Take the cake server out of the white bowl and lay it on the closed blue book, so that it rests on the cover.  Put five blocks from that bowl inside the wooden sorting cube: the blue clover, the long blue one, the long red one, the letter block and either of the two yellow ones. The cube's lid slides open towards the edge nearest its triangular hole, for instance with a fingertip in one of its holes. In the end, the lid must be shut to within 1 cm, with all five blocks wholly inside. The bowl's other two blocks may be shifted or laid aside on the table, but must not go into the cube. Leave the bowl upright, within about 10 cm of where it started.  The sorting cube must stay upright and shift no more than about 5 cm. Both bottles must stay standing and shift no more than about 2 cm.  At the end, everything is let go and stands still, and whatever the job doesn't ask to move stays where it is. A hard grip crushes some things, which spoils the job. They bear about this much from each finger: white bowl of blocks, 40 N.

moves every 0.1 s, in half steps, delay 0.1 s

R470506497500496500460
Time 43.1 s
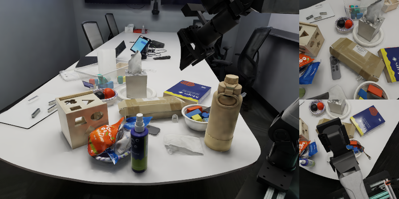C526 R533546410443566549565500576073

R442514491500492500460
R440514495500492500460
R428520495498492500460
R426520499500494500481
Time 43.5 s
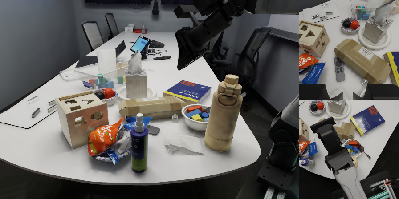C526 R525548408440567544559500581002

R412518498500492500500
R428516497
R428516499500496502500
R428518499500496502500
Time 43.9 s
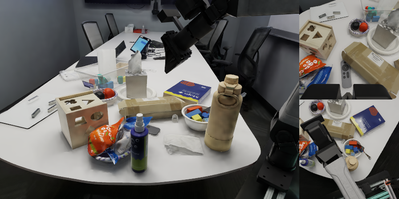C526 R514551407438567541555500584000

R412520498502494500500
R428518497500494500500
R428520497500494500500
R428520497500494500500
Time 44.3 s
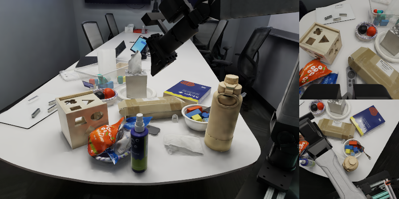C526 R502553406436567537550499587000

R412522496500492500500
R428524493500492500500
R428528491498492498500
R428528493498492498500
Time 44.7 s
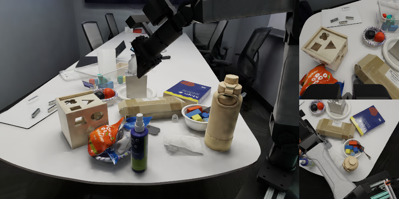C526 R491555405434566534545499589000

R412528492498490498500
R432530489498492498500
R433534485498490496500
R431534485498490496500
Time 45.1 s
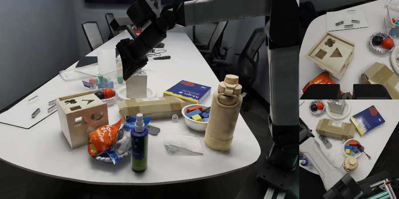C526 R479558404432566532541499591000

R418532488498488496500
R437538485498488494500
R451542484496488490500
R463544484496490490500
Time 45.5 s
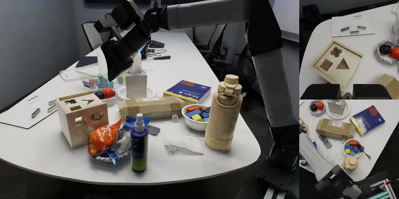C526 R467558404429564530538499593000

R463540486496492490500
R471542485495492488500
R479542483495492488500
R487542483495492488500
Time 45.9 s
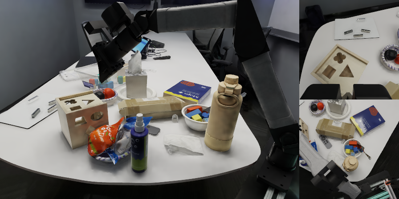C526 R460559403427563528535499594000

R493544484495492486500
R491542486495494486500
R489544485495494488500
R491546484495494488500
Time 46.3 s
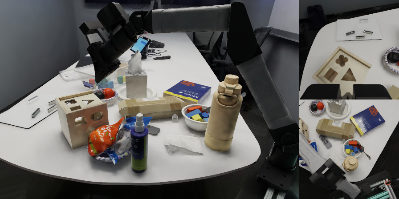C526 R457559403427563526533499594000

R497546484495494486500
R501542486497494486500
R505540486497496488500
R507538488497496488500
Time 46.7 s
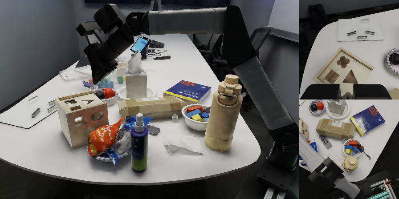C526 R455560403427563525532499595000

R507538488497496488500
R507538488497496488500
R506536490496498490500
R504528492496498492500
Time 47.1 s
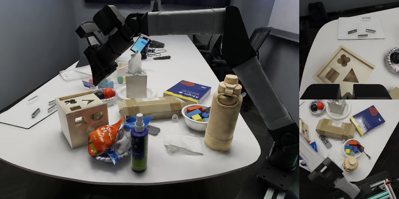C526 R455563402429566524531499595000

R504514496
R502506498
hold
hold
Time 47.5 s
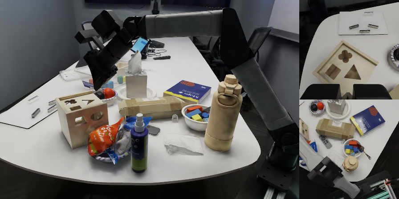C526 R456565401430568523530499595000

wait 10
R470506499502502508500
R442516495505504516500
R416524494507506522500
R404528492509508526500
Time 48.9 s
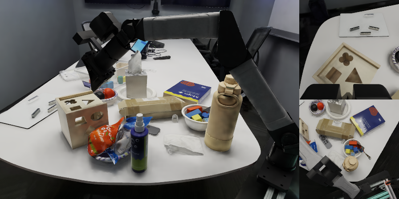C526 R451568400428565523530499595000

R412518496509508526500
R418518506509510524500
R421520518507510522500
R439508523505510518500
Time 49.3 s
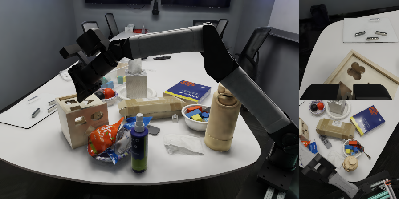C526 R438576398423559525531499595000

R465508518503508512500
R487508511502506508500
R492500510504506508500
R494506508502506506500
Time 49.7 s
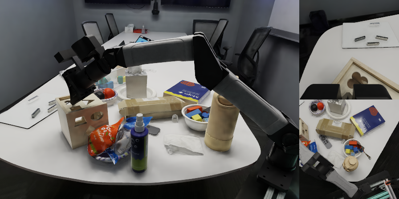C526 R434579399421555527532499595000

R502514506502506504500
R504516506
R508524504
R516532501
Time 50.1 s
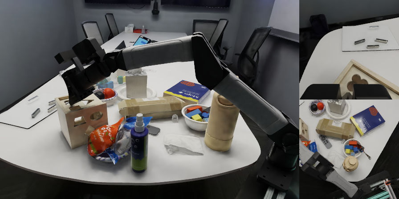C526 R433579400419552528532500595000

R535530512498504494500
R553530524498504492500
R570530537496504490500
R584530544497502486500
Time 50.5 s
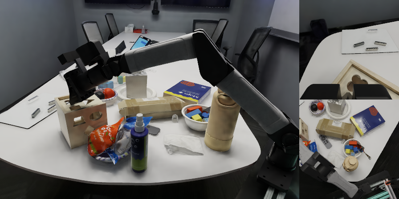C526 R435579402417548530534500594000

R588530546497500486500
R588530546497500486500
R588530546497500486500
R588530546499500486500
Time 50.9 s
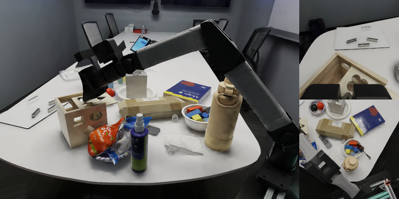C526 R444579409417549529533501594000

R588530548499500486500
R588528548499500486500
R584528544499502488500
R580528542499502488500
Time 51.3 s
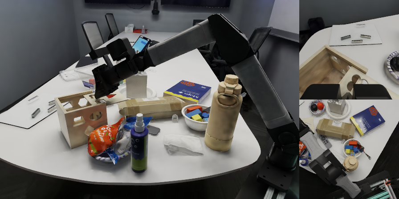C526 R454579415417549528533501595000

R561522529499502488500
R543516518499502488500
R533496512499504486500
R530476511499504486500
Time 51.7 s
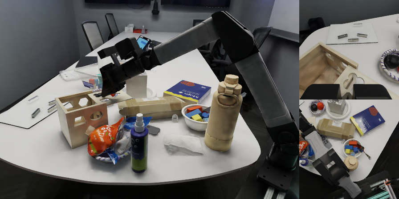C526 R457579418417549527532501595000

R554448503499504486500
R572422493500504490500
R564426493502504496500
R546436496
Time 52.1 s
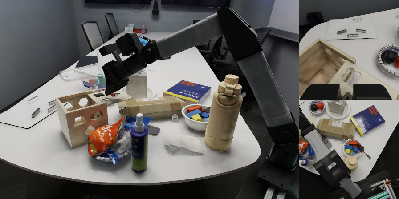C526 R463574417420554526532501595000

R528464501
R524496501500504494500
R524504503500504494500
R520498503
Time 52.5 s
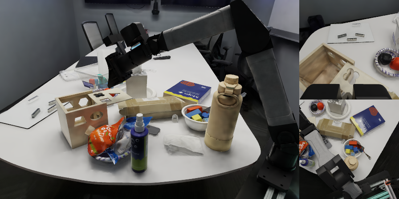C526 R464570417420553527532501595000

R514490505
R506480504
R500478502
R498486500
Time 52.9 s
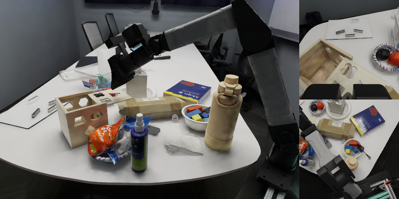C526 R467570417421554528534500594000

R496496500
R496504500
R496506500
R496506500
R496506500
R496506500
R496506500
R496506500
R496504500
R498504500
R498506500
R498506500
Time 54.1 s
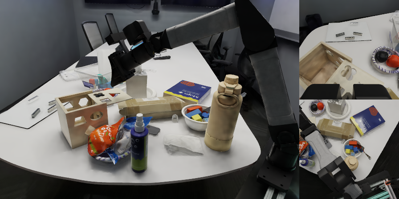C526 R466568418420553529534500594000

R500506500
R500508500
R500508500
R530508499495502488534
R562508501493504478534
R562508499493502478528
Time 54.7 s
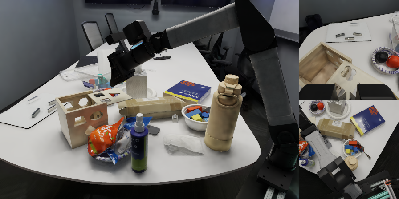C526 R468569418421555529534500594027

R582502500491504472506
R596486498491504470500
R608476495491506468500
R616468495491506468500
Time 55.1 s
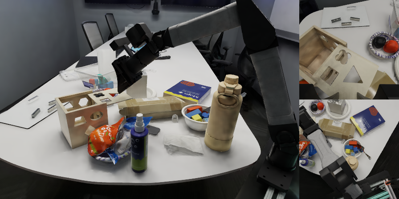C526 R479573418431567527536499593034

R618470493492506466500
R619476491492506464500
R619480491492504464500
R619476491492504464500
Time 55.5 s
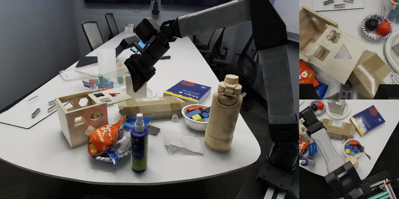C526 R494573419444579526539497592034

R618470493492504466500
R616466493494504466500
R614462493494504466500
R612460493493504468500
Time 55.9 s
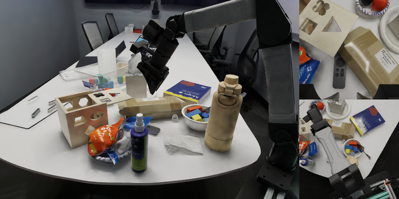C526 R508574419458588523540496591034

R612460493493504468500
R614460493493504468500
R614460493493504468500
R612460493495504468500
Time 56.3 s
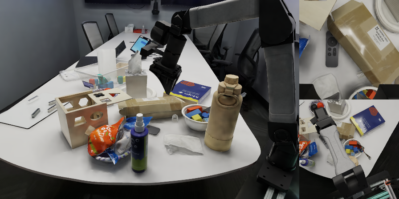C526 R525573419477596518542493591034

R612460493495504468500
R610462493495504468500
R612464493493504468500
R615466491494502466500
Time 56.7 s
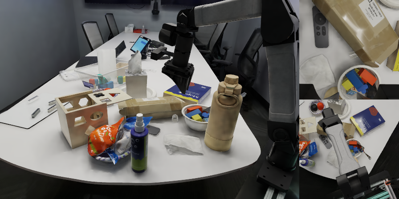C526 R540572419493599514543490590034

R615468491494502466500
R617470489494502464500
R617472487492502464500
R611472487492502466500
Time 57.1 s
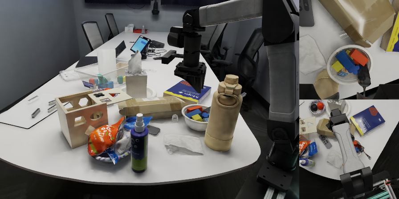C526 R555571420510599510544486589034

R585472488495500474500
R571472487497500478500
R561472489499500482500
R556472491499500484500
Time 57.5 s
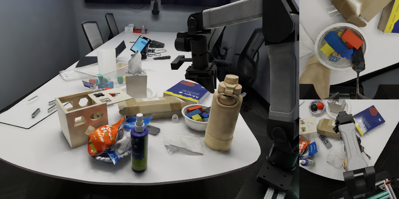C526 R565571419523597506543484589034

R554474493499502486500
R546474492499500488500
R540474492500500490500
R534474492500500492500
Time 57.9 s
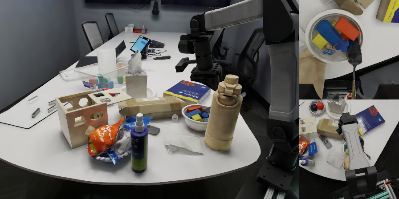C526 R570571420528596505543483589034

R532474491500500492500
R532476493500500492500
R532476491500500492500
R526476491
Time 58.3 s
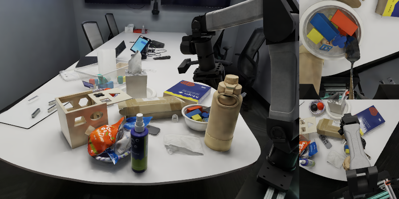C526 R574570420532595504542482589034

R520476491
R514476493
R512476493
R512478493
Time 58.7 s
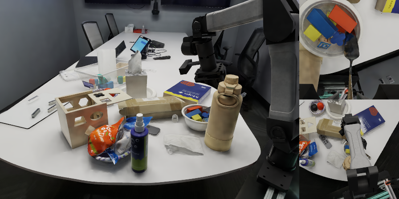C526 R575570420533594503542482589034

R512478491
R510480492
R506486494
R504494496
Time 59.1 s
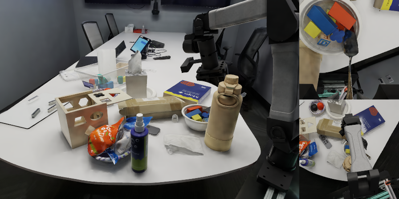C526 R576568419533594504542481589034

hold
hold
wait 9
R508524508502498500500
R517546513
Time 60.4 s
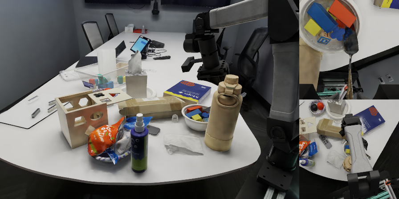C526 R577568419534594504542481589034

R517542513
R513542515506498502500
R505538518508496504500
R503534512506498502500
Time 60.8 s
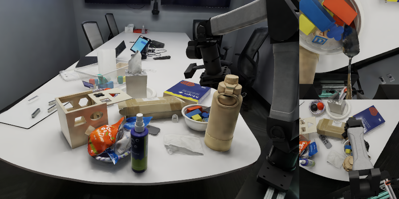C526 R581575419535594502541482589034

R505530512506498502500
R503526514508498502500
R506528510506498502500
R504520508
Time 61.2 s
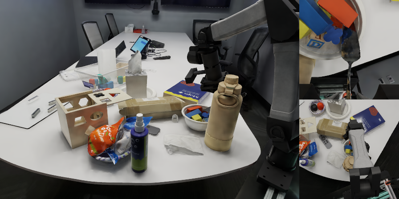C526 R582579419535594503541482589034

R502516510
R502516508
R504518506
R504518504
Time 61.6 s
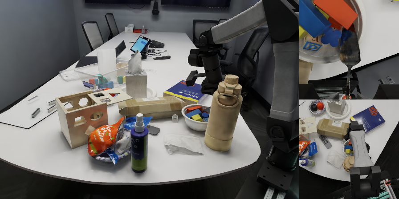C526 R583582420534594504541481589034

R504516506
R502510506
R500506506
R500504504
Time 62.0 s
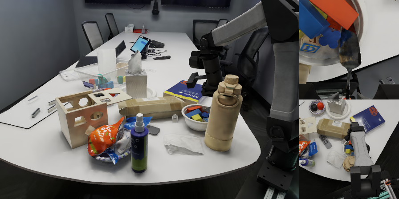C526 R584584420534594504541481589034

R498502504
hold
hold
R500502502500500500466
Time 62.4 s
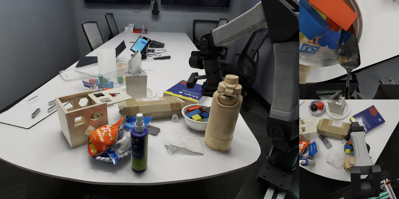C526 R583584421534594505541480589034

R500502500500500500466
R500502500500500500479
R500502500500500500493
R500502500500500500493
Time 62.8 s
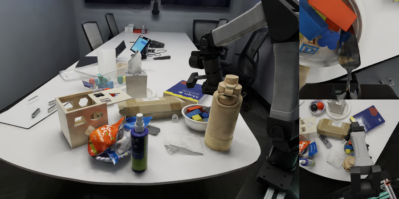C526 R583584421534594505541480589007

R500502500500500500493
R510486492
R519468485
R527450477
R531438475
R527422475
R523412477
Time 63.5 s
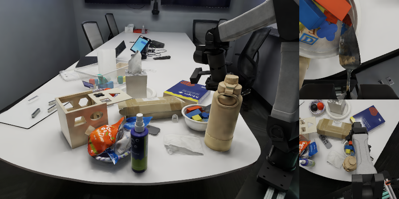C526 R587577419532594507542479588007

R508412500498504502493
R495420520504510508493
R482450543507522516493
R471484555507530522493
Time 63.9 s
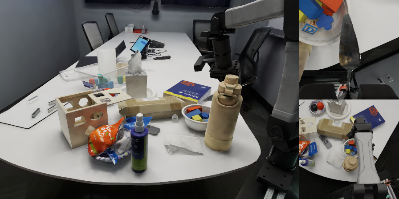C526 R587565422530595511545476586007

R461516564505536526493
R453530568505540530493
R458522552505530526493
R453518558511532529493
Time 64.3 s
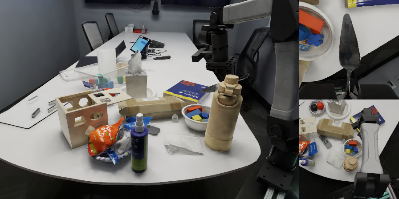C526 R584568432522597509561479576007

R451516564513534531493
R457514556511528525493
R455520566513530527493
R451522568513534529493
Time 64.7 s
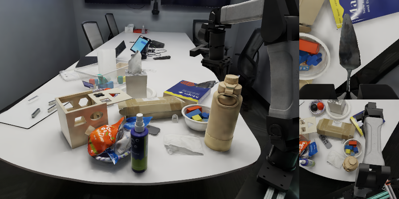C526 R580570440513598512573482566007

R457516558509528526493
R455518568513530529493
R451520572513534531493
R455516560511528525493
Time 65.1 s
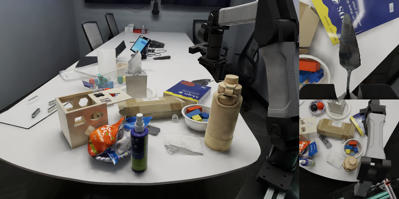C526 R576572448506599516582486556007

R453518570513530527493
R451520572513534531493
R457514562511528527493
R457518572513532529493
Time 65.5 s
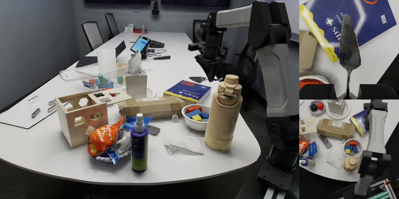C526 R571575458498597523591492541007

R452518576513534531493
R455514566511528527493
R453520572513530529493
R452522576515534531493
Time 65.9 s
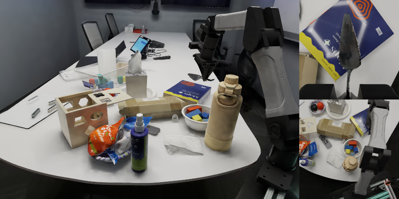C526 R567578466492596528596500528007

R459516562511528527493
R459528566513526527493
R459536566513526527493
R461552562511520523493
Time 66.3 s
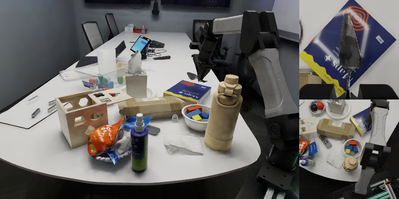C526 R563582474487593535599508515007

R466564552505514516493
R472568537501508512493
R479554523498504510493
R479544517500502508493
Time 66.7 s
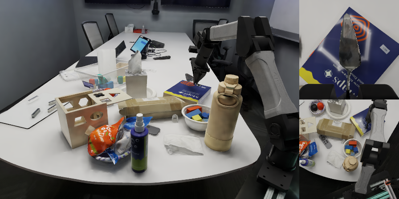C526 R560589480486591539599511510007

R481536515500502508493
R481536513500502506493
R484540509498502506493
R484544505496500506493
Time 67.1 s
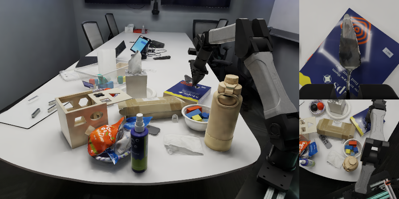C526 R559592482485590541599512510007

R486544503496500506493
R484542503496500506493
R484540503496500506493
R484534503496500506493
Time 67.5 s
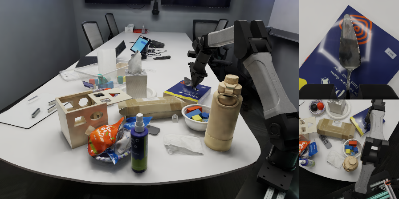C526 R559595483485590540599512510007

R486528501496500506493
R486524499496500506493
R486522499496500506493
R486522499496500506493
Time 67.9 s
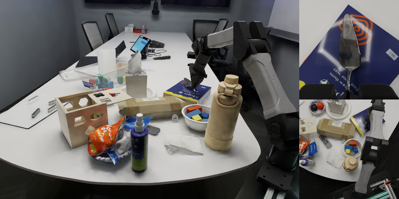C526 R559596483485590540599512510007

R486522497496500506493
R488520497496500504493
R492512498
R496504500
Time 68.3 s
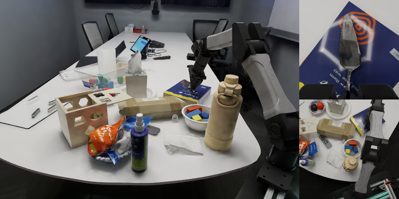C526 R558599483483591539599514509007

hold
hold
hold
R500498500500500500519
R500498500500500500519
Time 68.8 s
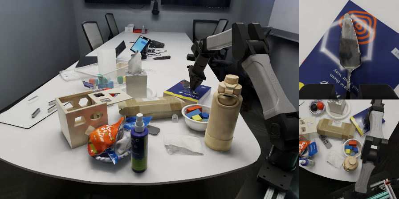C526 R558599483483591539599515509007

R500498502500500500518
hold
R502472496
R504442490
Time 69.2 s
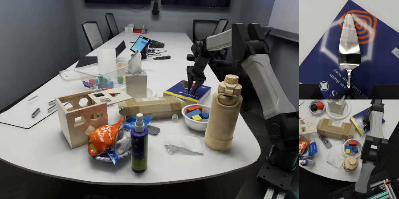C526 R558599483483591538599515509026

R507414480
R509394472
R505400444498498496515
R500404422498494490515
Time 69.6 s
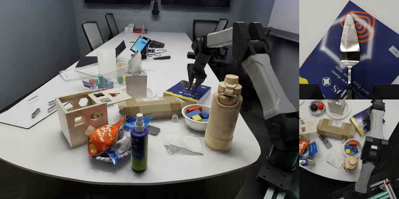C526 R558595481484592537599514509029

R498422418499494488509
R494448406495494484500
R493470400493494482500
R499480392491494480500
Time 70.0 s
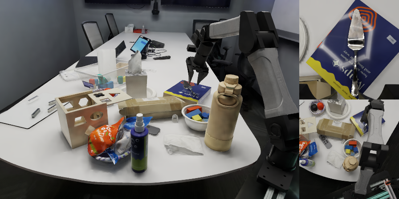C526 R556586469486593534599510513041

R504476416495496484500
R504468422497498484500
R504464422499498484500
R504468406497496482500
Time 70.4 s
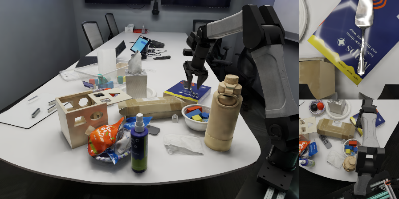C526 R554586458491595529599505516041

R504470418497496484500
R504472418497496484500
R506474416497498482500
R509476402497498480500
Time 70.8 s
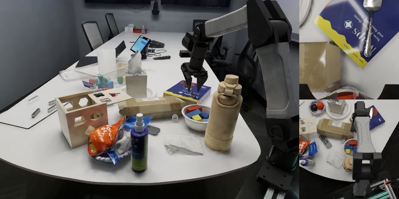C526 R552585445496597526598498520041

R508474416497498482500
R506474416497498484500
R508474416497498484500
R510478406497498482500
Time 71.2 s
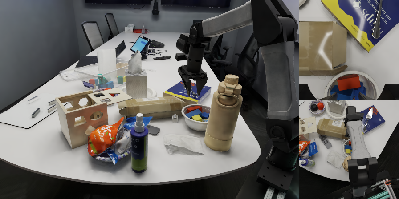C526 R549584433502597523597492523041

R512478416497498482500
R511478426499498484500
R515478441499500486500
R519480445499502488500
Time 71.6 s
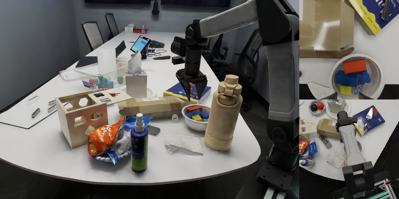C526 R547583422507598520596488527041

R518480451501502488500
R518480457500500490500
R518480463502500492500
R517480469502500492500
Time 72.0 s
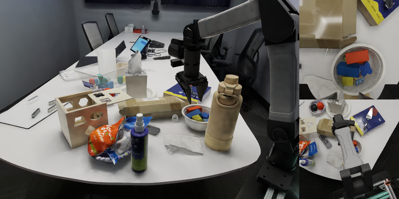C526 R547583416511598518595484527041

R517480471502500492500
R515480471502500492500
R515480471502500494500
R517482475502500494500
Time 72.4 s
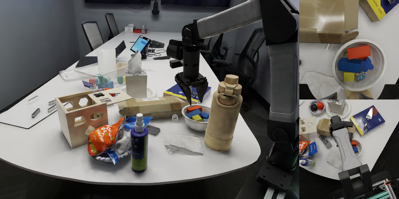C526 R546582413513598517595483528041

R519482481
R519482487
R519482489
R519482489
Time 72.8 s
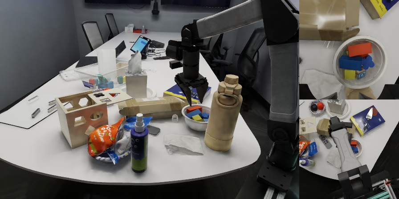C526 R547582412514598517594482527041

R516484491
R510490494
R506498498
hold
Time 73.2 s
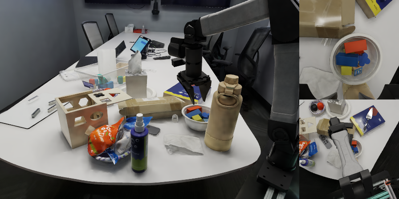C526 R549580411515597519594481527041

hold
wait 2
R498532506500498496500
R495560512502496492500
R493560514502494492500
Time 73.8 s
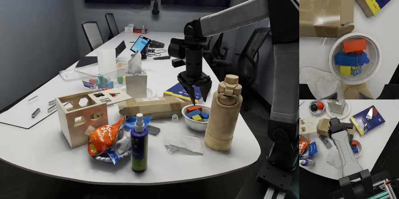C526 R550582410517597519594478528041

R493566520502496496500
R493562526
R497560526
R497552526
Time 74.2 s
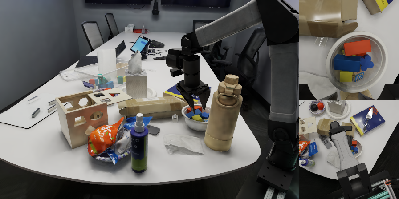C526 R550590410519596519593476529041

R495536524
R495522522
R493516518
R495514514
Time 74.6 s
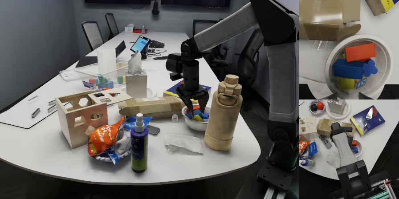C526 R550593412518596520593477529041

R499522514
R503530514
R505534512
R504526510
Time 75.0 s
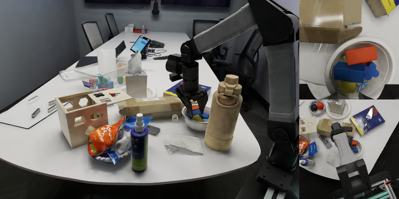C526 R550596413518596520593477529041

R499522512
R501526514
R501530514
R503536514
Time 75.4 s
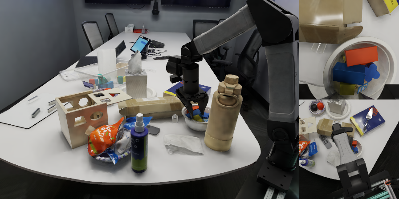C526 R550596412518597519593477530041

R503536516
R505532518
R507530520
R509528522504500496500
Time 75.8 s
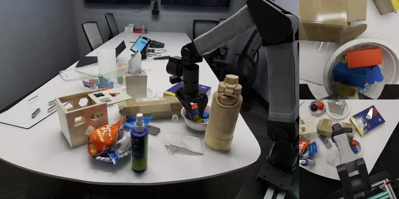C526 R549597412516597518593479531041

R509528522504500496500
R509528522506502494500
R509528522506502494500
R509528522506502494500
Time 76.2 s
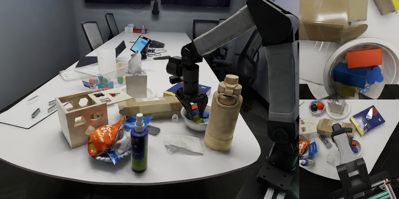C526 R549597412515597518593480531041

R505500516506502494500
R499472512506502494500
R501460512506508496500
R499450512504514500500
R500456510502530506500
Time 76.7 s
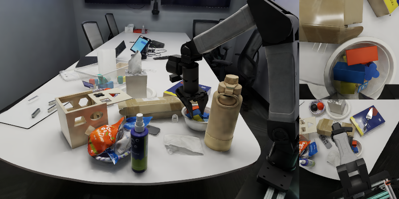C526 R550594413518596519593477529041

R500460508504542510500
R502464508503550514500
R500466506503554518500
R494464508503556520500
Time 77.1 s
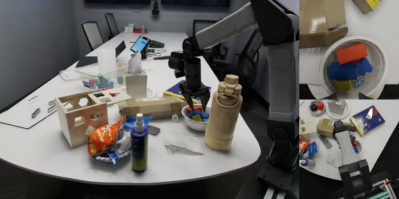C526 R552591413520597516597478510041

R490464510503558522500
R488466509503558522500
R487466511505558522500
R489466512505558522500
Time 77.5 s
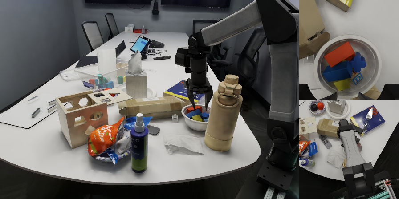C526 R552589414518598513598484486041

R489466512505558522500
R491466512503558522500
R494468510503558520500
R494470508501558520500
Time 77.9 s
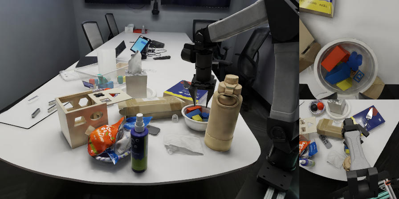C526 R553586417514598511590492456041

R494472506501558520500
R496472506501558520500
R498474504501558520500
R498476504499558520500
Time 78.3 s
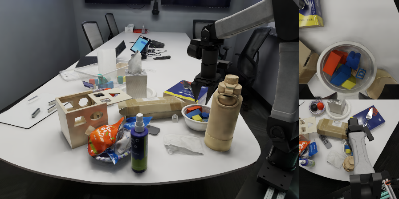C526 R553583418510599510575500433041

R498476504499558520500
R498476504499558520500
R498476504499558520500
R498476506501558520500
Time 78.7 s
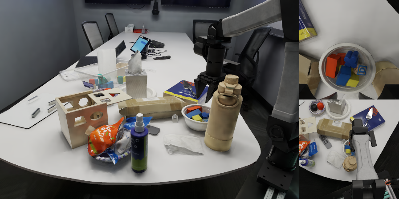C526 R554581419505599509554505416041

R498476508501558520500
R496480506501542516500
R494484506501528512500
R492488504500514510500
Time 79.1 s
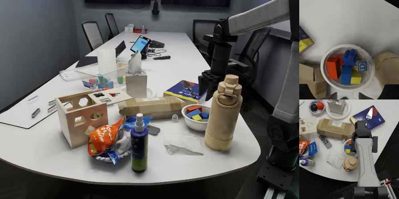C526 R554579420502600509534507406041

R492492502500508508500
R494492502500506508500
R494492502500504506500
R496492502500504506500
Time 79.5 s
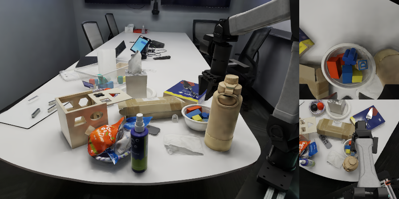C526 R554579420501600508531507405041

R496494502
R498494502
R498496502
hold
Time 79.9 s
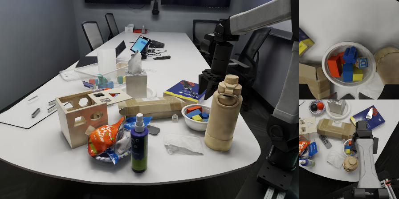C526 R553578420499600508530508405041

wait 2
R500528504502496500500
R498556508502492500500
R498558508502492500500
R498562510502494500500
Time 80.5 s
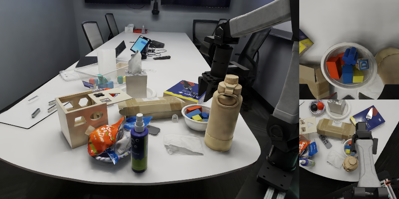C526 R553582420499600508530508405041

R493560516
R495562514
R495558512
R498544510
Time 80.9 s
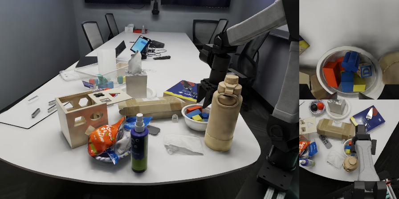C526 R553590421498600509531509405041

R498530508
R500520504
R500518500
R502518498496496496500
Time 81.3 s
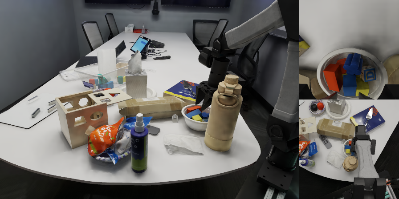C526 R552591422497599511531511406041

R502528496496496496500
R502532498496496496500
R502530498
R500524502
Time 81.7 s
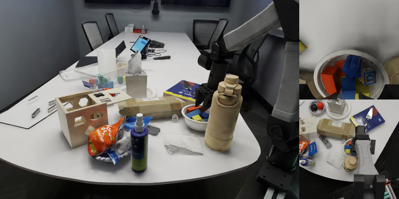C526 R553595422498600509532509406041

R500522504
R500524504
R500522502
R502516500
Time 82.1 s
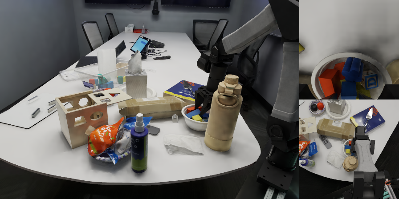C526 R552597422498600509532509406041

R500510500
R500506500
R500506500
R502506500
R502506500
R502504500
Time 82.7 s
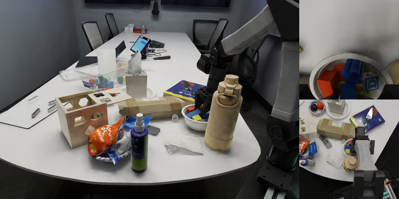C526 R552598422498600509532509406041

hold
hold
hold
R500500500500500500460
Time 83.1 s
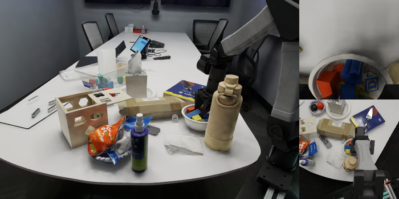C526 R552598422498600509533509406041

R500502500500500500460
R500502500500500500472
R500502498498500500474
R500502498498500500474
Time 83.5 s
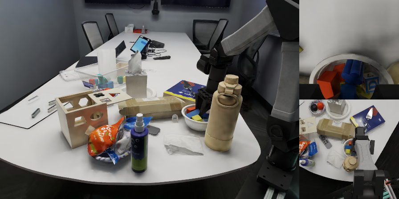C526 R552598423498600509533509406026

R500502498498500500474
R500478498
R502452496
R502422494506484500490
R500394496516470501490
R492382494524458501490
R486382493528452499490
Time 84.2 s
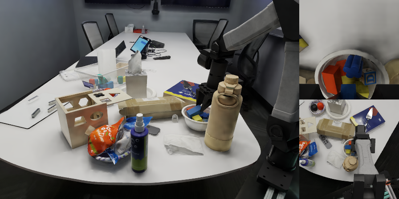C526 R553591422498599511539511409026

R467406488526450497490
R453428482524450497490
R437440477524450497490
R431442479526452499490
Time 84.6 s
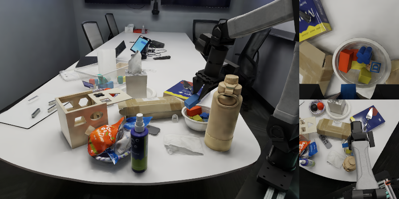C526 R546580420493597523563522426026

R423436486530452501490
R418432492532452503490
R414432498534454504490
R412436500536454506490
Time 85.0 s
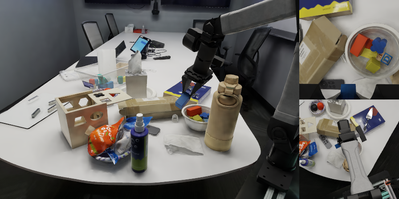C526 R535575416488595529579527445026

R412446500534454504490
R412454498532454503490
R410456498530454501490
R408454498532454503490
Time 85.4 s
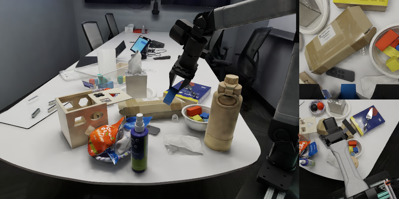C526 R520570413478590538590533474026

R406452498532452503490
R406452496532452505490
R406454496532452505490
R406454496532452505490
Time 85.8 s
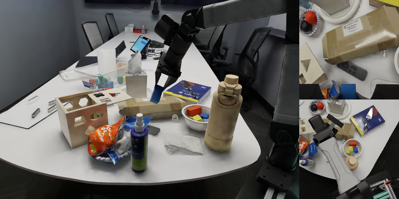C526 R507567410468585542594535501026

R404454494532452505490
R402454493532452505490
R402456491532452505490
R402458489532450505490
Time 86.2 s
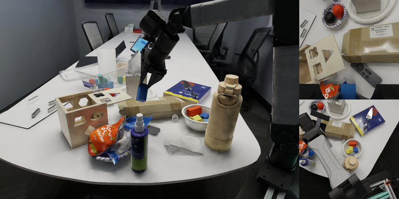C526 R494565408458580543591534526026

R402460489530450505490
R402460487530450505490
R401460483530448505490
R401462479528448505490
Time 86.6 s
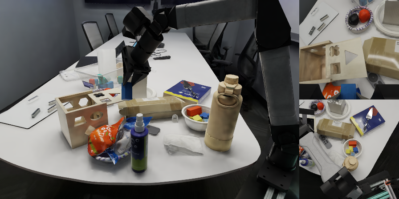C526 R479563407447574541580527554026

R407464478526450505490
R417468480524454505490
R433472483520462505490
R455474488514472505490
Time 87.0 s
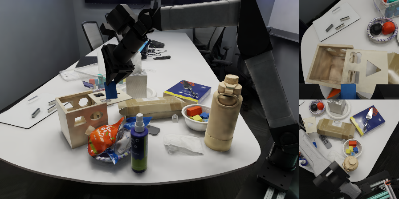C526 R467562404439570537567520571026

R463474488510476504490
R465474488510480504490
R465474488508480504490
R471480485506482502490
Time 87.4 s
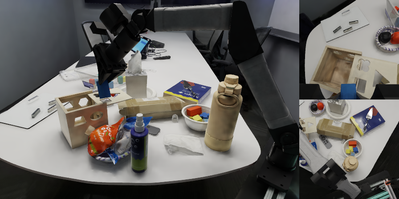C526 R460560404434567535558516580026

R477484483504484502490
R481486483504484500490
R483488483504486500490
R481486483504486500490
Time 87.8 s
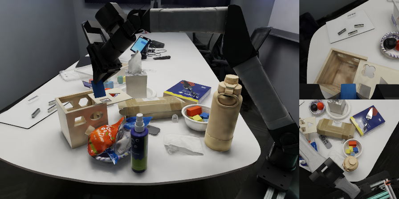C526 R457560404432566532553514583026

R487486483502488500490
R493486486500490500490
R499486488500494500490
R500486490
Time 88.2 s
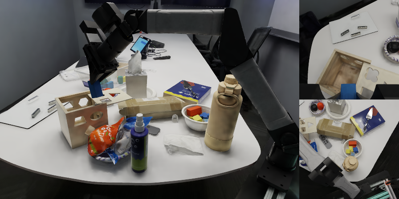C526 R455560403431565531550513585026

R500486490
R500486490
R498488490
R498490492
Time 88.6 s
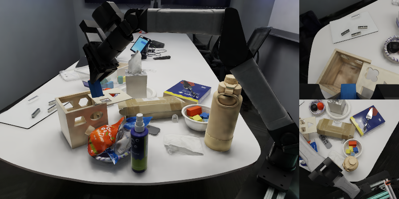C526 R455559403431565531550513586026

R500496494
hold
hold
hold
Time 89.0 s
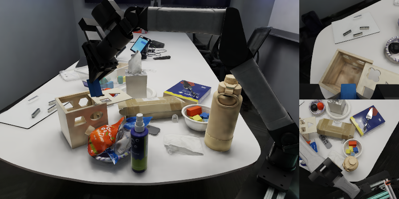C526 R455558401430565530549513586026

hold
R472500501496506504490
R442498499492512508490
R424518498487520513490
R428546493483526515490
R456560492484524509490
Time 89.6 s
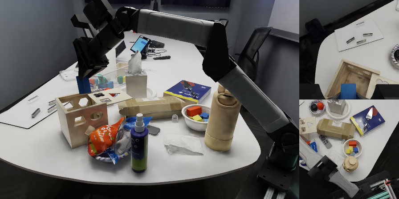C526 R445559401427562530551520583026

R458568502486524507490
R457570512488524509490
R457570516490524508490
R461574516494520508490
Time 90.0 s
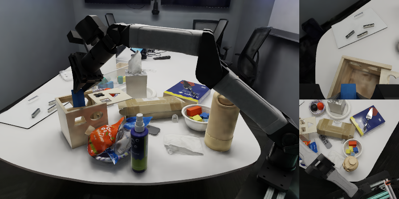C526 R441569399430564531558525578026

R465566516498514508490
R469552513500510508490
R469540513502508510490
R471540513502508508490
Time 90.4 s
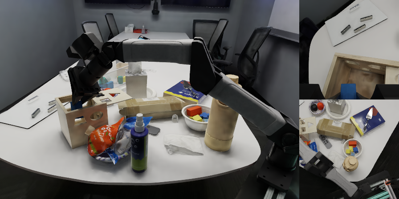C526 R437581400432566533561527574026

R477540513502506506490
R479538511500506504490
R481532511500506504490
R483522511502506504490
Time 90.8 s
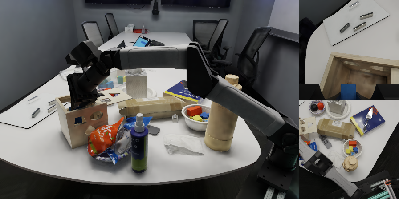C526 R436587401432566533562527574026

R483514511502506506490
R481506511502506508490
R481504513502506508490
R481502513504506508490
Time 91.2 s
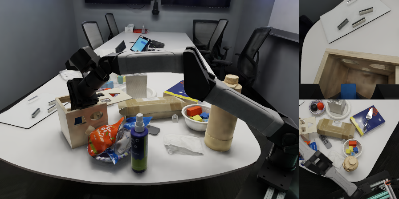C526 R435590401433567532562526574026

R483500511502506508490
R487498511502506508490
R487496511502506508490
R487498511502506506490
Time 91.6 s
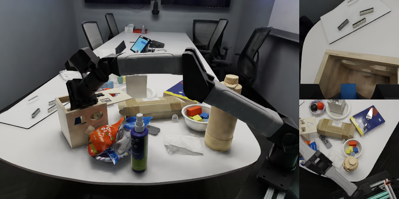C526 R435591401433566532562527574026

R490500510502506506490
R492500510502504504490
R496500508
R498502504
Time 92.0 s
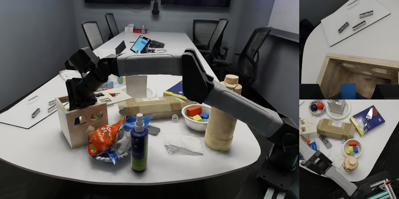C526 R433590402432565534562528573026

R500502504
hold
R500494502
R498494500
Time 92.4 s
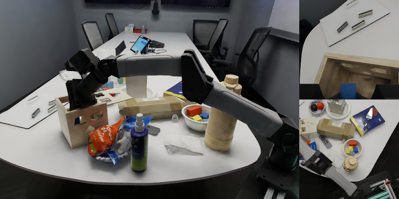C526 R433591402432565534563527573026

R498494500
R500496500
hold
R504504500
R504504498
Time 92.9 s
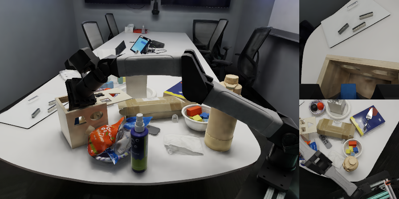C526 R433590402431564535563528573026

R504504498
R504504498
hold
R500494500
R498490500
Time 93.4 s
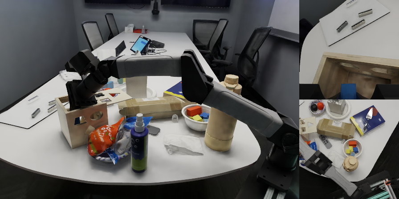C526 R434592402432565534563527573026

R498490500
R498490500
R498490500
R498490500500500502514
R498490500500500502507
R500490500500500502507
R500490500
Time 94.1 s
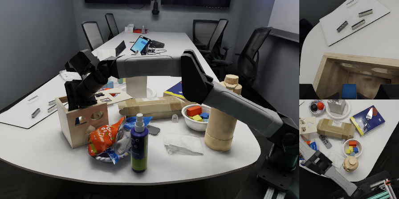C526 R433592402432565534563527573033

R500492500
R500492500
R512464493
R523438487
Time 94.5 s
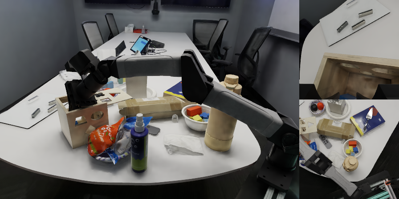C526 R434592402432565534563527573032

R537408482
R541382480
R559382483
R573398485
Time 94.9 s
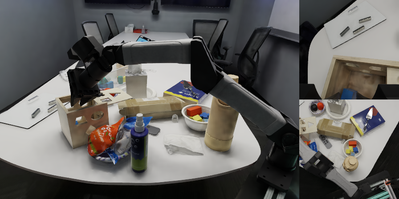C526 R438574400430562535562529573032

R590446494496502490500
R596482506495502486500
R598510511493500482500
R571522517495500484500
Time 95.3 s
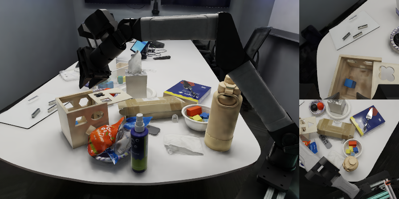C526 R450563399431563535562529573032

R571524519493500482500
R577526514491498480500
R596530508489496473500
R580526504489496477500
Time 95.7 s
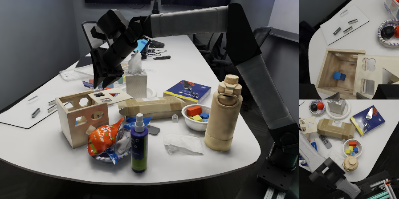C526 R462565403437569534566526570032

R582524508489496477522
R588528506489496475522
R604536505487496471513
R586532502489496475500
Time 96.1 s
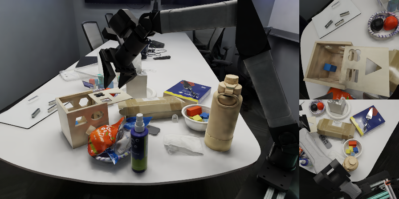C526 R473566406442575532569523569056

R588530504487496475500
R590528502487496475500
R602532503485496473500
R586528500487496475500
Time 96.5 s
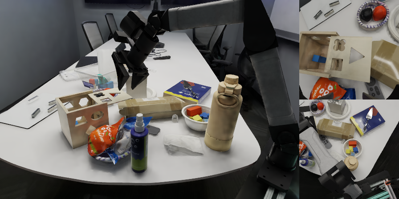C526 R485568409449581529571520568056

R588528502487496475500
R590530500487494475500
R604534499485494473500
R588528498487496477500
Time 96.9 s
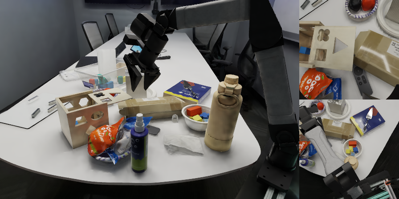C526 R496570412457586526573516567056

R588526500487496477500
R588524498487496477500
R600528499483496473500
R584526496485496477500
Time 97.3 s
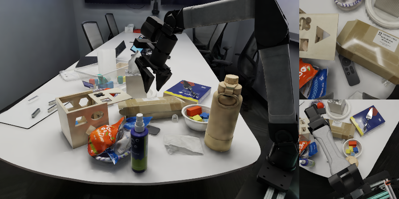C526 R508572415465591523574512566056

R588526498485496477500
R592528494485494477500
R602526497483494475500
R584522496485496479500
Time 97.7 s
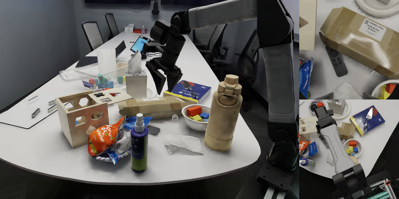C526 R520574417473594519576508565056

R584522498487496479500
R588524494485494477500
R600526497485494475500
R582520496487496479500
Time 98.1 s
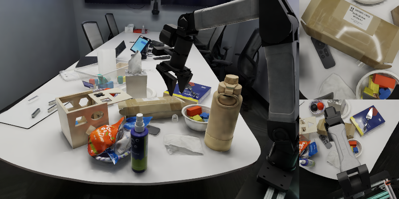C526 R530576419480597516576505564056

R586520498487496479500
R588520498487496477500
R596522498485496475500
R586520498487496477500
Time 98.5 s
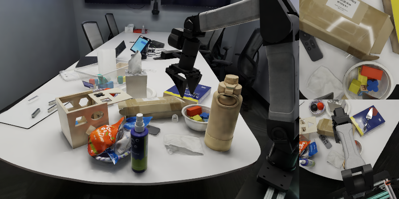C526 R541578422487598512577503564056

R578518498487496479500
R566518493489494481500
R560518491489494481500
R556520491489496483500
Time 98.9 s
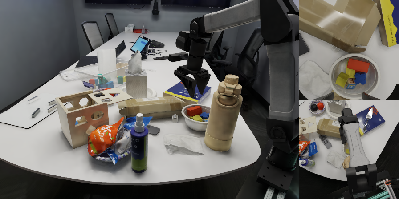C526 R551579424494599509577499564056

R549518490489496485500
R543516490491498486500
R539516490491498488500
R537516488489498487500
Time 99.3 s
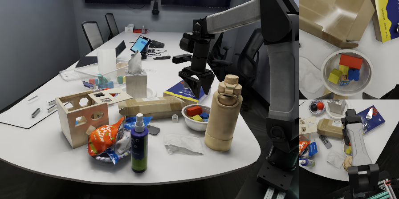C526 R555579425497600508577498564056

R537518488489498487500
R537518488489498487500
R531518487491498488500
R525518485490498490500
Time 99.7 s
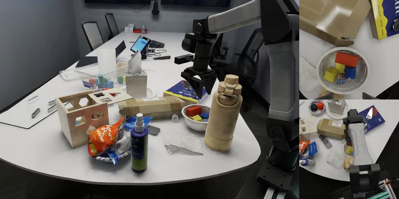C526 R558580426499600507577496564056

R521518485490498492500
R519516485490498492500
R517516485490498492500
R517516485490498492500
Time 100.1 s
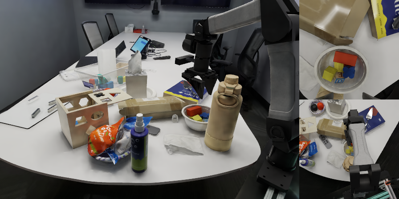C526 R559580425500600507576496565056

R515514487490498494500
R510512490492500494500
R506510496494500496500
R502508498
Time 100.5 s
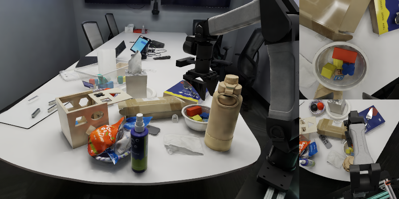C526 R561581424503600503576496565056

R498504500
hold
hold
R498498502
R498498502
R498498502
R498498502
R498498502
R498498502
hold
R498498502
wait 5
R498528506502498502500
R498558510502496502500
R500574510500494502500
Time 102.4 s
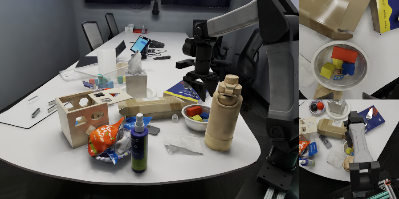C526 R561583424503600503576496565056

R502584506
R502574508
R500564510
R498552510504498504500
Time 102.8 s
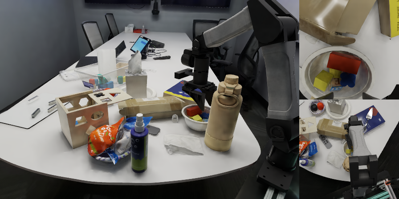C526 R562594424504600501574496567056

R498546508
R500540504
R502530502
R502522500
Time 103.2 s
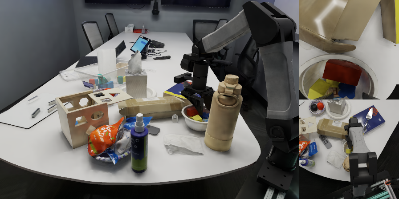C526 R561598425503600503574496567056

R502516498
R504514496
R504520494
R506526492
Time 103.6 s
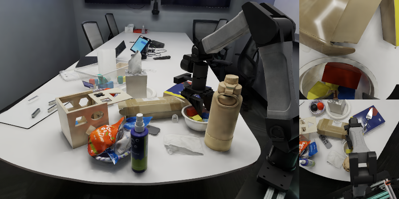C526 R561599426502600504574496567056

R504524492
R504524496
R502524498
R502522498
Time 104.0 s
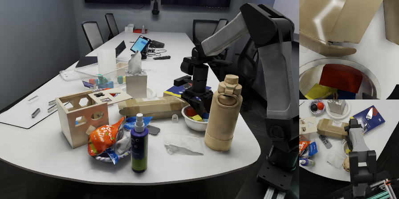C526 R561602425503600503574496567056

R502518496
R502512496
R502508498
R502508496
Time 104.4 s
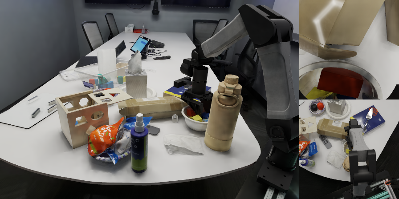C526 R561603425503600503574496567056

R502506496
R502506496
hold
hold
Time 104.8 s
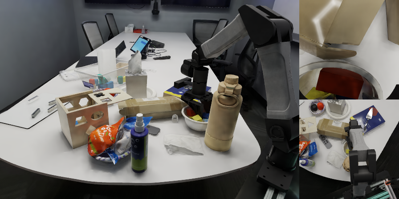C526 R562604425503600503574496567056

hold
R500502498500500500460
R500502498500500500460
R504502502502500498460
R506502502502500496467
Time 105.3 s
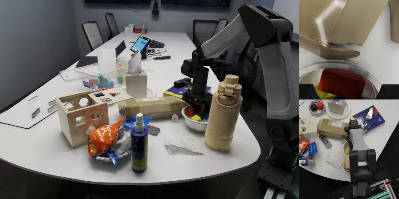C526 R561604425501600502574498567034

R506502502502500496467
R506502502502500496467
R506476502
R504452502
R504412502506498504490
R500374502509496512490
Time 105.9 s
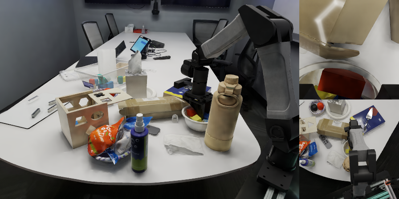C526 R562603424503600501574497568034

R476344499517494525490
R450332496520494533490
R425368482516492533490
R411410470509492528490
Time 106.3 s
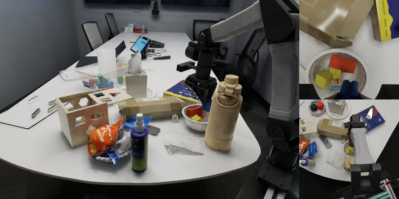C526 R559583427492599513573496569033

R400442457503492524490
R424458462499496520490
R423452472503500522490
R417448478505502524490
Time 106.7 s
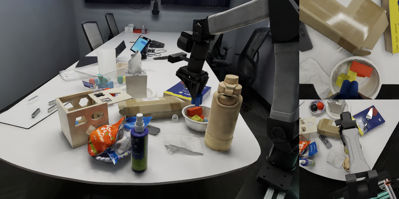C526 R547580421485598513568500573033

R403442479509502528490
R415446484509500526490
R411448482509500526490
R409448484509500526490
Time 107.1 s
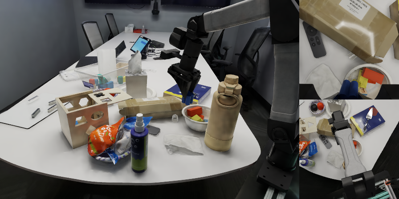C526 R537577418479596516567503574033

R397444483511500531490
R410450488511500527490
R409454484509500526490
R409458484507500524490
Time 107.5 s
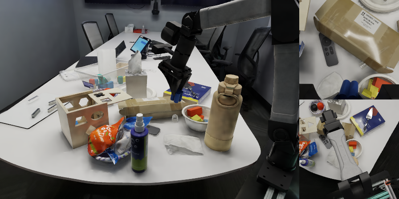C526 R525573416471593520566505575033

R397456483509498526490
R413460486507498524490
R413460486509500524490
R411460486509500524490
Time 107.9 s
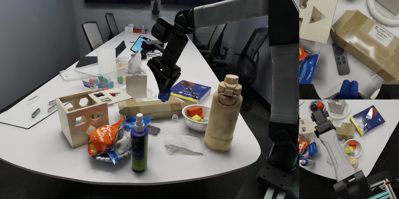C526 R514571412463590522563507577033

R397458485511500527490
R412460488509500522490
R411460484507500524490
R409458486507500524490
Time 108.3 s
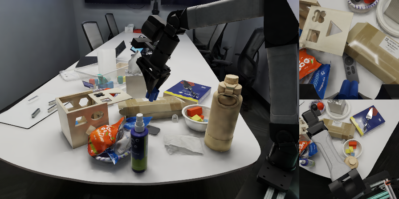C526 R502570410456586525561509579033

R399456483509498526490
R415460486509498522490
R413460482509498524490
R409460482509500524490
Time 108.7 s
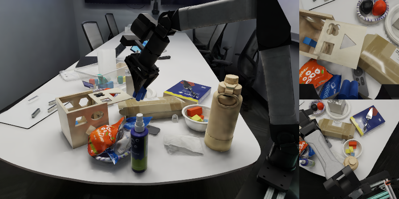C526 R491569408450582527559510580033

R397458483509500526490
R413458484507498524490
R413458480507498524490
R411458482507498524490
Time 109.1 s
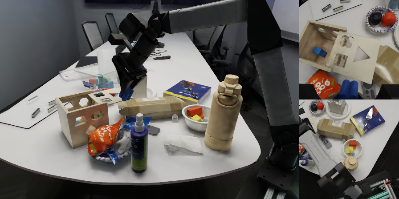C526 R480568406444578529557510581033

R403458481509498526490
R415460480507498524490
R427464479505498520490
R435462485505498520490
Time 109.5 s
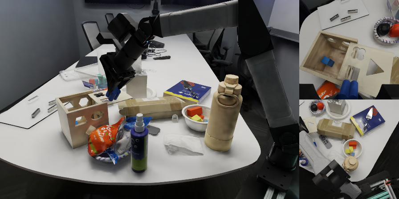C526 R468568403438572531555511583033

R436460489505500520490
R445462487503498518490
R451462486501498516490
R457464484501498516490
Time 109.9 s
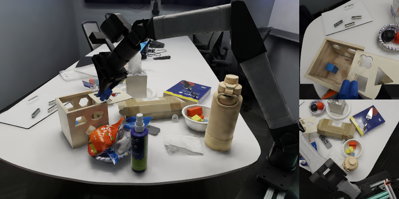C526 R462567403435569533554511583033

R461466486501498514490
R463466484501498514490
R463466484501498514490
R463466484501498514490
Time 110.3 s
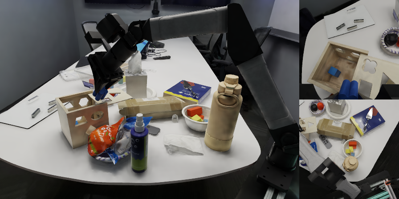C526 R459567402434567534554511584033

R469466487499498512490
R472466489499498512490
R478466489500500510490
R482468489498500510490
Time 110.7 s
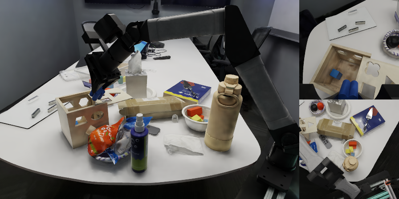C526 R457567402433566534553511584033

R482468489498498510490
R483470487498498510490
R487474487498498508490
R491482488498498506490
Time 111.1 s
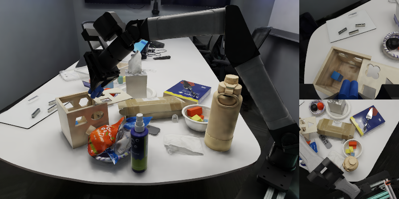C526 R456565402431564534553513584033

R496492492
R500496496
hold
hold
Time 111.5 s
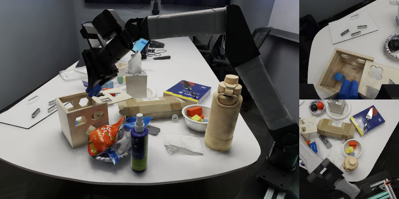C526 R455564400430563533553514584033

hold
R472494505496508504490
R442492509494514506490
R440496509492516506490
R446530505488522505490
R458564502484528501490
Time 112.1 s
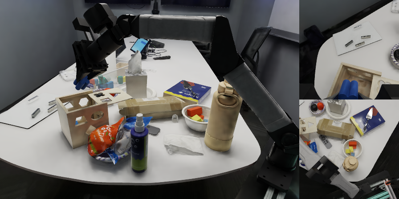C526 R443558402425556536555522581033

R468568503486526499490
R472584505488524497490
R478590507488524497490
R471582513490524502490
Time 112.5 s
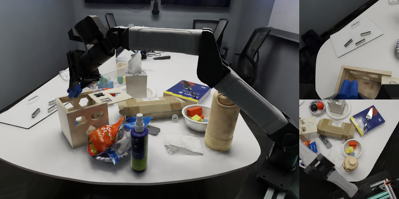C526 R437569402429558539563528572033

R469586515494518502490
R473582515498512500490
R479572513500508498490
R481560511500506498490
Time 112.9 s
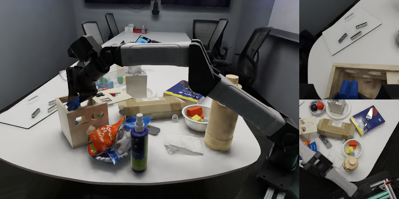C526 R434583403432561541567530567033

R483546511
R490536510
R494532510
R494530510
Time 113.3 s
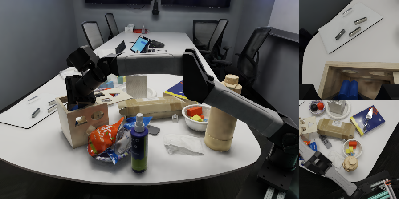C526 R432587403432561541568531567033

R496538510
R500548510502504494490
R502554508502504494490
R502550510502504494490
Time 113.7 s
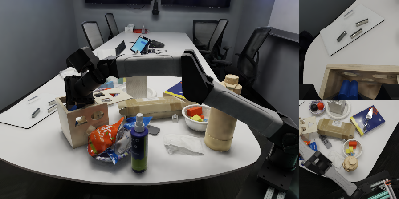C526 R431590404431560541567531567033

R502538510502504496490
R502530510
R504528508502504494490
R506528508502504494490
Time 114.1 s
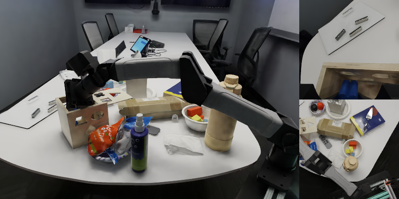C526 R430591404431560541567532567033

R506526508502504494490
R508524508502504494490
R508524506502502494490
R506520504
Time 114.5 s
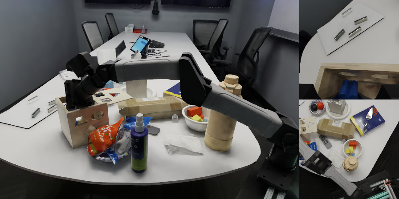C526 R430593405432560542568531566033

R506516502
R504510502
R504506500
hold
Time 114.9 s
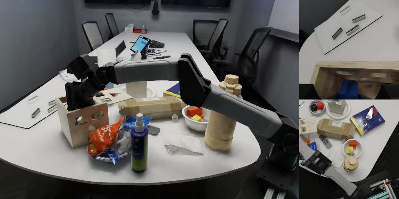C526 R431594405433560543569530566033

hold
hold
R498494500
R498492500
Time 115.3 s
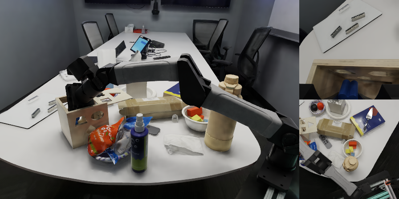C526 R431595405433561543569529566033

R498492500
R498494500
R498494500
R498494500
R498494500
R498494500
R498494500
R498494500
R498494500
R498494500
R498494500500500502514
R498494500500500502508
R498494500500500502508
R500494500
R500496498
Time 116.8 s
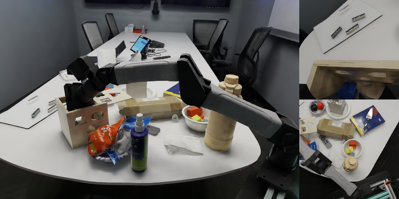C526 R431595405433561543569529566042

R502496498
R510466494
R516434491
R521390485500500506500
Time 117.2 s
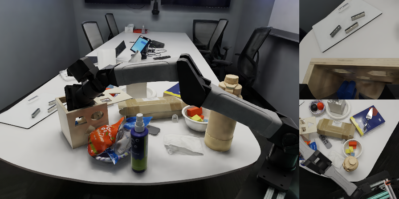C526 R432596405434562543569528566041

R527358483502500508500
R543348484502500506500
R559356489
R578402494496502492500
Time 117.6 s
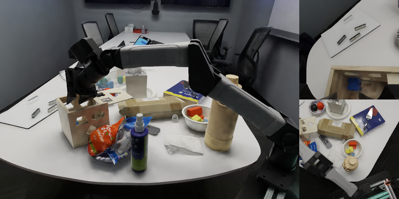C526 R435577404431558543568531567041

R592448500493504484500
R598482503491504478500
R608516509487506469500
R609526515484508467500
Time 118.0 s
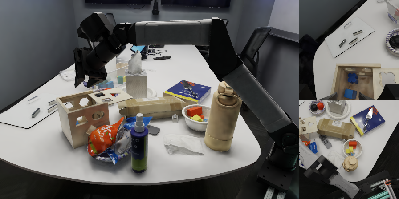C526 R447564403434561543570529565041

R610526513484508467500
R588518506485506473500
R590514500485506475500
R592512498483506475500
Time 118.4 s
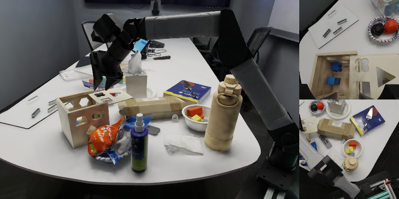C526 R459568406443571543576524561041

R604516497481508471500
R586510500483508475500
R590512502485510475500
R596516500483508475500
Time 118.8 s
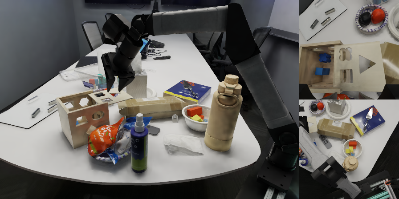C526 R472569408454579540580519557041

R608520499481508471500
R590512498485508475500
R588510500485508475500
R592512498485508475500
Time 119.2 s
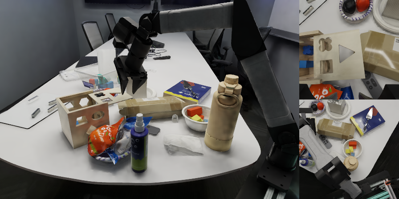C526 R485572410465586536585513552041

R606514499483508471500
R592510498485506475500
R592510500485506475500
R594512498485504475500
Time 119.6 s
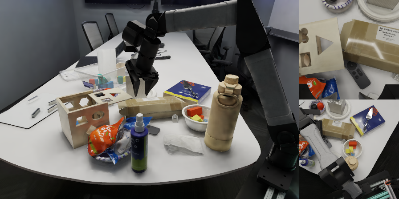C526 R496574411475591532588508547041

R604514497483504473500
R588510496485504477500
R588508496485504477500
R590508496485504475500
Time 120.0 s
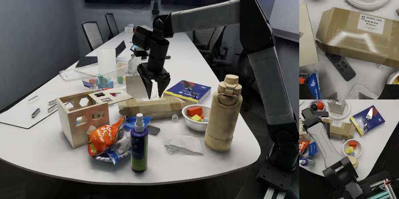C526 R509577413487595527590500543041

R600510495483504473500
R586508496485504477500
R588508496485504477500
R590508496485504477500
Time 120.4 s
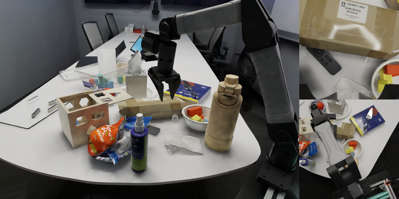C526 R521580414498598521592494540041

R596508496485504475500
R584504498487504477500
R576502500489502479500
R566502497491500482500
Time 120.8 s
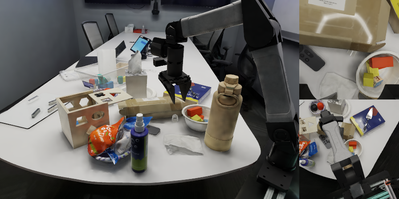C526 R533582415507599514592488537041

R562502497493500482500
R556500497493500484500
R548496498495500486500
R540494498497500488500
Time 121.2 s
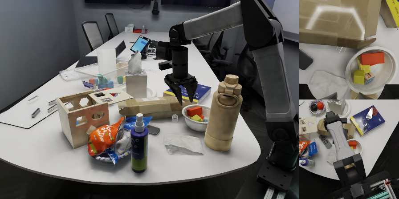C526 R539583415513599510592484536041

R538494498496500490500
R536494498496500490500
R536494498496500490500
R534494498496500490500
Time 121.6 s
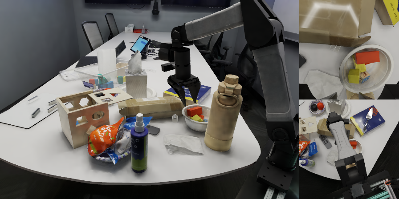C526 R543584416516598509592482536041

R530494495496500490500
R524492495498500492500
R520492495498500492500
R518492495498500494500
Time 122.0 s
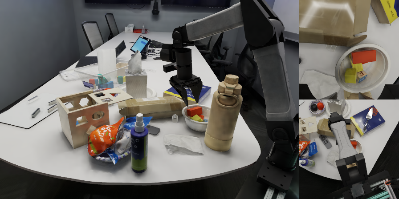C526 R544584416517598508591481536041

R516492495
R516492495
R514492497
R510494498
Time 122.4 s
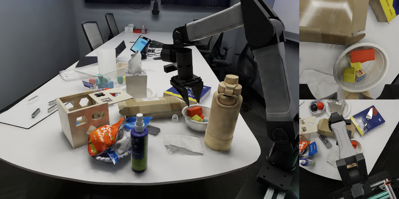C526 R545584415519598508591480536041

R504496498
hold
hold
hold
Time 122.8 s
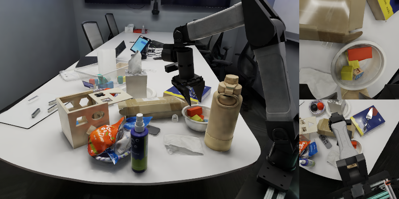C526 R547583415520598507591479536041

hold
R502520504502496498500
R506536504502494498500
R508548506502492496500
R502538510504494498500
R495534516506494500500
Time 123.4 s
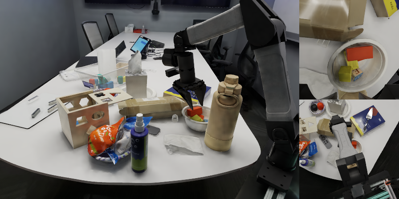C526 R549587414523597507589476538041

R495534516506494502500
R497536512504494500500
R497534512
R495532514
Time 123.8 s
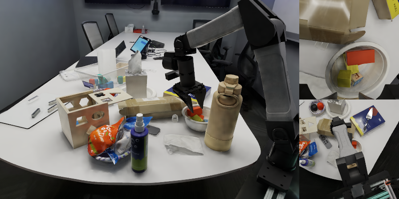C526 R550591415523597509588476540041

R495534512504496500500
R500536510
R500534508
R498526508
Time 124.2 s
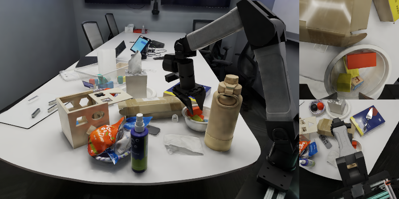C526 R550593415522597510588475541041

R496522508
R496520508
R498520506
R498518506
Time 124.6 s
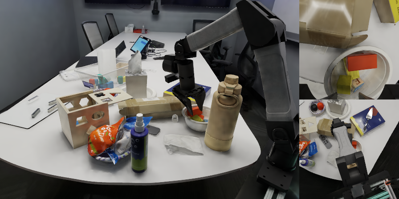C526 R549594416522597512588475541041

R500518504
R500516502
R500510500
R500504500
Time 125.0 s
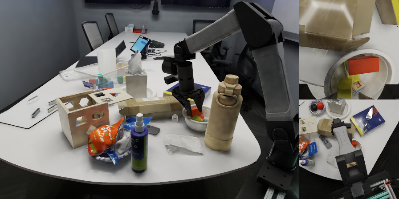C526 R549596417522597511588475541041

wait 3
R500508496
R498516494
R498516494
R498516498
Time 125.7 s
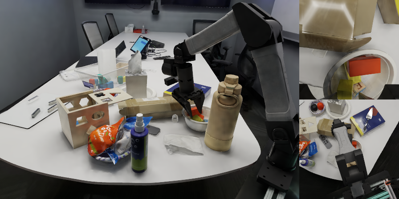C526 R550597416523597511587475542041

R498516502
R500518502
R500520502
R502520502
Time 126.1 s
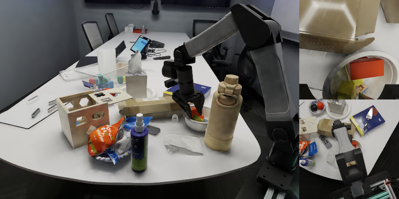C526 R550600416523597511587475542041

R502518502
R502512502
R500506502
R498502504
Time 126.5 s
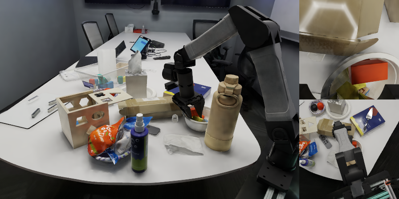C526 R550602416523597511587475541041

hold
hold
hold
hold
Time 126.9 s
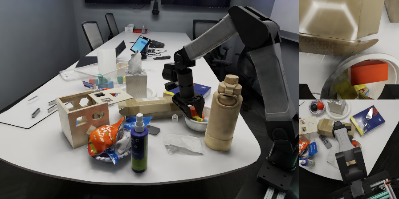C526 R550602416523597511587475541041

hold
R498500502500500500460
R500500502500500500460
R500500502500500500472
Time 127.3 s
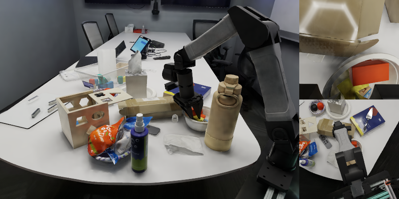C526 R550602416523597511587475542007

R498498502500500500493
hold
R498498502
R494472500
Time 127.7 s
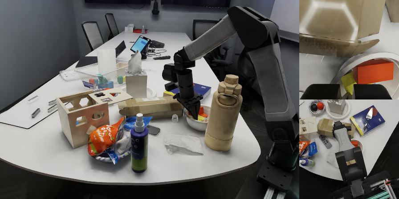C526 R550603416523597510587475542000

R492446498
R484408495508492510500
R480378489513486519500
R451374480517482527500
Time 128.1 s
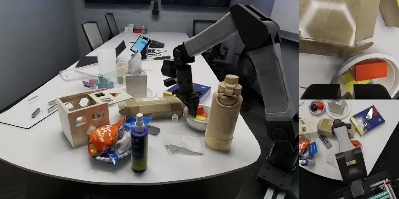C526 R549595418520597514588476542000

R417382476520476533500
R397418473516478533500
R401448469511480527500
R407462474509486524500
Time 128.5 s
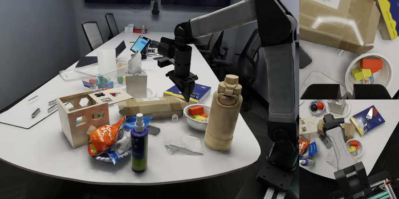C526 R536581415504597526584483551000

R429470485507492522500
R423472486509492522500
R417474484509492524500
R403470481511490527500
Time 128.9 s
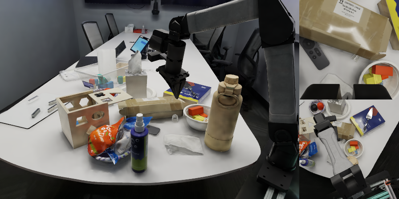C526 R526576414494595531582487555000

R415476484509492522500
R415480484509492522500
R415482484509492522500
R407480484509490524500
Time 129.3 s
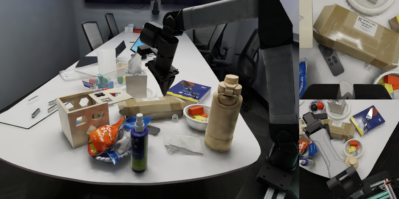C526 R513573412483592535580492560000

R419482484509490520500
R415480484509490522500
R413480486511490523500
R403478485513490525500
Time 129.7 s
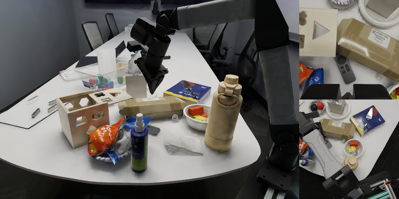C526 R501571410472588538576496565000

R419480486511492523500
R417480484511490523500
R415480486513490525500
R401478485515488527500
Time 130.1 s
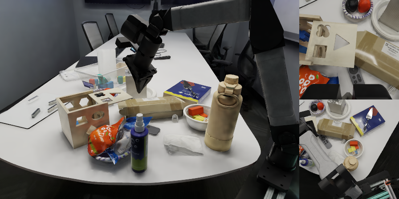C526 R490569408462583541572500569000

R415482484513490523500
R413482484513488523500
R411480484515488525500
R405480486515486527500
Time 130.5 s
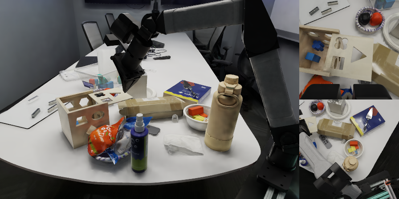C526 R479568405452577543569502573000

R417480484513488523500
R425482484513488523500
R435482487511490521500
R440484489511490519500
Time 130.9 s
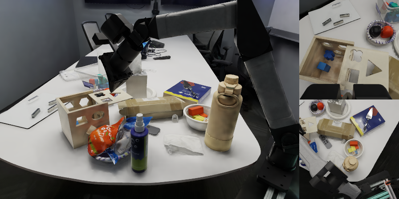C526 R466567403442568544563505577000

R446486490509492514500
R453488488507492512500
R461488488507494512500
R467488488506494510500
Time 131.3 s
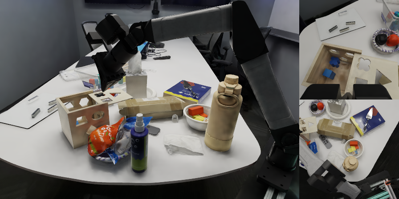C526 R460567403437564544561505579000

R468490489506494510500
R468494489506494508500
R471496487506494508500
R475494487504496506500
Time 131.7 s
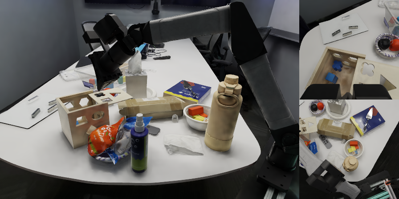C526 R458566402434561544559505580000

R480492489502496506500
R484492491
R488492491
R488494491
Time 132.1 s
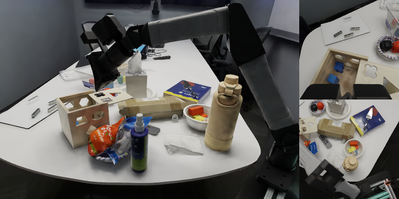C526 R456566402433560544558505581000

R488494491
R490494492
R492496492
R496500494
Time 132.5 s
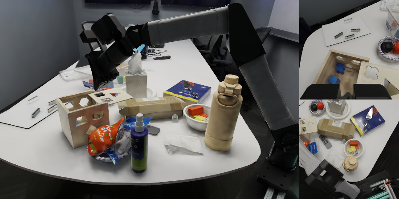C526 R455565401432559544558506581000

hold
hold
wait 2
R530502511498492492540
R557504521499482486540
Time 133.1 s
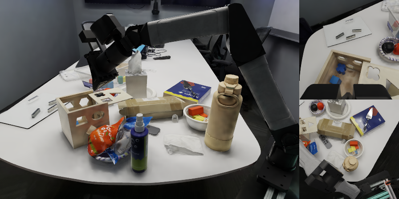C526 R455565401432559544557506582003

R559504517497482486535
R583498526497480482513
R591482526497476482500
R601476521497472480500
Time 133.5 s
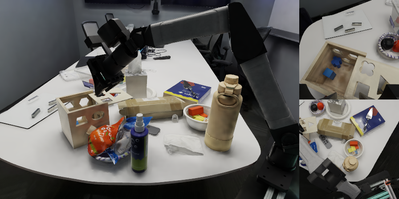C526 R463570405433565537550502587041

R607478519495468478500
R611488517495466476500
R614500511493466474500
R616508507491464472500
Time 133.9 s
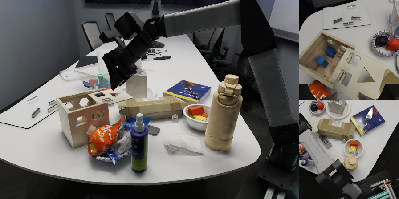C526 R475567412435571528538499592041

R616508505491464472500
R614506505491464472500
R618504505491464472500
R618504503491464472500
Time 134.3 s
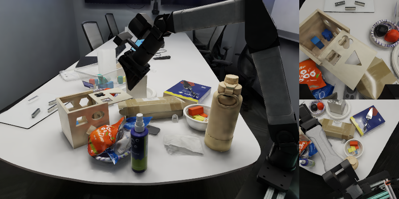C526 R489569418441579517524498597041

R616502503491464474500
R614498503493464476500
R612494503493464476500
R610492505493464478500
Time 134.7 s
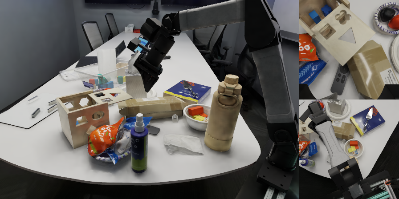C526 R502573422449586507511499599041

R610490507493464478500
R606492509495464478500
R606498509493464478500
R604508509493464476500
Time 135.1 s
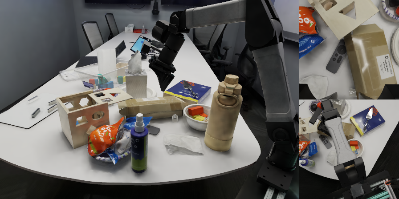C526 R518573427459591498494500600041

R604514509491466476500
R604520511489466473500
R578516502491474480500
R578514504491474478500
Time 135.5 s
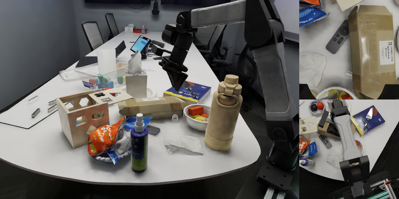C526 R529575431467594491482503598041

R584514508493472478500
R591516514493472476500
R580514510495478478500
R574512509495480480500
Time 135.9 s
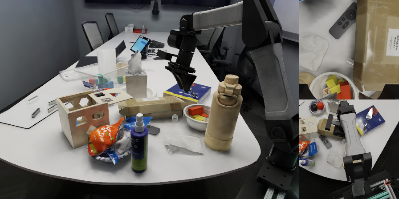C526 R541578434477596485470507595041

R562508505495482482500
R558510503495484484500
R552508500495486486500
R548506500497488486500
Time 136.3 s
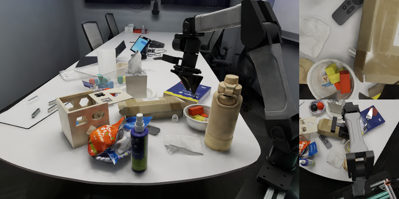C526 R547580437483597483462509592041

R544506498495490488500
R540506494495492488500
R538508492493494488500
R538508492493494488500
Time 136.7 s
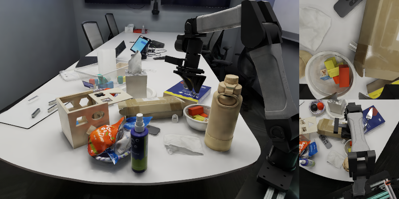C526 R550580439487598483458510590041

R538508492493494488500
R535506490492496490500
R529502487494498492500
R525502485494500492500
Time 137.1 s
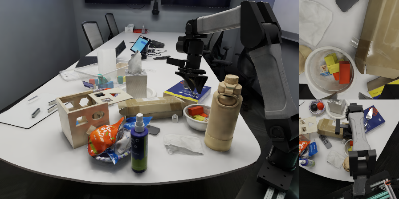C526 R552581439489598483456511589041

R521502485494500492500
R521502485494500492500
R521502485494500494500
R519502485494502494500
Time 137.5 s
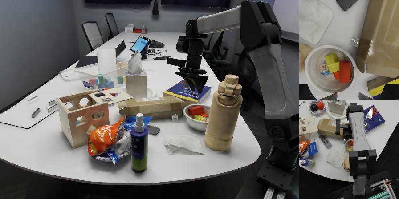C526 R553581439490598482456511589041

R515500489494502496500
R508496494
R502496498
R498496500
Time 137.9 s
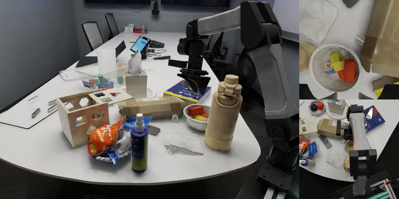C526 R555582437492598479457515589041

R496496502
R496496502
R498496502
R498496502
R498496502
R498496502
R498496502
R498496502
R498496502
R498496502
R498496502
R498496502
R498498502
hold
R498520498
R496538492
R497552488
R496544490
R492538498
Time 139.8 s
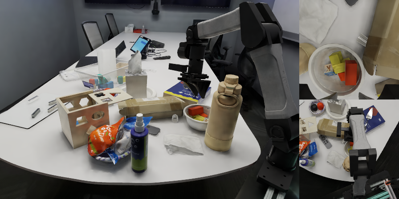C526 R556587436493597478458517589041

R488534499
R490536496
R492532494502502500500
R494528494
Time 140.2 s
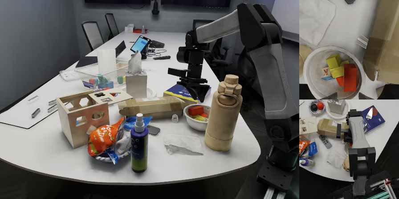C526 R555591436493598479458516589041

R494528494
R496530492
R496528492
R496522494
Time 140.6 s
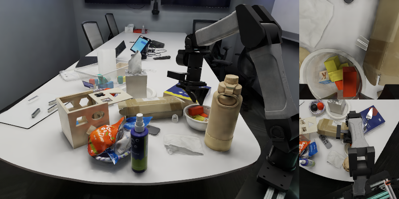C526 R554594435492598480458515590041

R496516496
R496512496
R498512494
R498512494
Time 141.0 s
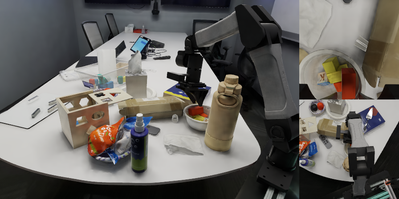C526 R554594435492598481458514590041

R500512492
R500510494
R500506496
hold
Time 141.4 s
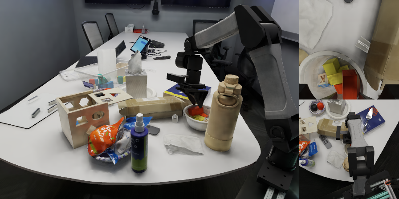C526 R554596434492598480458515590041

hold
hold
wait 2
R500510496
R500518494
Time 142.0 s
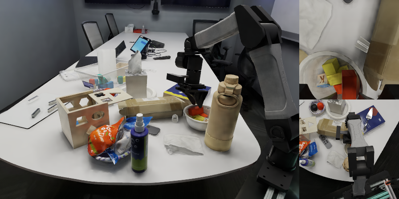C526 R554596435492598480458515590041

R500520494
R498518498
R496518502
R496518502
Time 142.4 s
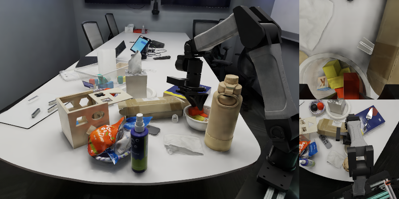C526 R554599433493598480458516590041

R496520500
R496520500
R496516500
R498512500
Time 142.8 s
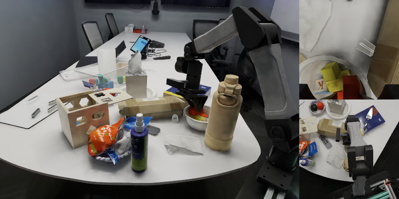C526 R554601433492598480458515590041

R498508502
R500506500
R500506500
R500506500
R500506500
R500506500
R500506500
R500506500
R500506500
R500504500
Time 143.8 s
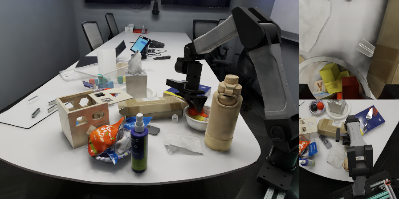C526 R554601433492598480458515590041

hold
hold
hold
hold
R500500500500500500460
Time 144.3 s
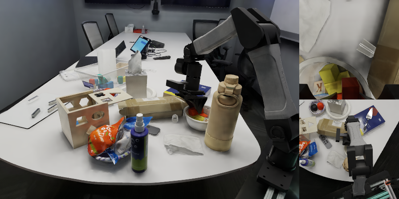C526 R554602433493598480458515590041

R500500500500500500460
R500500500500500500472
R500500500500500502474
R500500500500500500474
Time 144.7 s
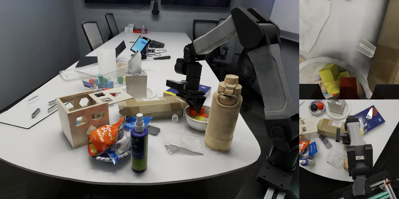C526 R554602433493598480458515590026

R500500500500500500475
R500476504
R502450506
R496412508500512508490
R492382506501522516490
R468388489499528522490
R449398474501534526490
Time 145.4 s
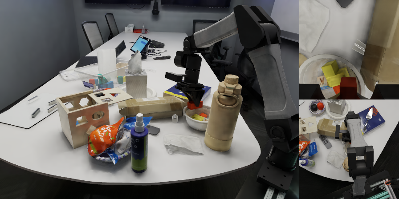C526 R551591436487598482463512592026

R442420465499530524490
R430436459497530522490
R418444458497530522490
R410442462501530524490
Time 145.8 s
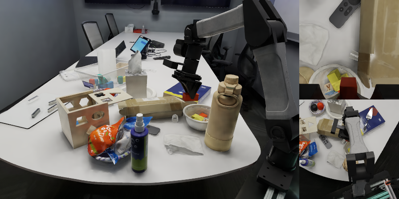C526 R544585432478596483474511596026

R427444475503526522490
R425442480507526524490
R421440482507528526490
R409438480507530528490
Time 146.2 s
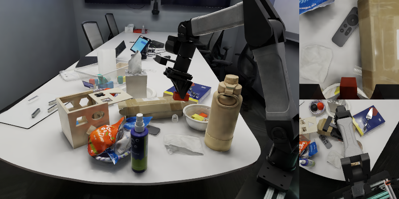C526 R532581426469594486487511599026

R423444484507524524490
R419442482507526526490
R417442482507528526490
R409438480507530528490
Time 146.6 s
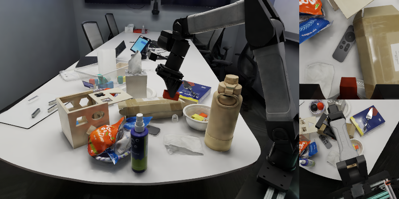C526 R521579422462592490497509600026

R423442484507524526490
R419440484509526526490
R417438486509528528490
R409436484509532528490
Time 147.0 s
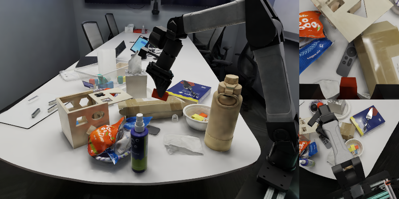C526 R511577418455589494506509599026

R424440490509526526490
R422438490509526526490
R418440492509528526490
R408440488511532529490
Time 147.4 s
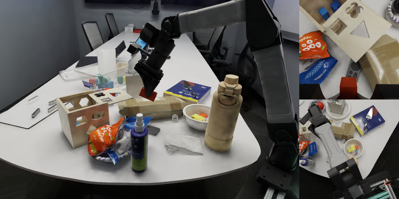C526 R499574413448585501517510598026

R424446494511526525490
R420454488507526524490
R418456492507530524490
R406458490507532524490
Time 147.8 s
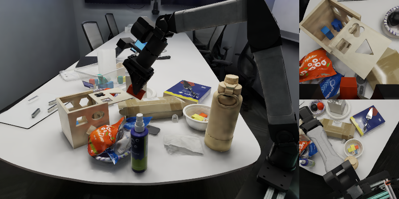C526 R489570409441581508525509596026

R424468496505528520490
R422476490503526520490
R422480490503528520490
R414478490503530522490
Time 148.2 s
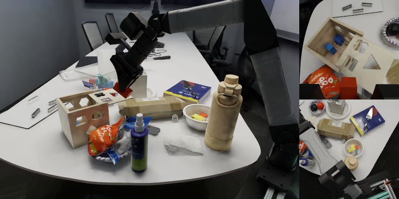C526 R476568406436575517536510593026

R424476492503526520490
R432474493503524520490
R442474497503522518490
R448476504503522516490
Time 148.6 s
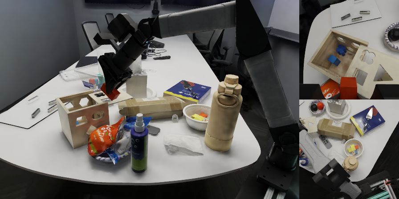C526 R466568402433571524545512589026

R454478502503518514490
R460480500503516512490
R468482501504512510490
R470482501504512510490
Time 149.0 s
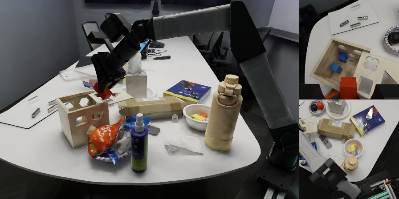C526 R461567401432568528549513586026

R472482503504510510490
R472482503504510510490
R472482501502508510490
R476482501502506508490
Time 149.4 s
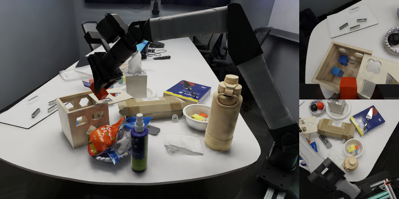C526 R458567401432567531552514584026

R482482503502506508490
R488482503502504506490
R492484504502504506490
R492484504504502506490
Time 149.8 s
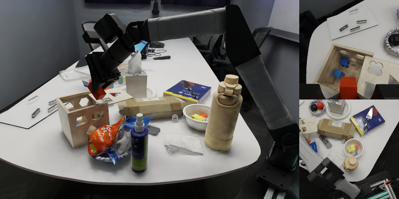C526 R457567400432566532553515583026

R492484504504502506490
R492486502
R494488500
R496490500
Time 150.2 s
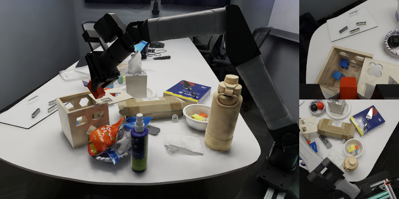C526 R456566401431564533554515583026

R498492500
R500494502
R500494500
R500494500
R502494500
R502494500
R502496500
R502496500
R502496500
R502496500
R502496500
hold
R502496500
R502496500
R502496500
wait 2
R473498513502510500490
R445498523506518502490
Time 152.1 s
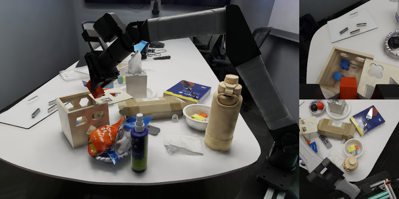C526 R455565401431564534554515583026

R441502525506520502490
R443542523506526498490
R453586522504534490490
R455608526504542492490
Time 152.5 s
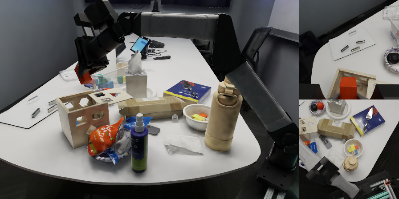C526 R442555406428551546561517577026

R461614524506546494490
R477626521504538492490
R479624521504530494490
R485614519502520494490
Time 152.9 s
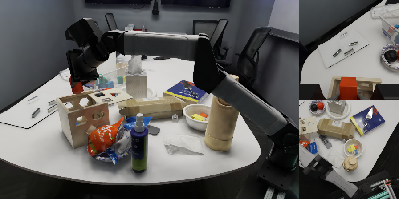C526 R436568407437550559574515566026

R489620520500514492490
R493628512499508488490
R498634508497506484490
R500628504497504484490
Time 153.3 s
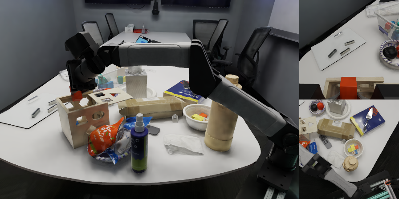C526 R435576409439549563577515563026

R502618504497504484490
R504602502497502486490
R504592502499502488490
R506592502499502488490
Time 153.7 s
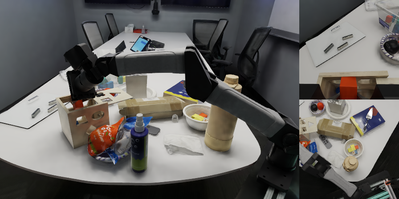C526 R434583410441551563577514562026

R506594502497502486490
R506592502497502486490
R506590502497502486490
R506582502499502488490
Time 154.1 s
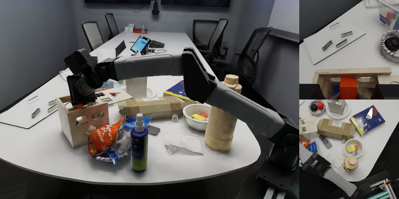C526 R434588409442553562578512562026

R506568502498502490490
R506560502498502492490
R506558502498502492490
R506560502498502490490
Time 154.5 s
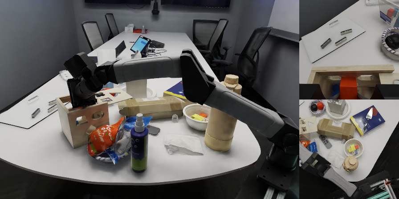C526 R434589410442553562578512562026

R508560502498502490490
R508560502498502490490
R508556502498502490490
R506542500498500492490
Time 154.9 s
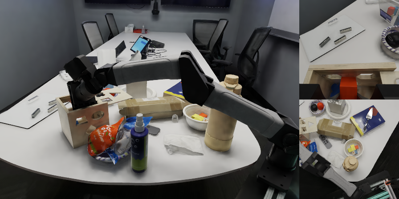C526 R435593410443554562578511561026

R504522500
hold
R500492500
R500492498
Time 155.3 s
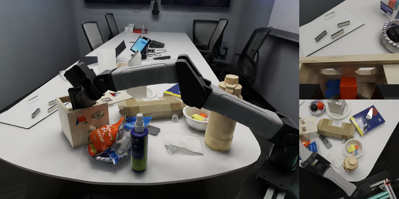C526 R435598410445556562579509561026

R500492498
R500492498
R500492500
R500492500
R500494500
R500494498
R500494498
R500494498
R500492500
R500494500
R500494500
R500494498
R500494498
R500494498
R500494500500500502514
R500494500500500502507
R500494500500500502507
R500494500
R500496500
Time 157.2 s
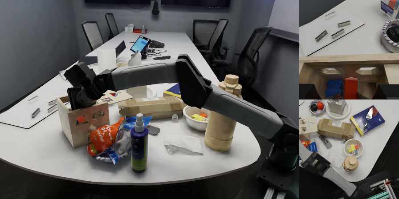C526 R435598409445556562578509561032

R498496500
R498464500502500506500
R496434502504500510500
R496398502505500516500
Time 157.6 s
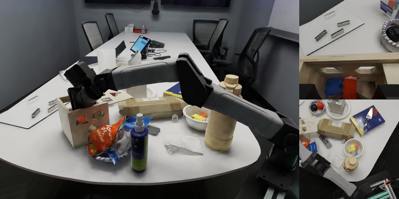C526 R436597409445556562578509561032

R494372504507500520500
R496366504507502522500
R498370504507502520500
R528410507497510514500
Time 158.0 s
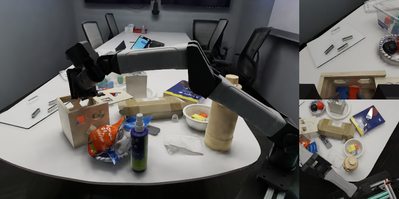C526 R435577409440549563577515562032

R556442511488518507500
R556476509488518501500
R564498511484522499500
R575518518480526495500
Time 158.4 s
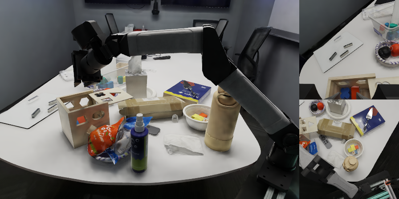C526 R441564408439547564579523557032

R591534518474530493500
R599530521470534493500
R601522521468538495500
R575514514476530497500
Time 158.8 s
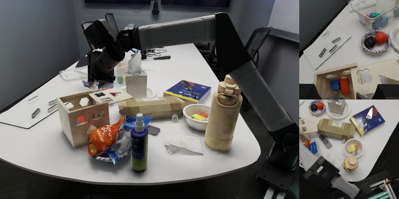C526 R456567410450558565586527543032

R576518510474530497500
R582526506472530495500
R582532504472528493500
R590534506470530493515
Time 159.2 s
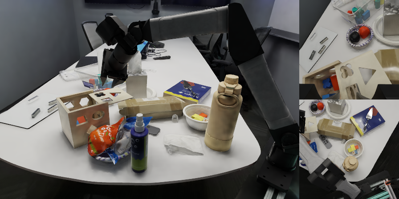C526 R467567412459565564591531527032

R592532506468530495515
R584530502470528495509
R586530502468528495500
R586530500468530497500
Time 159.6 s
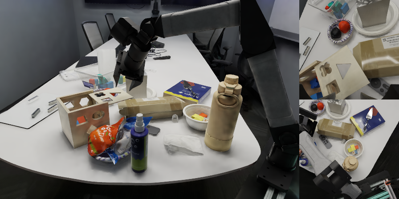C526 R480569413469573560594532509048

R582532498468528495500
R586532498468528495500
R586532498466528494500
R584532496468526495500
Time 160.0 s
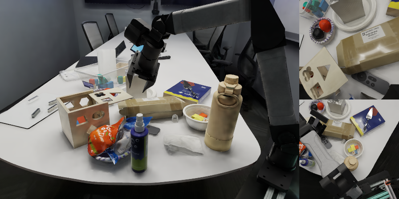C526 R493571414478582553595531492048

R586532498468528495500
R586534496468528495500
R582532494468526495500
R584534496468526495500
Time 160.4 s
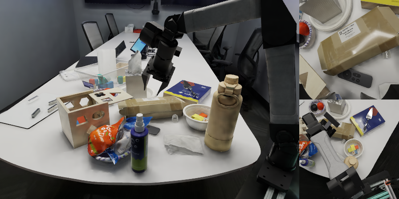C526 R505573415485588545593529476048

R586532496466528494500
R582532494468526495500
R582532494468526495500
R584532492466526496500
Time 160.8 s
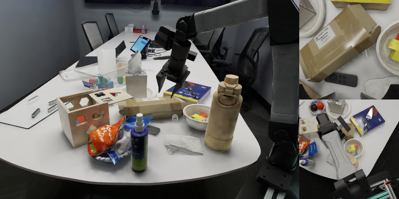C526 R520577417492594534588522458048

R580532492468524497500
R582532494468526497500
R580532494468524497500
R574530491468522497500
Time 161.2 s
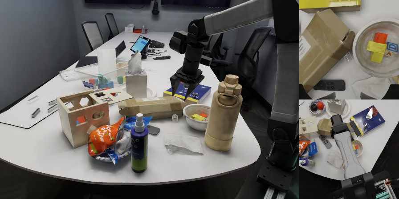C526 R534580418497598521581515443048

R553524490476516497500
R543520490478512497500
R537518490482510497500
R537516490482510497500
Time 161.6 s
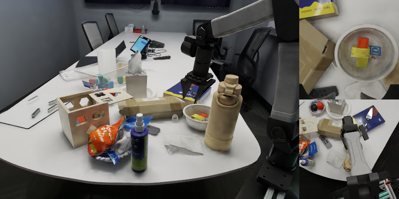C526 R541582418499599513575509435048

R536518492482508497500
R532516493484506497500
R526514493486504497500
R522516491488502497500
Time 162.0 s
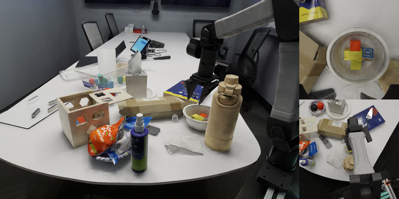C526 R546583418499600507571506430048

R522516491488502495500
R522516491488504495500
R518514493488504497500
R514514493490502498500
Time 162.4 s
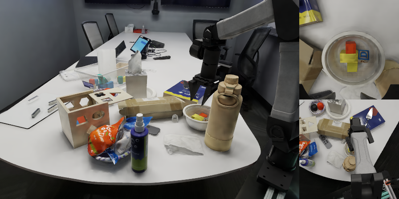C526 R549584418499600505570504428048

R510512492490500498500
R506512492492498498500
R504510492492498498500
R504512494492500496500
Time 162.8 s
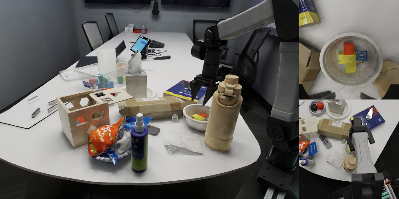C526 R550584418499600504570503428048

R504512494492500496500
R504512494494500496500
R502510498
R502510500
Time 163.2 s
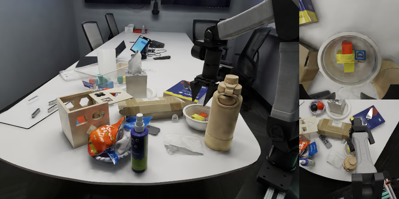C526 R550584417500600502570501428048

R502508502
R500504502
hold
R498498504
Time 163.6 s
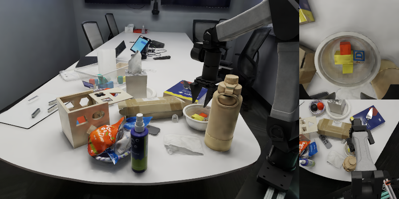C526 R550586417501600500570500428048

R498498504
R498498504
R498498504
R500498504
R498498504
R498498504
R498498504
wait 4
R502530504
R504558508
R504566508
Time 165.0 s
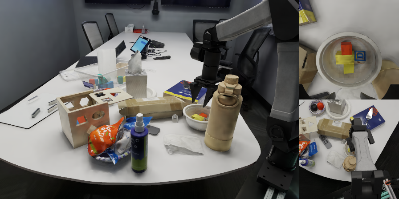C526 R550587418500600502570501428048

R506574502
R504566502
R502558504
R502552502
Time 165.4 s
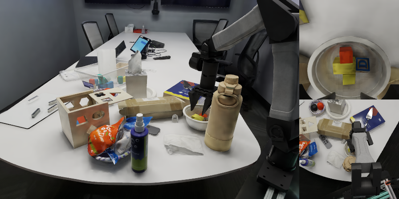C526 R550596418501600500570499428048

R502544502
R504530500
R504520498
R506512496
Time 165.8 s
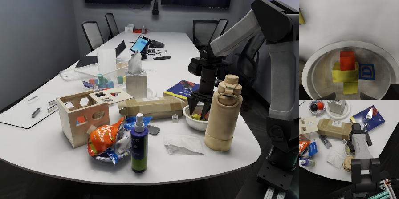C526 R550601419500600501570501428048

R506512494
R508518490
R508524490
R508526490
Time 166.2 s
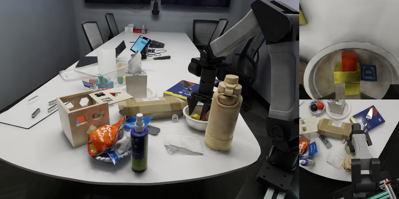C526 R550602419500600502570501428048

R506526494
R504526496
R504526496
R504520496
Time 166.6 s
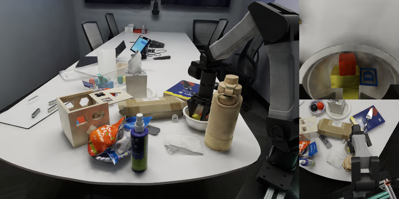C526 R550605419501600501570501428048

R504514496
R504508496
R504508494
R506508494
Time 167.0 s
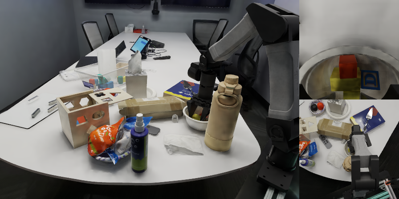C526 R550606419500600502570501428048

R506508492
R506506492
R504504496
hold
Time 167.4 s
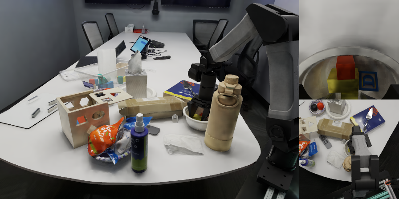C526 R550607418501600501570500428048

hold
hold
hold
R500500500500500500460
R500500500500500500460
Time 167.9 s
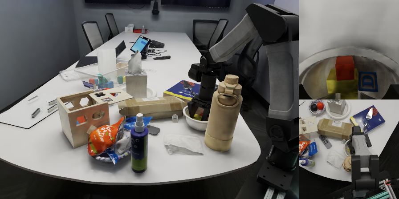C526 R551607418501600501570500428041

R500500500500500502465
R500502500500500500473
R500502500500500500473
R500502500500500500473
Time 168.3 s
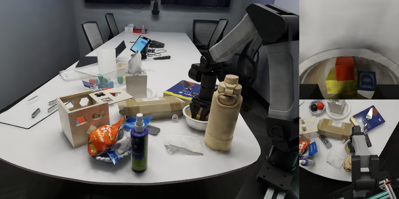C526 R551607418501600501570500428027

R500476500
R500450500
R500414500508484502490
R498382504518472507490
R488362505528460511490
R480360503530454511490
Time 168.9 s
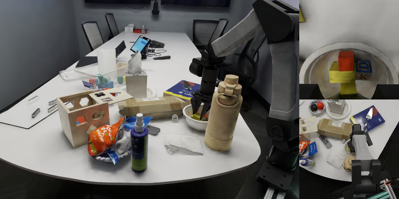C526 R551599418499600504574503433027

R460390492528452509490
R441420479524450507490
R425442471522452505490
R419450474522456505490
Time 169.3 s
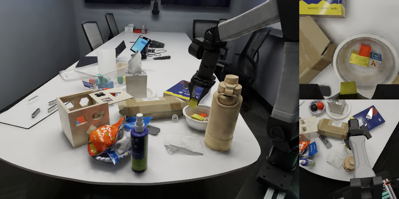C526 R543584417490598517589516456027

R433452487522466507490
R428448497526468509490
R422448498528468511490
R428452503528472511490
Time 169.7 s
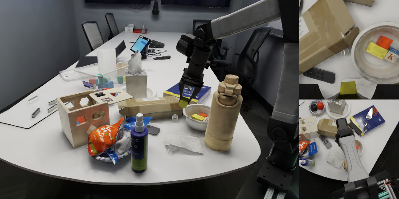C526 R533581414485596522595520475027

R416452498527468513490
R414456498527468513490
R424460500524472511490
R416462500526470511490
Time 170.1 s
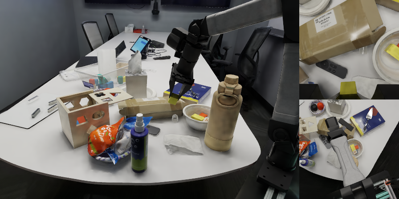C526 R521576411476593529596527494027

R412464498526468509490
R422468498524470509490
R414466496524468511490
R412464496526466511490
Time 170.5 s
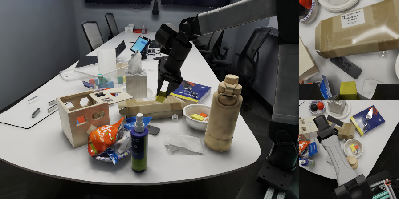C526 R511575410469590532595530510027

R420466498524470511490
R412466494524468511490
R408466490526466511490
R416468494524470511490
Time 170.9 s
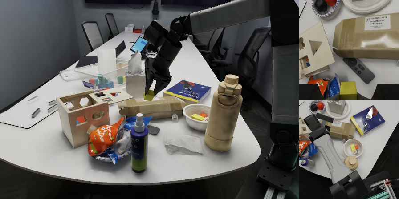C526 R499572408460585534590531530027

R412468490523468513490
R410466490523466513490
R416468494522470511490
R410468490523468513490
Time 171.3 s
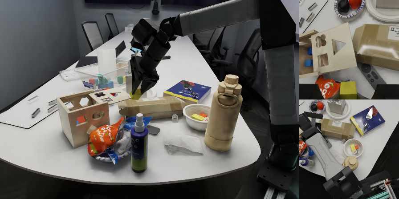C526 R488571406452581534584531545027

R407468484523464513490
R417470484522468511490
R411470482521466513490
R415472482521466513490
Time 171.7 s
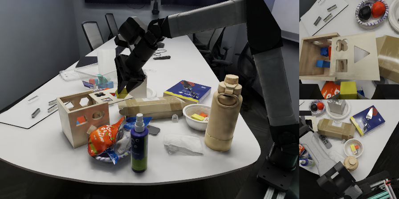C526 R475570405443575534574528562027

R417472484519468513490
R439476485516476511490
R447476486512478509490
R453476484512480509490
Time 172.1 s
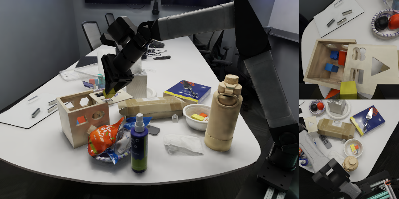C526 R466570403437571532565524572027

R449474486510480508490
R457480482508482508490
R461482482506484506490
R467482482506486506490
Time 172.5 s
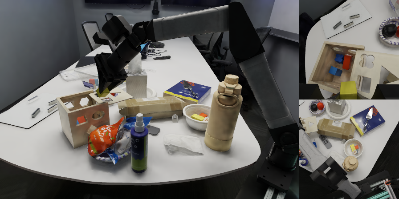C526 R461569403434569530559522578027

R467482484506486506490
R469482483506486506490
R467482482506486506490
R473482483504490506490
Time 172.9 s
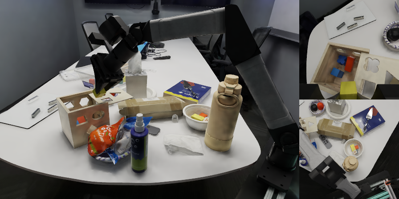C526 R458569403432568529555520581027

R477482485502492506490
R483482485500494506490
R485482487500494506490
R485482487500496506490
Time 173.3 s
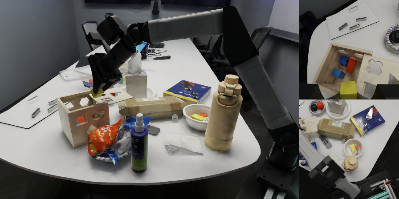C526 R457569402432567529554520582027

R487484487500496506490
R486486489
R490490492
R494492496
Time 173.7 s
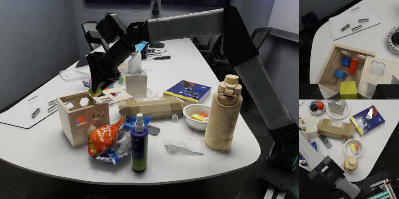C526 R456567401430566528552521583027

hold
hold
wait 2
R471502511502510500490
R443504519506520502490
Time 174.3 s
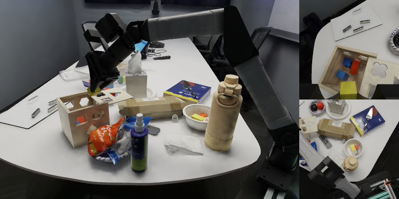C526 R455566401429565527552522583027

R447504518504520502490
R457520516504530500490
R463528518504538498490
R459532528508546504490
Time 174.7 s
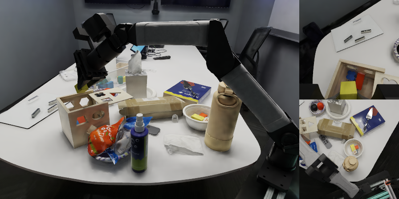C526 R441565403427558537558523578027

R465542528508550508490
R483568523506544502490
R483578527506536504490
R485566527504526504490
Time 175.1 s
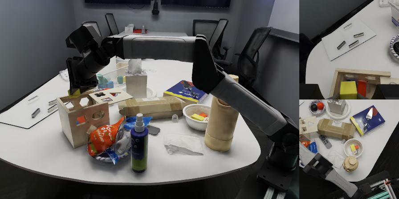C526 R435574405434555551570522568027

R489568528502518500490
R495570522500514496490
R497566518500510496490
R501552516500508496490
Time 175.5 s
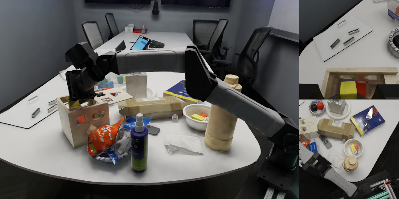C526 R433586406437556554574520564027

R501536516502508498490
R501532514502506500490
R503532512502506498490
R505536512500506498490
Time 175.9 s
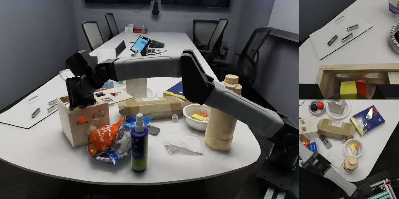C526 R432590407437556554574521564027

R508538510500506496490
R510542510500506494490
R512546511500506494490
R514550511498506492490
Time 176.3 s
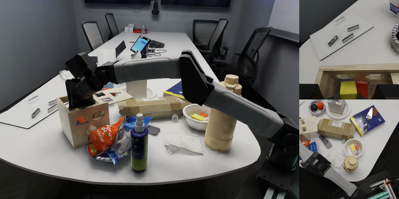C526 R431591407437555554574521564027

R514542511500506492490
R512532509500506494490
R512522509500506496490
R510516510500506496490
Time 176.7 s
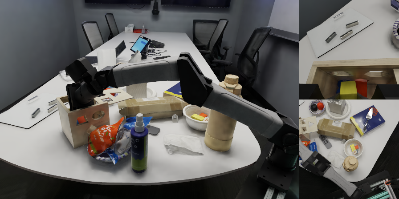C526 R432595407438556554574520564027

R512516511500506496490
R512516511500506496490
R512516509500504496490
R510514504
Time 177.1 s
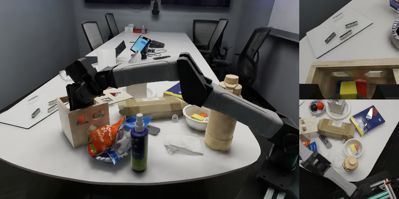C526 R432595407438556555575520563027

R506510502
R506504500
R506504500
R506504500
R506504500
R506504500
R506504500
R506504500500500496514
R506504500500500496507
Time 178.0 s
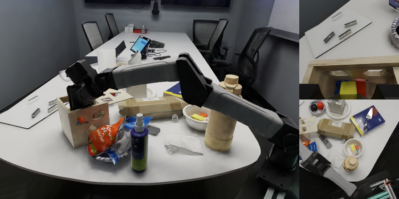C526 R432596407438556556575520563027

R506504500500500496507
R502496500
R494486502
R494486502
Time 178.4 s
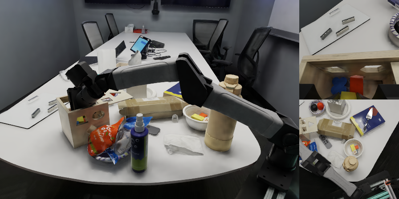C526 R434598407441558555576518562032

R494454500502500508500
R496424498502500510500
R498388496503500514500
R498352496505500518500
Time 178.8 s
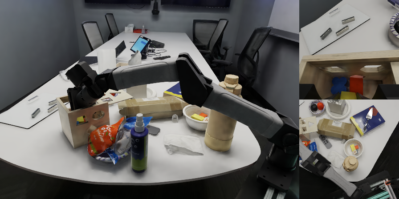C526 R435598407442559555576517562032

R494358498505500520500
R502342498505500520500
R514340497505500518500
R544336500503500512500
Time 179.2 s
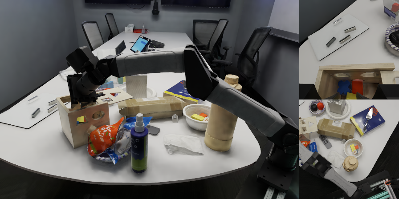C526 R435583407439556556576520562032

R538364502504500510500
R558364505502500506500
R570408507498498496500
R592454506493496484500
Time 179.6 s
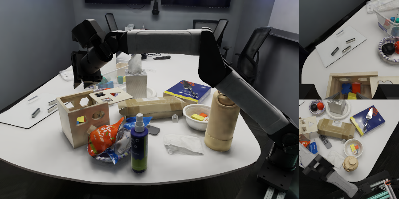C526 R443563408438553558576522562032

R600480503489494477500
R570488497491494484500
R566490493491492484500
R568490491491492484500
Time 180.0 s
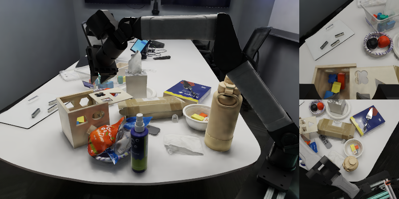C526 R456563411445563556579515560032

R587494490489490481500
R569484489491492488500
R570480495490492490514
R570482497490492490514
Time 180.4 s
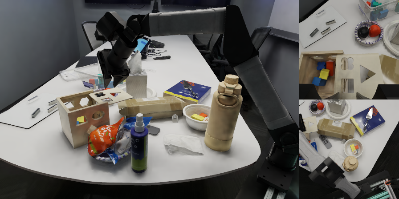C526 R467566411452571552579509560035

R584492494489490483508
R566490493491492488500
R568490493491492488500
R570494493491492488500
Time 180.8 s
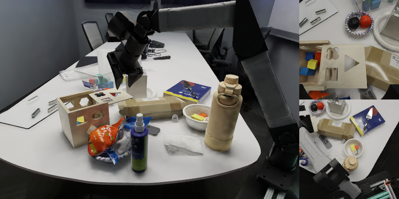C526 R480567412460578547579504561047

R584498492489490483500
R566492495492492490500
R566492495492492490500
R568496493491492488500
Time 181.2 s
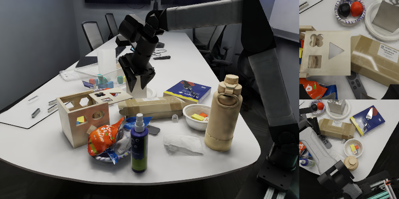C526 R493570413468584543579499561047

R580500494489490485500
R564496495492492490500
R568498497493492488500
R568500495493492488500
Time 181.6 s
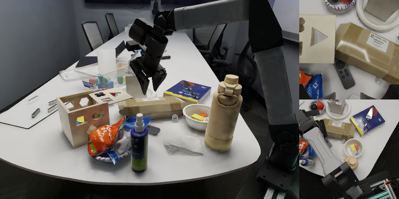C526 R503572414476589539578494562047

R578504496491492486500
R564500495490492490500
R564502497492492490500
R566504497492492490500
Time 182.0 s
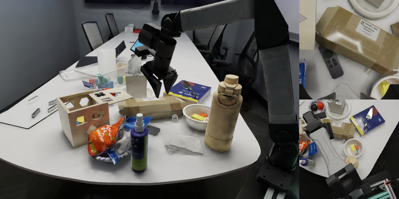C526 R516575414485593534577489563047

R576508496491490488500
R560502499492492492500
R560504501492492492500
R562506499492492490500
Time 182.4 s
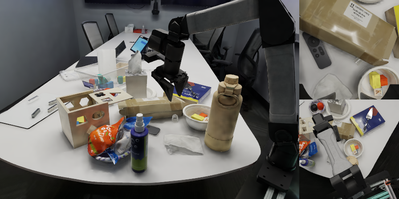C526 R528578415494595529575485565047

R574512497493492488500
R560506499494492490500
R560508503494492490500
R562508507496492490500
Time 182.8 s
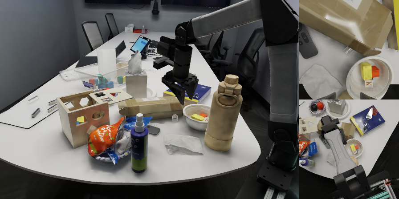C526 R540582415503597524572482567047

R570512507495492488500
R562508507496494490500
R550506508500492492500
R540504508502492494500
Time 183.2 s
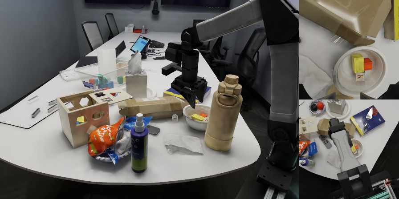C526 R551585415511598518570480568047

R536502508502494496500
R530502511504494498500
R523500513504496498500
R515498513506494500500
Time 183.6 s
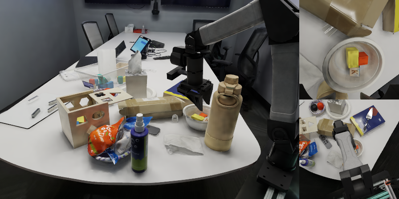C526 R558587415516598515568478570047

R509496514506496502500
R509498512506496502500
R509500512506496502500
R512500511506496502500
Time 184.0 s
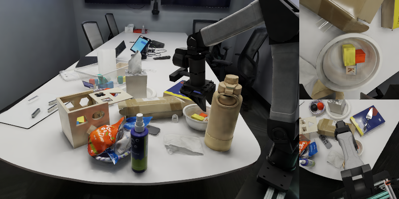C526 R560587415518597515567477571047

R505498512506496502500
R497494514508498504500
R491492514510498506500
R489492514510498506500
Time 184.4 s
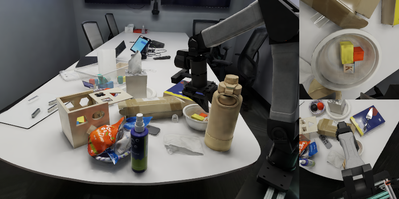C526 R562588415520597514566477572047

R489494512510498506500
R489494512510498508500
R492494510508498506500
R494496508506498504500
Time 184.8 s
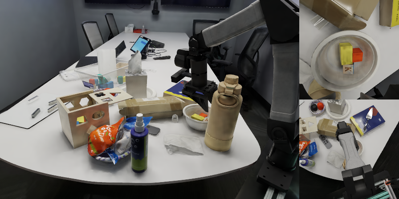C526 R562588416518597516566476571047

R496500504
hold
hold
hold
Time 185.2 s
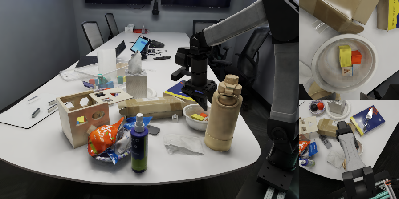C526 R561587417516597518566476571047

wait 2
R504528504
R505554512
R504552510
R503558516
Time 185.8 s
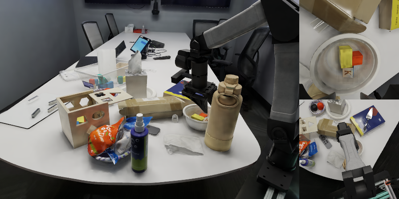C526 R562592417517597518566475571047

R503560518
R505564516
R503552512
R500536510
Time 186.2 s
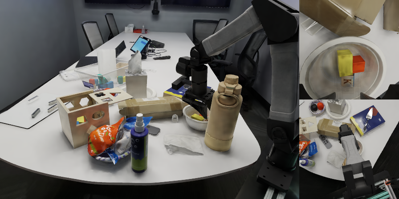C526 R563598418517597518566475571047

R498520510
R498516506
R502514502
R504524502
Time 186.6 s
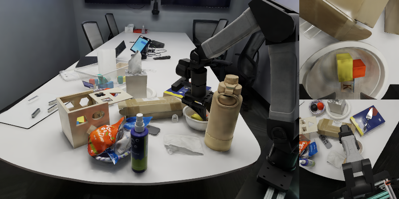C526 R563600420515597520566475571047

R506532502
R508536502
R506528502
R504524502
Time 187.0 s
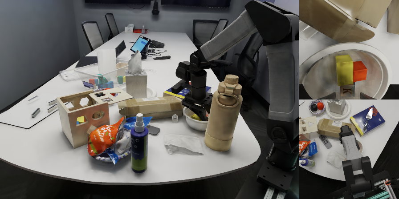C526 R564603420516597519566475571047

R502524504
R504528504
R506530502
R504526502
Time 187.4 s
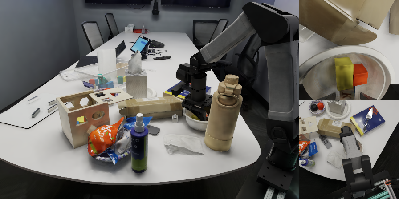C526 R564605420516597519566475571047

R502518500
R502512500
R502510500
R502510498
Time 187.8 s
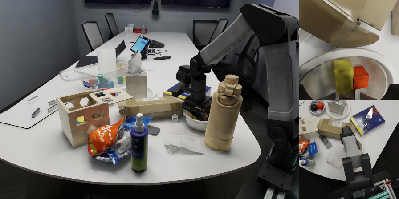C526 R564606421516597519566475571047

R504510498
R502510498
R502506498
hold
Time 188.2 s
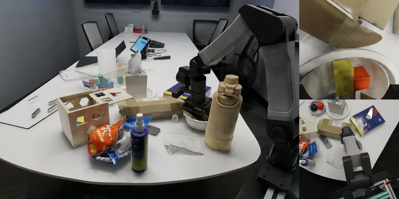C526 R564608421517597518566475571047

hold
hold
R500500500498500502460
R500500500498500502460
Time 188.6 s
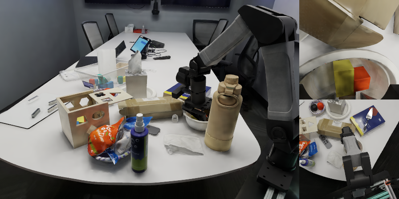C526 R564608421517597518566475571034

R498502500500500502466
R498502498500500500474
R498502498500500500474
R498502498500500500474
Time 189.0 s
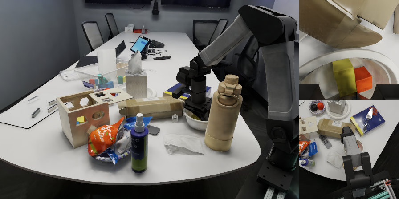C526 R564608421517597518566476571026

R496478496
R494454494
R490414492502498510490
R486378491505498518490
R464352492513496531490
R446346490514494535490
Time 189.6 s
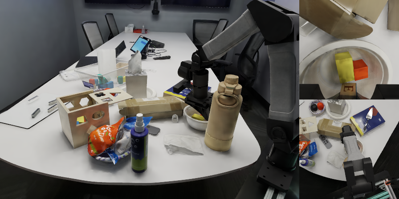C526 R563596420511597520567478571026

R429386481509492532490
R417424470503492526490
R413454466499494522490
R439470471499500516490
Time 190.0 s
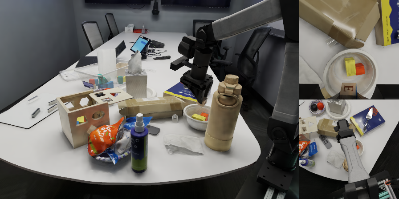C526 R553583419496596526566483573026

R437468479501502516490
R429468483503502518490
R411460486505502522490
R426468489505502518490
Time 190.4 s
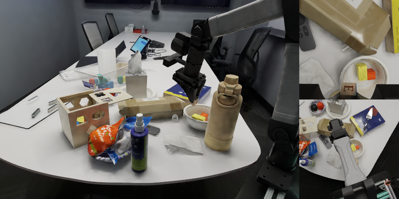C526 R543580416489596527565487574026

R424472488505502520490
R422474490505502520490
R406468490507502524490
R420470496507500522490
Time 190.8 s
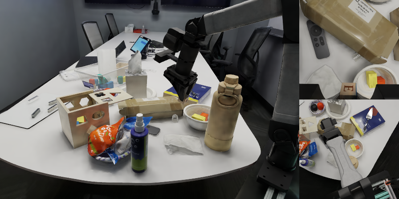C526 R531577413480594528565491575026

R416468494507502522490
R414470494507502522490
R400468491509500526490
R418472492507500522490
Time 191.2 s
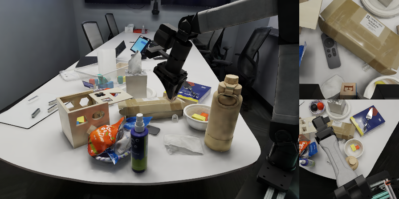C526 R520575411472591530564495576026

R418470494507502522490
R412468496507502524490
R398468493509500526490
R418470492507500522490
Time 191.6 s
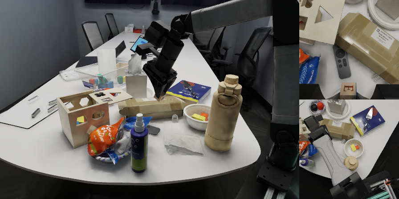C526 R508574409464588532563498577026

R414470490507500524490
R412468494507502524490
R398468493509502526490
R416470496509502522490
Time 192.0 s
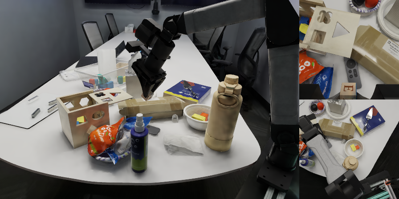C526 R497572407456584532562502579026

R416470492509502522490
R416470494509502524490
R400468497511502527490
R418470496509502522490
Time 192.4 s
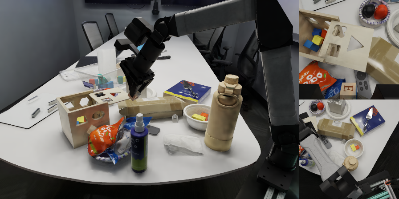C526 R487572405449580534560505580026

R416470494509502522490
R414468494509502524490
R406468496509502526490
R418470496507502524490
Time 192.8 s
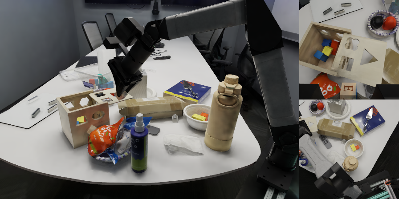C526 R474571403441573535558508581026

R428472495507502520490
R438472497505502518490
R442472499505504518490
R448474498505504516490
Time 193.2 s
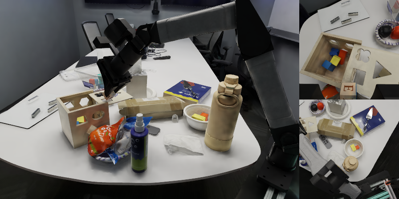C526 R465570402436569535556510582026

R454476498505504514490
R460476498505502514490
R464476498503502512490
R466476498503502512490
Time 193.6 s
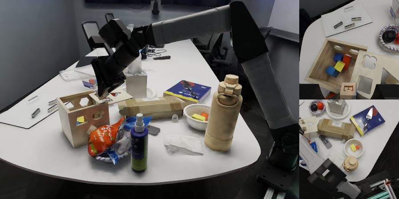C526 R461570402434566536556511582026

R464476498503502512490
R466478496503502512490
R472478497504504510490
R478478497504504508490
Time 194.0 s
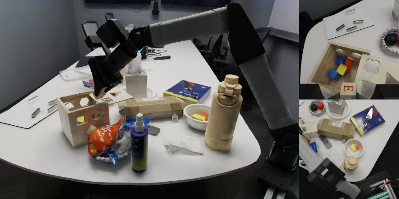C526 R458570401433564536555511583026

R482478499502504508490
R484478501502504508490
R486480501502504508490
R486480501502504508490
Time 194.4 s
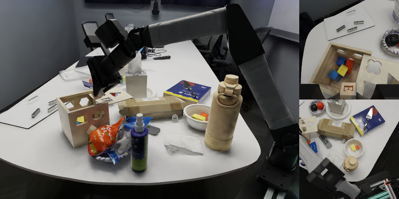C526 R457570401432564537555512582026

R488482501502502506490
R490486500
R494494500
hold
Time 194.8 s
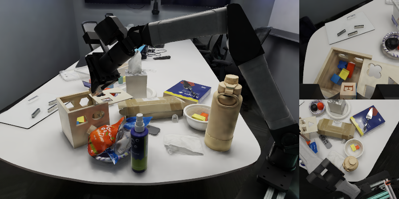C526 R455567401430561538556513582026

R502506498
R504506498
R504504498
R504502498
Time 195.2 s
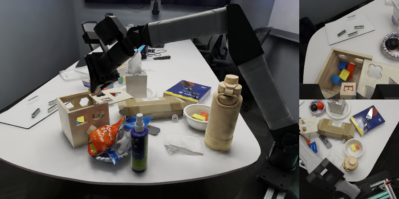C526 R455567401430561538556513582026

R504502498
R504502498
R504502498
R504502498
R504502498
R504502498
R504502500
R504502500
R502502500
R504502500
R504502500
R474496501500502502490
R444490501498504504490
R444488503498504506490
R436502501498506508490
R440522503496508506490
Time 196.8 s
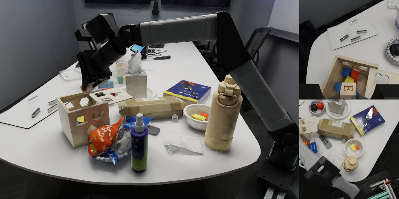C526 R447565402429559538556515582026

R434526507496510508490
R442550509496508506490
R455570510496508502490
R463568510496506502490
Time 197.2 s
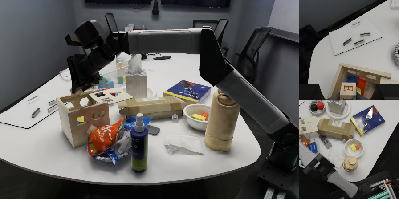C526 R438571402428557539558518580026

R463568514498506504490
R465556514500504506490
R463538516502504510490
R463522516503502514490
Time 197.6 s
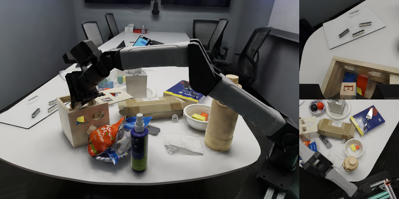C526 R436585403431562539559517579026

R465510516503502514490
R467504516503502514490
R471506517503502512490
R475508517501502512490
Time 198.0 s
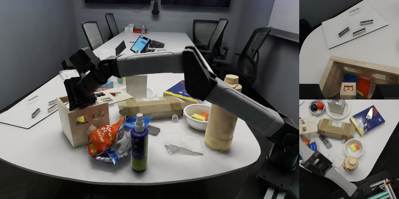C526 R433589404431560539559517579026

R477508515502502510490
R477506515502502510490
R475508513502502510490
R479508513502502508490
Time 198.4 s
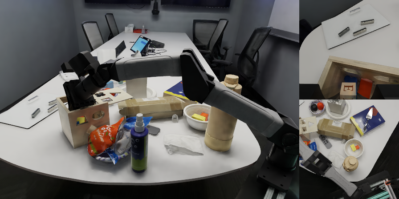C526 R432592404430560539559517579026

R481502511502502510490
R483496511502502508490
R485494511502502508490
R487496511502502508490
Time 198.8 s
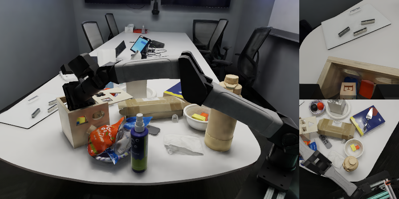C526 R431593404430559539559518579026

R490498510502502506490
R490498510502502506490
R492500508
R494500506
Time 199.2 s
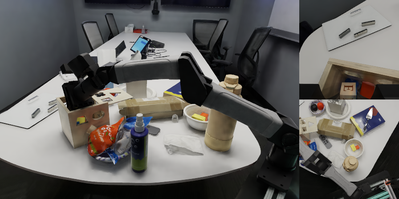C526 R430593405429558540559518579026

R494496504
R496494502
R498496502
hold
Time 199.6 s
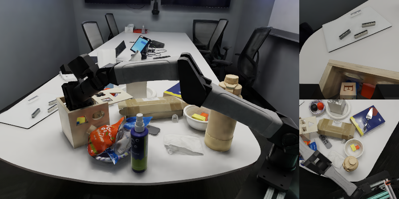C526 R429593405428557540559519579026

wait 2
R500498500498500500514
R500498500498500500509
R502500500500500500509
R504502498
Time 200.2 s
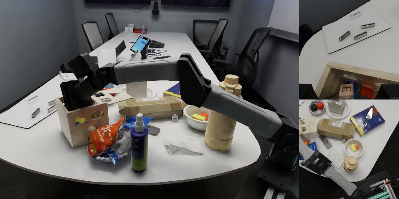C526 R429592406428556541559519578036

R504504496
R504502496
R510500504504504496500
R515496515510512494500
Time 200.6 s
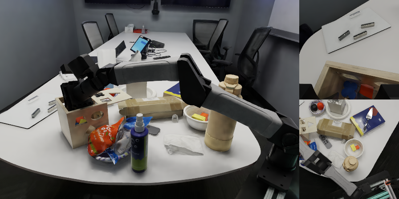C526 R429594405428557541560519578035

R513490517512512495500
R513478523516514497500
R513474523516514497500
R515474521516514497500
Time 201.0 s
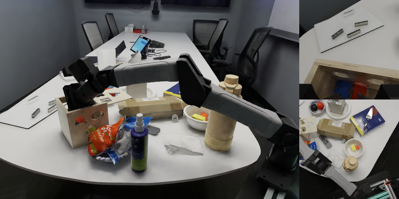C526 R431595409433557548565514575035

R515474521518514497500
R517474521518514495500
R515464523520516497500
R513458523518514499500
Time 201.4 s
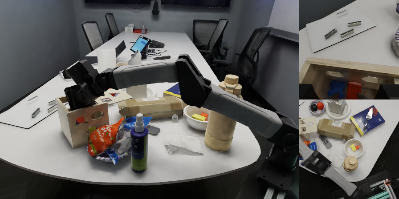C526 R433597410437556554569508572035

R509460520514510501500
R507462516510508500500
R505462514508504500500
R503462512508504502500
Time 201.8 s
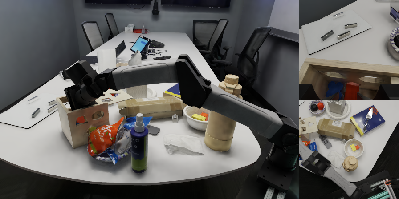C526 R434597411440555558571505570035

R504462510508504502500
R502464508508502502500
R502466506506502502500
R500466506
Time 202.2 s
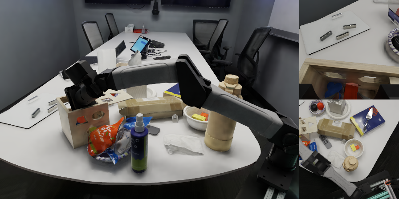C526 R434596411441554560572502569035

R498472502
R498480500
R498486500
R498486500
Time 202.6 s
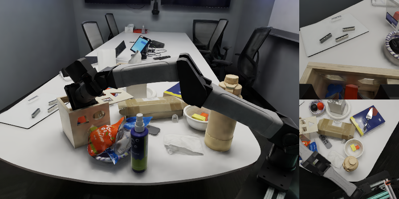C526 R434594412441553561572502569035

R498486500
R496488498
R498496500
R498508498
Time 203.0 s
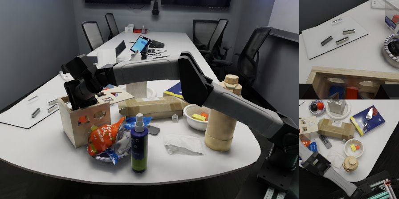C526 R433589412439551561572503569035

R502526498
R502534496496498494500
R502534496496500494500
R502532496
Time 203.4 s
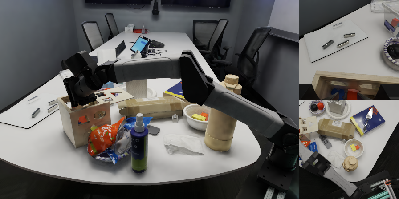C526 R433588412439550561572503569035

R502534498
R504542498496498494500
R504546496496498494500
R504540496498498494500
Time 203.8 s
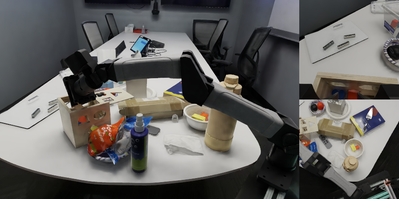C526 R433588412439551561572503569035

R502528498
R498512500
R496498502
R494490502
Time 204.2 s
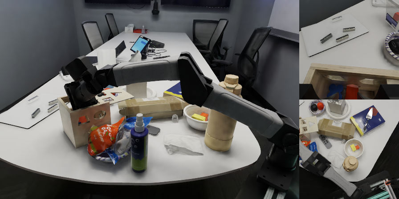C526 R434593411441553560572502570035

R496490502
R498492502
R500494500
R500490500
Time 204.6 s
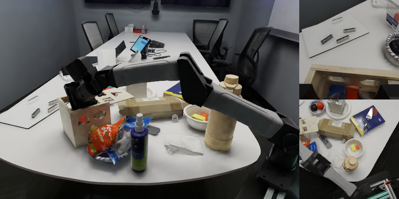C526 R434593411440553560572502570035

R498486500
R498484502
R498484502
R500494504
R500502508500500498500
R502508508
R502514510500500496500
R506526508500500492500
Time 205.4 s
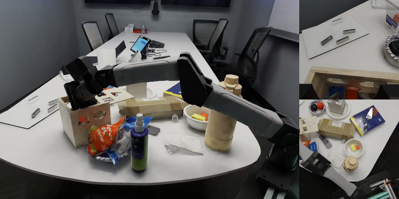C526 R433592412439552560572503570035

R506532508500500492500
R510540508500500490500
R512546507499500488500
R512544507499500488500
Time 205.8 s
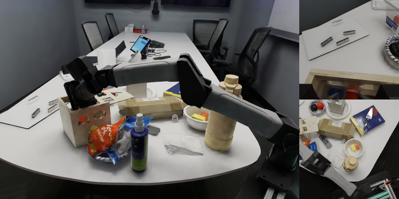C526 R433592413439551561572503570035

R512544507499500488500
R514536503498500490500
R510528498498500492500
R508524498498500492500
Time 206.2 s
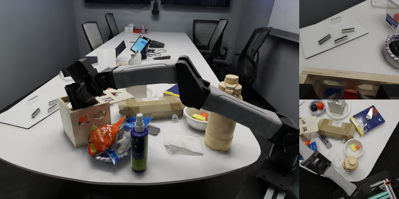C526 R433595414440552561572501570035

R508522498498500492500
R508520498498500492500
R508520498498500494500
R506514498
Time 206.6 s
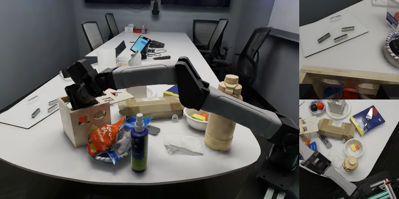C526 R434596414441553560572500570035

R504510498
R504510500
R504510500
R504508498
R504508500
R504508500
R502506500
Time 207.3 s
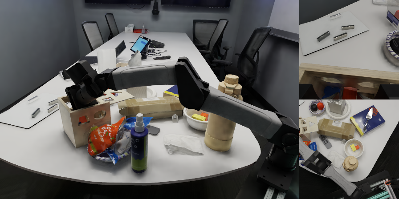C526 R434597414441554560571500570035

R502504500
R502504500
hold
hold
R498494502
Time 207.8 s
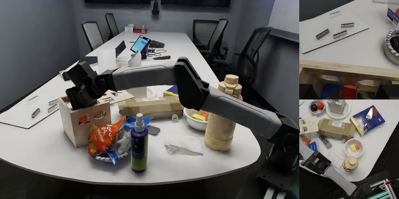C526 R435598414442555560571499570035

R498494502
R498494502
R498494502
R498494502
R498498506
R496504508
R495506512
R495506512
R496498508
R496490506
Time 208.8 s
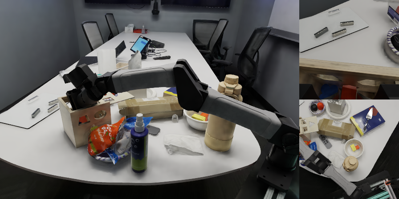C526 R435601414442556560572499570035

R496488506
R496488506
R496488506
R496488506
R496488506
R496488506
R496490504
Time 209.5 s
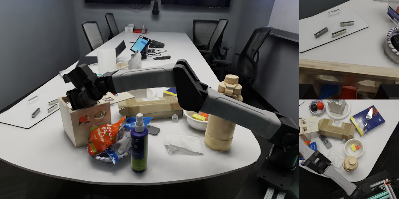C526 R435600414442555560572499570035

R498492504
hold
hold
hold
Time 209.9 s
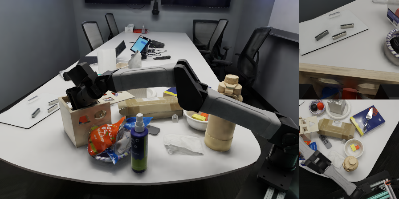C526 R434599415441555560571500570035

hold
hold
hold
hold
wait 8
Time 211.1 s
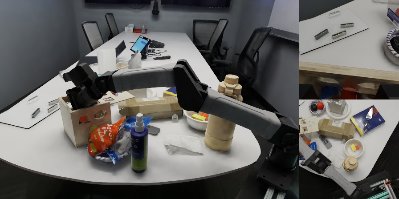C526 R434599415442555560571499570035

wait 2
R498502500
R498508500
R498508500
R498508500
R498506500
R498504500
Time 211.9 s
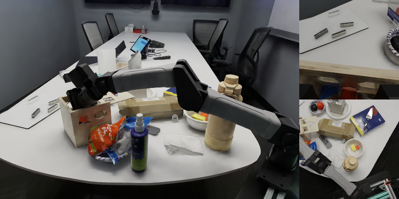C526 R434600415442555560571499570035

R498504500502500500465
R498502498502500500465
R498500498500500500473
R498502498500500500473
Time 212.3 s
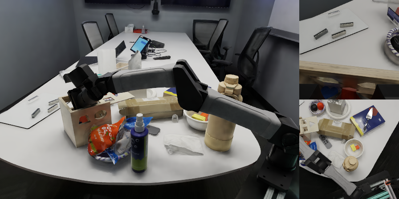C526 R434600415442555560572500570027

R498500498500500500473
hold
R502496492
R507494486498500496490
R509492482
R513488479494500494490
R517486481494500492490
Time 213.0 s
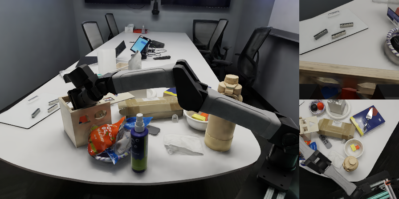C526 R434601415442554560572500570027

R521484479492500492490
R523482475492500490490
R525480473493500488490
R523480475492498490490
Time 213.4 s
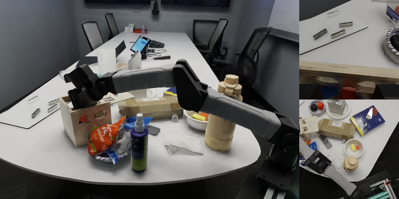C526 R435601415443555560573501569026

R519480479494498490490
R517478481496498492490
R517478481496498492490
R515478483496498494490
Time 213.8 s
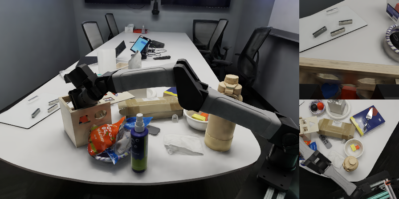C526 R436601414444557560573500569026

R511478484496498496490
R503478488
R494476492
R490478498500498506490
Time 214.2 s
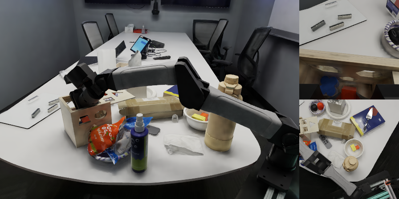C526 R439600412447561558572497569026

R490482500502498506490
R490488500
R490492502
R492494502
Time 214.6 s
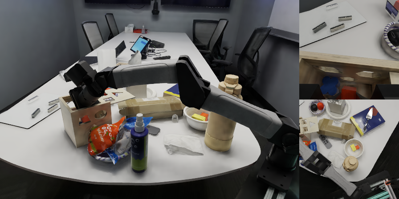C526 R438599412446561558572498569026

R492494502
R492494502
R494496502
R496496502
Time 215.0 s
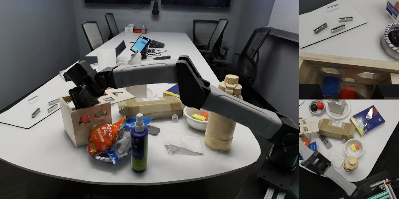C526 R438598412445560558572499569026

hold
hold
hold
R498500500500500500514
R498498498500500500507
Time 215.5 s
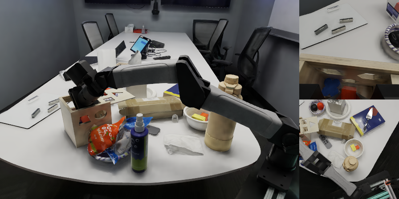C526 R437598412445560558572499569026

R498498498500500500507
R498502498
R502508500
R504514498
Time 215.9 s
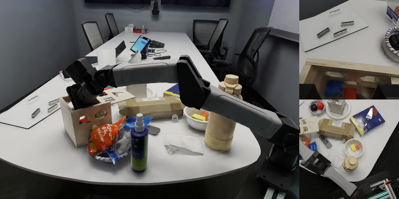C526 R435594412442557559572501570032

R502520494500502498500
R496516492500502500500
R492506490502502504500
R488488491504502510500
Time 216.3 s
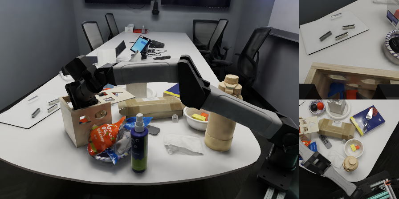C526 R435593411441556558571501570032

R490458492505502512500
R498426492505504514500
R500384496505504518500
R504356498507504522500
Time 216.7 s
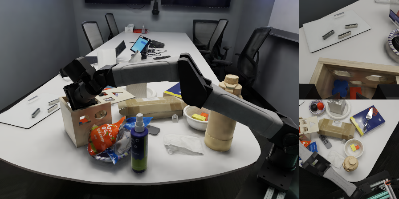C526 R435590408440555558570502571032

R525354515505504514500
R551372528502506504500
R572422543498502492500
R588468552495496482500
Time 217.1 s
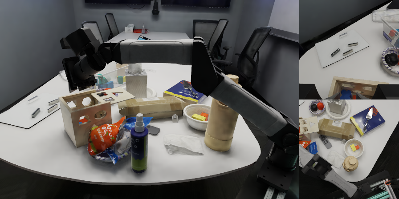C526 R436565409434546560570508571032

R597502563493492474500
R595526562491488474500
R590532554491482476500
R586532542491478478500
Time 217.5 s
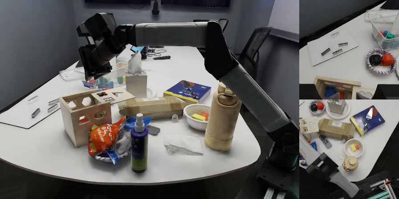C526 R451564420438555556569503573032

R555518523493482486500
R551508522494482490468
R559506527494480490468
R575514533493478486480
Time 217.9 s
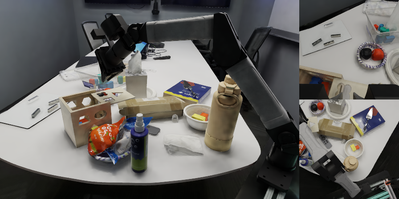C526 R461567426438561550563500577000

R555510525494482490500
R560510535494484490500
R569518533493482486500
R583522534491480484500
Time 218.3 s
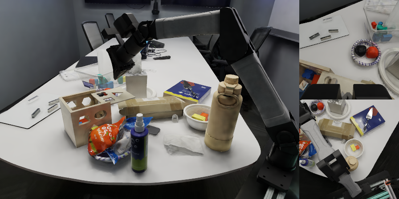C526 R469567433437564544558500582000

R563520517491482486500
R563538519491484486500
R557554515491484486500
R557566513491482486500
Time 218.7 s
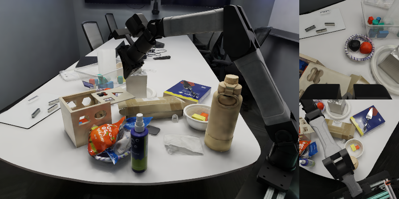C526 R478569439438568539553499585000

R540552504492486490500
R522546499496490494500
R508540498
R502544496
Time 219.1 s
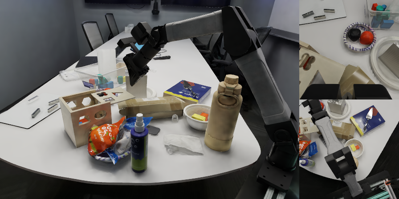C526 R483577439440573533548499588000

R500540498
R498534500
R496530502
R496530500
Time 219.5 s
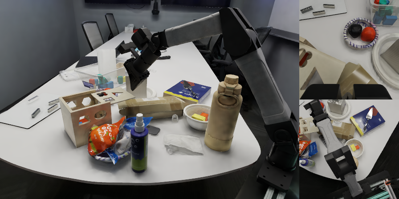C526 R483581439440573533548499588000

R498534498
R498536496
R500538496
R500534496
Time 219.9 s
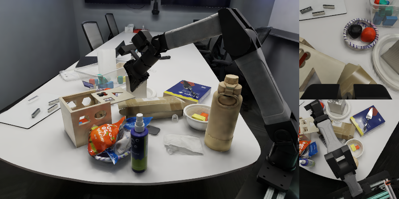C526 R483583439439572534548499588000

R500530496
R500528496
R502528494
R502530494
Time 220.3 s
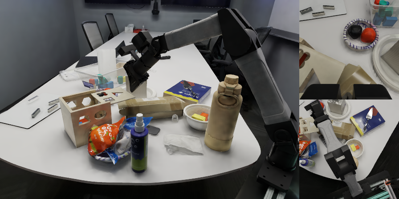C526 R483583440439571534548499588000

R502530494
R502528494
R500522496
R500518498
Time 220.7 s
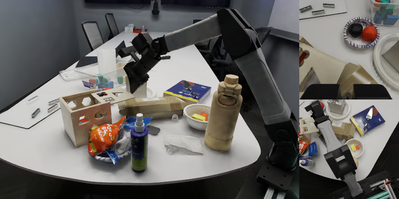C526 R483584439439572534547499588000

R500514498
R502512498
R502508498
hold
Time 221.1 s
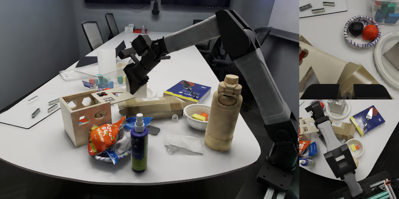C526 R483586439439572533547499588000

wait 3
R486500489
R473500479
R454500464
R438494457
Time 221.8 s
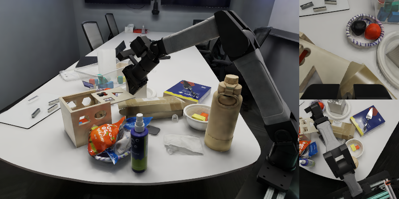C526 R480589435439573531545500589000

R428484457
R428480455502506502500
R453480472502508502500
R461482476500508500500
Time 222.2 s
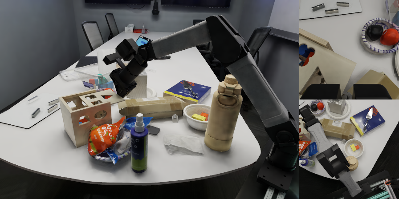C526 R468589427438572530543500590000

R467484480500510500500
R465486482500510500500
R477490485500508498500
R481492485500506498500
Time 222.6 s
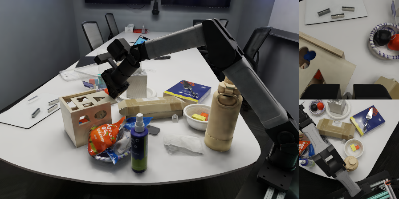C526 R462588423437572531545500589000

R485492487500506496500
R486492489500506496500
R488494489500506496500
R490494492500506498500
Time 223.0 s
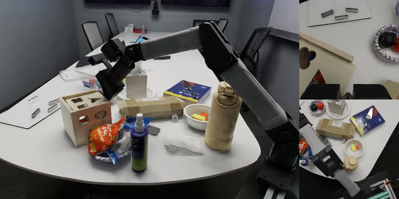C526 R459588420438572531545500589000

R492494492500506498500
R490494492
R490494490
R492494494
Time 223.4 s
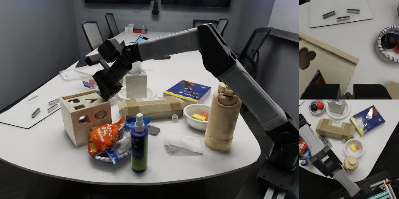C526 R457588419438572532546500589000

R496494494
R496494496
R496496496
R496494494
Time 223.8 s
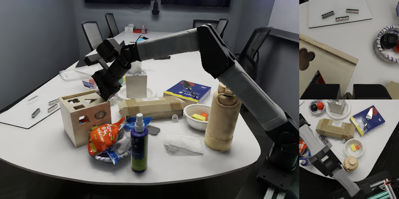C526 R457587419439572533547499588000

R496494494
R496494496
R496496496
R498496496
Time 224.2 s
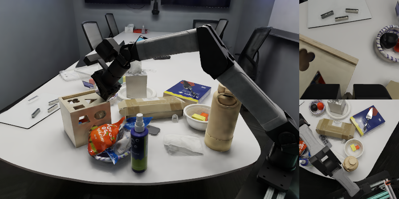C526 R457587419440572534547499588000

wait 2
R518478511
R533458524
R531416521500492502500
R525374513502486504500
R515360489506482508500
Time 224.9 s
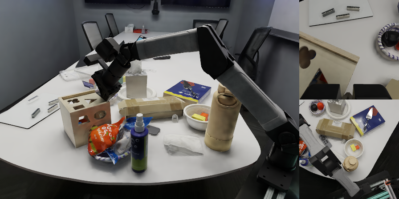C526 R458585418441575530545500589000

R504366466507482514500
R510406446506482508500
R512442455504486504500
R512466455504486500540
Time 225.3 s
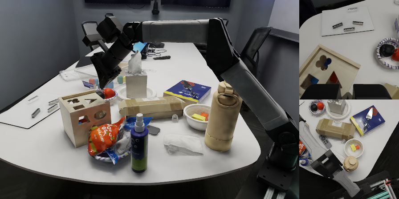C526 R456569413433569527539501592000

R516476465504490500540
R517474473504492502540
R513462479506494506540
R505448484507494512527
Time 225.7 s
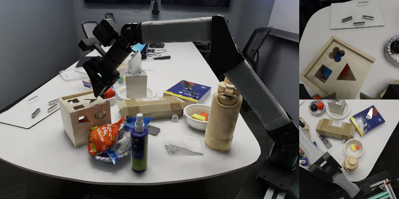C526 R458573406436573523535501594055

R500440490509496514518
R498442494509496516500
R498446496509496514500
R500450498507498514500
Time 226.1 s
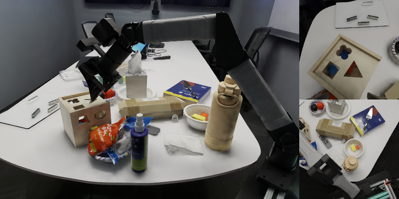C526 R458572402434572522532501595074

R500452500507498512500
R502452504507498512500
R502452508507500512500
R503452512507500512500
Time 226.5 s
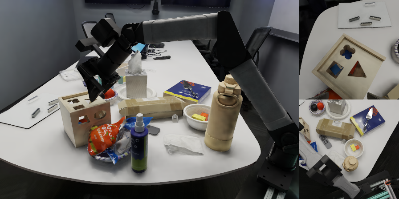C526 R457572400434572521531501595074

R503452512507500512500
R503452512507500512500
R503452512507500512500
R501454514508500510500
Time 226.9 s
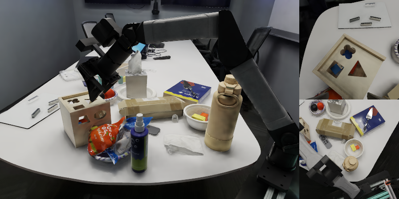C526 R458570400433571521531501595074

R499464514506500508500
R500486510
R500504504
R502510502
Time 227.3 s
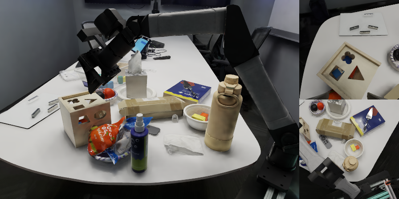C526 R457564401429567522530500595074

R502510502
R502510502
R502510502
R502510502
R502510502
R502510502
R502508500
R502508500
R502508498
R500508498
R500508500
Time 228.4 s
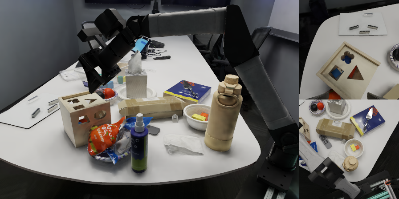C526 R457564401429567522530500595074

R500506500
R500506500
hold
hold
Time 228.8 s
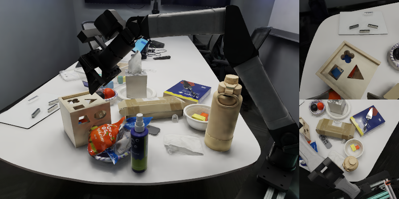C526 R457565401430568522530500595074

hold
hold
hold
hold
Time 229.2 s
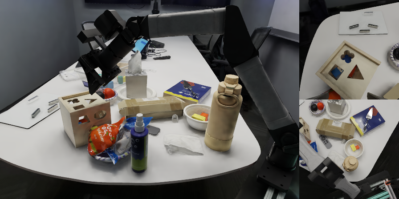C526 R457565401430568522530500595074

hold
hold
hold
hold
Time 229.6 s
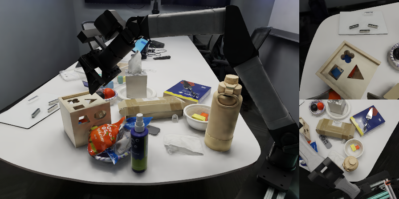C526 R457565401430568522530500595074

hold
hold
hold
hold
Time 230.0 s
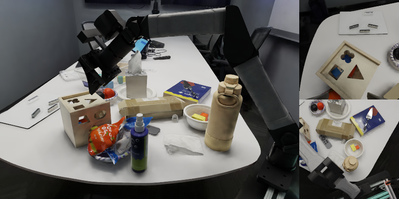C526 R457565401430568522530500595074

done
